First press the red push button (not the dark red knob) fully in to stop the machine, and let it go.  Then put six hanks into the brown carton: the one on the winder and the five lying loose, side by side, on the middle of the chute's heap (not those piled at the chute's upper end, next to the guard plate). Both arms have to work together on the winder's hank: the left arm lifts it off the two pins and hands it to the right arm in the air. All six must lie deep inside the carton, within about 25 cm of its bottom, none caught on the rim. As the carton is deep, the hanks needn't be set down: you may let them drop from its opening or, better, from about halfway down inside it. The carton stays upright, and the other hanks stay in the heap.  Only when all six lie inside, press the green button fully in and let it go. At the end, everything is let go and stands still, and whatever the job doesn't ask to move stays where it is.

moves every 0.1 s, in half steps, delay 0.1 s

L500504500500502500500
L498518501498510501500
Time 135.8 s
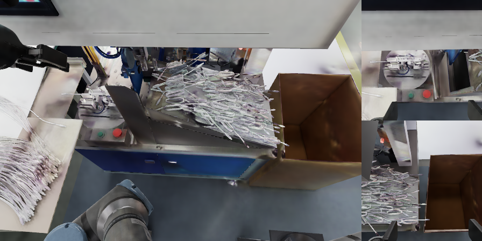C561 R604582327504587549600499493088 L419587335504589546600498494088

L498538504496520505500
L496562505494532509500
L496586505490544511500
L498606504490556514500
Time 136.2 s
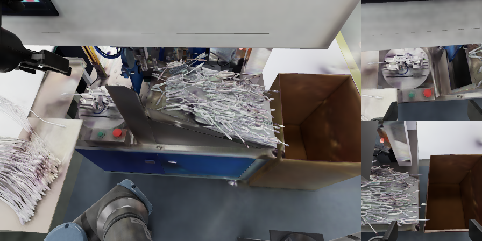C561 R604582327504587549600499493088 L419591336506589544599500486088

L499622503490566514500
L503634498490572514500
L506640494491576513500
L510642489493578512500
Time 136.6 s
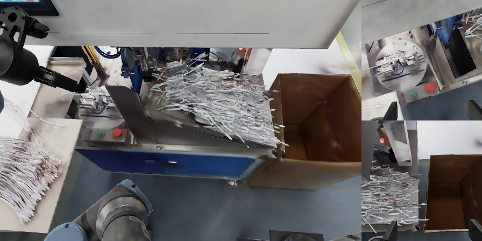C561 R604582327504587549600499493088 L419605336511592538592504462088

L515638486494576509500
L515628483495572508500
L517612482496564505500
L515592483498552504500
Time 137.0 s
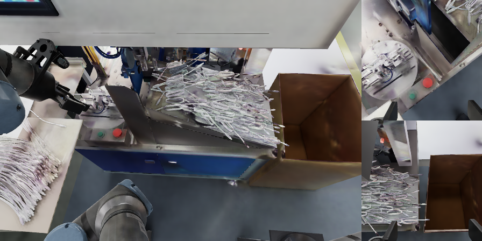C561 R604582327504587549600499493088 L420621335518593530575507435088

L513568487499538503500
L509544492498526501500
L504526495500514500500
L503514498500508500500
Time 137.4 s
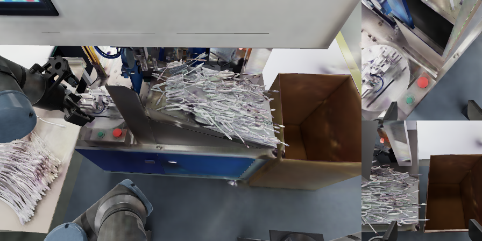C561 R604582327504587549600499493088 L422630333522594526562507422088

L502506499
hold
hold
hold
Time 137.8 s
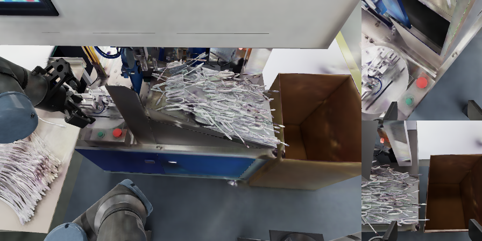C561 R604582327504587549600499493088 L422631333523594526560507421088

L498508504500504500500
L494526513498512497500
L489554528497526495500
L486590542494542490500
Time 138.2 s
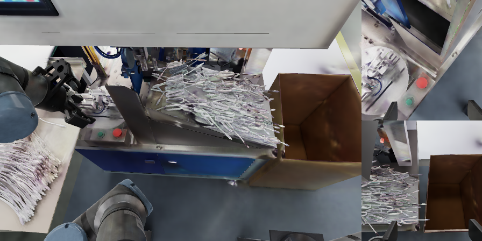C561 R604582327504587549600499493088 L422633333524594525559506419088

L487626551493556485500
L491658556495568482500
L497684554498576478500
L506700546500578474500
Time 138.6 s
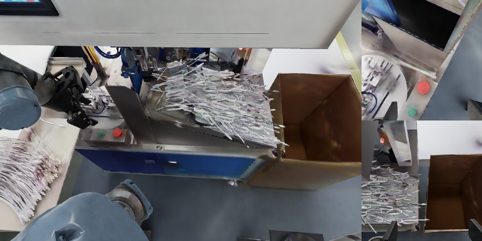C561 R604582327504587549600499493088 L420646339533593516540501409088

L516704532502576473500
L523694521503570472500
L525668510504558473500
L524628504503544479500
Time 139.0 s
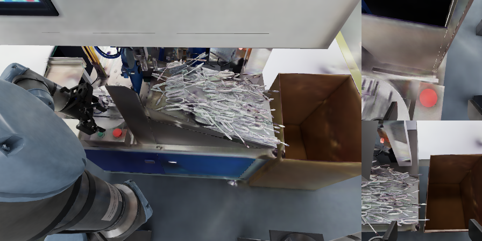C561 R604582327504587549600499493088 L421670344547588504510499400088

L517584501503528486500
L510548501502516492500
L506524501501508497500
L503510501
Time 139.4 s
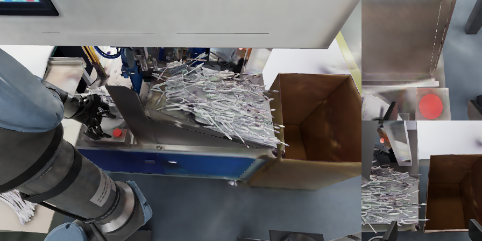C561 R604582327504587549600499493088 L424683344553585497495500400088

L501504502
hold
hold
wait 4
L502506499500500500460
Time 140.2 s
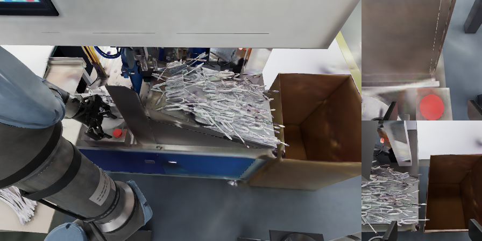C561 R604582327504587549600499493088 L424683344553585497494500400088

L502510499500500500460
L503516498500500500460
L505518497
L505518497500500500460
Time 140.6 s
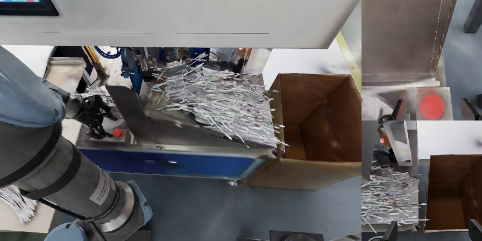C561 R604582327504587549600499493088 L424684344553585497494500400068

L505518497500500500460
L503516498500500500460
L503514498499500498460
L502514496499500498463
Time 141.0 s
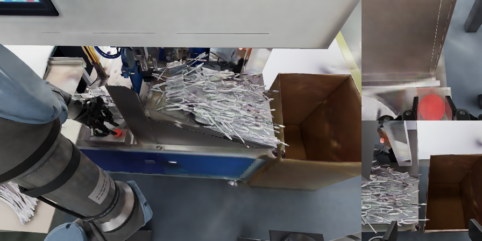C561 R604582327504587549600499493088 L424686344552585497494500400030

L501512497499500498478
L502512499502500499491
L502510499502500499493
L502510499
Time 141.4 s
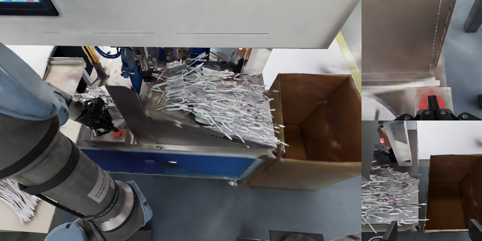C561 R604582327504587549600499493088 L424688344553585497494500400001

L502510499
L502510499
L501510497
L501510497
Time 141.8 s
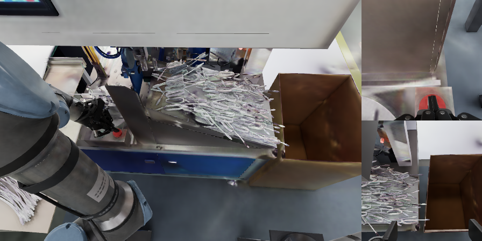C561 R604582327504587549600499493088 L424689344553585497494500400001

L501508497
L502508499
L502506499
L500506500
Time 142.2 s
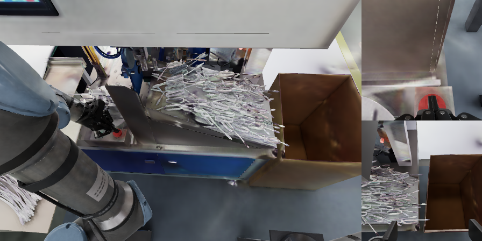C561 R604582327504587549600499493088 L424690344553585497494500400001

L502506499
L502506499
L502506499
L502504499
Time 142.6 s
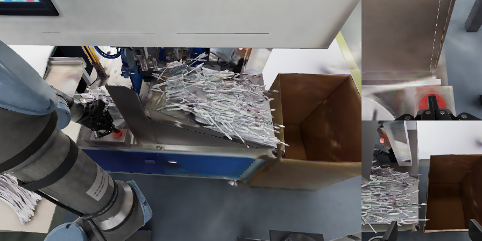C561 R604582327504587549600499493088 L424690344553585497494500400001

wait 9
L499502498
hold
hold
hold
hold
hold
L498502501
hold
hold
hold
hold
hold
L498490501
L498478501
L498472501
L498462501500500500540
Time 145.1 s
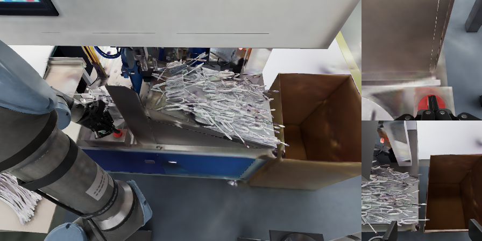C561 R604582327504587549600499493088 L425690343553584497494500400001

L498456501500500500540
L498452501500500500540
L499450503501500502540
L499448503501500502540
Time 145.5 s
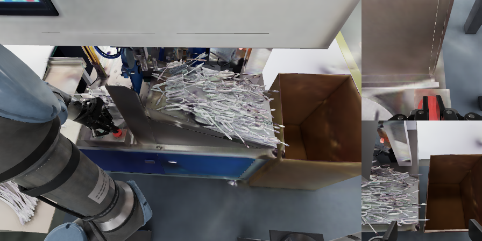C561 R604582327504587549600499493088 L425686343554584497494500400021

L499448503501500502540
L499448503500500500540
L499452503500500500540
L499464503500500500537
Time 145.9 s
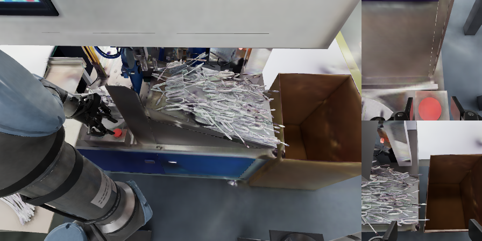C561 R604582327504587549600499493088 L425680343553584497494500400058

L499476503501500502523
L499486503501500502510
L499492503501500502508
L499494503
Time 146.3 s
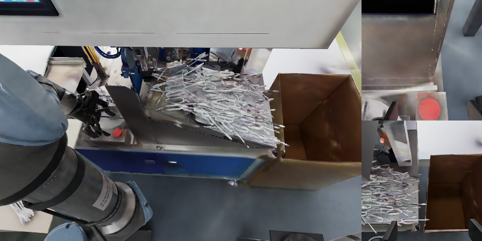C561 R604582327504587549600499493088 L425677343553585497494500400087

L498496501
L498496501
hold
hold
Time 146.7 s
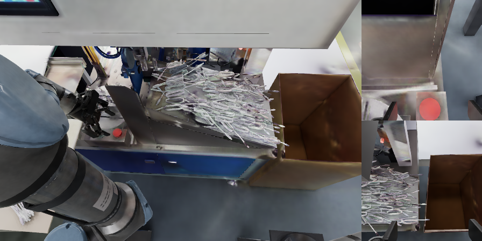C561 R604582327504587549600499493088 L424676343553585497494500400088

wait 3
L504502495497494495500
L511506481491474482500
L521508465481446462500
L533506451467414438500
L538494452456382417500
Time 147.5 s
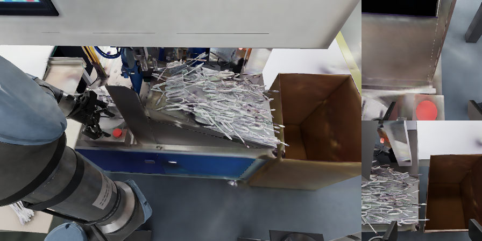C561 R604582327504587549600499493088 L425676342559581500504497400088

L534478464448358396500
L521460484442342380500
L495444508440334370500
L467436526445338366500
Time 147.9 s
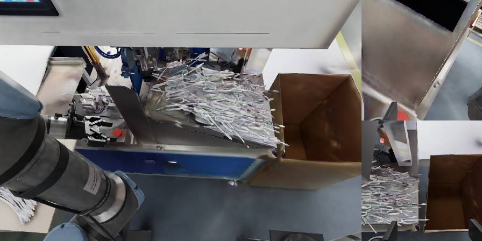C561 R604582327504587549600499493088 L430675336580555525548467419088

L443436537451350372500
L430444535463372386500
L435458528473404413500
L451474517484438441500
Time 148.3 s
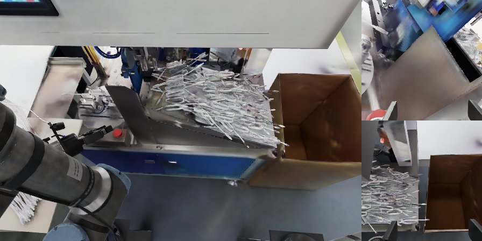C561 R604582327504587549600499493088 L424666340568521570555421471088

L470486509492464465500
L484492505495482482500
L494496502499490491500
L498498501500496496500
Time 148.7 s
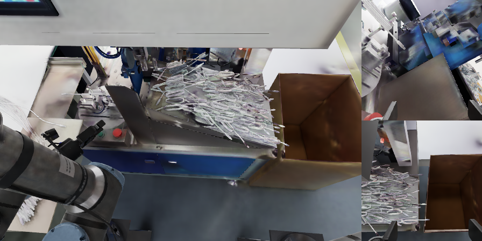C561 R604582327504587549600499493088 L420665341560515579547414481088

hold
hold
hold
L498498504499498498500
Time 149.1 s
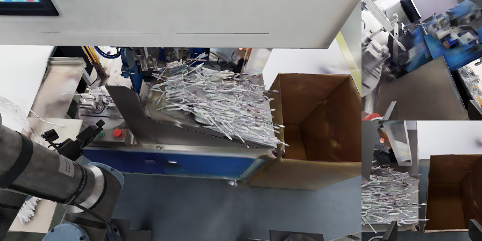C561 R604582327504587549600499493088 L420664341559514580546413482088

L495492515501494494500
L488480534504488488500
L482468554506482480500
L471460573506474472500
L460456590503466465500
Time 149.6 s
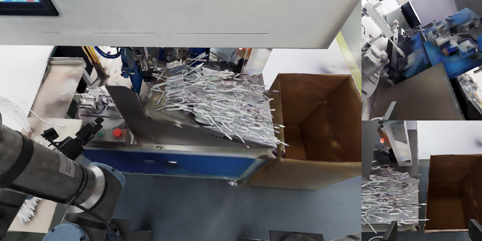C561 R604582327504587549600499493088 L419662345555510583542411483088

L450458601502460458500
L442468606498456456500
L436480608494452454500
L432496605488450455500
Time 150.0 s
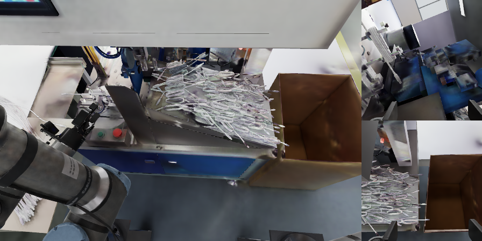C561 R604582327504587549600499493088 L413657356542501591529405488088

L432514598485450458500
L436530586480452461500
L442540573478456466500
L452546559477460472500
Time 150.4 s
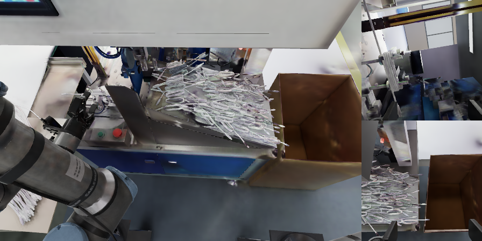C561 R604582327504587549600499493088 L405658368522500597513401497088

L463544545480468477500
L473536532485476484500
L484524520489486490500
L490514511494492494500
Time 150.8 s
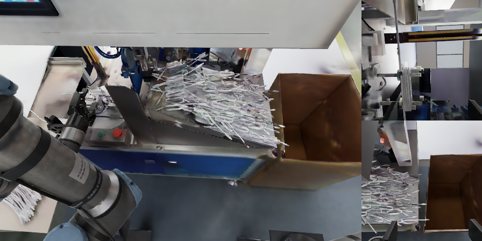C561 R604582327504587549600499493088 L400663374508507599502400507088

L497506507
L498502504
hold
hold
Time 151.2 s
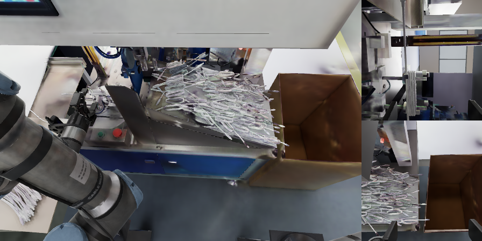C561 R604582327504587549600499493088 L399664375506509599500400509088

hold
L501500513
L503500524
L504502536
L505504542
L505504542
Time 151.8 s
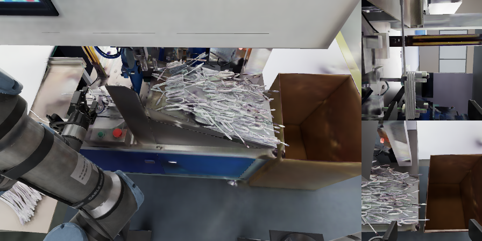C561 R604582327504587549600499493088 L399664378506509599500400509088

L504504543
L503504541
L503504541
L503504538
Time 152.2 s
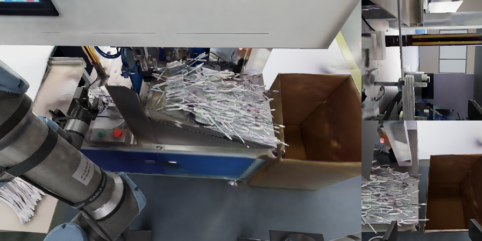C561 R604582327504587549600499493088 L400665383506509599500400509088

L502502529
L503502527
L502502525
L502502525
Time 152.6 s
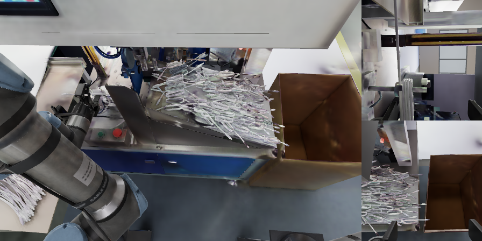C561 R604582327504587549600499493088 L400665387506509599500400509088

L501502523
L502502518
L500502512
L502502506
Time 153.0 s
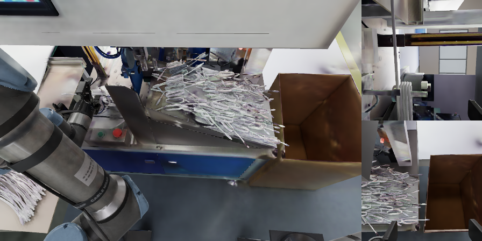C561 R604582327504587549600499493088 L400665390506509599500400509088

L499500503500500500460
L500500500500500500460
L500500500500500500460
hold
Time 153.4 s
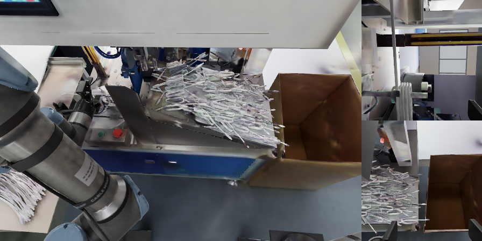C561 R604582327504587549600499493088 L400665390506509599500400509082

L500500500501500502460
L500500500501500502460
L500500500501500502473
L500500500500500500472
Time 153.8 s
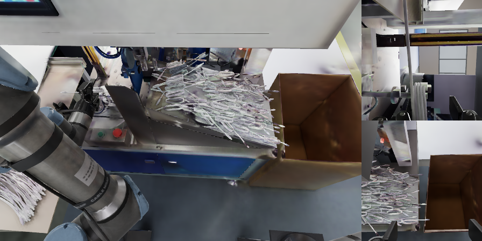C561 R604582327504587549600499493088 L400665390506509599500400509038

L500500500500500500483
hold
hold
hold
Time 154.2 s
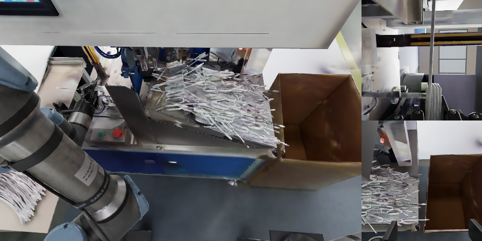C561 R604582327504587549600499493088 L400665390506509599500400509021

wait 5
L500494500
L500490500
L500486500
L500482500
L500484500500500500480
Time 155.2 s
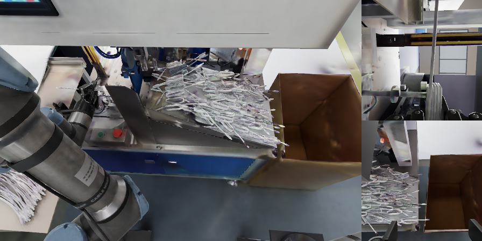C561 R604582327504587549600499493088 L400665390506509599500400509021

L500488500500500500480
L498492501500500500480
L498494501
L498496501501500502489
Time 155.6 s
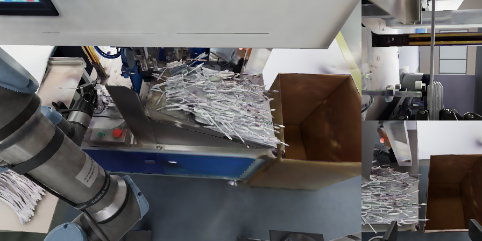C561 R604582327504587549600499493088 L400664390506509599500400509012

L498496501501500502489
L500498500501500502489
hold
hold
hold
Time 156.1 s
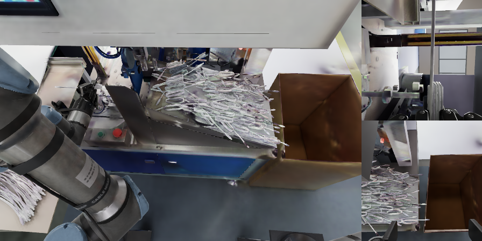C561 R604582327504587549600499493088 L400663390506509599500400509012

hold
L500490500
L500478500
L500476500
L500480500
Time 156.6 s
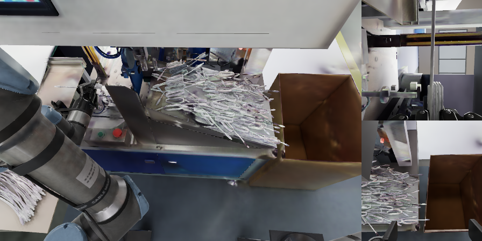C561 R604582327504587549600499493088 L400662390506509599501400509012

L500486500
L500492500
L500496500
hold
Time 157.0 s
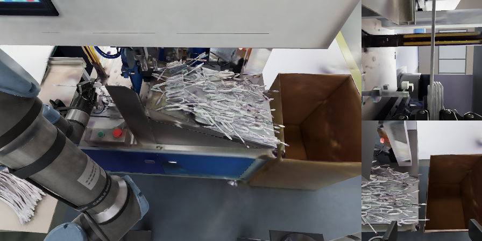C561 R604582327504587549600499493088 L400660390506509599501400509012

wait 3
L500498500
L502490496502504503490
L508478490504510509490
L515464483506516517490
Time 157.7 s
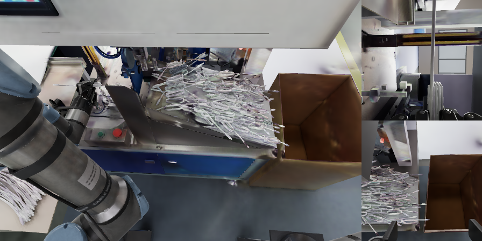C561 R604582327504587549600499493088 L401659390506508599501400508012

L522448474509524525490
L530436462513530532490
L537424450516536540490
L544416436520542546490
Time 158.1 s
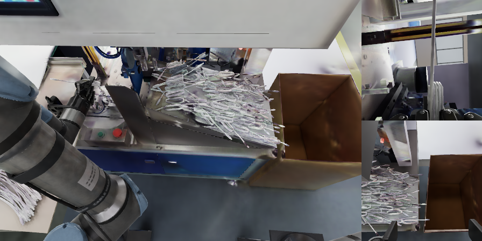C561 R604582327504587549600499493088 L403654388514506599511401504012

L551412424523546551490
L558410408527548557490
L564410395532552560490
L569414382533552562490
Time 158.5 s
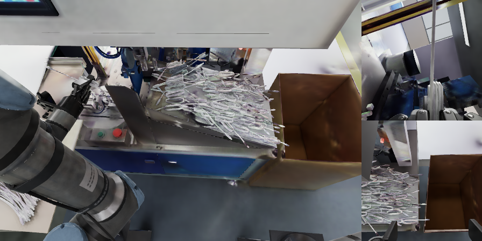C561 R604582327504587549600499493088 L408643379532502595531405491012

L573420370537554564490
L574430360537554564490
L576440352537554564490
L575448347537554562490
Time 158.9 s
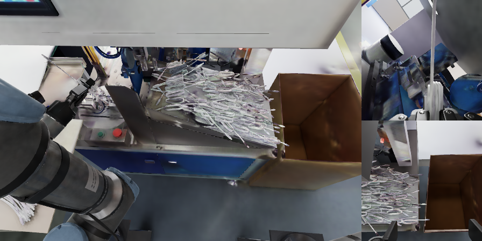C561 R604582327504587549600499493088 L418632362554500584552422466012

L573456347537554557490
L569466349535552554490
L564474355534548549490
L556482365531544544490
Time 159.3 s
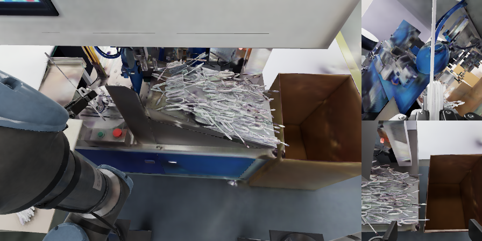C561 R604582327504587549600499493088 L426627346570503572559440446012

L550488378526540538490
L542492395522534531490
L533496415518528524490
L524498437514520517490
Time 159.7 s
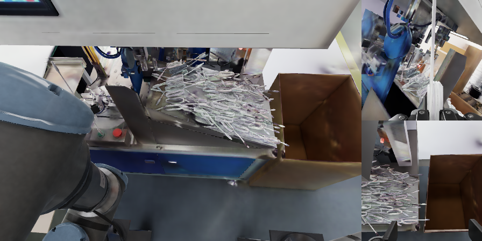C561 R604582327504587549600499493088 L432625331580508560557457430012

L515500460509512511490
L508500476506508506490
L504500488
L503500493
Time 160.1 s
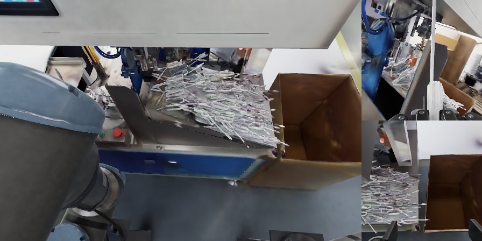C561 R604582327504587549600499493088 L434625326583510555554463424012

hold
hold
hold
hold
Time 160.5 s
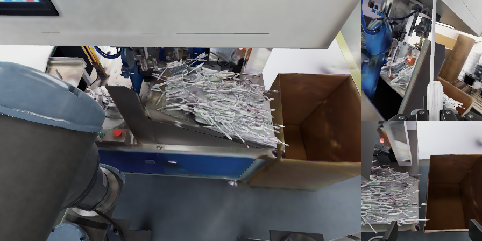C561 R604582327504587549600499493088 L434625325584510554554464424012

L517492496500504504490
L563470483504520514490
L631440459510542527490
L706408421519566540490
L681420427517558534490
L723408381524572541490
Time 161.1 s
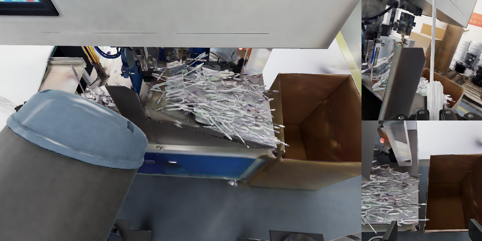C561 R604582327504587549600499493088 L447618321589516542545471415012

L668432402519554530490
L700426356525564536490
L710428316530572535490
L669444342526558529490
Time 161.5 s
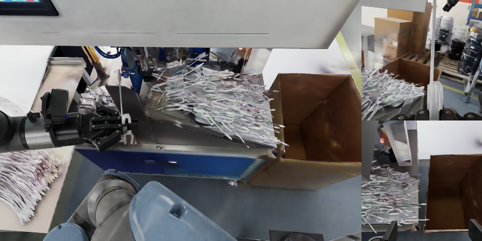C561 R604582327504587549600499493088 L471609308594527519524485404012

L658452328526558529490
L620466354521546522490
L583478392515532516490
L552486429511520510490
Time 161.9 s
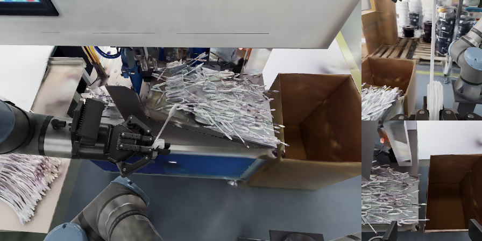C561 R604582327504587549600499493088 L490603288593538500501497400012

L527494461506510506490
L514496481502506503490
L506498491
L502500496
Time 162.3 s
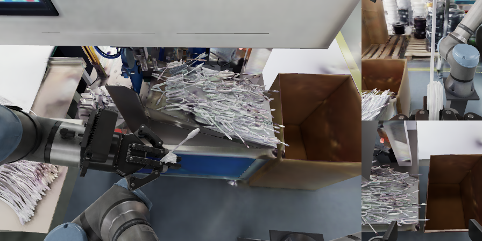C561 R604582327504587549600499493088 L495601282591540495495500400012

hold
hold
hold
hold
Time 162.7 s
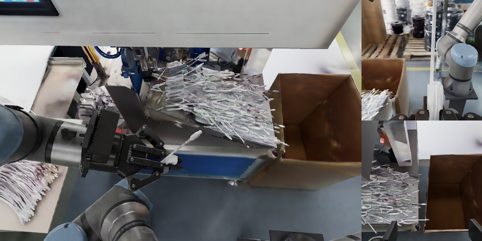C561 R604582327504587549600499493088 L495601281591541494494500400012

R492502503501498502500
R473504510504492502500
R441510523508482505500
R403516534513468509500
R361520542518456513500
R320524542521442518500
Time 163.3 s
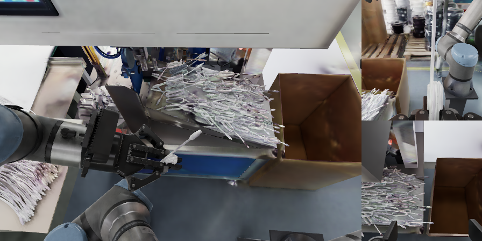C561 R596583331497585552600502502088 L495601282591541495494500400012

R283526532526432522500
R252526517530422524500
R229526493534414528500
R288518484526432522500
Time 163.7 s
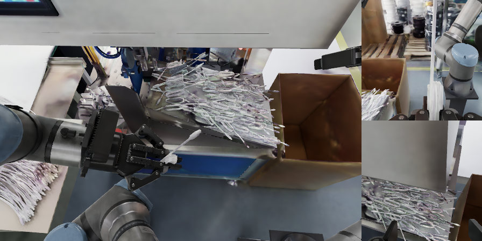C561 R570586335474578557595509531088 L495601282591541495494500400012

R282516459528426525500
R278514431529422527500
R263512400533412529500
R312510411527430523500
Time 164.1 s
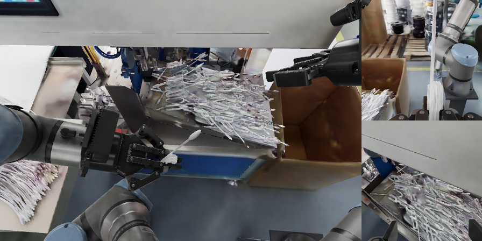C561 R546588331452568555581513557088 L495601282591541494494500400012

R318508386529426527500
R330506364530424528500
R333504339532420532500
R347504320532418532500
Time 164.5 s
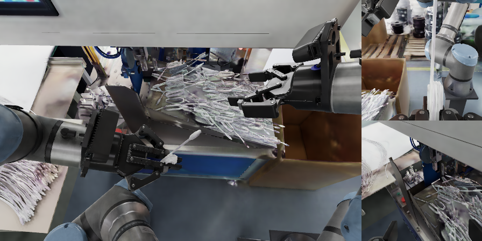C561 R522589318429555543558512581088 L495601282591541494494500400012

R369502313530420533500
R396502319528426532500
R423502335524436527500
R448502363520448523500
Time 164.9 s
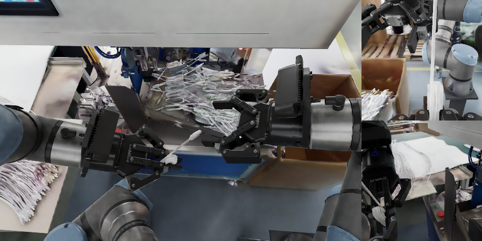C561 R505589297411540522527506596088 L495601282591541494494500400012

R467502397514462517500
R481502434509476511500
R491500460504486507500
R496500479502492503500
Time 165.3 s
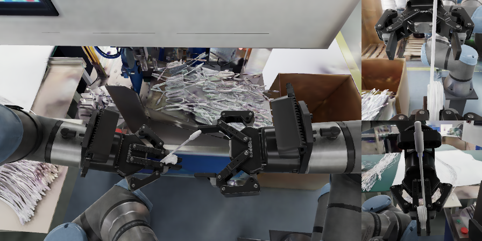C561 R500590283406532508509501600088 L495601282591541494494500400012

R498500489
R500500496
hold
hold
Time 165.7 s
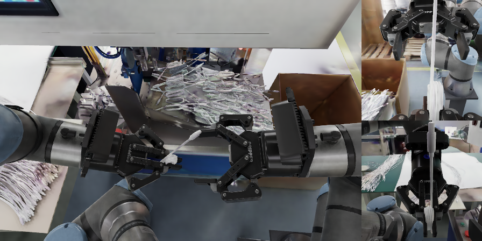C561 R499589281405531506506500600088 L495601282591541494494500400012

hold
hold
hold
R493504500500500500460
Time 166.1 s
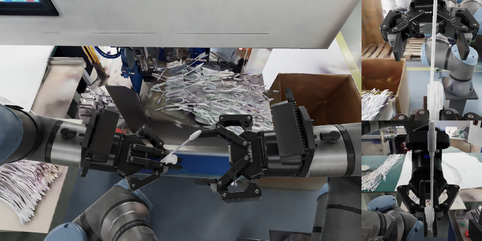C561 R499590281405531506506500600088 L495601282591541494494500400012

R486506500500500500460
R479506501500500500460
R477508501
R475508502500500500466
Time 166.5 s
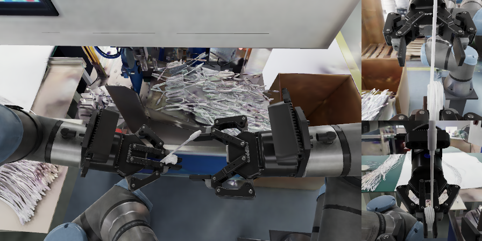C561 R498590281405531506506500600067 L495601282591541494494500400012

R477506501500500500480
R478506500500500500492
R481504500500500500492
R483504499
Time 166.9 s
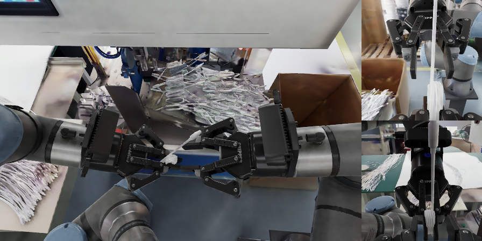C561 R495591281405531506506500600040 L495601282591541494494500400012

R484504501
R486502500
R487502501
R488502500
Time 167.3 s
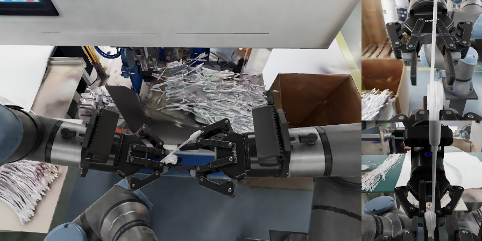C561 R494592282405531506506500600040 L495601282591541494494500400012

R488500500
R488500500
R490500499
R491500501
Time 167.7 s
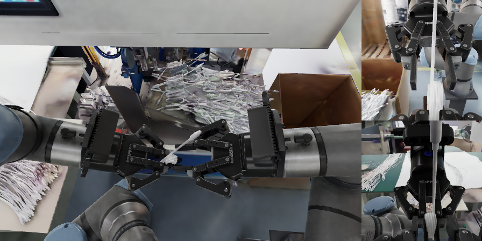C561 R492593282405531506506500600040 L495601282591541494494500400012

R493498500
R493498500
R493498500
R491498501
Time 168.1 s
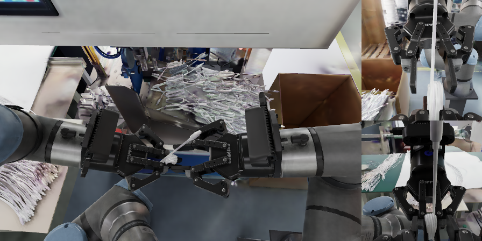C561 R491593282405531506506500600040 L495601282591541494494500400012

R491498501
R491498501
R491498501
R493498500500500500461
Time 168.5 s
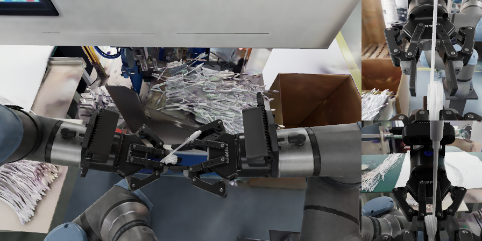C561 R490593282405531506506500600040 L495601282591541494494500400012

R494498499500500500461
R496498500500500500461
R497498499
R497496499500500500475
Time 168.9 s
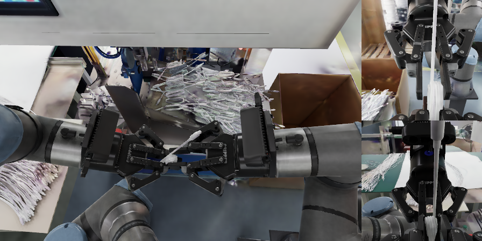C561 R490593282405531506506500600019 L495601282591541495494500400012

R498496501501502502488
R498496501501502502489
R500496500501502502489
hold
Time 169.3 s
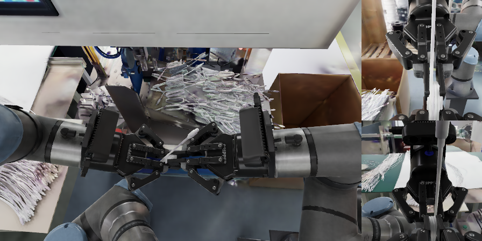C561 R490593282405531506506500600012 L495601282591541495494500400012

hold
hold
hold
hold
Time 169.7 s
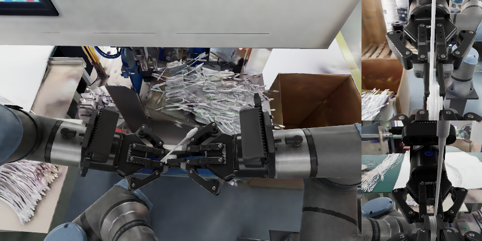C561 R490593282405531506507500600012 L495601282591541495494500400012

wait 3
L502500499500500500528
L500500500500500500528
L500500500500500500528
L500500500500500500528
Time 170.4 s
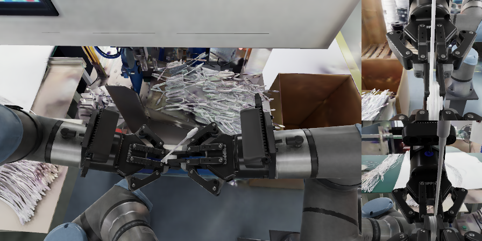C561 R490593282405531507507500600012 L495601282591541495494500400016

L500500500500500500519
L500500500500500500505
hold
hold
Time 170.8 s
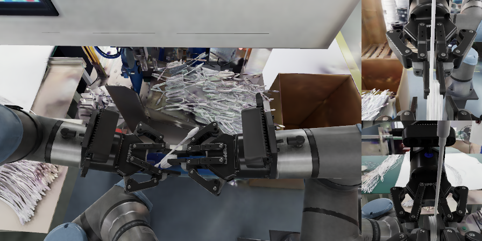C561 R490593282405531507507500600012 L495601282591541495494500400040

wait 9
L485494502
L449480506
L416464506
L408458504
L426464503
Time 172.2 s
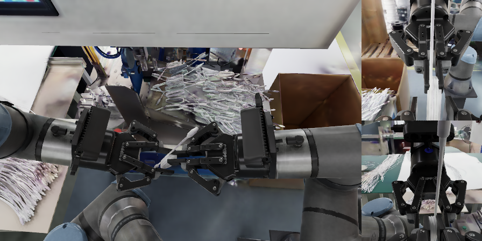C561 R490593282405531507507500600012 L489599282591541495494500400040

L451474501
L474486500
L486492500
L493496500
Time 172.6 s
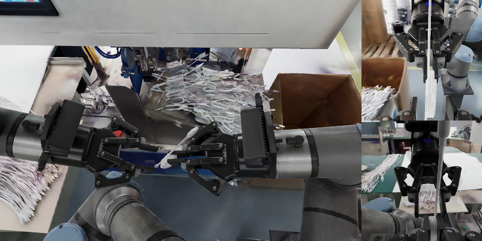C561 R490593282405531507507500600012 L483596282591541495494500400040

L497498499
hold
hold
hold
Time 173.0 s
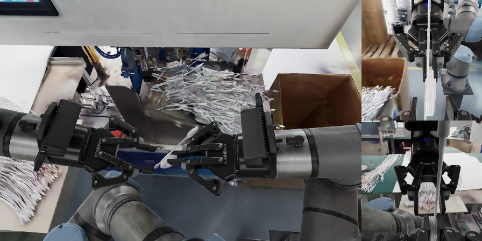C561 R490593282405531507507500600012 L483596282591541495494500400040

hold
R502504506
R505512523504502495490
R513522546509508492490
R526538578516512488490
R541554612521518482490
R560570642527524476490
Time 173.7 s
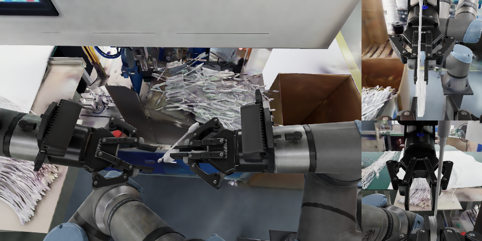C561 R491595287406533510509496599012 L483596282591541495494500400040

R585586669532528468490
R615600690535530461490
R646614706533532455490
R623590659524526463490
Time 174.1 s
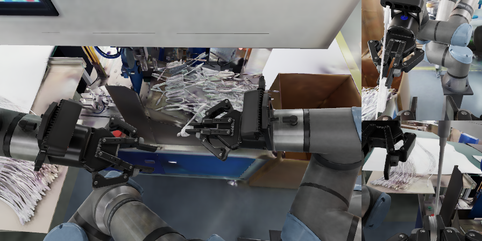C561 R502606309414543527520479596012 L483596282591541495494500400040

R651600662522526460490
R682610661520526457490
R650588627516520466490
R688604631515522460490
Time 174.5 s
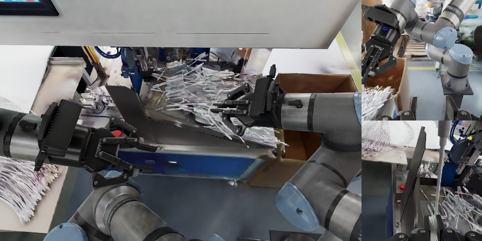C561 R518617327425553540525468591012 L483596282591541495494500400040

R725616625512522456490
R686594597509518466490
R725610591506518461490
R755620576503518460490
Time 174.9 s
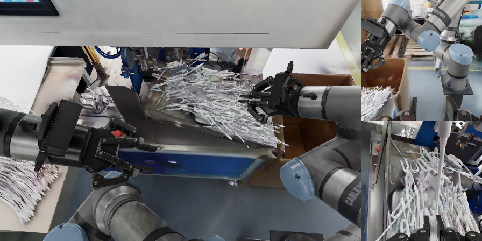C561 R542629342438561549527458587012 L483596282591541495494500400040

R711598555501514468490
R743610539499516465490
R765618518496516464490
R713596506497512473490
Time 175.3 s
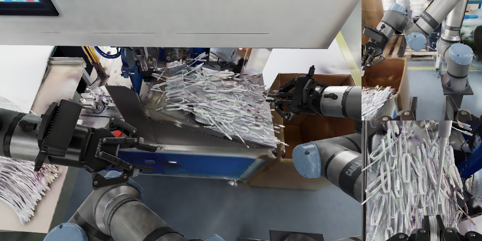C561 R573644350453570554526453584012 L483596282591541495494500400040

R736606487494512473490
R745610464491512475490
R694588466493510481490
R706594447491510482490
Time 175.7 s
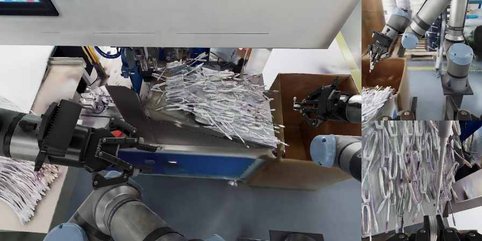C561 R598655349463576554525452584012 L483596282591541495494500400040

R705598428491510482490
R711602410489510483490
R705602397490510485490
R684594394490508488490
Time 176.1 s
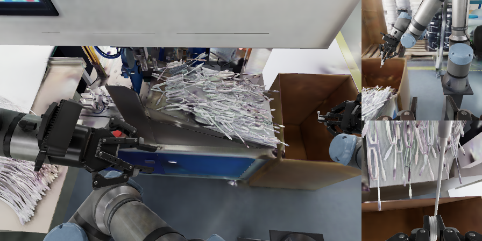C561 R623667342472580553525453585012 L483596282591541495494500400040

R656582398492506491490
R622566412494506494490
R586548433495504496490
R553530457
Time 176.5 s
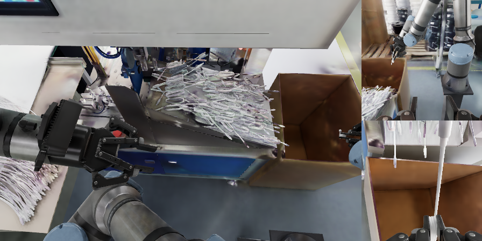C561 R643677330477583551526455585012 L483596282591541495494500400040

R529518474
R513510487
R506506494
R502502496
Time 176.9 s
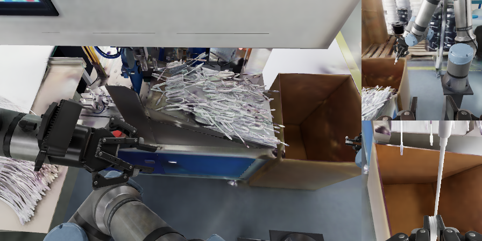C561 R648680326478584550526456586012 L483596282591541495494500400040

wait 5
R503506508
R516518528496498500490
R531542559491496501490
R547572596487494501490
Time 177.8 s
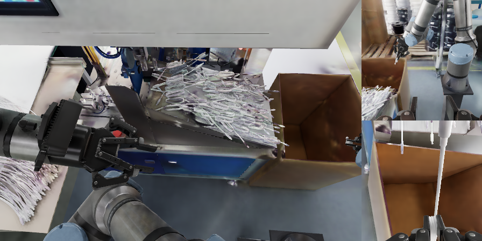C561 R649681326478584549526456586012 L483596282591541495494500400040

R561608629479492501490
R570646657475488502490
R573686677469486501490
R553656639475488502490
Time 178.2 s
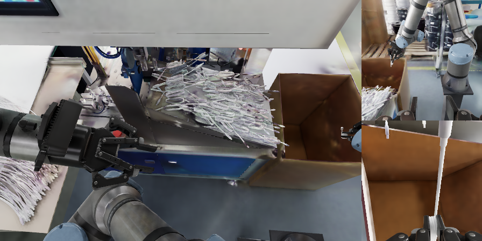C561 R656692340476587542524463590012 L483596282591541495494500400040

R548684642472488501490
R540712641471486499490
R528674610477488501490
R522706612474486500490
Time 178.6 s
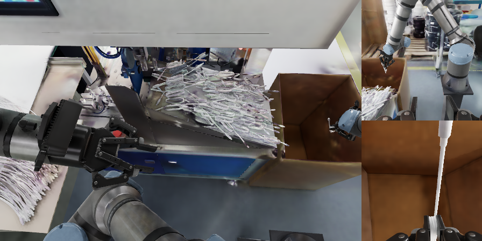C561 R663717360473592529518475595012 L483596282591541495494500400040

R512730604474486500490
R507686578478488500490
R500706574477488498490
R494710561477488498490
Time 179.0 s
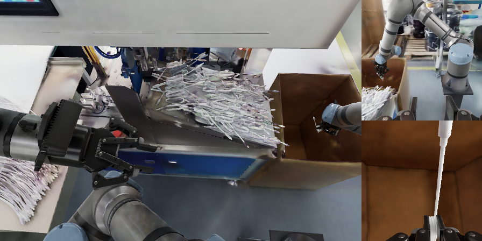C561 R665738371472594519514484598012 L483596282591541495494500400040

R487712551477488498490
R485694540478488500490
R486654526483490499490
R488602515488492500490
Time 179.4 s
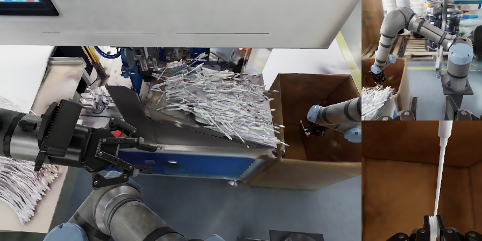C561 R664762377472595509509493599012 L483596282591541495494500400040

R491560508493496500490
R495532503
R497516502
R498508501
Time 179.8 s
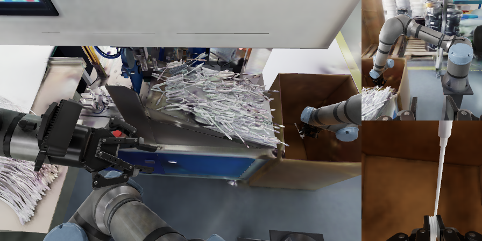C561 R663772379471596505507497600012 L483596282591541495494500400040

R498504501
hold
hold
hold
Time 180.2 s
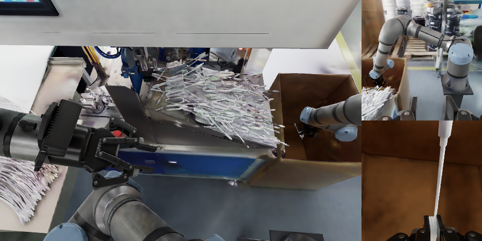C561 R662773379472596505506497600012 L483596282591541495494500400040

R500498500502500499519
R500496500502500499519
R500494500502500499519
R500492500500500500519
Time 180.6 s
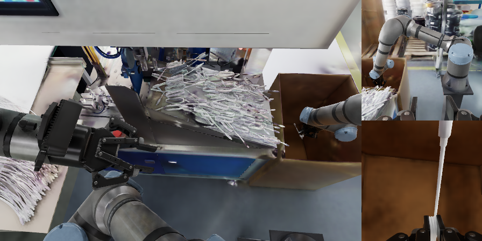C561 R662773379472596505507497600017 L483596282591541495494500400040

R501490502500500500510
R501492502
R501494502
R501494502
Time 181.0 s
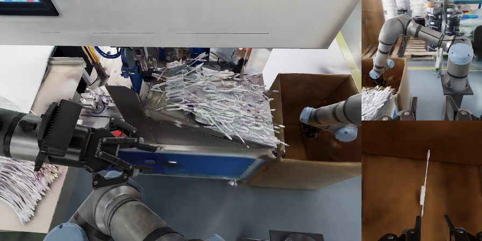C561 R662772379472596505507497600031 L483596282591541495494500400040

R501496502
R501496502
hold
hold
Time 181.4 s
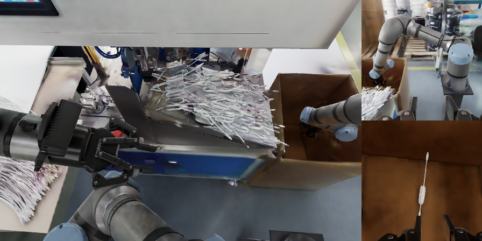C561 R662772379472596505507497600031 L483596282591541495494500400040

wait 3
R498474494500508504500
R492408479501528516500
R480318454501556531500
R465232423499580546500
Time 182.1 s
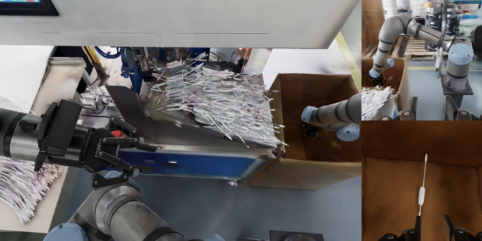C561 R662768378470595506511497599031 L483596282591541495494500400040

R467268431498570542500
R456240409498578549500
R464312428498556537500
R457306418496558538500
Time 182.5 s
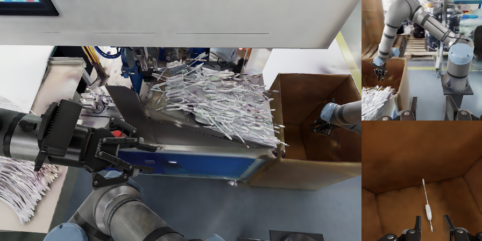C561 R658738370457589517540502592031 L483596282591541495494500400040

R461336428495548534500
R471380443497536525500
R480422461499524517500
R488460477499512510500
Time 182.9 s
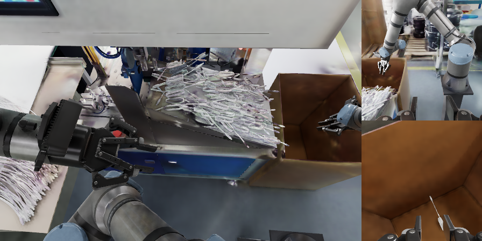C561 R654718362450582526557509581031 L483596282591541495494500400040

R494480487499506506500
R497492495
R498496497
hold
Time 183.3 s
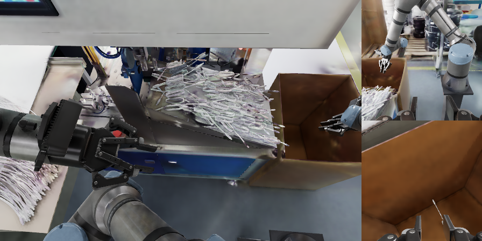C561 R653714360448581528560511579031 L483596282591541495494500400040

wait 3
R488490508502498499500
R455454522505492497500
R402400539511482495500
R338340554520470494500
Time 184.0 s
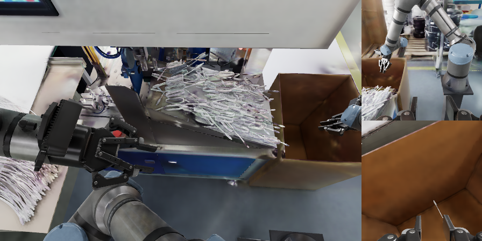C561 R651712360448581527560511580031 L483596282591541495494500400040

R355358545517474494500
R307322540523466495500
R351366524517474496500
R303332512522466498500
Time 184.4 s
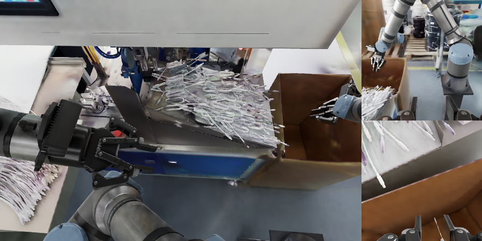C561 R633694366447580527550504586031 L483596282591541495494500400040

R263306490527458497500
R301338485522466498500
R274324462526460500500
R335374465519470500500
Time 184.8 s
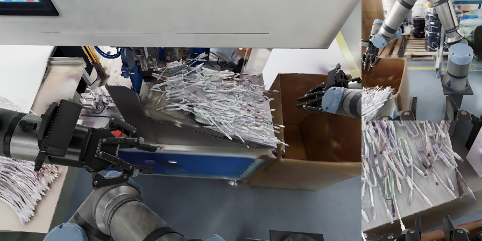C561 R608673367444578527537495593031 L483596282591541495494500400040

R317364444521466503500
R316366428521464503500
R321374417521466503500
R354398425518470503500
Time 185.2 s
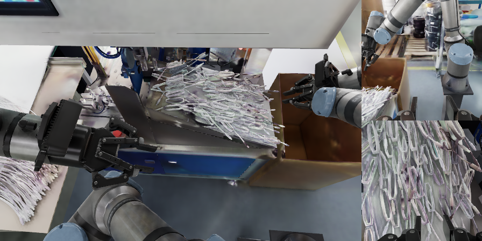C561 R586657361439575525523487596031 L483596282591541495494500400040

R401432445513480501500
R442460466508488502500
R469480482504494502500
R485490491
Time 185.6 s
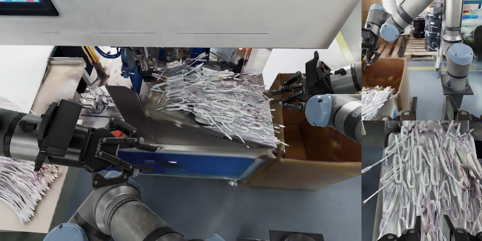C561 R572647353436573524514481597031 L483596282591541495494500400040

R492496495
R494498499
hold
hold
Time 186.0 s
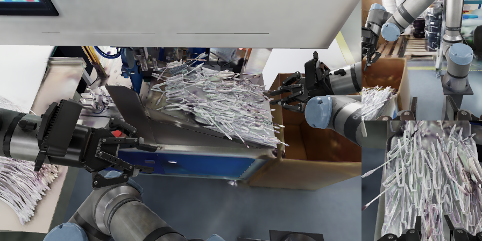C561 R571646353436573523514481597031 L483596282591541495494500400040

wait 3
R482510497498498497500
R432532487495494492500
R372558470491490487500
R321580451491486482500
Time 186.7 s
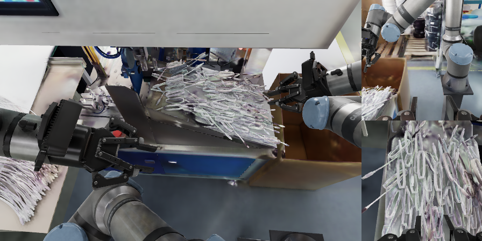C561 R568647352436574522512481597031 L483596282591541495494500400040

R301586438490486480500
R325574439492488484500
R377552453495492489500
R426532469497496492500
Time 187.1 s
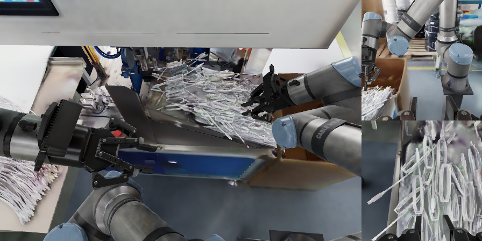C561 R546656346441579516506484599031 L483596282591541495494500400040

R462518482
R483510492
R492504495
hold
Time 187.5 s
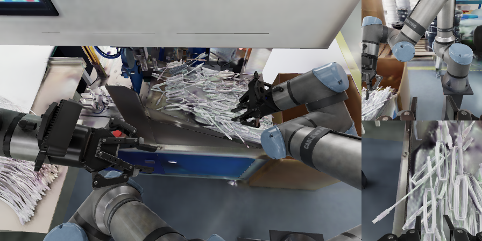C561 R539659343442580514504485599031 L483596282591541495494500400040

hold
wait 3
R495508503499500503500
R489518505
R480528506499498506500
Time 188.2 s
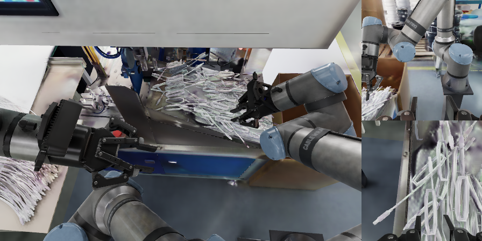C561 R539660343443581514504485599031 L483596282591541495494500400040

R475536506499498506500
R475536506498498504500
R474536505
R476534503
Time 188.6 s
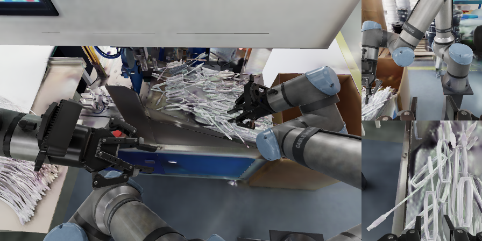C561 R536663344441580514504486599031 L483596282591541495494500400040

R481526503
R485522502
R488518503
R491512501
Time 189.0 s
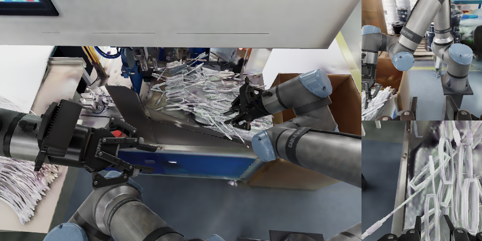C561 R534666344441579513503486599031 L483596282591541495494500400040

R494508502
R497506499498500501470
R498504501498500501470
R500502500498500501470
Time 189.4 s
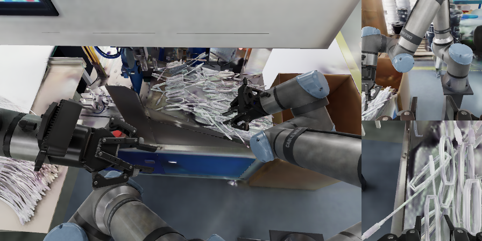C561 R533667344441579513503486599031 L483596282591541495494500400040

hold
R500502500500500500484
R500500500500500500490
R500500500500500500490
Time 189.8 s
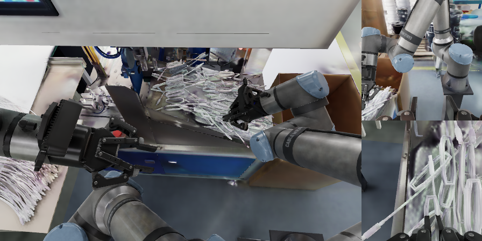C561 R533668344440579513504487599011 L483596282591541495494500400040

R500500500500500500490
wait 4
R503496501
R503494501
R509484499
R514472496
R518464495
R520458494
R522456493
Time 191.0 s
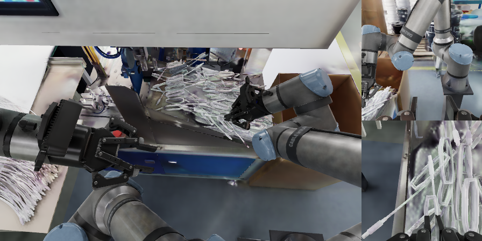C561 R534665344440579513504487599011 L483596282591541495494500400040

R523456495
R518466495
R512476497
R508484497
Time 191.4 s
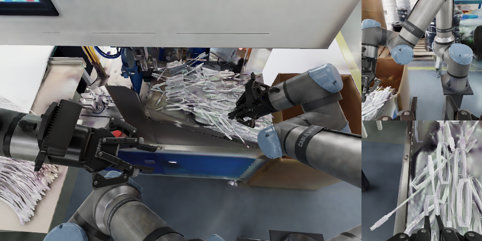C561 R537660343440579513504487599011 L483596282591541495494500400040

R503492498
R502494499
hold
hold
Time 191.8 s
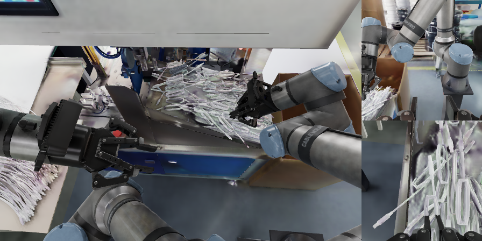C561 R538659343440579513504487599011 L483596282591541495494500400040

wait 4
R513504509500504500490
R551508527501512497490
R611516550500528496490
R681526572498544494490
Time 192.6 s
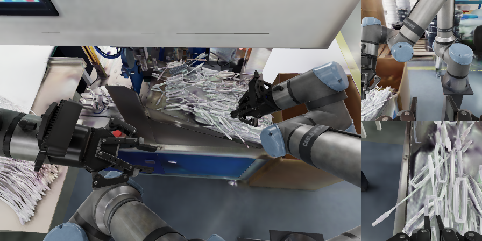C561 R540659344441579514505487599011 L483596282591541495494500400040

R753534583497560492490
R716528566496550493490
R760534557495560492490
R794538537495566492490
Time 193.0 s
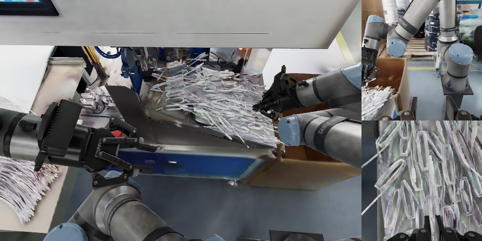C561 R564662353447581525525487596011 L483596282591541495494500400040

R743532523496554493490
R773536503493560493490
R701526495494544494490
R726530479494550494490
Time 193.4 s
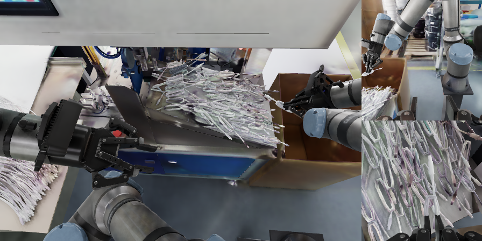C561 R595666357457583535547488587011 L483596282591541495494500400040

R733530463494552494490
R731530452494550494490
R691526454495542496490
R633518462496530498490
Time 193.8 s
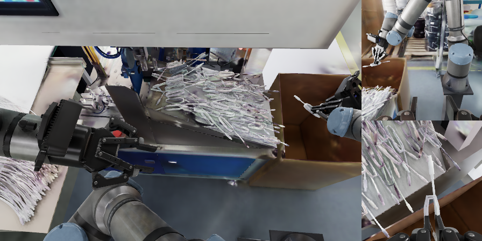C561 R622669354467585541564488576011 L483596282591541495494500400040

R579512475497518499490
R541508486497510499490
R519506493
R509504496
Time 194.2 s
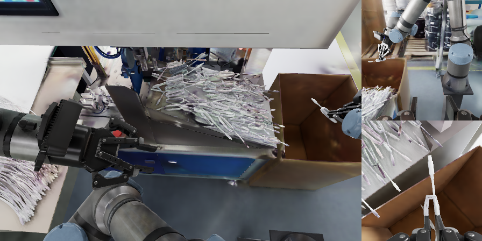C561 R635671351471586543571489570011 L483596282591541495494500400040

R505504497
hold
hold
hold
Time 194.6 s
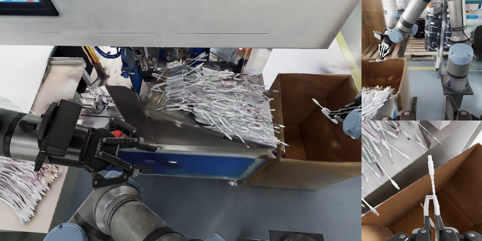C561 R636671350472586543571489569011 L483596282591541495494500400040

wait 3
R503504508500498500490
R512520526499492498490
R526544552497484495490
R543578582494476490490
R558618610490468488490
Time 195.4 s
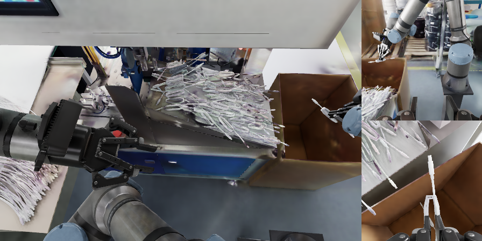C561 R637674353471586541569489571011 L483596282591541495494500400040

R573662629487460487490
R581706641486452485490
R563672609488460489490
R562702605488456489490
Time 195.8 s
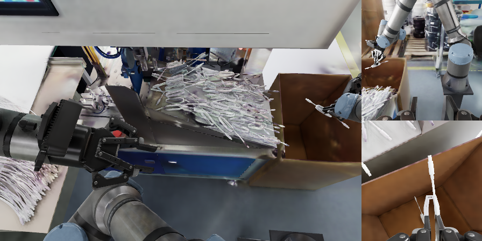C561 R645691367470590532557489581011 L483596282591541495494500400040

R560732597487452491490
R546690572488462493490
R546724568488456493490
R542748554488454496490
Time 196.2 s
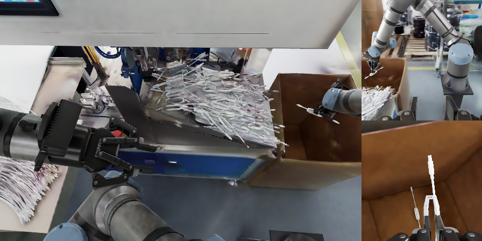C561 R652715379469592522541492591011 L483596282591541495494500400040

R532702539491462496490
R530722528489460498490
R524726515490460499490
R519728504490460499490
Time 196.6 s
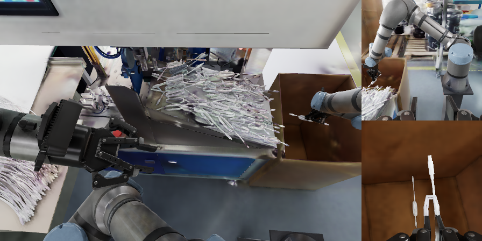C561 R656742385468594512525496597011 L483596282591541495494500400040

R514710496491464501490
R509664492494472502490
R506610491496480500490
R503564493498488501490
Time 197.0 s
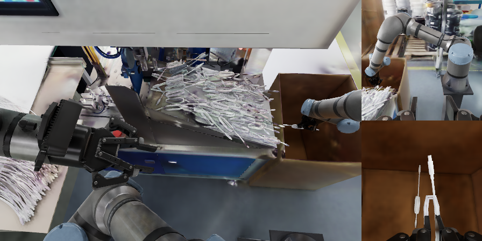C561 R658766385466594504510499600011 L483596282591541495494500400040

R501534494500494500490
R501516497
R501508497
hold
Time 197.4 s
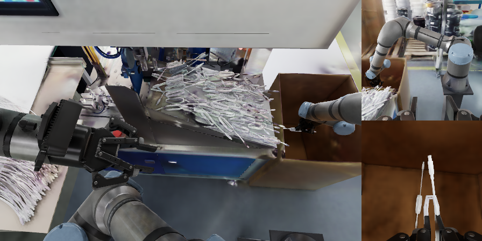C561 R658772385466594502506500600011 L483596282591541495494500400040

hold
hold
R500498500500500500521
R500494500500500500521
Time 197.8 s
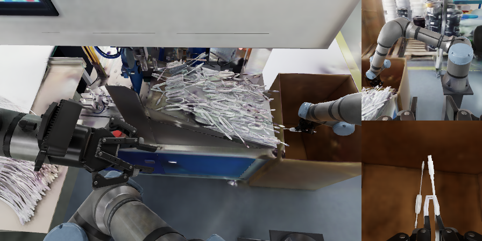C561 R659773385466594503506499600011 L483596282591541495494500400040

R500492500498500501521
R500492500498500501521
R500492500498500501511
R502490503
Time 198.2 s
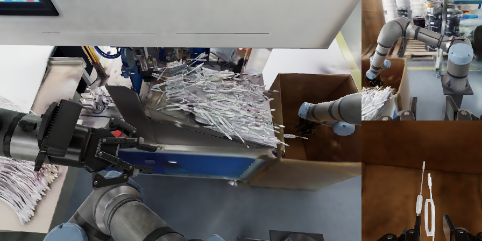C561 R658773384466594502506500600032 L483596282591541495494500400040

R500492504
R500492504
R499494503
hold
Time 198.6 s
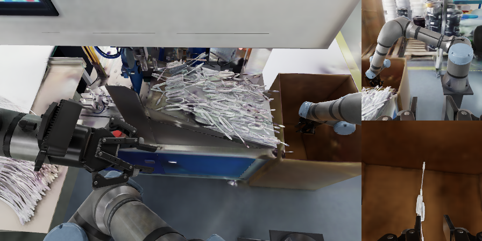C561 R659772384466594502506500600032 L483596282591541495494500400040

hold
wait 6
R501484502500504500500
R500432507502518506500
R498356511504536514500
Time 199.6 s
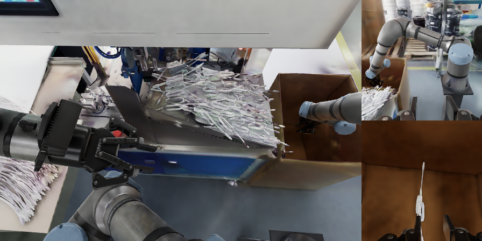C561 R658771384466594502507500600032 L483596282591541495494500400040

R493272512508556523500
R495298508507548522500
R489250498507560529500
R481214481505566534500
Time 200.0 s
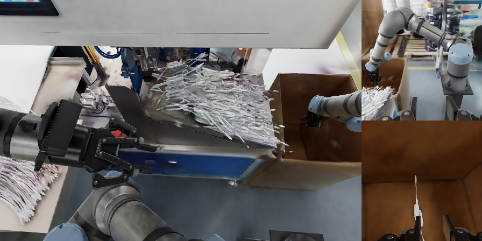C561 R658750386460591511524499597032 L483596282591541495494500400040

R483266480504554528500
R475240464503558534500
R467242452502558537500
R473298458502544529500
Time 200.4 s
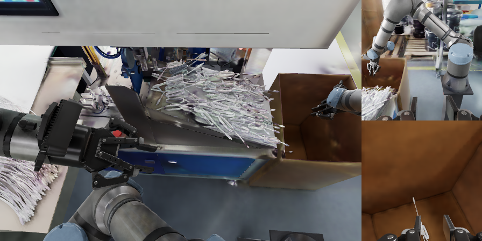C561 R655720384453585523547502588032 L483596282591541495494500400040

R471312455502542529500
R477356460502532522500
R484398472501522516500
R491436482502514511500
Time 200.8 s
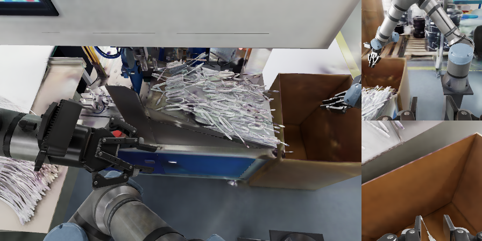C561 R651695378447578534563509577032 L483596282591541495494500400040

R496464491502508506500
R498482494
R501492497
R502496499
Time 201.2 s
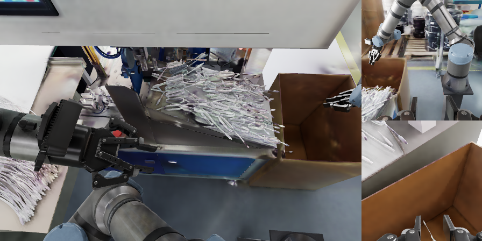C561 R651691377447577536565510575032 L483596282591541495494500400040

hold
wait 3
R484494505499496498500
R437480517501490497500
R365458530504480495500
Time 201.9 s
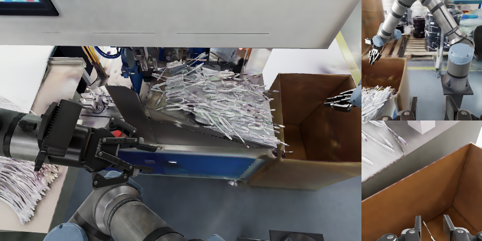C561 R651690377447576536565510575032 L483596282591541495494500400040

R279434537510470494500
R304442531508474495500
R246424523513466494500
R306442513509474496500
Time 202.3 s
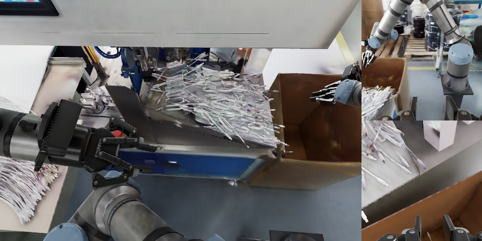C561 R627683381445577533556506582032 L483596282591541495494500400040

R246426496513464494500
R302444491509472496500
R242426468514464496500
R301444468511472498500
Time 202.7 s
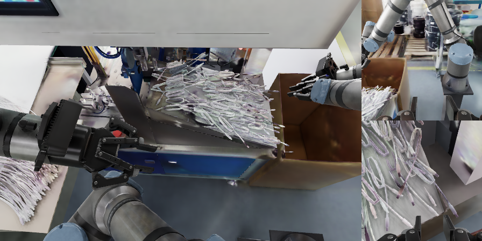C561 R604675382442576529547501588032 L483596282591541495494500400040

R248428440516464499500
R307446448512472500500
R267436419514464500500
R253430392515460502500
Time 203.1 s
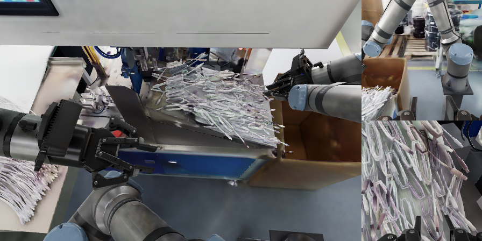C561 R576668377439575526534496594032 L483596282591541495494500400040

R300444407513468501500
R305444392514468503500
R330452395512470504500
R365460408509476504500
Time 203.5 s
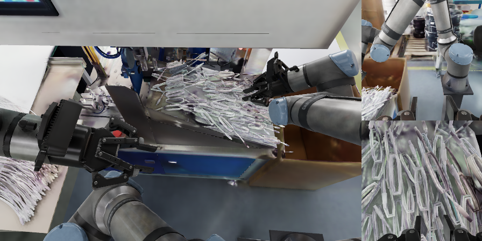C561 R550660365435573521521490597032 L483596282591541495494500400040

R405472433507482503500
R444484457504490502500
R470492476503494501500
R485498488
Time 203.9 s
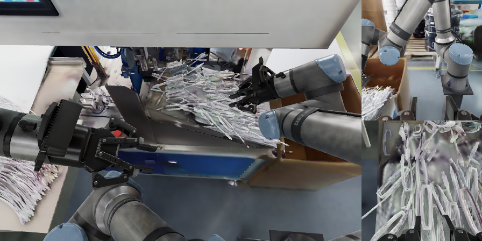C561 R537656356433572518513487598032 L483596282591541495494500400040

R494500494
R496502498
hold
hold
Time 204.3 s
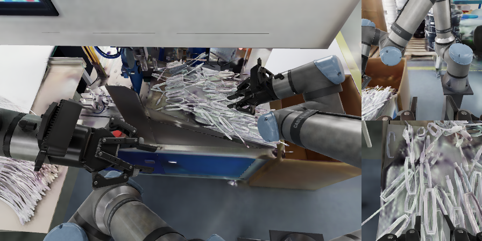C561 R536656355432572518512487598032 L483596282591541495494500400040

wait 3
R492510503496500500500
R484518505494498502500
R477524508492496503500
R470528509493496504500
R470528509493496504500
R470528509495496503500
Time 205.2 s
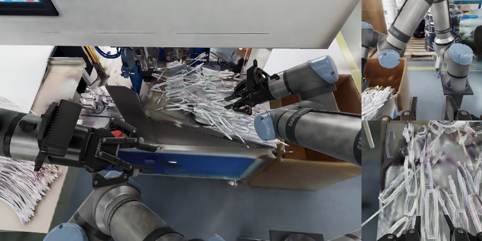C561 R534659356432572515511489599032 L483596282591541495494500400040

R469528508
R477520505
R482516505
R485512502
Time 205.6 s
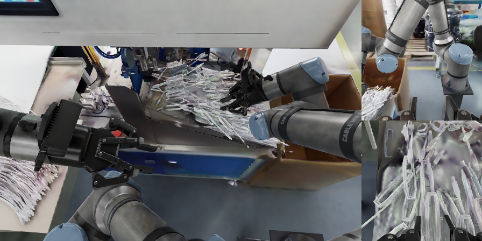C561 R530662357431571513509491599032 L483596282591541495494500400040

R489508502
R492506503
R500500500
hold
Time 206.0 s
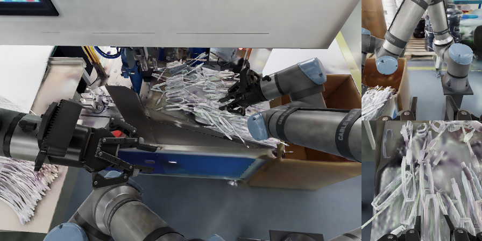C561 R529662357431571513509491599032 L483596282591541495494500400040

R502498499
R503498498
R503496498
R503496498
R503496498
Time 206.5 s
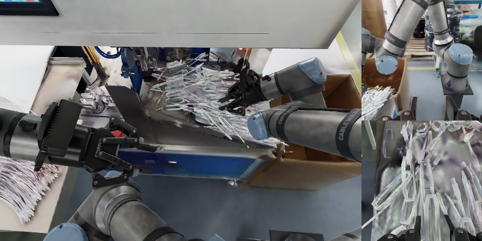C561 R530662357431571513509491599032 L483596282591541495494500400040

R502496499501500502469
R502496499501502502469
R503494501501502502469
R504490500
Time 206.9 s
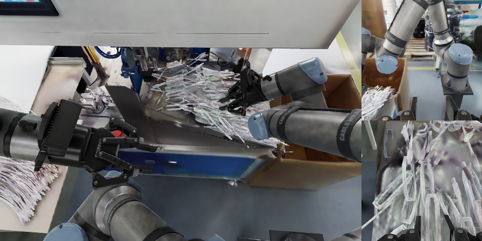C561 R530662357430571513509491599018 L483596282591541495494500400040

R511482498500500500483
R515474498500500500491
R518466495500500500491
R515472498500500500491
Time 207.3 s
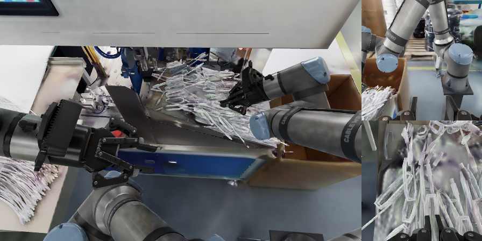C561 R531660357430571513510491599010 L483596282591541495494500400040

R517468496
R518466498
R521462496
R516470499
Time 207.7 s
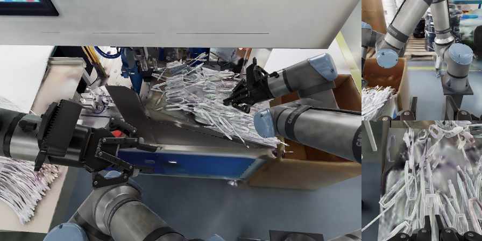C561 R533657356430571513510491599010 L483596282591541495494500400040

R512478500
R507488500
R503494501
hold
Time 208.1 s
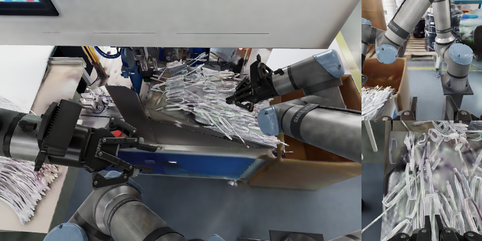C561 R535654356430571513510491599010 L483596282591541495494500400040

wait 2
R514500510499502498491
R555506534496512498491
R619514567491526496491
R696524598485542495491
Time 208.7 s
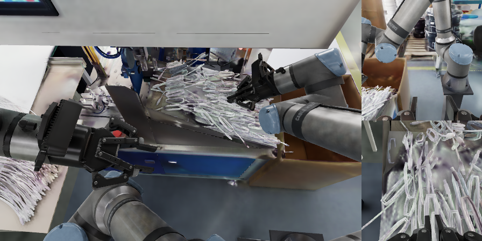C561 R537653357431571514511492599010 L483596282591541495494500400040

R776534615480558494491
R736530591482550495491
R789536584481558496491
R717528553485542498491
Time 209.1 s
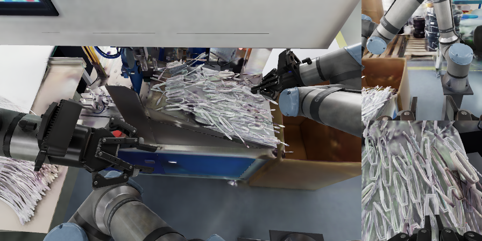C561 R564656370436573522531498595010 L483596282591541495494500400040

R773532544482552497491
R707526527486540500491
R763532514481548500491
R703526505487538501491
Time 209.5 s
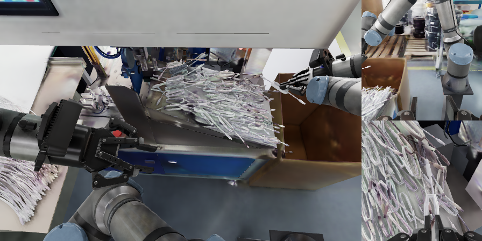C561 R596660376442576530551504586010 L483596282591541495494500400040

R747530489482544502491
R764532471483548504491
R714526470485538502491
R704524462488538503493
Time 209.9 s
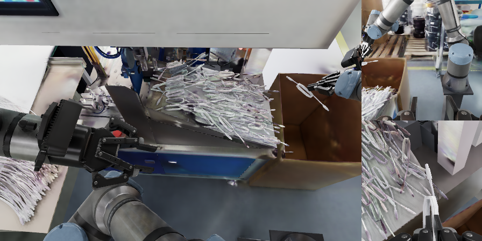C561 R622662376447577535564509577005 L483596282591541495494500400040

R657520463489528502500
R610516472492520503500
R568512480494512502500
R536508489497506502500
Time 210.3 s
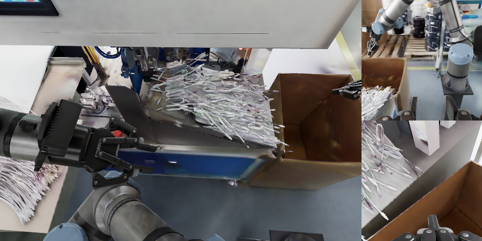C561 R642664372451578538573513567000 L483596282591541495494500400040

R517506494
R508506497
R503504498
R502504499
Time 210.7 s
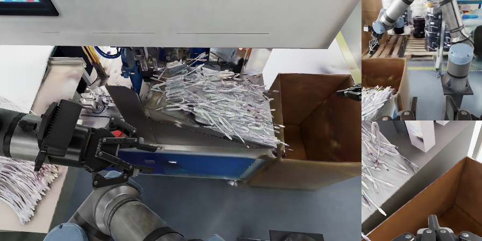C561 R645665371451578538574514566000 L483596282591541495494500400040

hold
hold
hold
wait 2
R498500501502500499531
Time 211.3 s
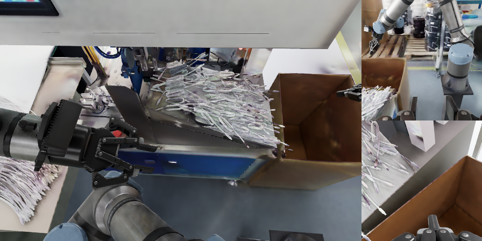C561 R646665370451578538574515566000 L483596282591541495494500400040

R498500501502500499531
R498500501502500499531
R497500499500500500531
R499500498500502500517
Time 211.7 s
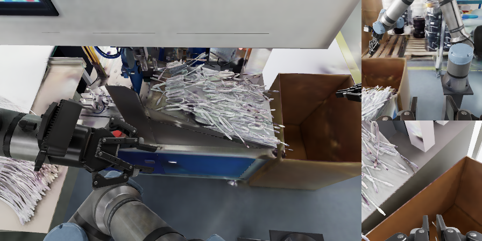C561 R646665371451578538574514566021 L483596282591541495494500400040

hold
hold
hold
hold
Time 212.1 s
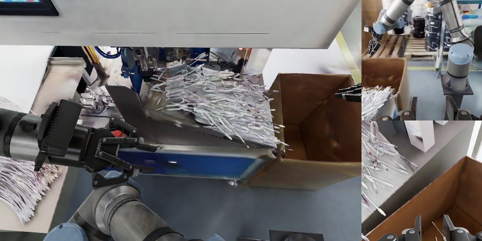C561 R645665370451578539574514565032 L483596282591541495494500400040

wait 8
R479498508502494499500
R418494524505480497500
R327488542511462495500
R224480548520440494500
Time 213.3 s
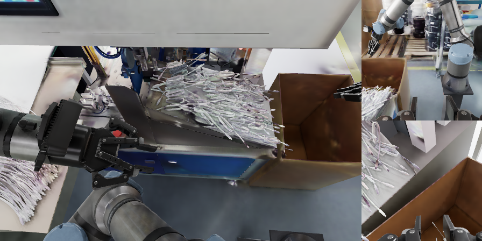C561 R642665371451578538573513567031 L483596282591541495494500400040

R256484538518448495500
R194478523523434495500
R271484509517450496500
R214480488522438498500
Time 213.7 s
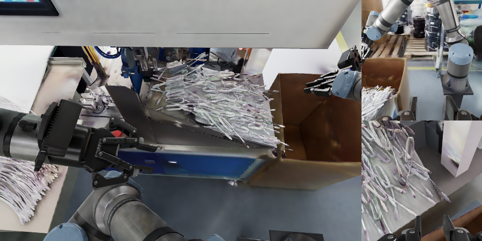C561 R612663377444577532555506583031 L483596282591541495494500400040

R281484484516452499500
R234480459522442500500
R298486463514456500500
R269482444518448503500
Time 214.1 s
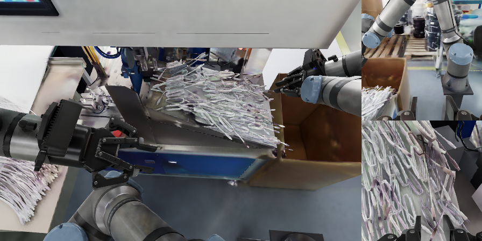C561 R582661375439575524535499594031 L483596282591541495494500400040

R275484430518448503500
R302484432515452502500
R357488447513466501500
R412492463508478502500
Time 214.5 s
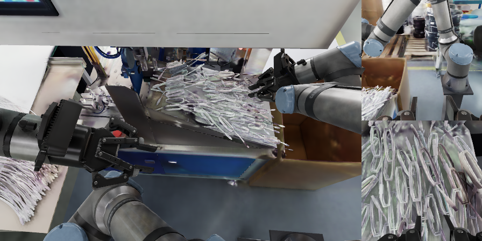C561 R556659369434573516515492598031 L483596282591541495494500400040

R453496478506488501500
R478498488503494501500
R488500493
R495500496
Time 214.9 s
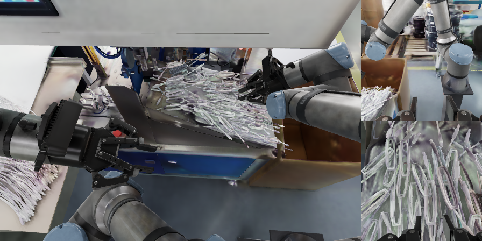C561 R548658365433573514509489599031 L483596282591541495494500400040

hold
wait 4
R492508503497500499500
R484516505494500499500
R477526508493500500500
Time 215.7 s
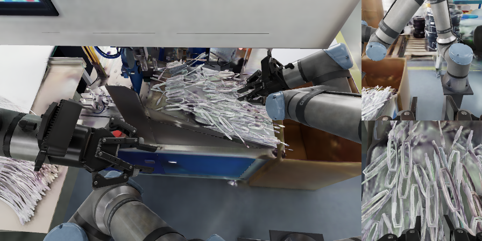C561 R547658365433573513508489599031 L483596282591541495494500400040

R470532509490498499500
R472530508492498498500
R472530508494500499500
R473530506
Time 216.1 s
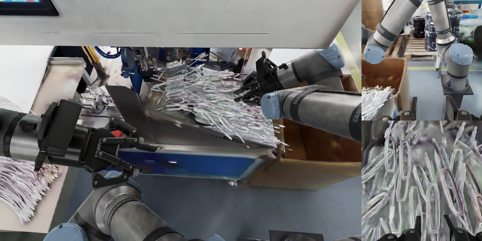C561 R544661366433573511507492599031 L483596282591541495494500400040

R480524506
R483520504
R488518503
R491514501
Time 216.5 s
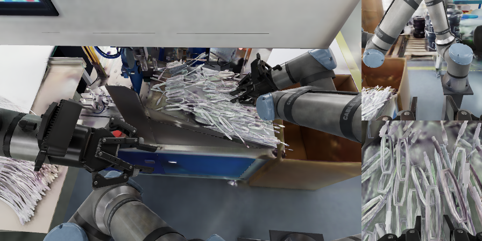C561 R541664366433573510507493599031 L483596282591541495494500400040

R494510502
R496508500498500501470
R498506501498500501470
R500504500498500501470
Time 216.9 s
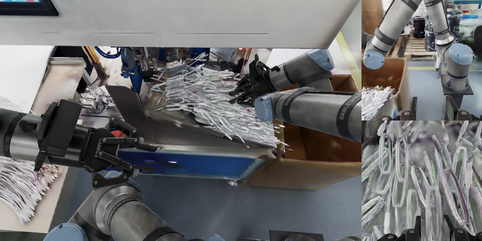C561 R540665366433573510508493599031 L483596282591541495494500400040

hold
R500502500500500500483
R500500500499500498490
R500500500499500498490
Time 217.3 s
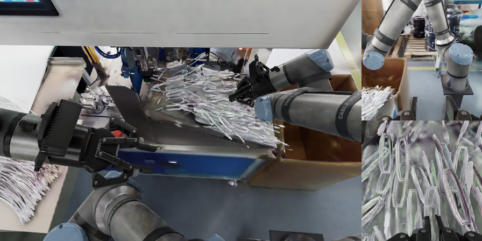C561 R540665366432573510507494600011 L483596282591541495494500400040

R500500500499500498490
hold
hold
hold
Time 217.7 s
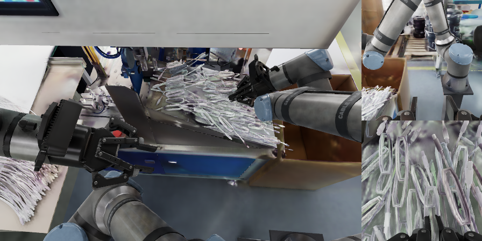C561 R540666366433574509507494600010 L483596282591541495494500400040

hold
R503496501
R504492500
R511482498
R517474496
R519464497
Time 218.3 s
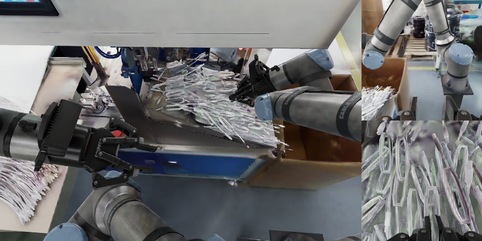C561 R541665366433574509507495600010 L483596282591541495494500400040

R518468498
R518466498
R519462497
R521460496
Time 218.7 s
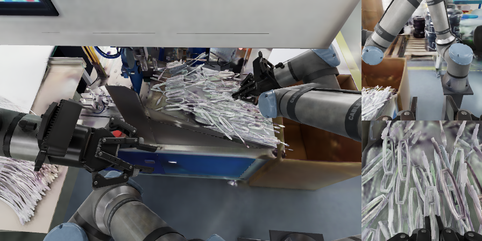C561 R543662366433574509508495600010 L483596282591541495494500400040

R517466496
R511474498
R506484498
R503490501
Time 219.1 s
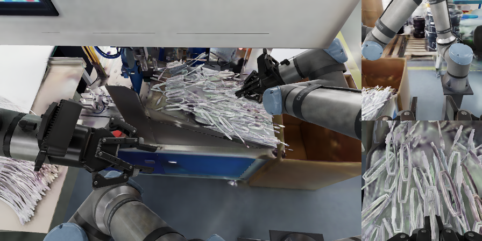C561 R545658365433574509508495600010 L483596282591541495494500400040

R501494502
hold
hold
hold
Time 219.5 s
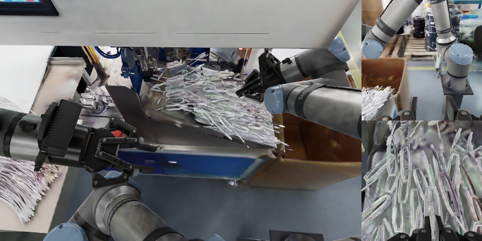C561 R546657366433574509507494600010 L483596282591541495494500400040

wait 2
R520504509500504500490
R576510534500516500490
R662518565499532498490
R762526591499550498490
R734524576499544498490
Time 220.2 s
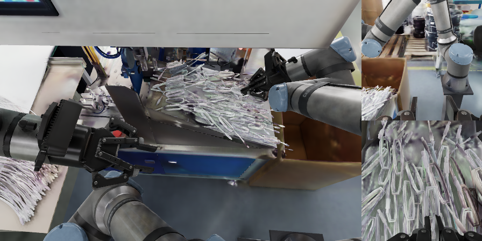C561 R554658369434574514513494599010 L483596282591541495494500400040

R805532573496556498490
R734524547497542499490
R801532535496554498490
R732524520497540499490
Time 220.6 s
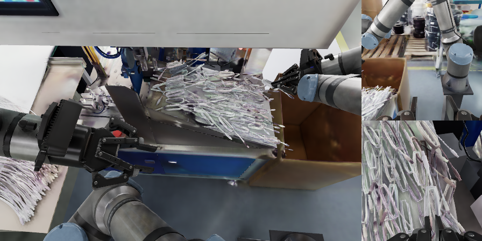C561 R586661379438574526534494594010 L483596282591541495494500400040

R792532503497550499490
R724524494497538499490
R765530475497546499490
R765530461497546499490
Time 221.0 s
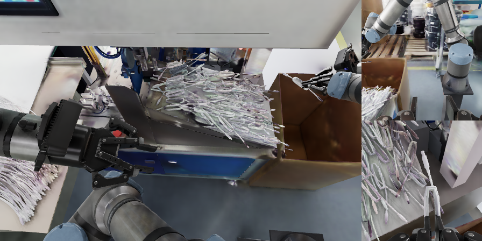C561 R617664381445575537551495586010 L483596282591541495494500400040

R709526463497536499490
R672522464497530499490
R609514473497518499490
R565510482499510498490
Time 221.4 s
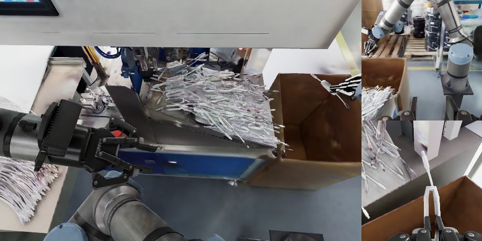C561 R646667376452575545565496576010 L483596282591541495494500400040

R534506490
R517504494
R508502497
R503502498
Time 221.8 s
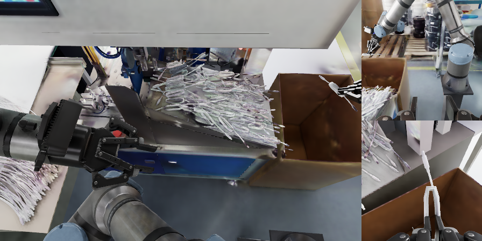C561 R650667375453575546566495575010 L483596282591541495494500400040

hold
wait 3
R503516505
R514556517496492493490
R527618535495482484490
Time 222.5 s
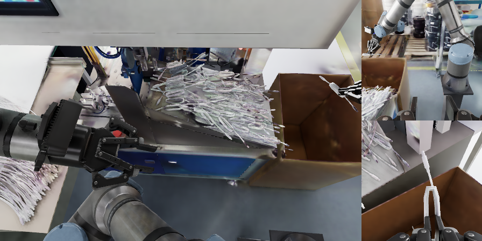C561 R650669375453576546566496575010 L483596282591541495494500400040

R541690552491470475490
R550766560487456465490
R540726548489462472490
R541772542486454466490
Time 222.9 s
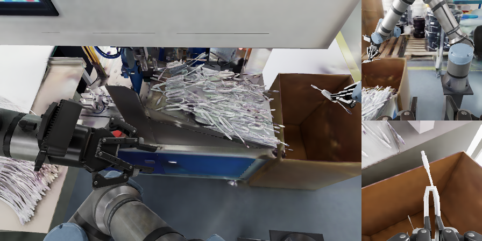C561 R655688380456581538557493582010 L483596282591541495494500400040

R527704528489466476490
R528754518486456474490
R524796504483448470490
R519746500487456475490
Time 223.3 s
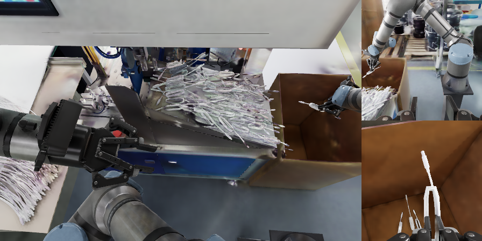C561 R659721385461589525539492592010 L483596282591541495494500400040

R514772484485450476490
R509770470483450478490
R505710475488460484490
R501696468488462484490
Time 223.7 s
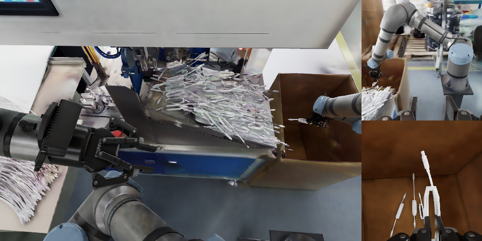C561 R661750383466593513522494597010 L483596282591541495494500400040

R499650472491470489490
R499604479493480493490
R499564487497488495490
R498534494498494497490
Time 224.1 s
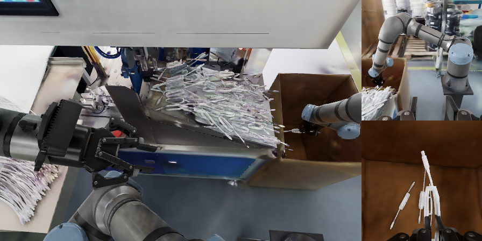C561 R661769380470595504508498600010 L483596282591541495494500400040

R499516498
R500508500
R499502503
hold
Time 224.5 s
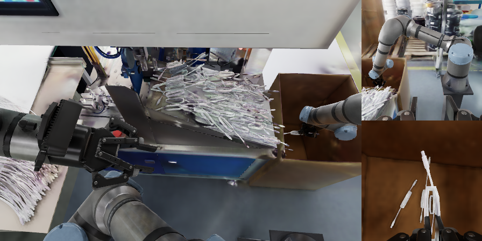C561 R661773379471596503507499600010 L483596282591541495494500400040

hold
hold
R500498500501500502521
R500496500501500502521
R500494500501500502521
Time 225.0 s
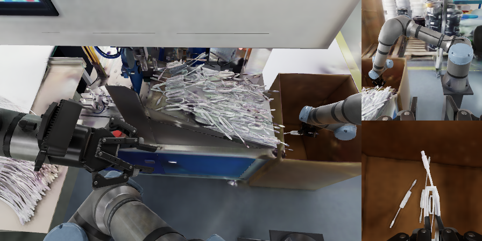C561 R661773379471596503506498600010 L483596282591541495494500400040

R502492499500500500521
R502492499500500500511
R502492499
R502494499
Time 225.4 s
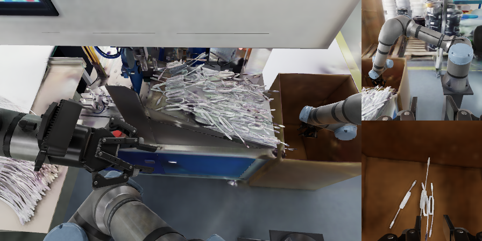C561 R661772379470595504506498600031 L483596282591541495494500400040

R502496499
hold
hold
hold
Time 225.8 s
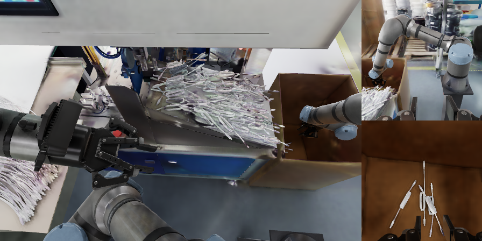C561 R661772379471595503506498600031 L483596282591541495494500400040

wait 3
R503488501500504500500
R508456502498514501500
R518408503497530499500
R528352499496548500500
R536300489494566502500
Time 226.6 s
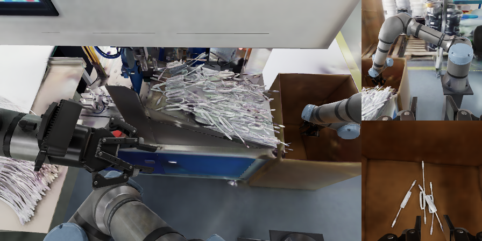C561 R662767379471596504512499599031 L483596282591541495494500400040

R539258475492580503500
R530304476494566502500
R526288462493572504500
R521280448493578504500
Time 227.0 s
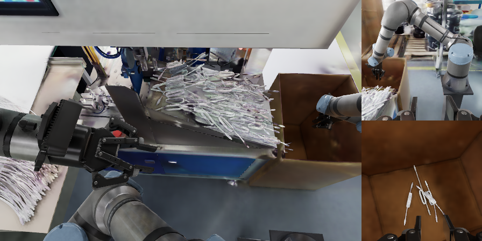C561 R667742377473596510539502592031 L483596282591541495494500400040

R518264432493586507500
R512264419493588507500
R506282413494584509500
R500318419495572508500
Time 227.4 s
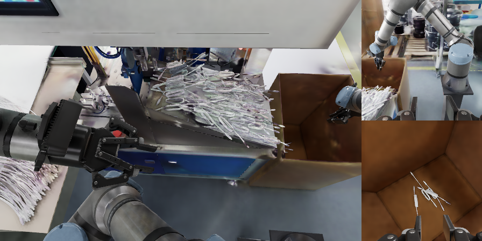C561 R670714370475595516567505574031 L483596282591541495494500400040

R497366436497554507500
R495414456499536506500
R497452473499520503500
R499476487499510503500
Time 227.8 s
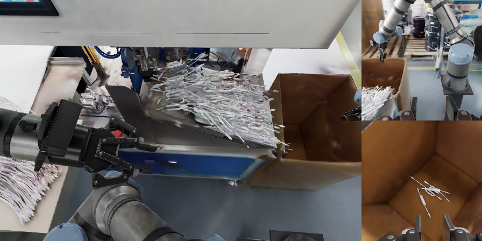C561 R670696362477595521583508555031 L483596282591541495494500400040

R498490494
R499496498
hold
hold
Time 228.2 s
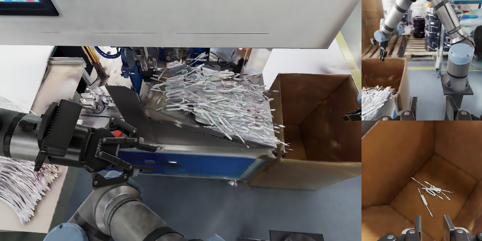C561 R669694361477595521585509552031 L483596282591541495494500400040

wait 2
R473492517503492501500
R398472556510472505500
R286440604523440514500
R298444596522444512500
R195414617533418519500
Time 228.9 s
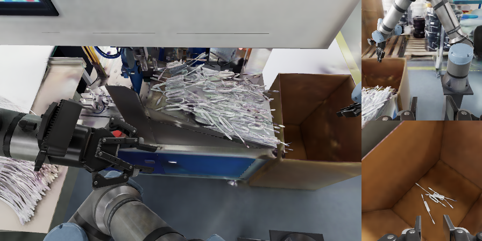C561 R655690369471593522577509564031 L483596282591541495494500400040

R258430586526434514500
R157400587536410522500
R229422559528430518500
R295440539521446515500
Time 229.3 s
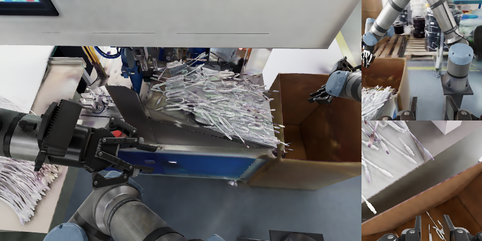C561 R621680380457587522552504585031 L483596282591541495494500400040

R217416525528428522500
R277432512524442518500
R179400492532418527500
R247420486526434522500
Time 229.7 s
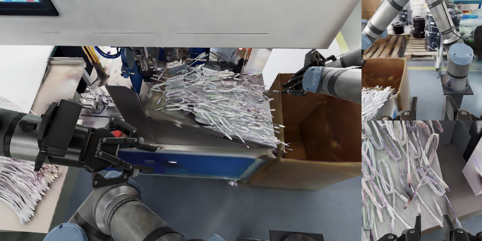C561 R595672383446582519531499595031 L483596282591541495494500400040

R196400459532422527500
R272424463523440521500
R262418443525438524500
R301430445520448520500
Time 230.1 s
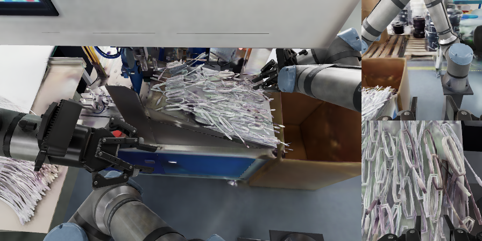C561 R562662380434574510503489599031 L483596282591541495494500400040

R355448455515460516500
R407466469509474511500
R450482482506486506500
R475492490504492502500
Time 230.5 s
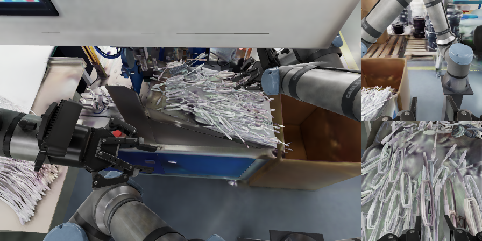C561 R543655375427569502486482597031 L483596282591541495494500400040

R487498494
R493500497
hold
hold
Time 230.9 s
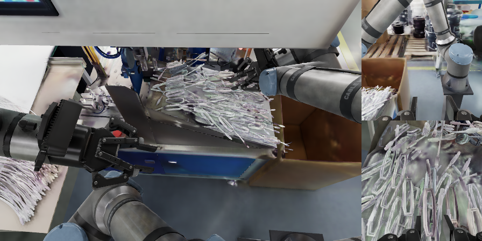C561 R540654374427568501484481597031 L483596282591541495494500400040

hold
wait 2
R493508500506504501500
R485516498510508501500
R476524496515510502500
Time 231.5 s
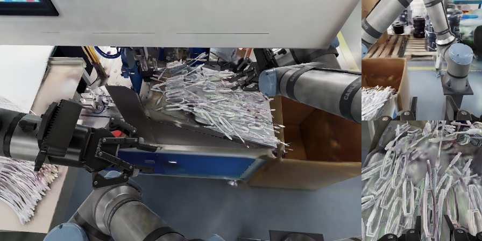C561 R540654374427568502484480597031 L483596282591541495494500400040

R471528495518510503500
R469530496515508502500
R470530498510506501500
R476524499506504501500
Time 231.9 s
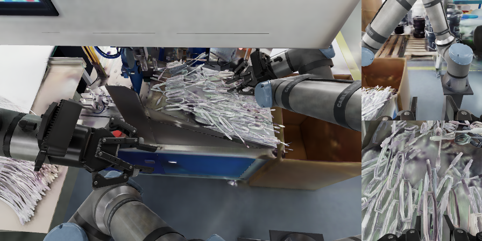C561 R537657374426567510488473595031 L483596282591541495494500400040

R481520500
R484516501
R488512500
R493508500
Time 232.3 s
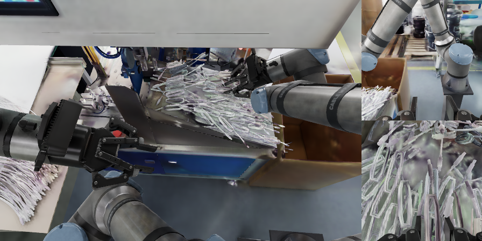C561 R534659374426566512489471595031 L483596282591541495494500400040

R497506499499500498470
R498504501499500498470
R500504500499500498470
hold
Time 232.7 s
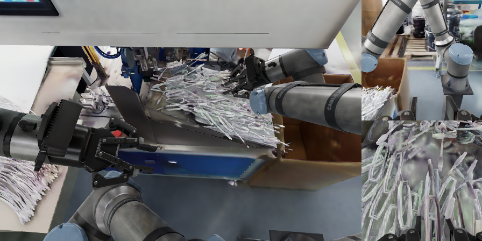C561 R534660374426567512489471595018 L483596282591541495494500400040

R500502500500500500483
R500502500500500500489
R500502500500500500490
R500502500500500500490
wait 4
R502496499
R503494498
R509484496
R517474494
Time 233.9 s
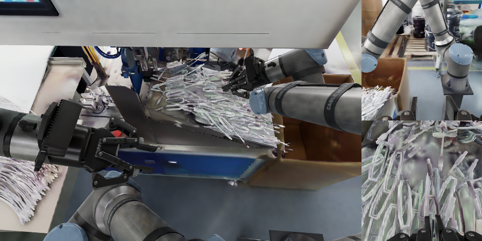C561 R534660374427567512489471595011 L483596282591541495494500400040

R521464492
R519468493
R519466493
R521464492
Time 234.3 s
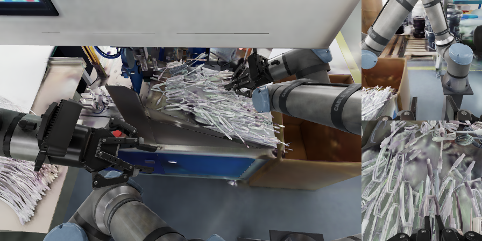C561 R535657373427567512489471595011 L483596282591541495494500400040

R523460492
R519468493
R514476496
R508482497
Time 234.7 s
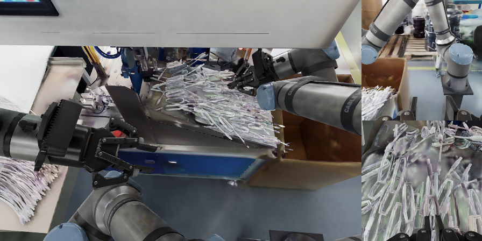C561 R538654372427567512489472595011 L483596282591541495494500400040

R504488500
R503490501
R501492502
R501494502
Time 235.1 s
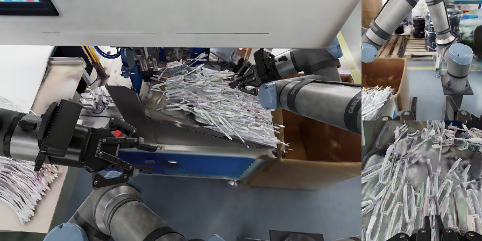C561 R539652372427567512489472595011 L483596282591541495494500400040

R500496500
hold
hold
hold
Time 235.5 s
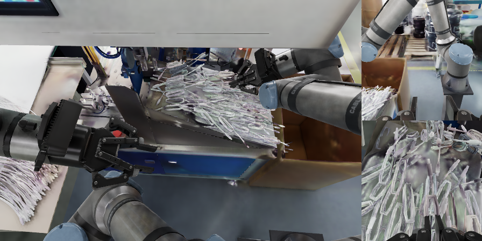C561 R539652372427567512489471595011 L483596282591541495494500400040

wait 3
R518506505496506500490
R568520518488522496490
R645538533474544493490
R734560543460572490490
R708554535465564489490
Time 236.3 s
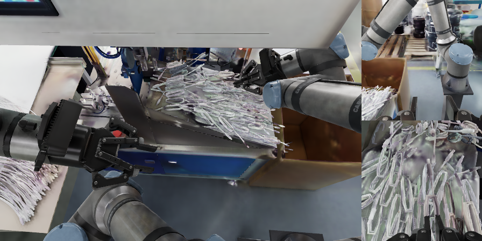C561 R546653374428568515497475597011 L483596282591541495494500400040

R771566526456582490490
R708550514465564494490
R773564496455584493490
R712550490466564495490
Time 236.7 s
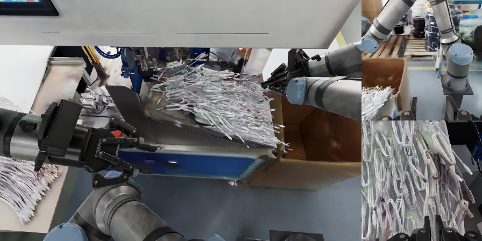C561 R575660377437574524526491596011 L483596282591541495494500400040

R777564465455586496490
R713550466465566497490
R766562437457584499490
R702546444467564500490
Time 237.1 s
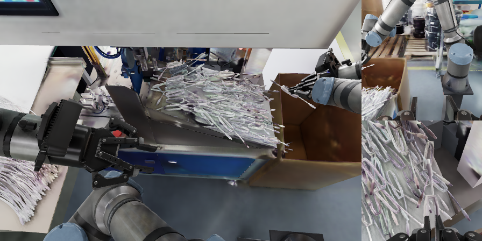C561 R608668374448580530558507581011 L483596282591541495494500400040

R738554416461578501490
R748558394458584501490
R699546410467568500490
R686544405468566502490
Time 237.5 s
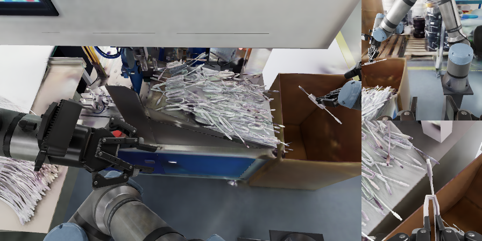C561 R632674366457585531578517561011 L483596282591541495494500400040

R641534419475550502490
R598524442482536502490
R562514463489522502490
R532508480496512500490
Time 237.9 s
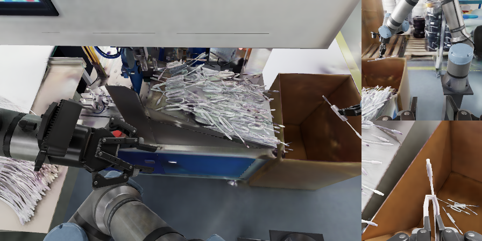C561 R651678356463588531589523539011 L483596282591541495494500400040

R515504490497506499490
R507502496
R503502498
hold
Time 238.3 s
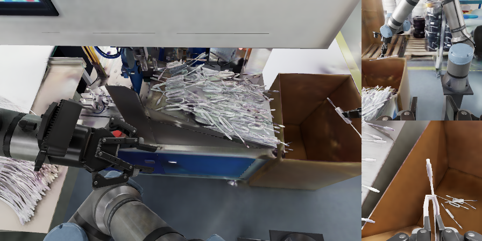C561 R653678354465588531590524536011 L483596282591541495494500400040

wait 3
R500506504500498500490
R505518516502492499490
R513540535504482495490
R521568555505468490490
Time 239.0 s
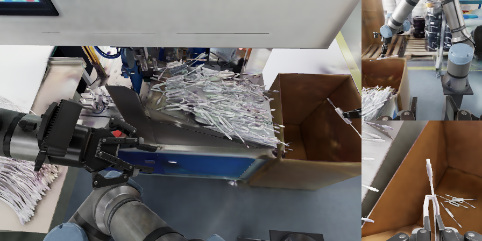C561 R654679354465589530590524536011 L483596282591541495494500400040

R527598575507456486490
R532632591508444483490
R533662600510434482490
R532692605510426479490
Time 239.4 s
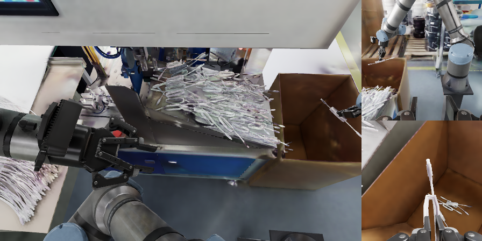C561 R657690362465590527584518551011 L483596282591541495494500400040

R527718606511420481490
R521740600513414480490
R514690574509434485490
R508700564510432486490
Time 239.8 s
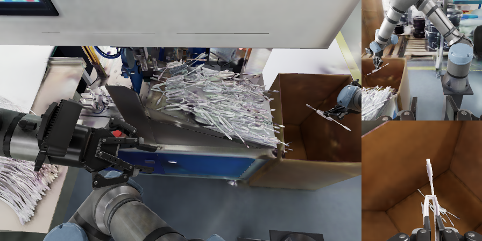C561 R661715375465592519565509576011 L483596282591541495494500400040

R501710554510432486490
R497726547510428486490
R492734539510426489490
R487728527510428489490
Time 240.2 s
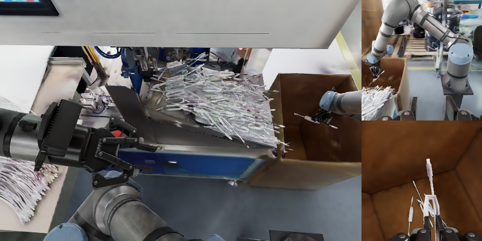C561 R661739382465593513541503591011 L483596282591541495494500400040

R485706517509436492490
R485672510506448494490
R488628503504462495490
R491582501503474498490
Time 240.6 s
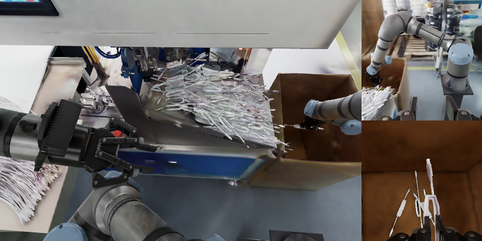C561 R660764384466594507515498599011 L483596282591541495494500400040

R494548502502484499490
R496524500502492499490
R498512501
R498506501
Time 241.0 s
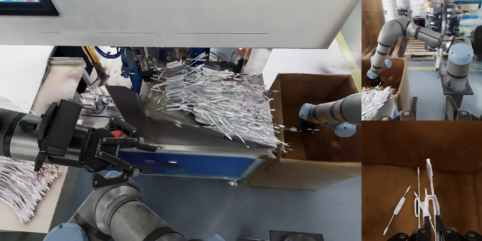C561 R659772384467594505507497600011 L483596282591541495494500400040

R498504501
hold
R498500501500500500520
R498496501500500500520
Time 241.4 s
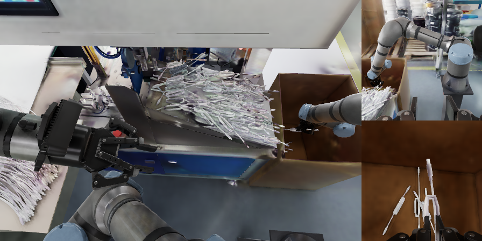C561 R659773384467594505507497600011 L483596282591541495494500400040

R500494500500500500520
R500492500500500500520
R500492500500500500511
R500492500
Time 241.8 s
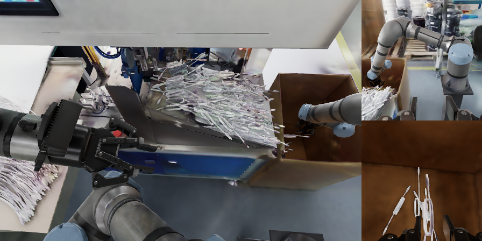C561 R659773384467594505507497600031 L483596282591541495494500400040

R501492502
R501494502
R503494501
R502496499
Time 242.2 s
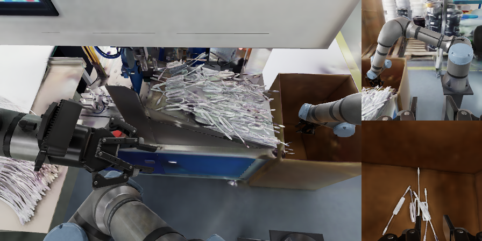C561 R659772385467594505506497600031 L483596282591541495494500400040

hold
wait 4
R500496500500502500500
R498482501499510503500
R494458502500520507500
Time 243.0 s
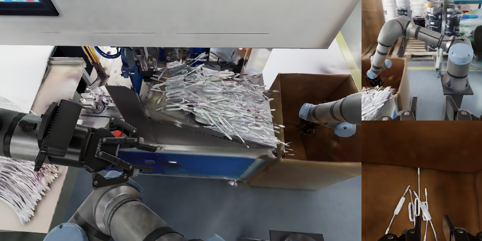C561 R659771384467594505507497600031 L483596282591541495494500400040

R489428502499534513500
R486398500499546520500
R483370496497560525500
R477344491496570531500
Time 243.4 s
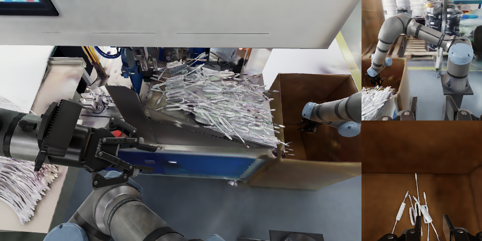C561 R658764384463593509519498598031 L483596282591541495494500400040

R474324486495578537500
R470308476493582540500
R466296469490584547500
R464290462487584551500
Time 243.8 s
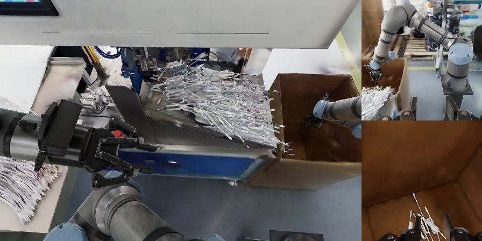C561 R655744383455587520548505587031 L483596282591541495494500400040

R459288455486582552500
R458294449485578555500
R457302444484572553500
R458318442486566552500
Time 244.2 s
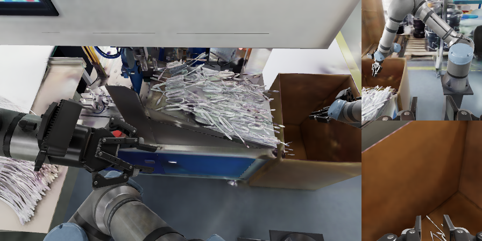C561 R651719378447578533572522565031 L483596282591541495494500400040

R459336443486558549500
R462358448488548544500
R469386456489538535500
R476416466491528527500
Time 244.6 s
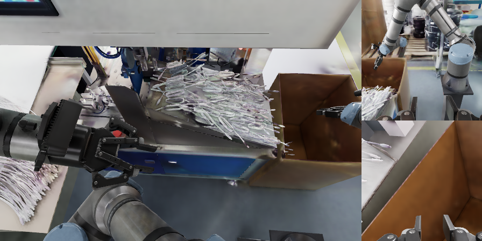C561 R646698371441569543580541544031 L483596282591541495494500400040

R484446479495518518500
R490470488498510511500
R494484494499506506500
R498492497
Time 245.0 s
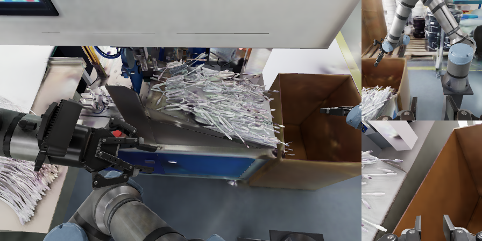C561 R644690368439565546580549536031 L483596282591541495494500400040

R499496498
hold
hold
hold
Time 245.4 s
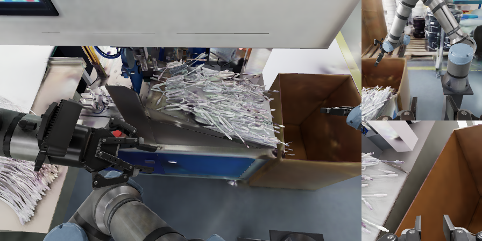C561 R644690367439564547580550535031 L483596282591541495494500400040

R488494510503494498500
R452480533512480492500
R397456566524458485500
R330428597540434477500
R261402620554412470500
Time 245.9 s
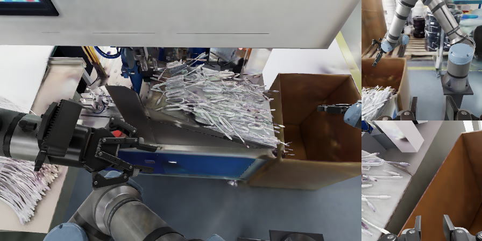C561 R639687371438564545578546543031 L483596282591541495494500400040

R295416598547426477500
R251402598556414476500
R312426566541436483500
R263408564552422481500
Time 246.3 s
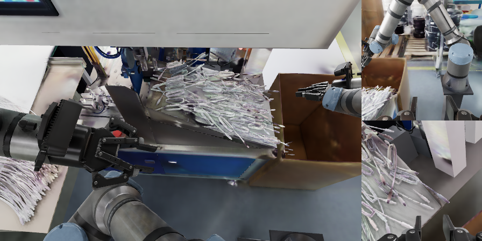C561 R612677384431562536562526574031 L483596282591541495494500400040

R222394555562412482500
R270412541552428485500
R242402527558420487500
R244402512557422489500
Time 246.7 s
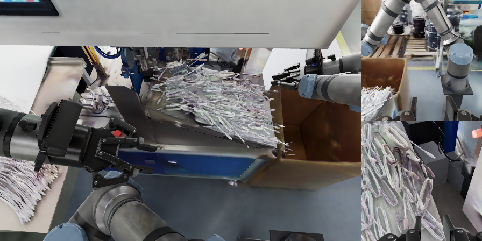C561 R584666391425561527536504593031 L483596282591541495494500400040

R299424505545438493500
R313428494542444495500
R357444492533456496500
R400462493522470498500
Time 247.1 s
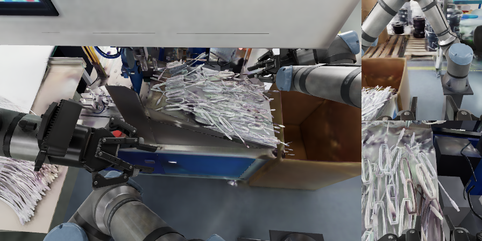C561 R557656391421559517509483598031 L483596282591541495494500400040

R437476495515482498500
R466486498508490497500
R483492499504494500500
R491496501
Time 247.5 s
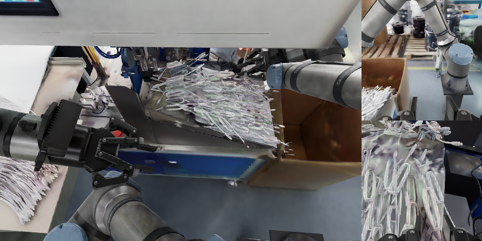C561 R548652391420559514499476597031 L483596282591541495494500400040

R496498500
hold
hold
hold
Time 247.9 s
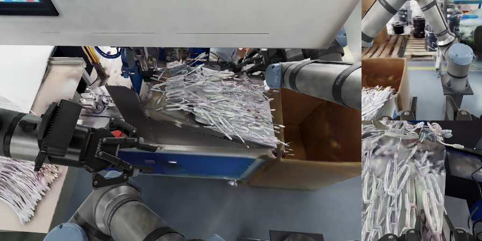C561 R547652391420559513498475597031 L483596282591541495494500400040

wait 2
R492508503499500498500
R483516506498500497500
R472522508497498495500
R467528512494498494500
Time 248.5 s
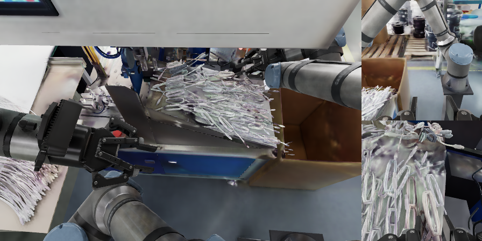C561 R546652391420559513497475597031 L483596282591541495494500400040

R464528511494496494500
R470524509495498496500
R472524508
R473524506
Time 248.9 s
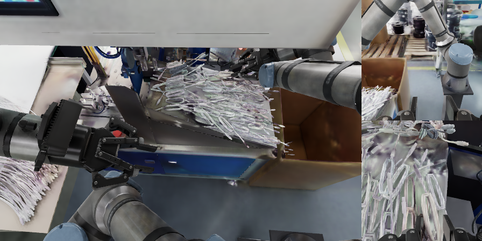C561 R542655392421561511496477597031 L483596282591541495494500400040

R479518504
R483516504
R485514502
R489510502
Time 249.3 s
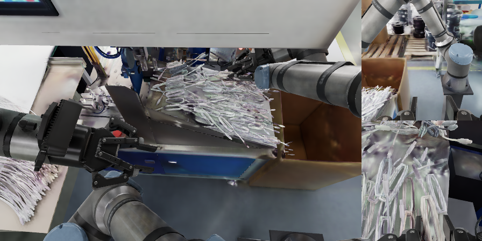C561 R540657393422561510496478597031 L483596282591541495494500400040

R494508502
R497506499499500498469
R500504500499500498469
R500502500500500500469
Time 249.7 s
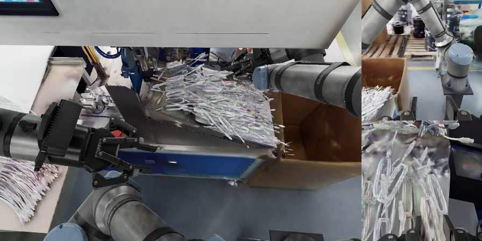C561 R539658393422561510495478597031 L483596282591541495494500400040

hold
R500502500500500500483
R500502500500500500489
R500502500500500500490
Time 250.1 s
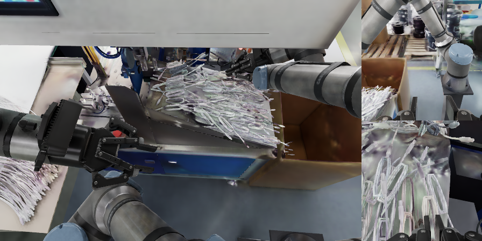C561 R538658393422561510495478597012 L483596282591541495494500400040

R500502500500500500490
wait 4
R503498498
R506496498
R515488498
R526482495
R533474496
R527474497
R528472496
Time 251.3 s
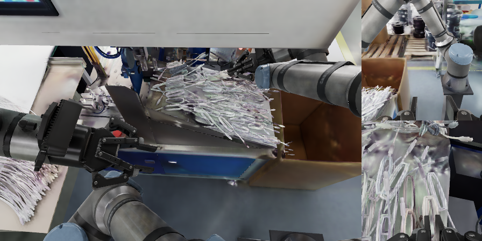C561 R541657392422562510495478597011 L483596282591541495494500400040

R529470498
R534468497
R528474499
R521480499
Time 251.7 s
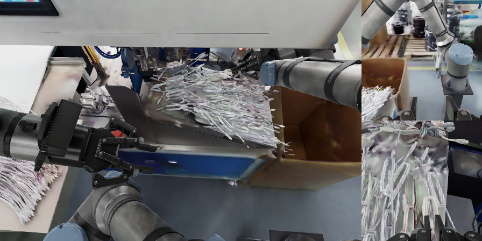C561 R544654392422562510495478597011 L483596282591541495494500400040

R512486500
R507488500
R503490501
R503492501
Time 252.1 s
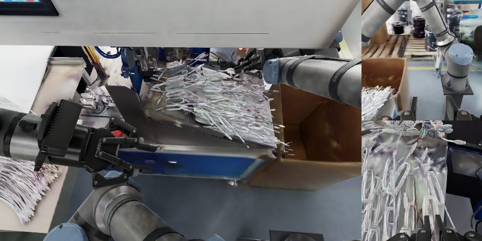C561 R546653392422562510495478597011 L483596282591541495494500400040

R500494500
R500496500
hold
hold
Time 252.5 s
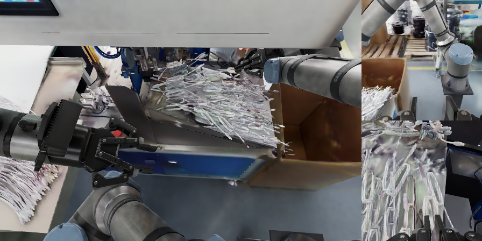C561 R546652392422561510495478597011 L483596282591541495494500400040

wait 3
R519506500497506499490
R569520501491520496490
R644542495480542494490
R728566482469566492490
R702558482471558492490
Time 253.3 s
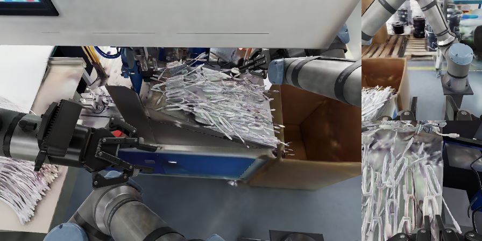C561 R554654392423563514503481598011 L483596282591541495494500400040

R758572461462576493490
R696554465471558495490
R749570436465578497490
R690554445472560497490
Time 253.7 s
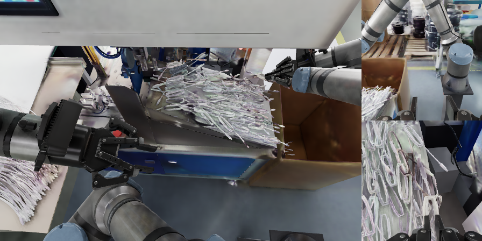C561 R582662389431568526530494595011 L483596282591541495494500400040

R742568411464580499490
R686552426473562498490
R726564393465578501490
R744570362463590502490
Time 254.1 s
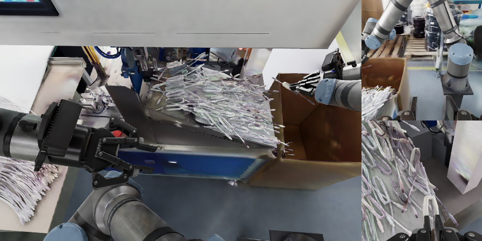C561 R608669381441572535556506583011 L483596282591541495494500400040

R698558383469574503490
R697558367470578505490
R672552371473570506490
R639542387477558505490
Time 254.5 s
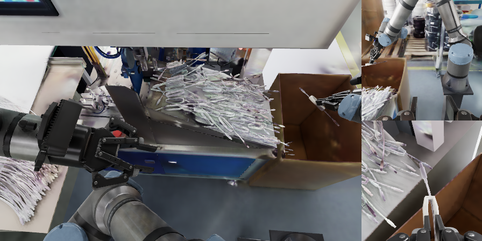C561 R634676366453577543580516558011 L483596282591541495494500400040

R596530417483542504490
R556520447489526502490
R529510472496514500490
R515506486498506501490
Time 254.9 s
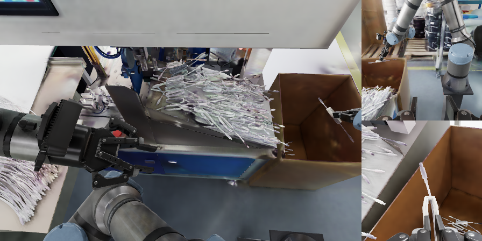C561 R647680355461580546589522539011 L483596282591541495494500400040

R507504493
R504502495
hold
hold
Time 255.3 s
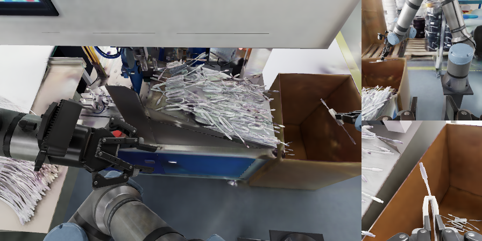C561 R649680354461580546590522538011 L483596282591541495494500400040

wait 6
R502504506499498498490
R507518519500494496490
R518540539501484490490
R529568560501474483490
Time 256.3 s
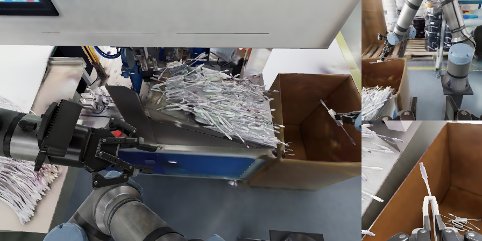C561 R649682355461580545589521540011 L483596282591541495494500400040

R539598579500460478490
R545630597500450474490
R550662611501440471490
R548690616501430468490
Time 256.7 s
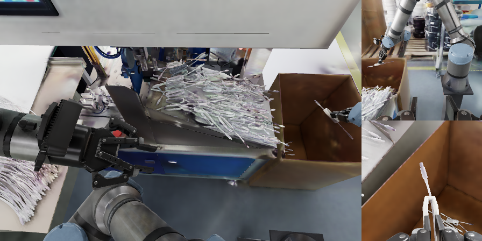C561 R653692363461583540584514552011 L483596282591541495494500400040

R544716617500422467490
R538736611501418468490
R527686583499436477490
R520694572499434479490
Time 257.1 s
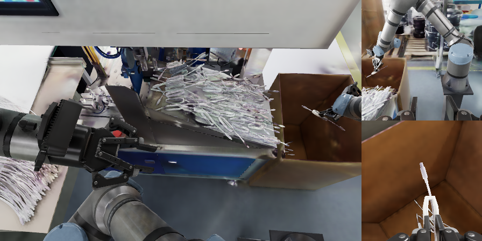C561 R658717377462588528566504575011 L483596282591541495494500400040

R514702562499432479490
R508718557499428479490
R504724547498426482490
R499716536499428484490
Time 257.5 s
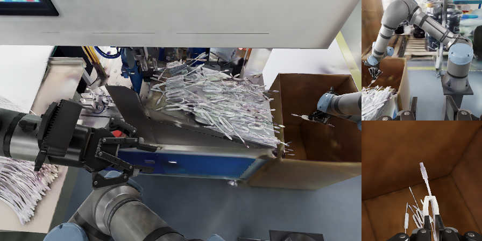C561 R660741385464592517542500591011 L483596282591541495494500400040

R496696524499436487490
R495662515499446491490
R495620508498460494490
R496578505500474496490
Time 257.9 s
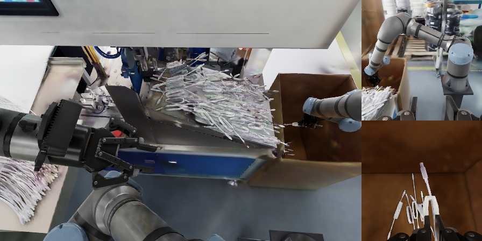C561 R659765389466594506516499599011 L483596282591541495494500400040

R499544503499484498490
R499522503499492498490
R501510502
R501504502
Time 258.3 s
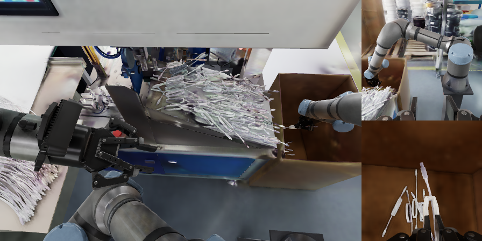C561 R659772389466594503507499600011 L483596282591541495494500400040

hold
hold
R500498500500500500521
R500496500500500500521
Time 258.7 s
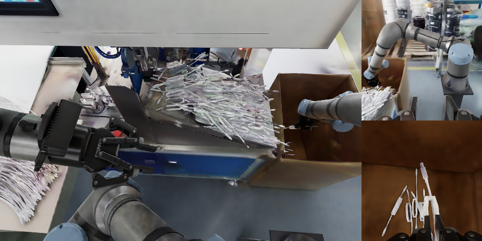C561 R659773389467594503506500600011 L483596282591541495494500400040

R500494500500500500521
R500492500500500500521
R500492500500500500511
R500492500
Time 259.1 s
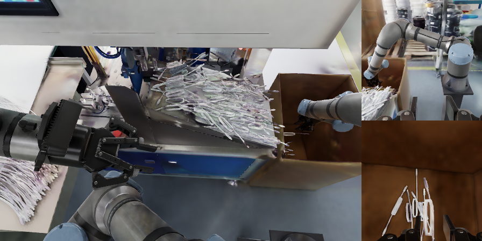C561 R659773389466594502506500600032 L483596282591541495494500400040

R501492502
R501494502
R501496502
hold
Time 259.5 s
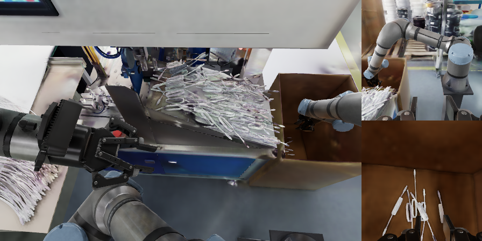C561 R659772389466594502506500600032 L483596282591541495494500400040

hold
hold
hold
hold
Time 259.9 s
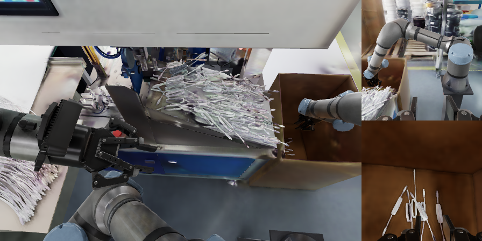C561 R659772389467594502506500600032 L483596282591541495494500400040

R498486501
R498446504503500501500
R493386504504502500500
R488318503507502500500
R479254492509502499500
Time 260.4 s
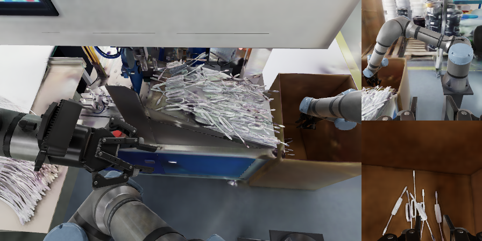C561 R659766390466594503506499600032 L483596282591541495494500400040

R480294491507502500500
R471262473509500499500
R460240452509500499500
R465290456507500500500
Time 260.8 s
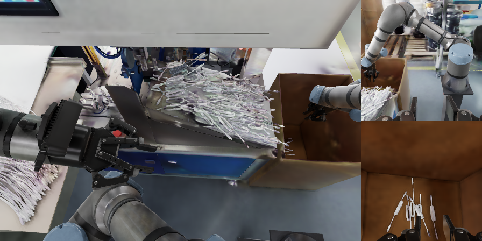C561 R656735388467594507507495600032 L483596282591541495494500400040

R455270434509502499500
R445266414509502499500
R455316427507502500500
R448316412509502499500
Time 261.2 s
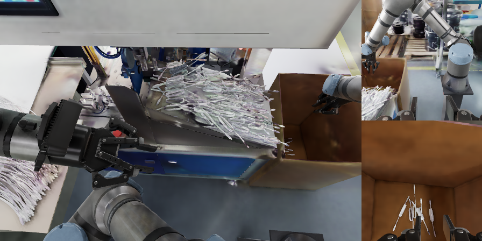C561 R652710382467594511507491599032 L483596282591541495494500400040

R447332406507500500500
R448348405507500500500
R457380421507500500500
R469420444
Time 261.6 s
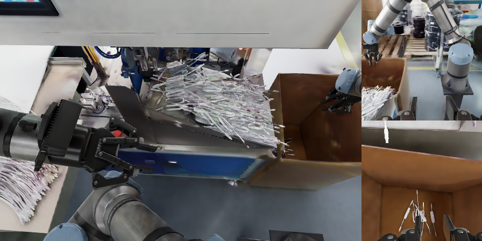C561 R646689371467593514508488599032 L483596282591541495494500400040

R481454467
R489478483
R495490492
R497496495
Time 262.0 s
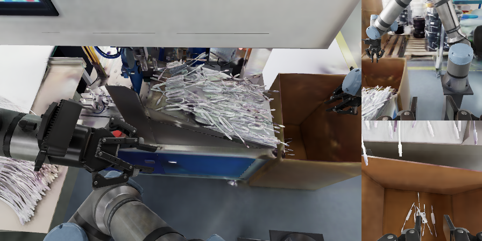C561 R643682366467593516508486599032 L483596282591541495494500400040

hold
hold
hold
hold
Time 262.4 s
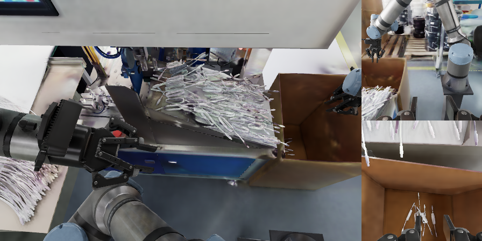C561 R643681365467593516508486599032 L483596282591541495494500400040

hold
L497502502
L491506504
L479516508500502504500
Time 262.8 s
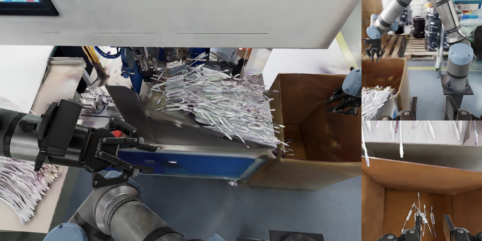C561 R643681365467593516508486599032 L483596282591541495494500400040

L465528513498504508500
L450540518499504513500
L434552523496506517500
L420564530496508519500
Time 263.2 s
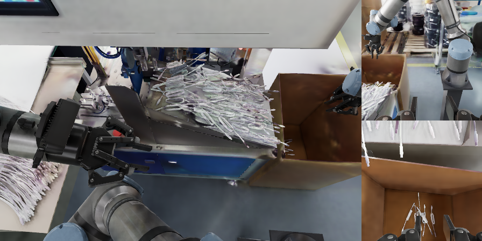C561 R643681365467593516508486599032 L478599284589544493493499400040

L408578538496508524500
L398590544496508527500
L389600552497510528500
L381610559497510533500
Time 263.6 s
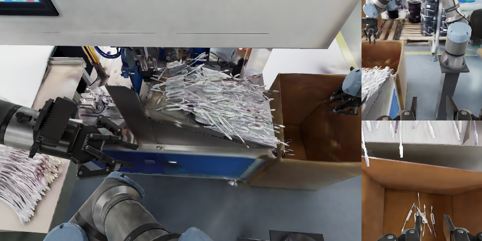C561 R643681365467593516508486599032 L467609289584553490490497401040

L376618565497508535500
L371626573498508537500
L368634580499506539500
L369638584500506540500
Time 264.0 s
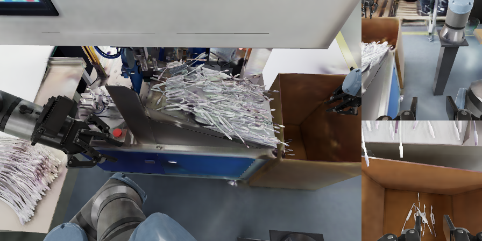C561 R643681365467593516508486599032 L454621296576563486487494401040

L370642590500506540500
L372644594501504542500
L377646598502504544500
L383646599504502543500
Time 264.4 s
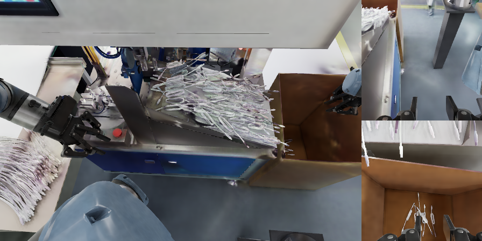C561 R643681365467593516508486599032 L438638306564575485486492401040

L388644600505500542500
L397640599507498541500
L406634598509498540500
L414628596509498540500
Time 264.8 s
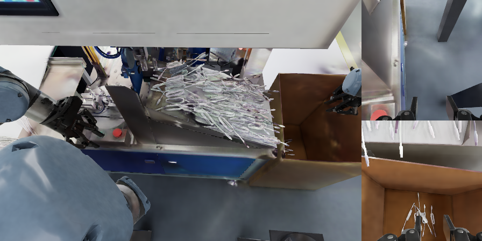C561 R643681365467593516508486599032 L424655318550586486487491401040

L422620593509496537500
L430612587511496536500
L439604582512496533500
L449594576512496530500
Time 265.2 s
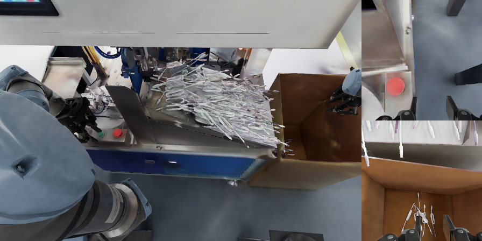C561 R643681365467593516508486599032 L414670330536593490490493401040

L456584569510494527500
L464574559511494524500
L470564550508494521500
L476552541508496516500
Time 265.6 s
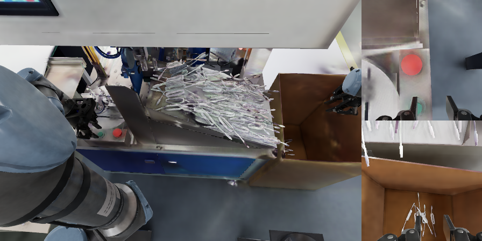C561 R643681365467593516508486599032 L408680338525597495492497400040

L483542532506498513500
L487530525504498509500
L493520514503498505500
L495512508
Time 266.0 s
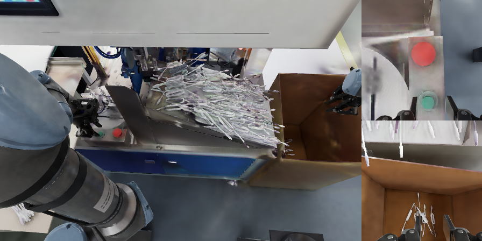C561 R643681365467593516508486599032 L406686343518598498494500400040

L498506504
hold
hold
hold
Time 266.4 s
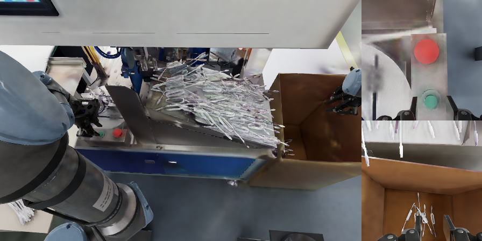C561 R643681365467593516508486599032 L405687343518598499494500400040

hold
L502506499500500500461
L502512499500500500461
L500516500500500500461
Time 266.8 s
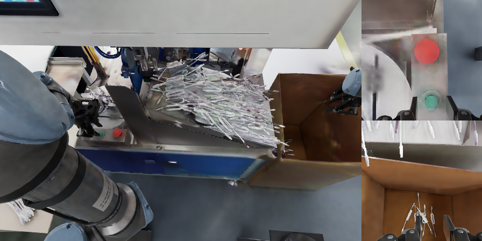C561 R643681365467593516508486599032 L405687343518598499494500400040

L500518500
L500518500500500500473
L500516500500500500488
L500514500
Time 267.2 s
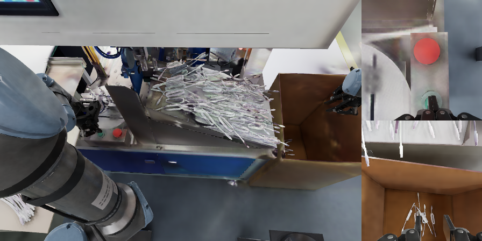C561 R643681365467593516508486599032 L405689343518598499495500400001

L500512500
L500512500
L500510500
L500510500
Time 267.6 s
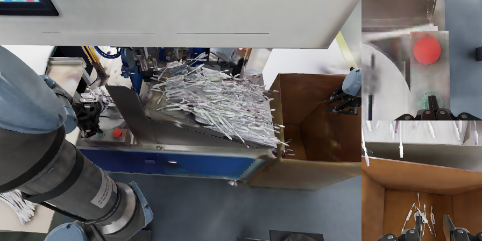C561 R643681365467593516508486599032 L405691343518598499495500400001

L500510500
L500510500
L500508500
L500508500
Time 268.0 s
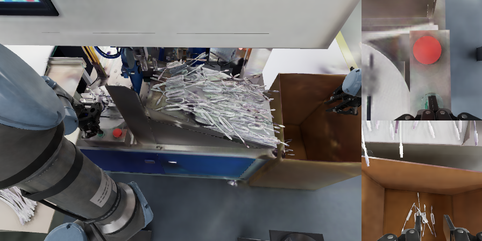C561 R643681365467593516508486599032 L405692343518598499495500400001

L500508500
L500508500
L500506500
L500506500
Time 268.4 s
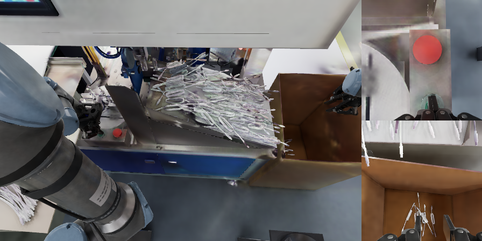C561 R643681365467593516508486599032 L405693343518598499495500400001

L500504500
L500504500
L499504498
L499504498
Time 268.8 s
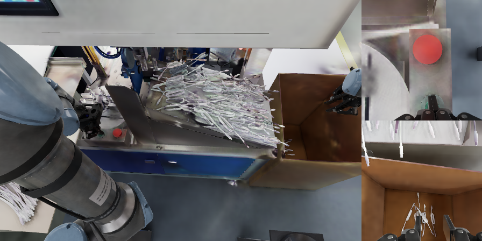C561 R643681365467593516508486599032 L405694343518598499495500400001

L499506498
L500504500
hold
hold
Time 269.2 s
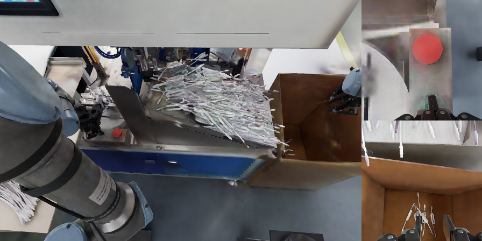C561 R643681365467593516508486599032 L405694343518598499495500400001

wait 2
L500488500
L500476500
L500464500
L500456500
L500462500
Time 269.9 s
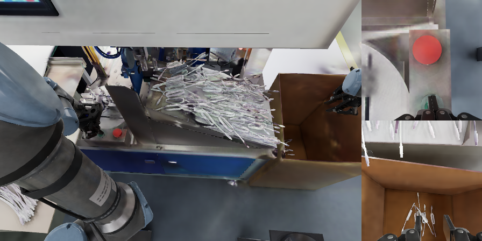C561 R643681365467593516508486599032 L405692343518598499495500400001

L500458500501502502540
L498456501501502502540
L498452501499502503540
L498450501498502501540
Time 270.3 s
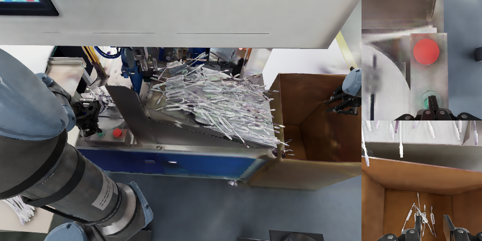C561 R643681365467593516508486599032 L405688343518598499494500400007

L498448501500500500531
L500448500500500500516
L500448500
L500454500
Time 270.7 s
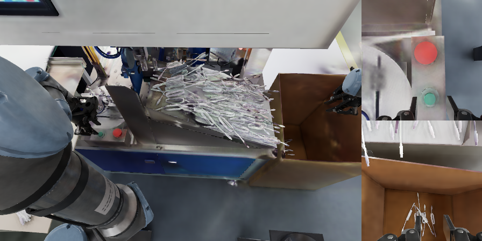C561 R643681365467593516508486599032 L405682343518598499494500400042

L498464501
L498476501
L498486501
L498492501
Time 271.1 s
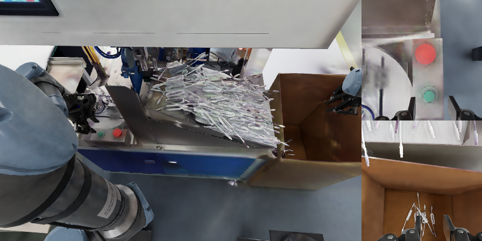C561 R643681365467593516508486599032 L405678343518598499494500400045

L498494501
L498494501
L500496500
hold
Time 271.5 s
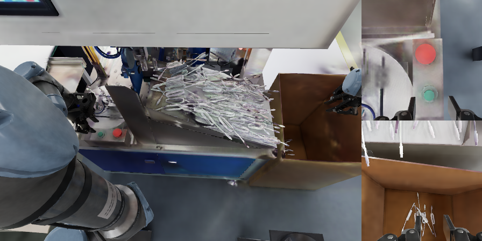C561 R643681365467593516508486599032 L405677343518598499494500400045

hold
hold
hold
hold
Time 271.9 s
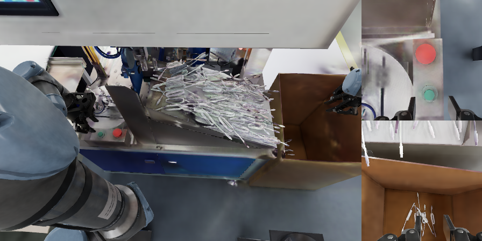C561 R643681365467593516508486599032 L405677343518598499494500400045

hold
hold
hold
hold
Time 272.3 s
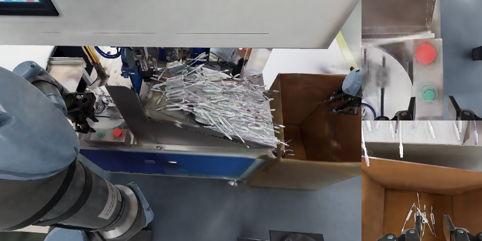C561 R643681365467593516508486599032 L405677343518598499494500400045

hold
hold
hold
hold
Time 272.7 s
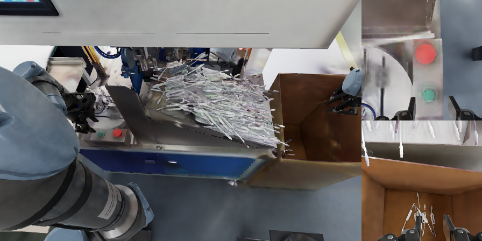C561 R643681365467593516508486599032 L405677343518598499494500400045

done
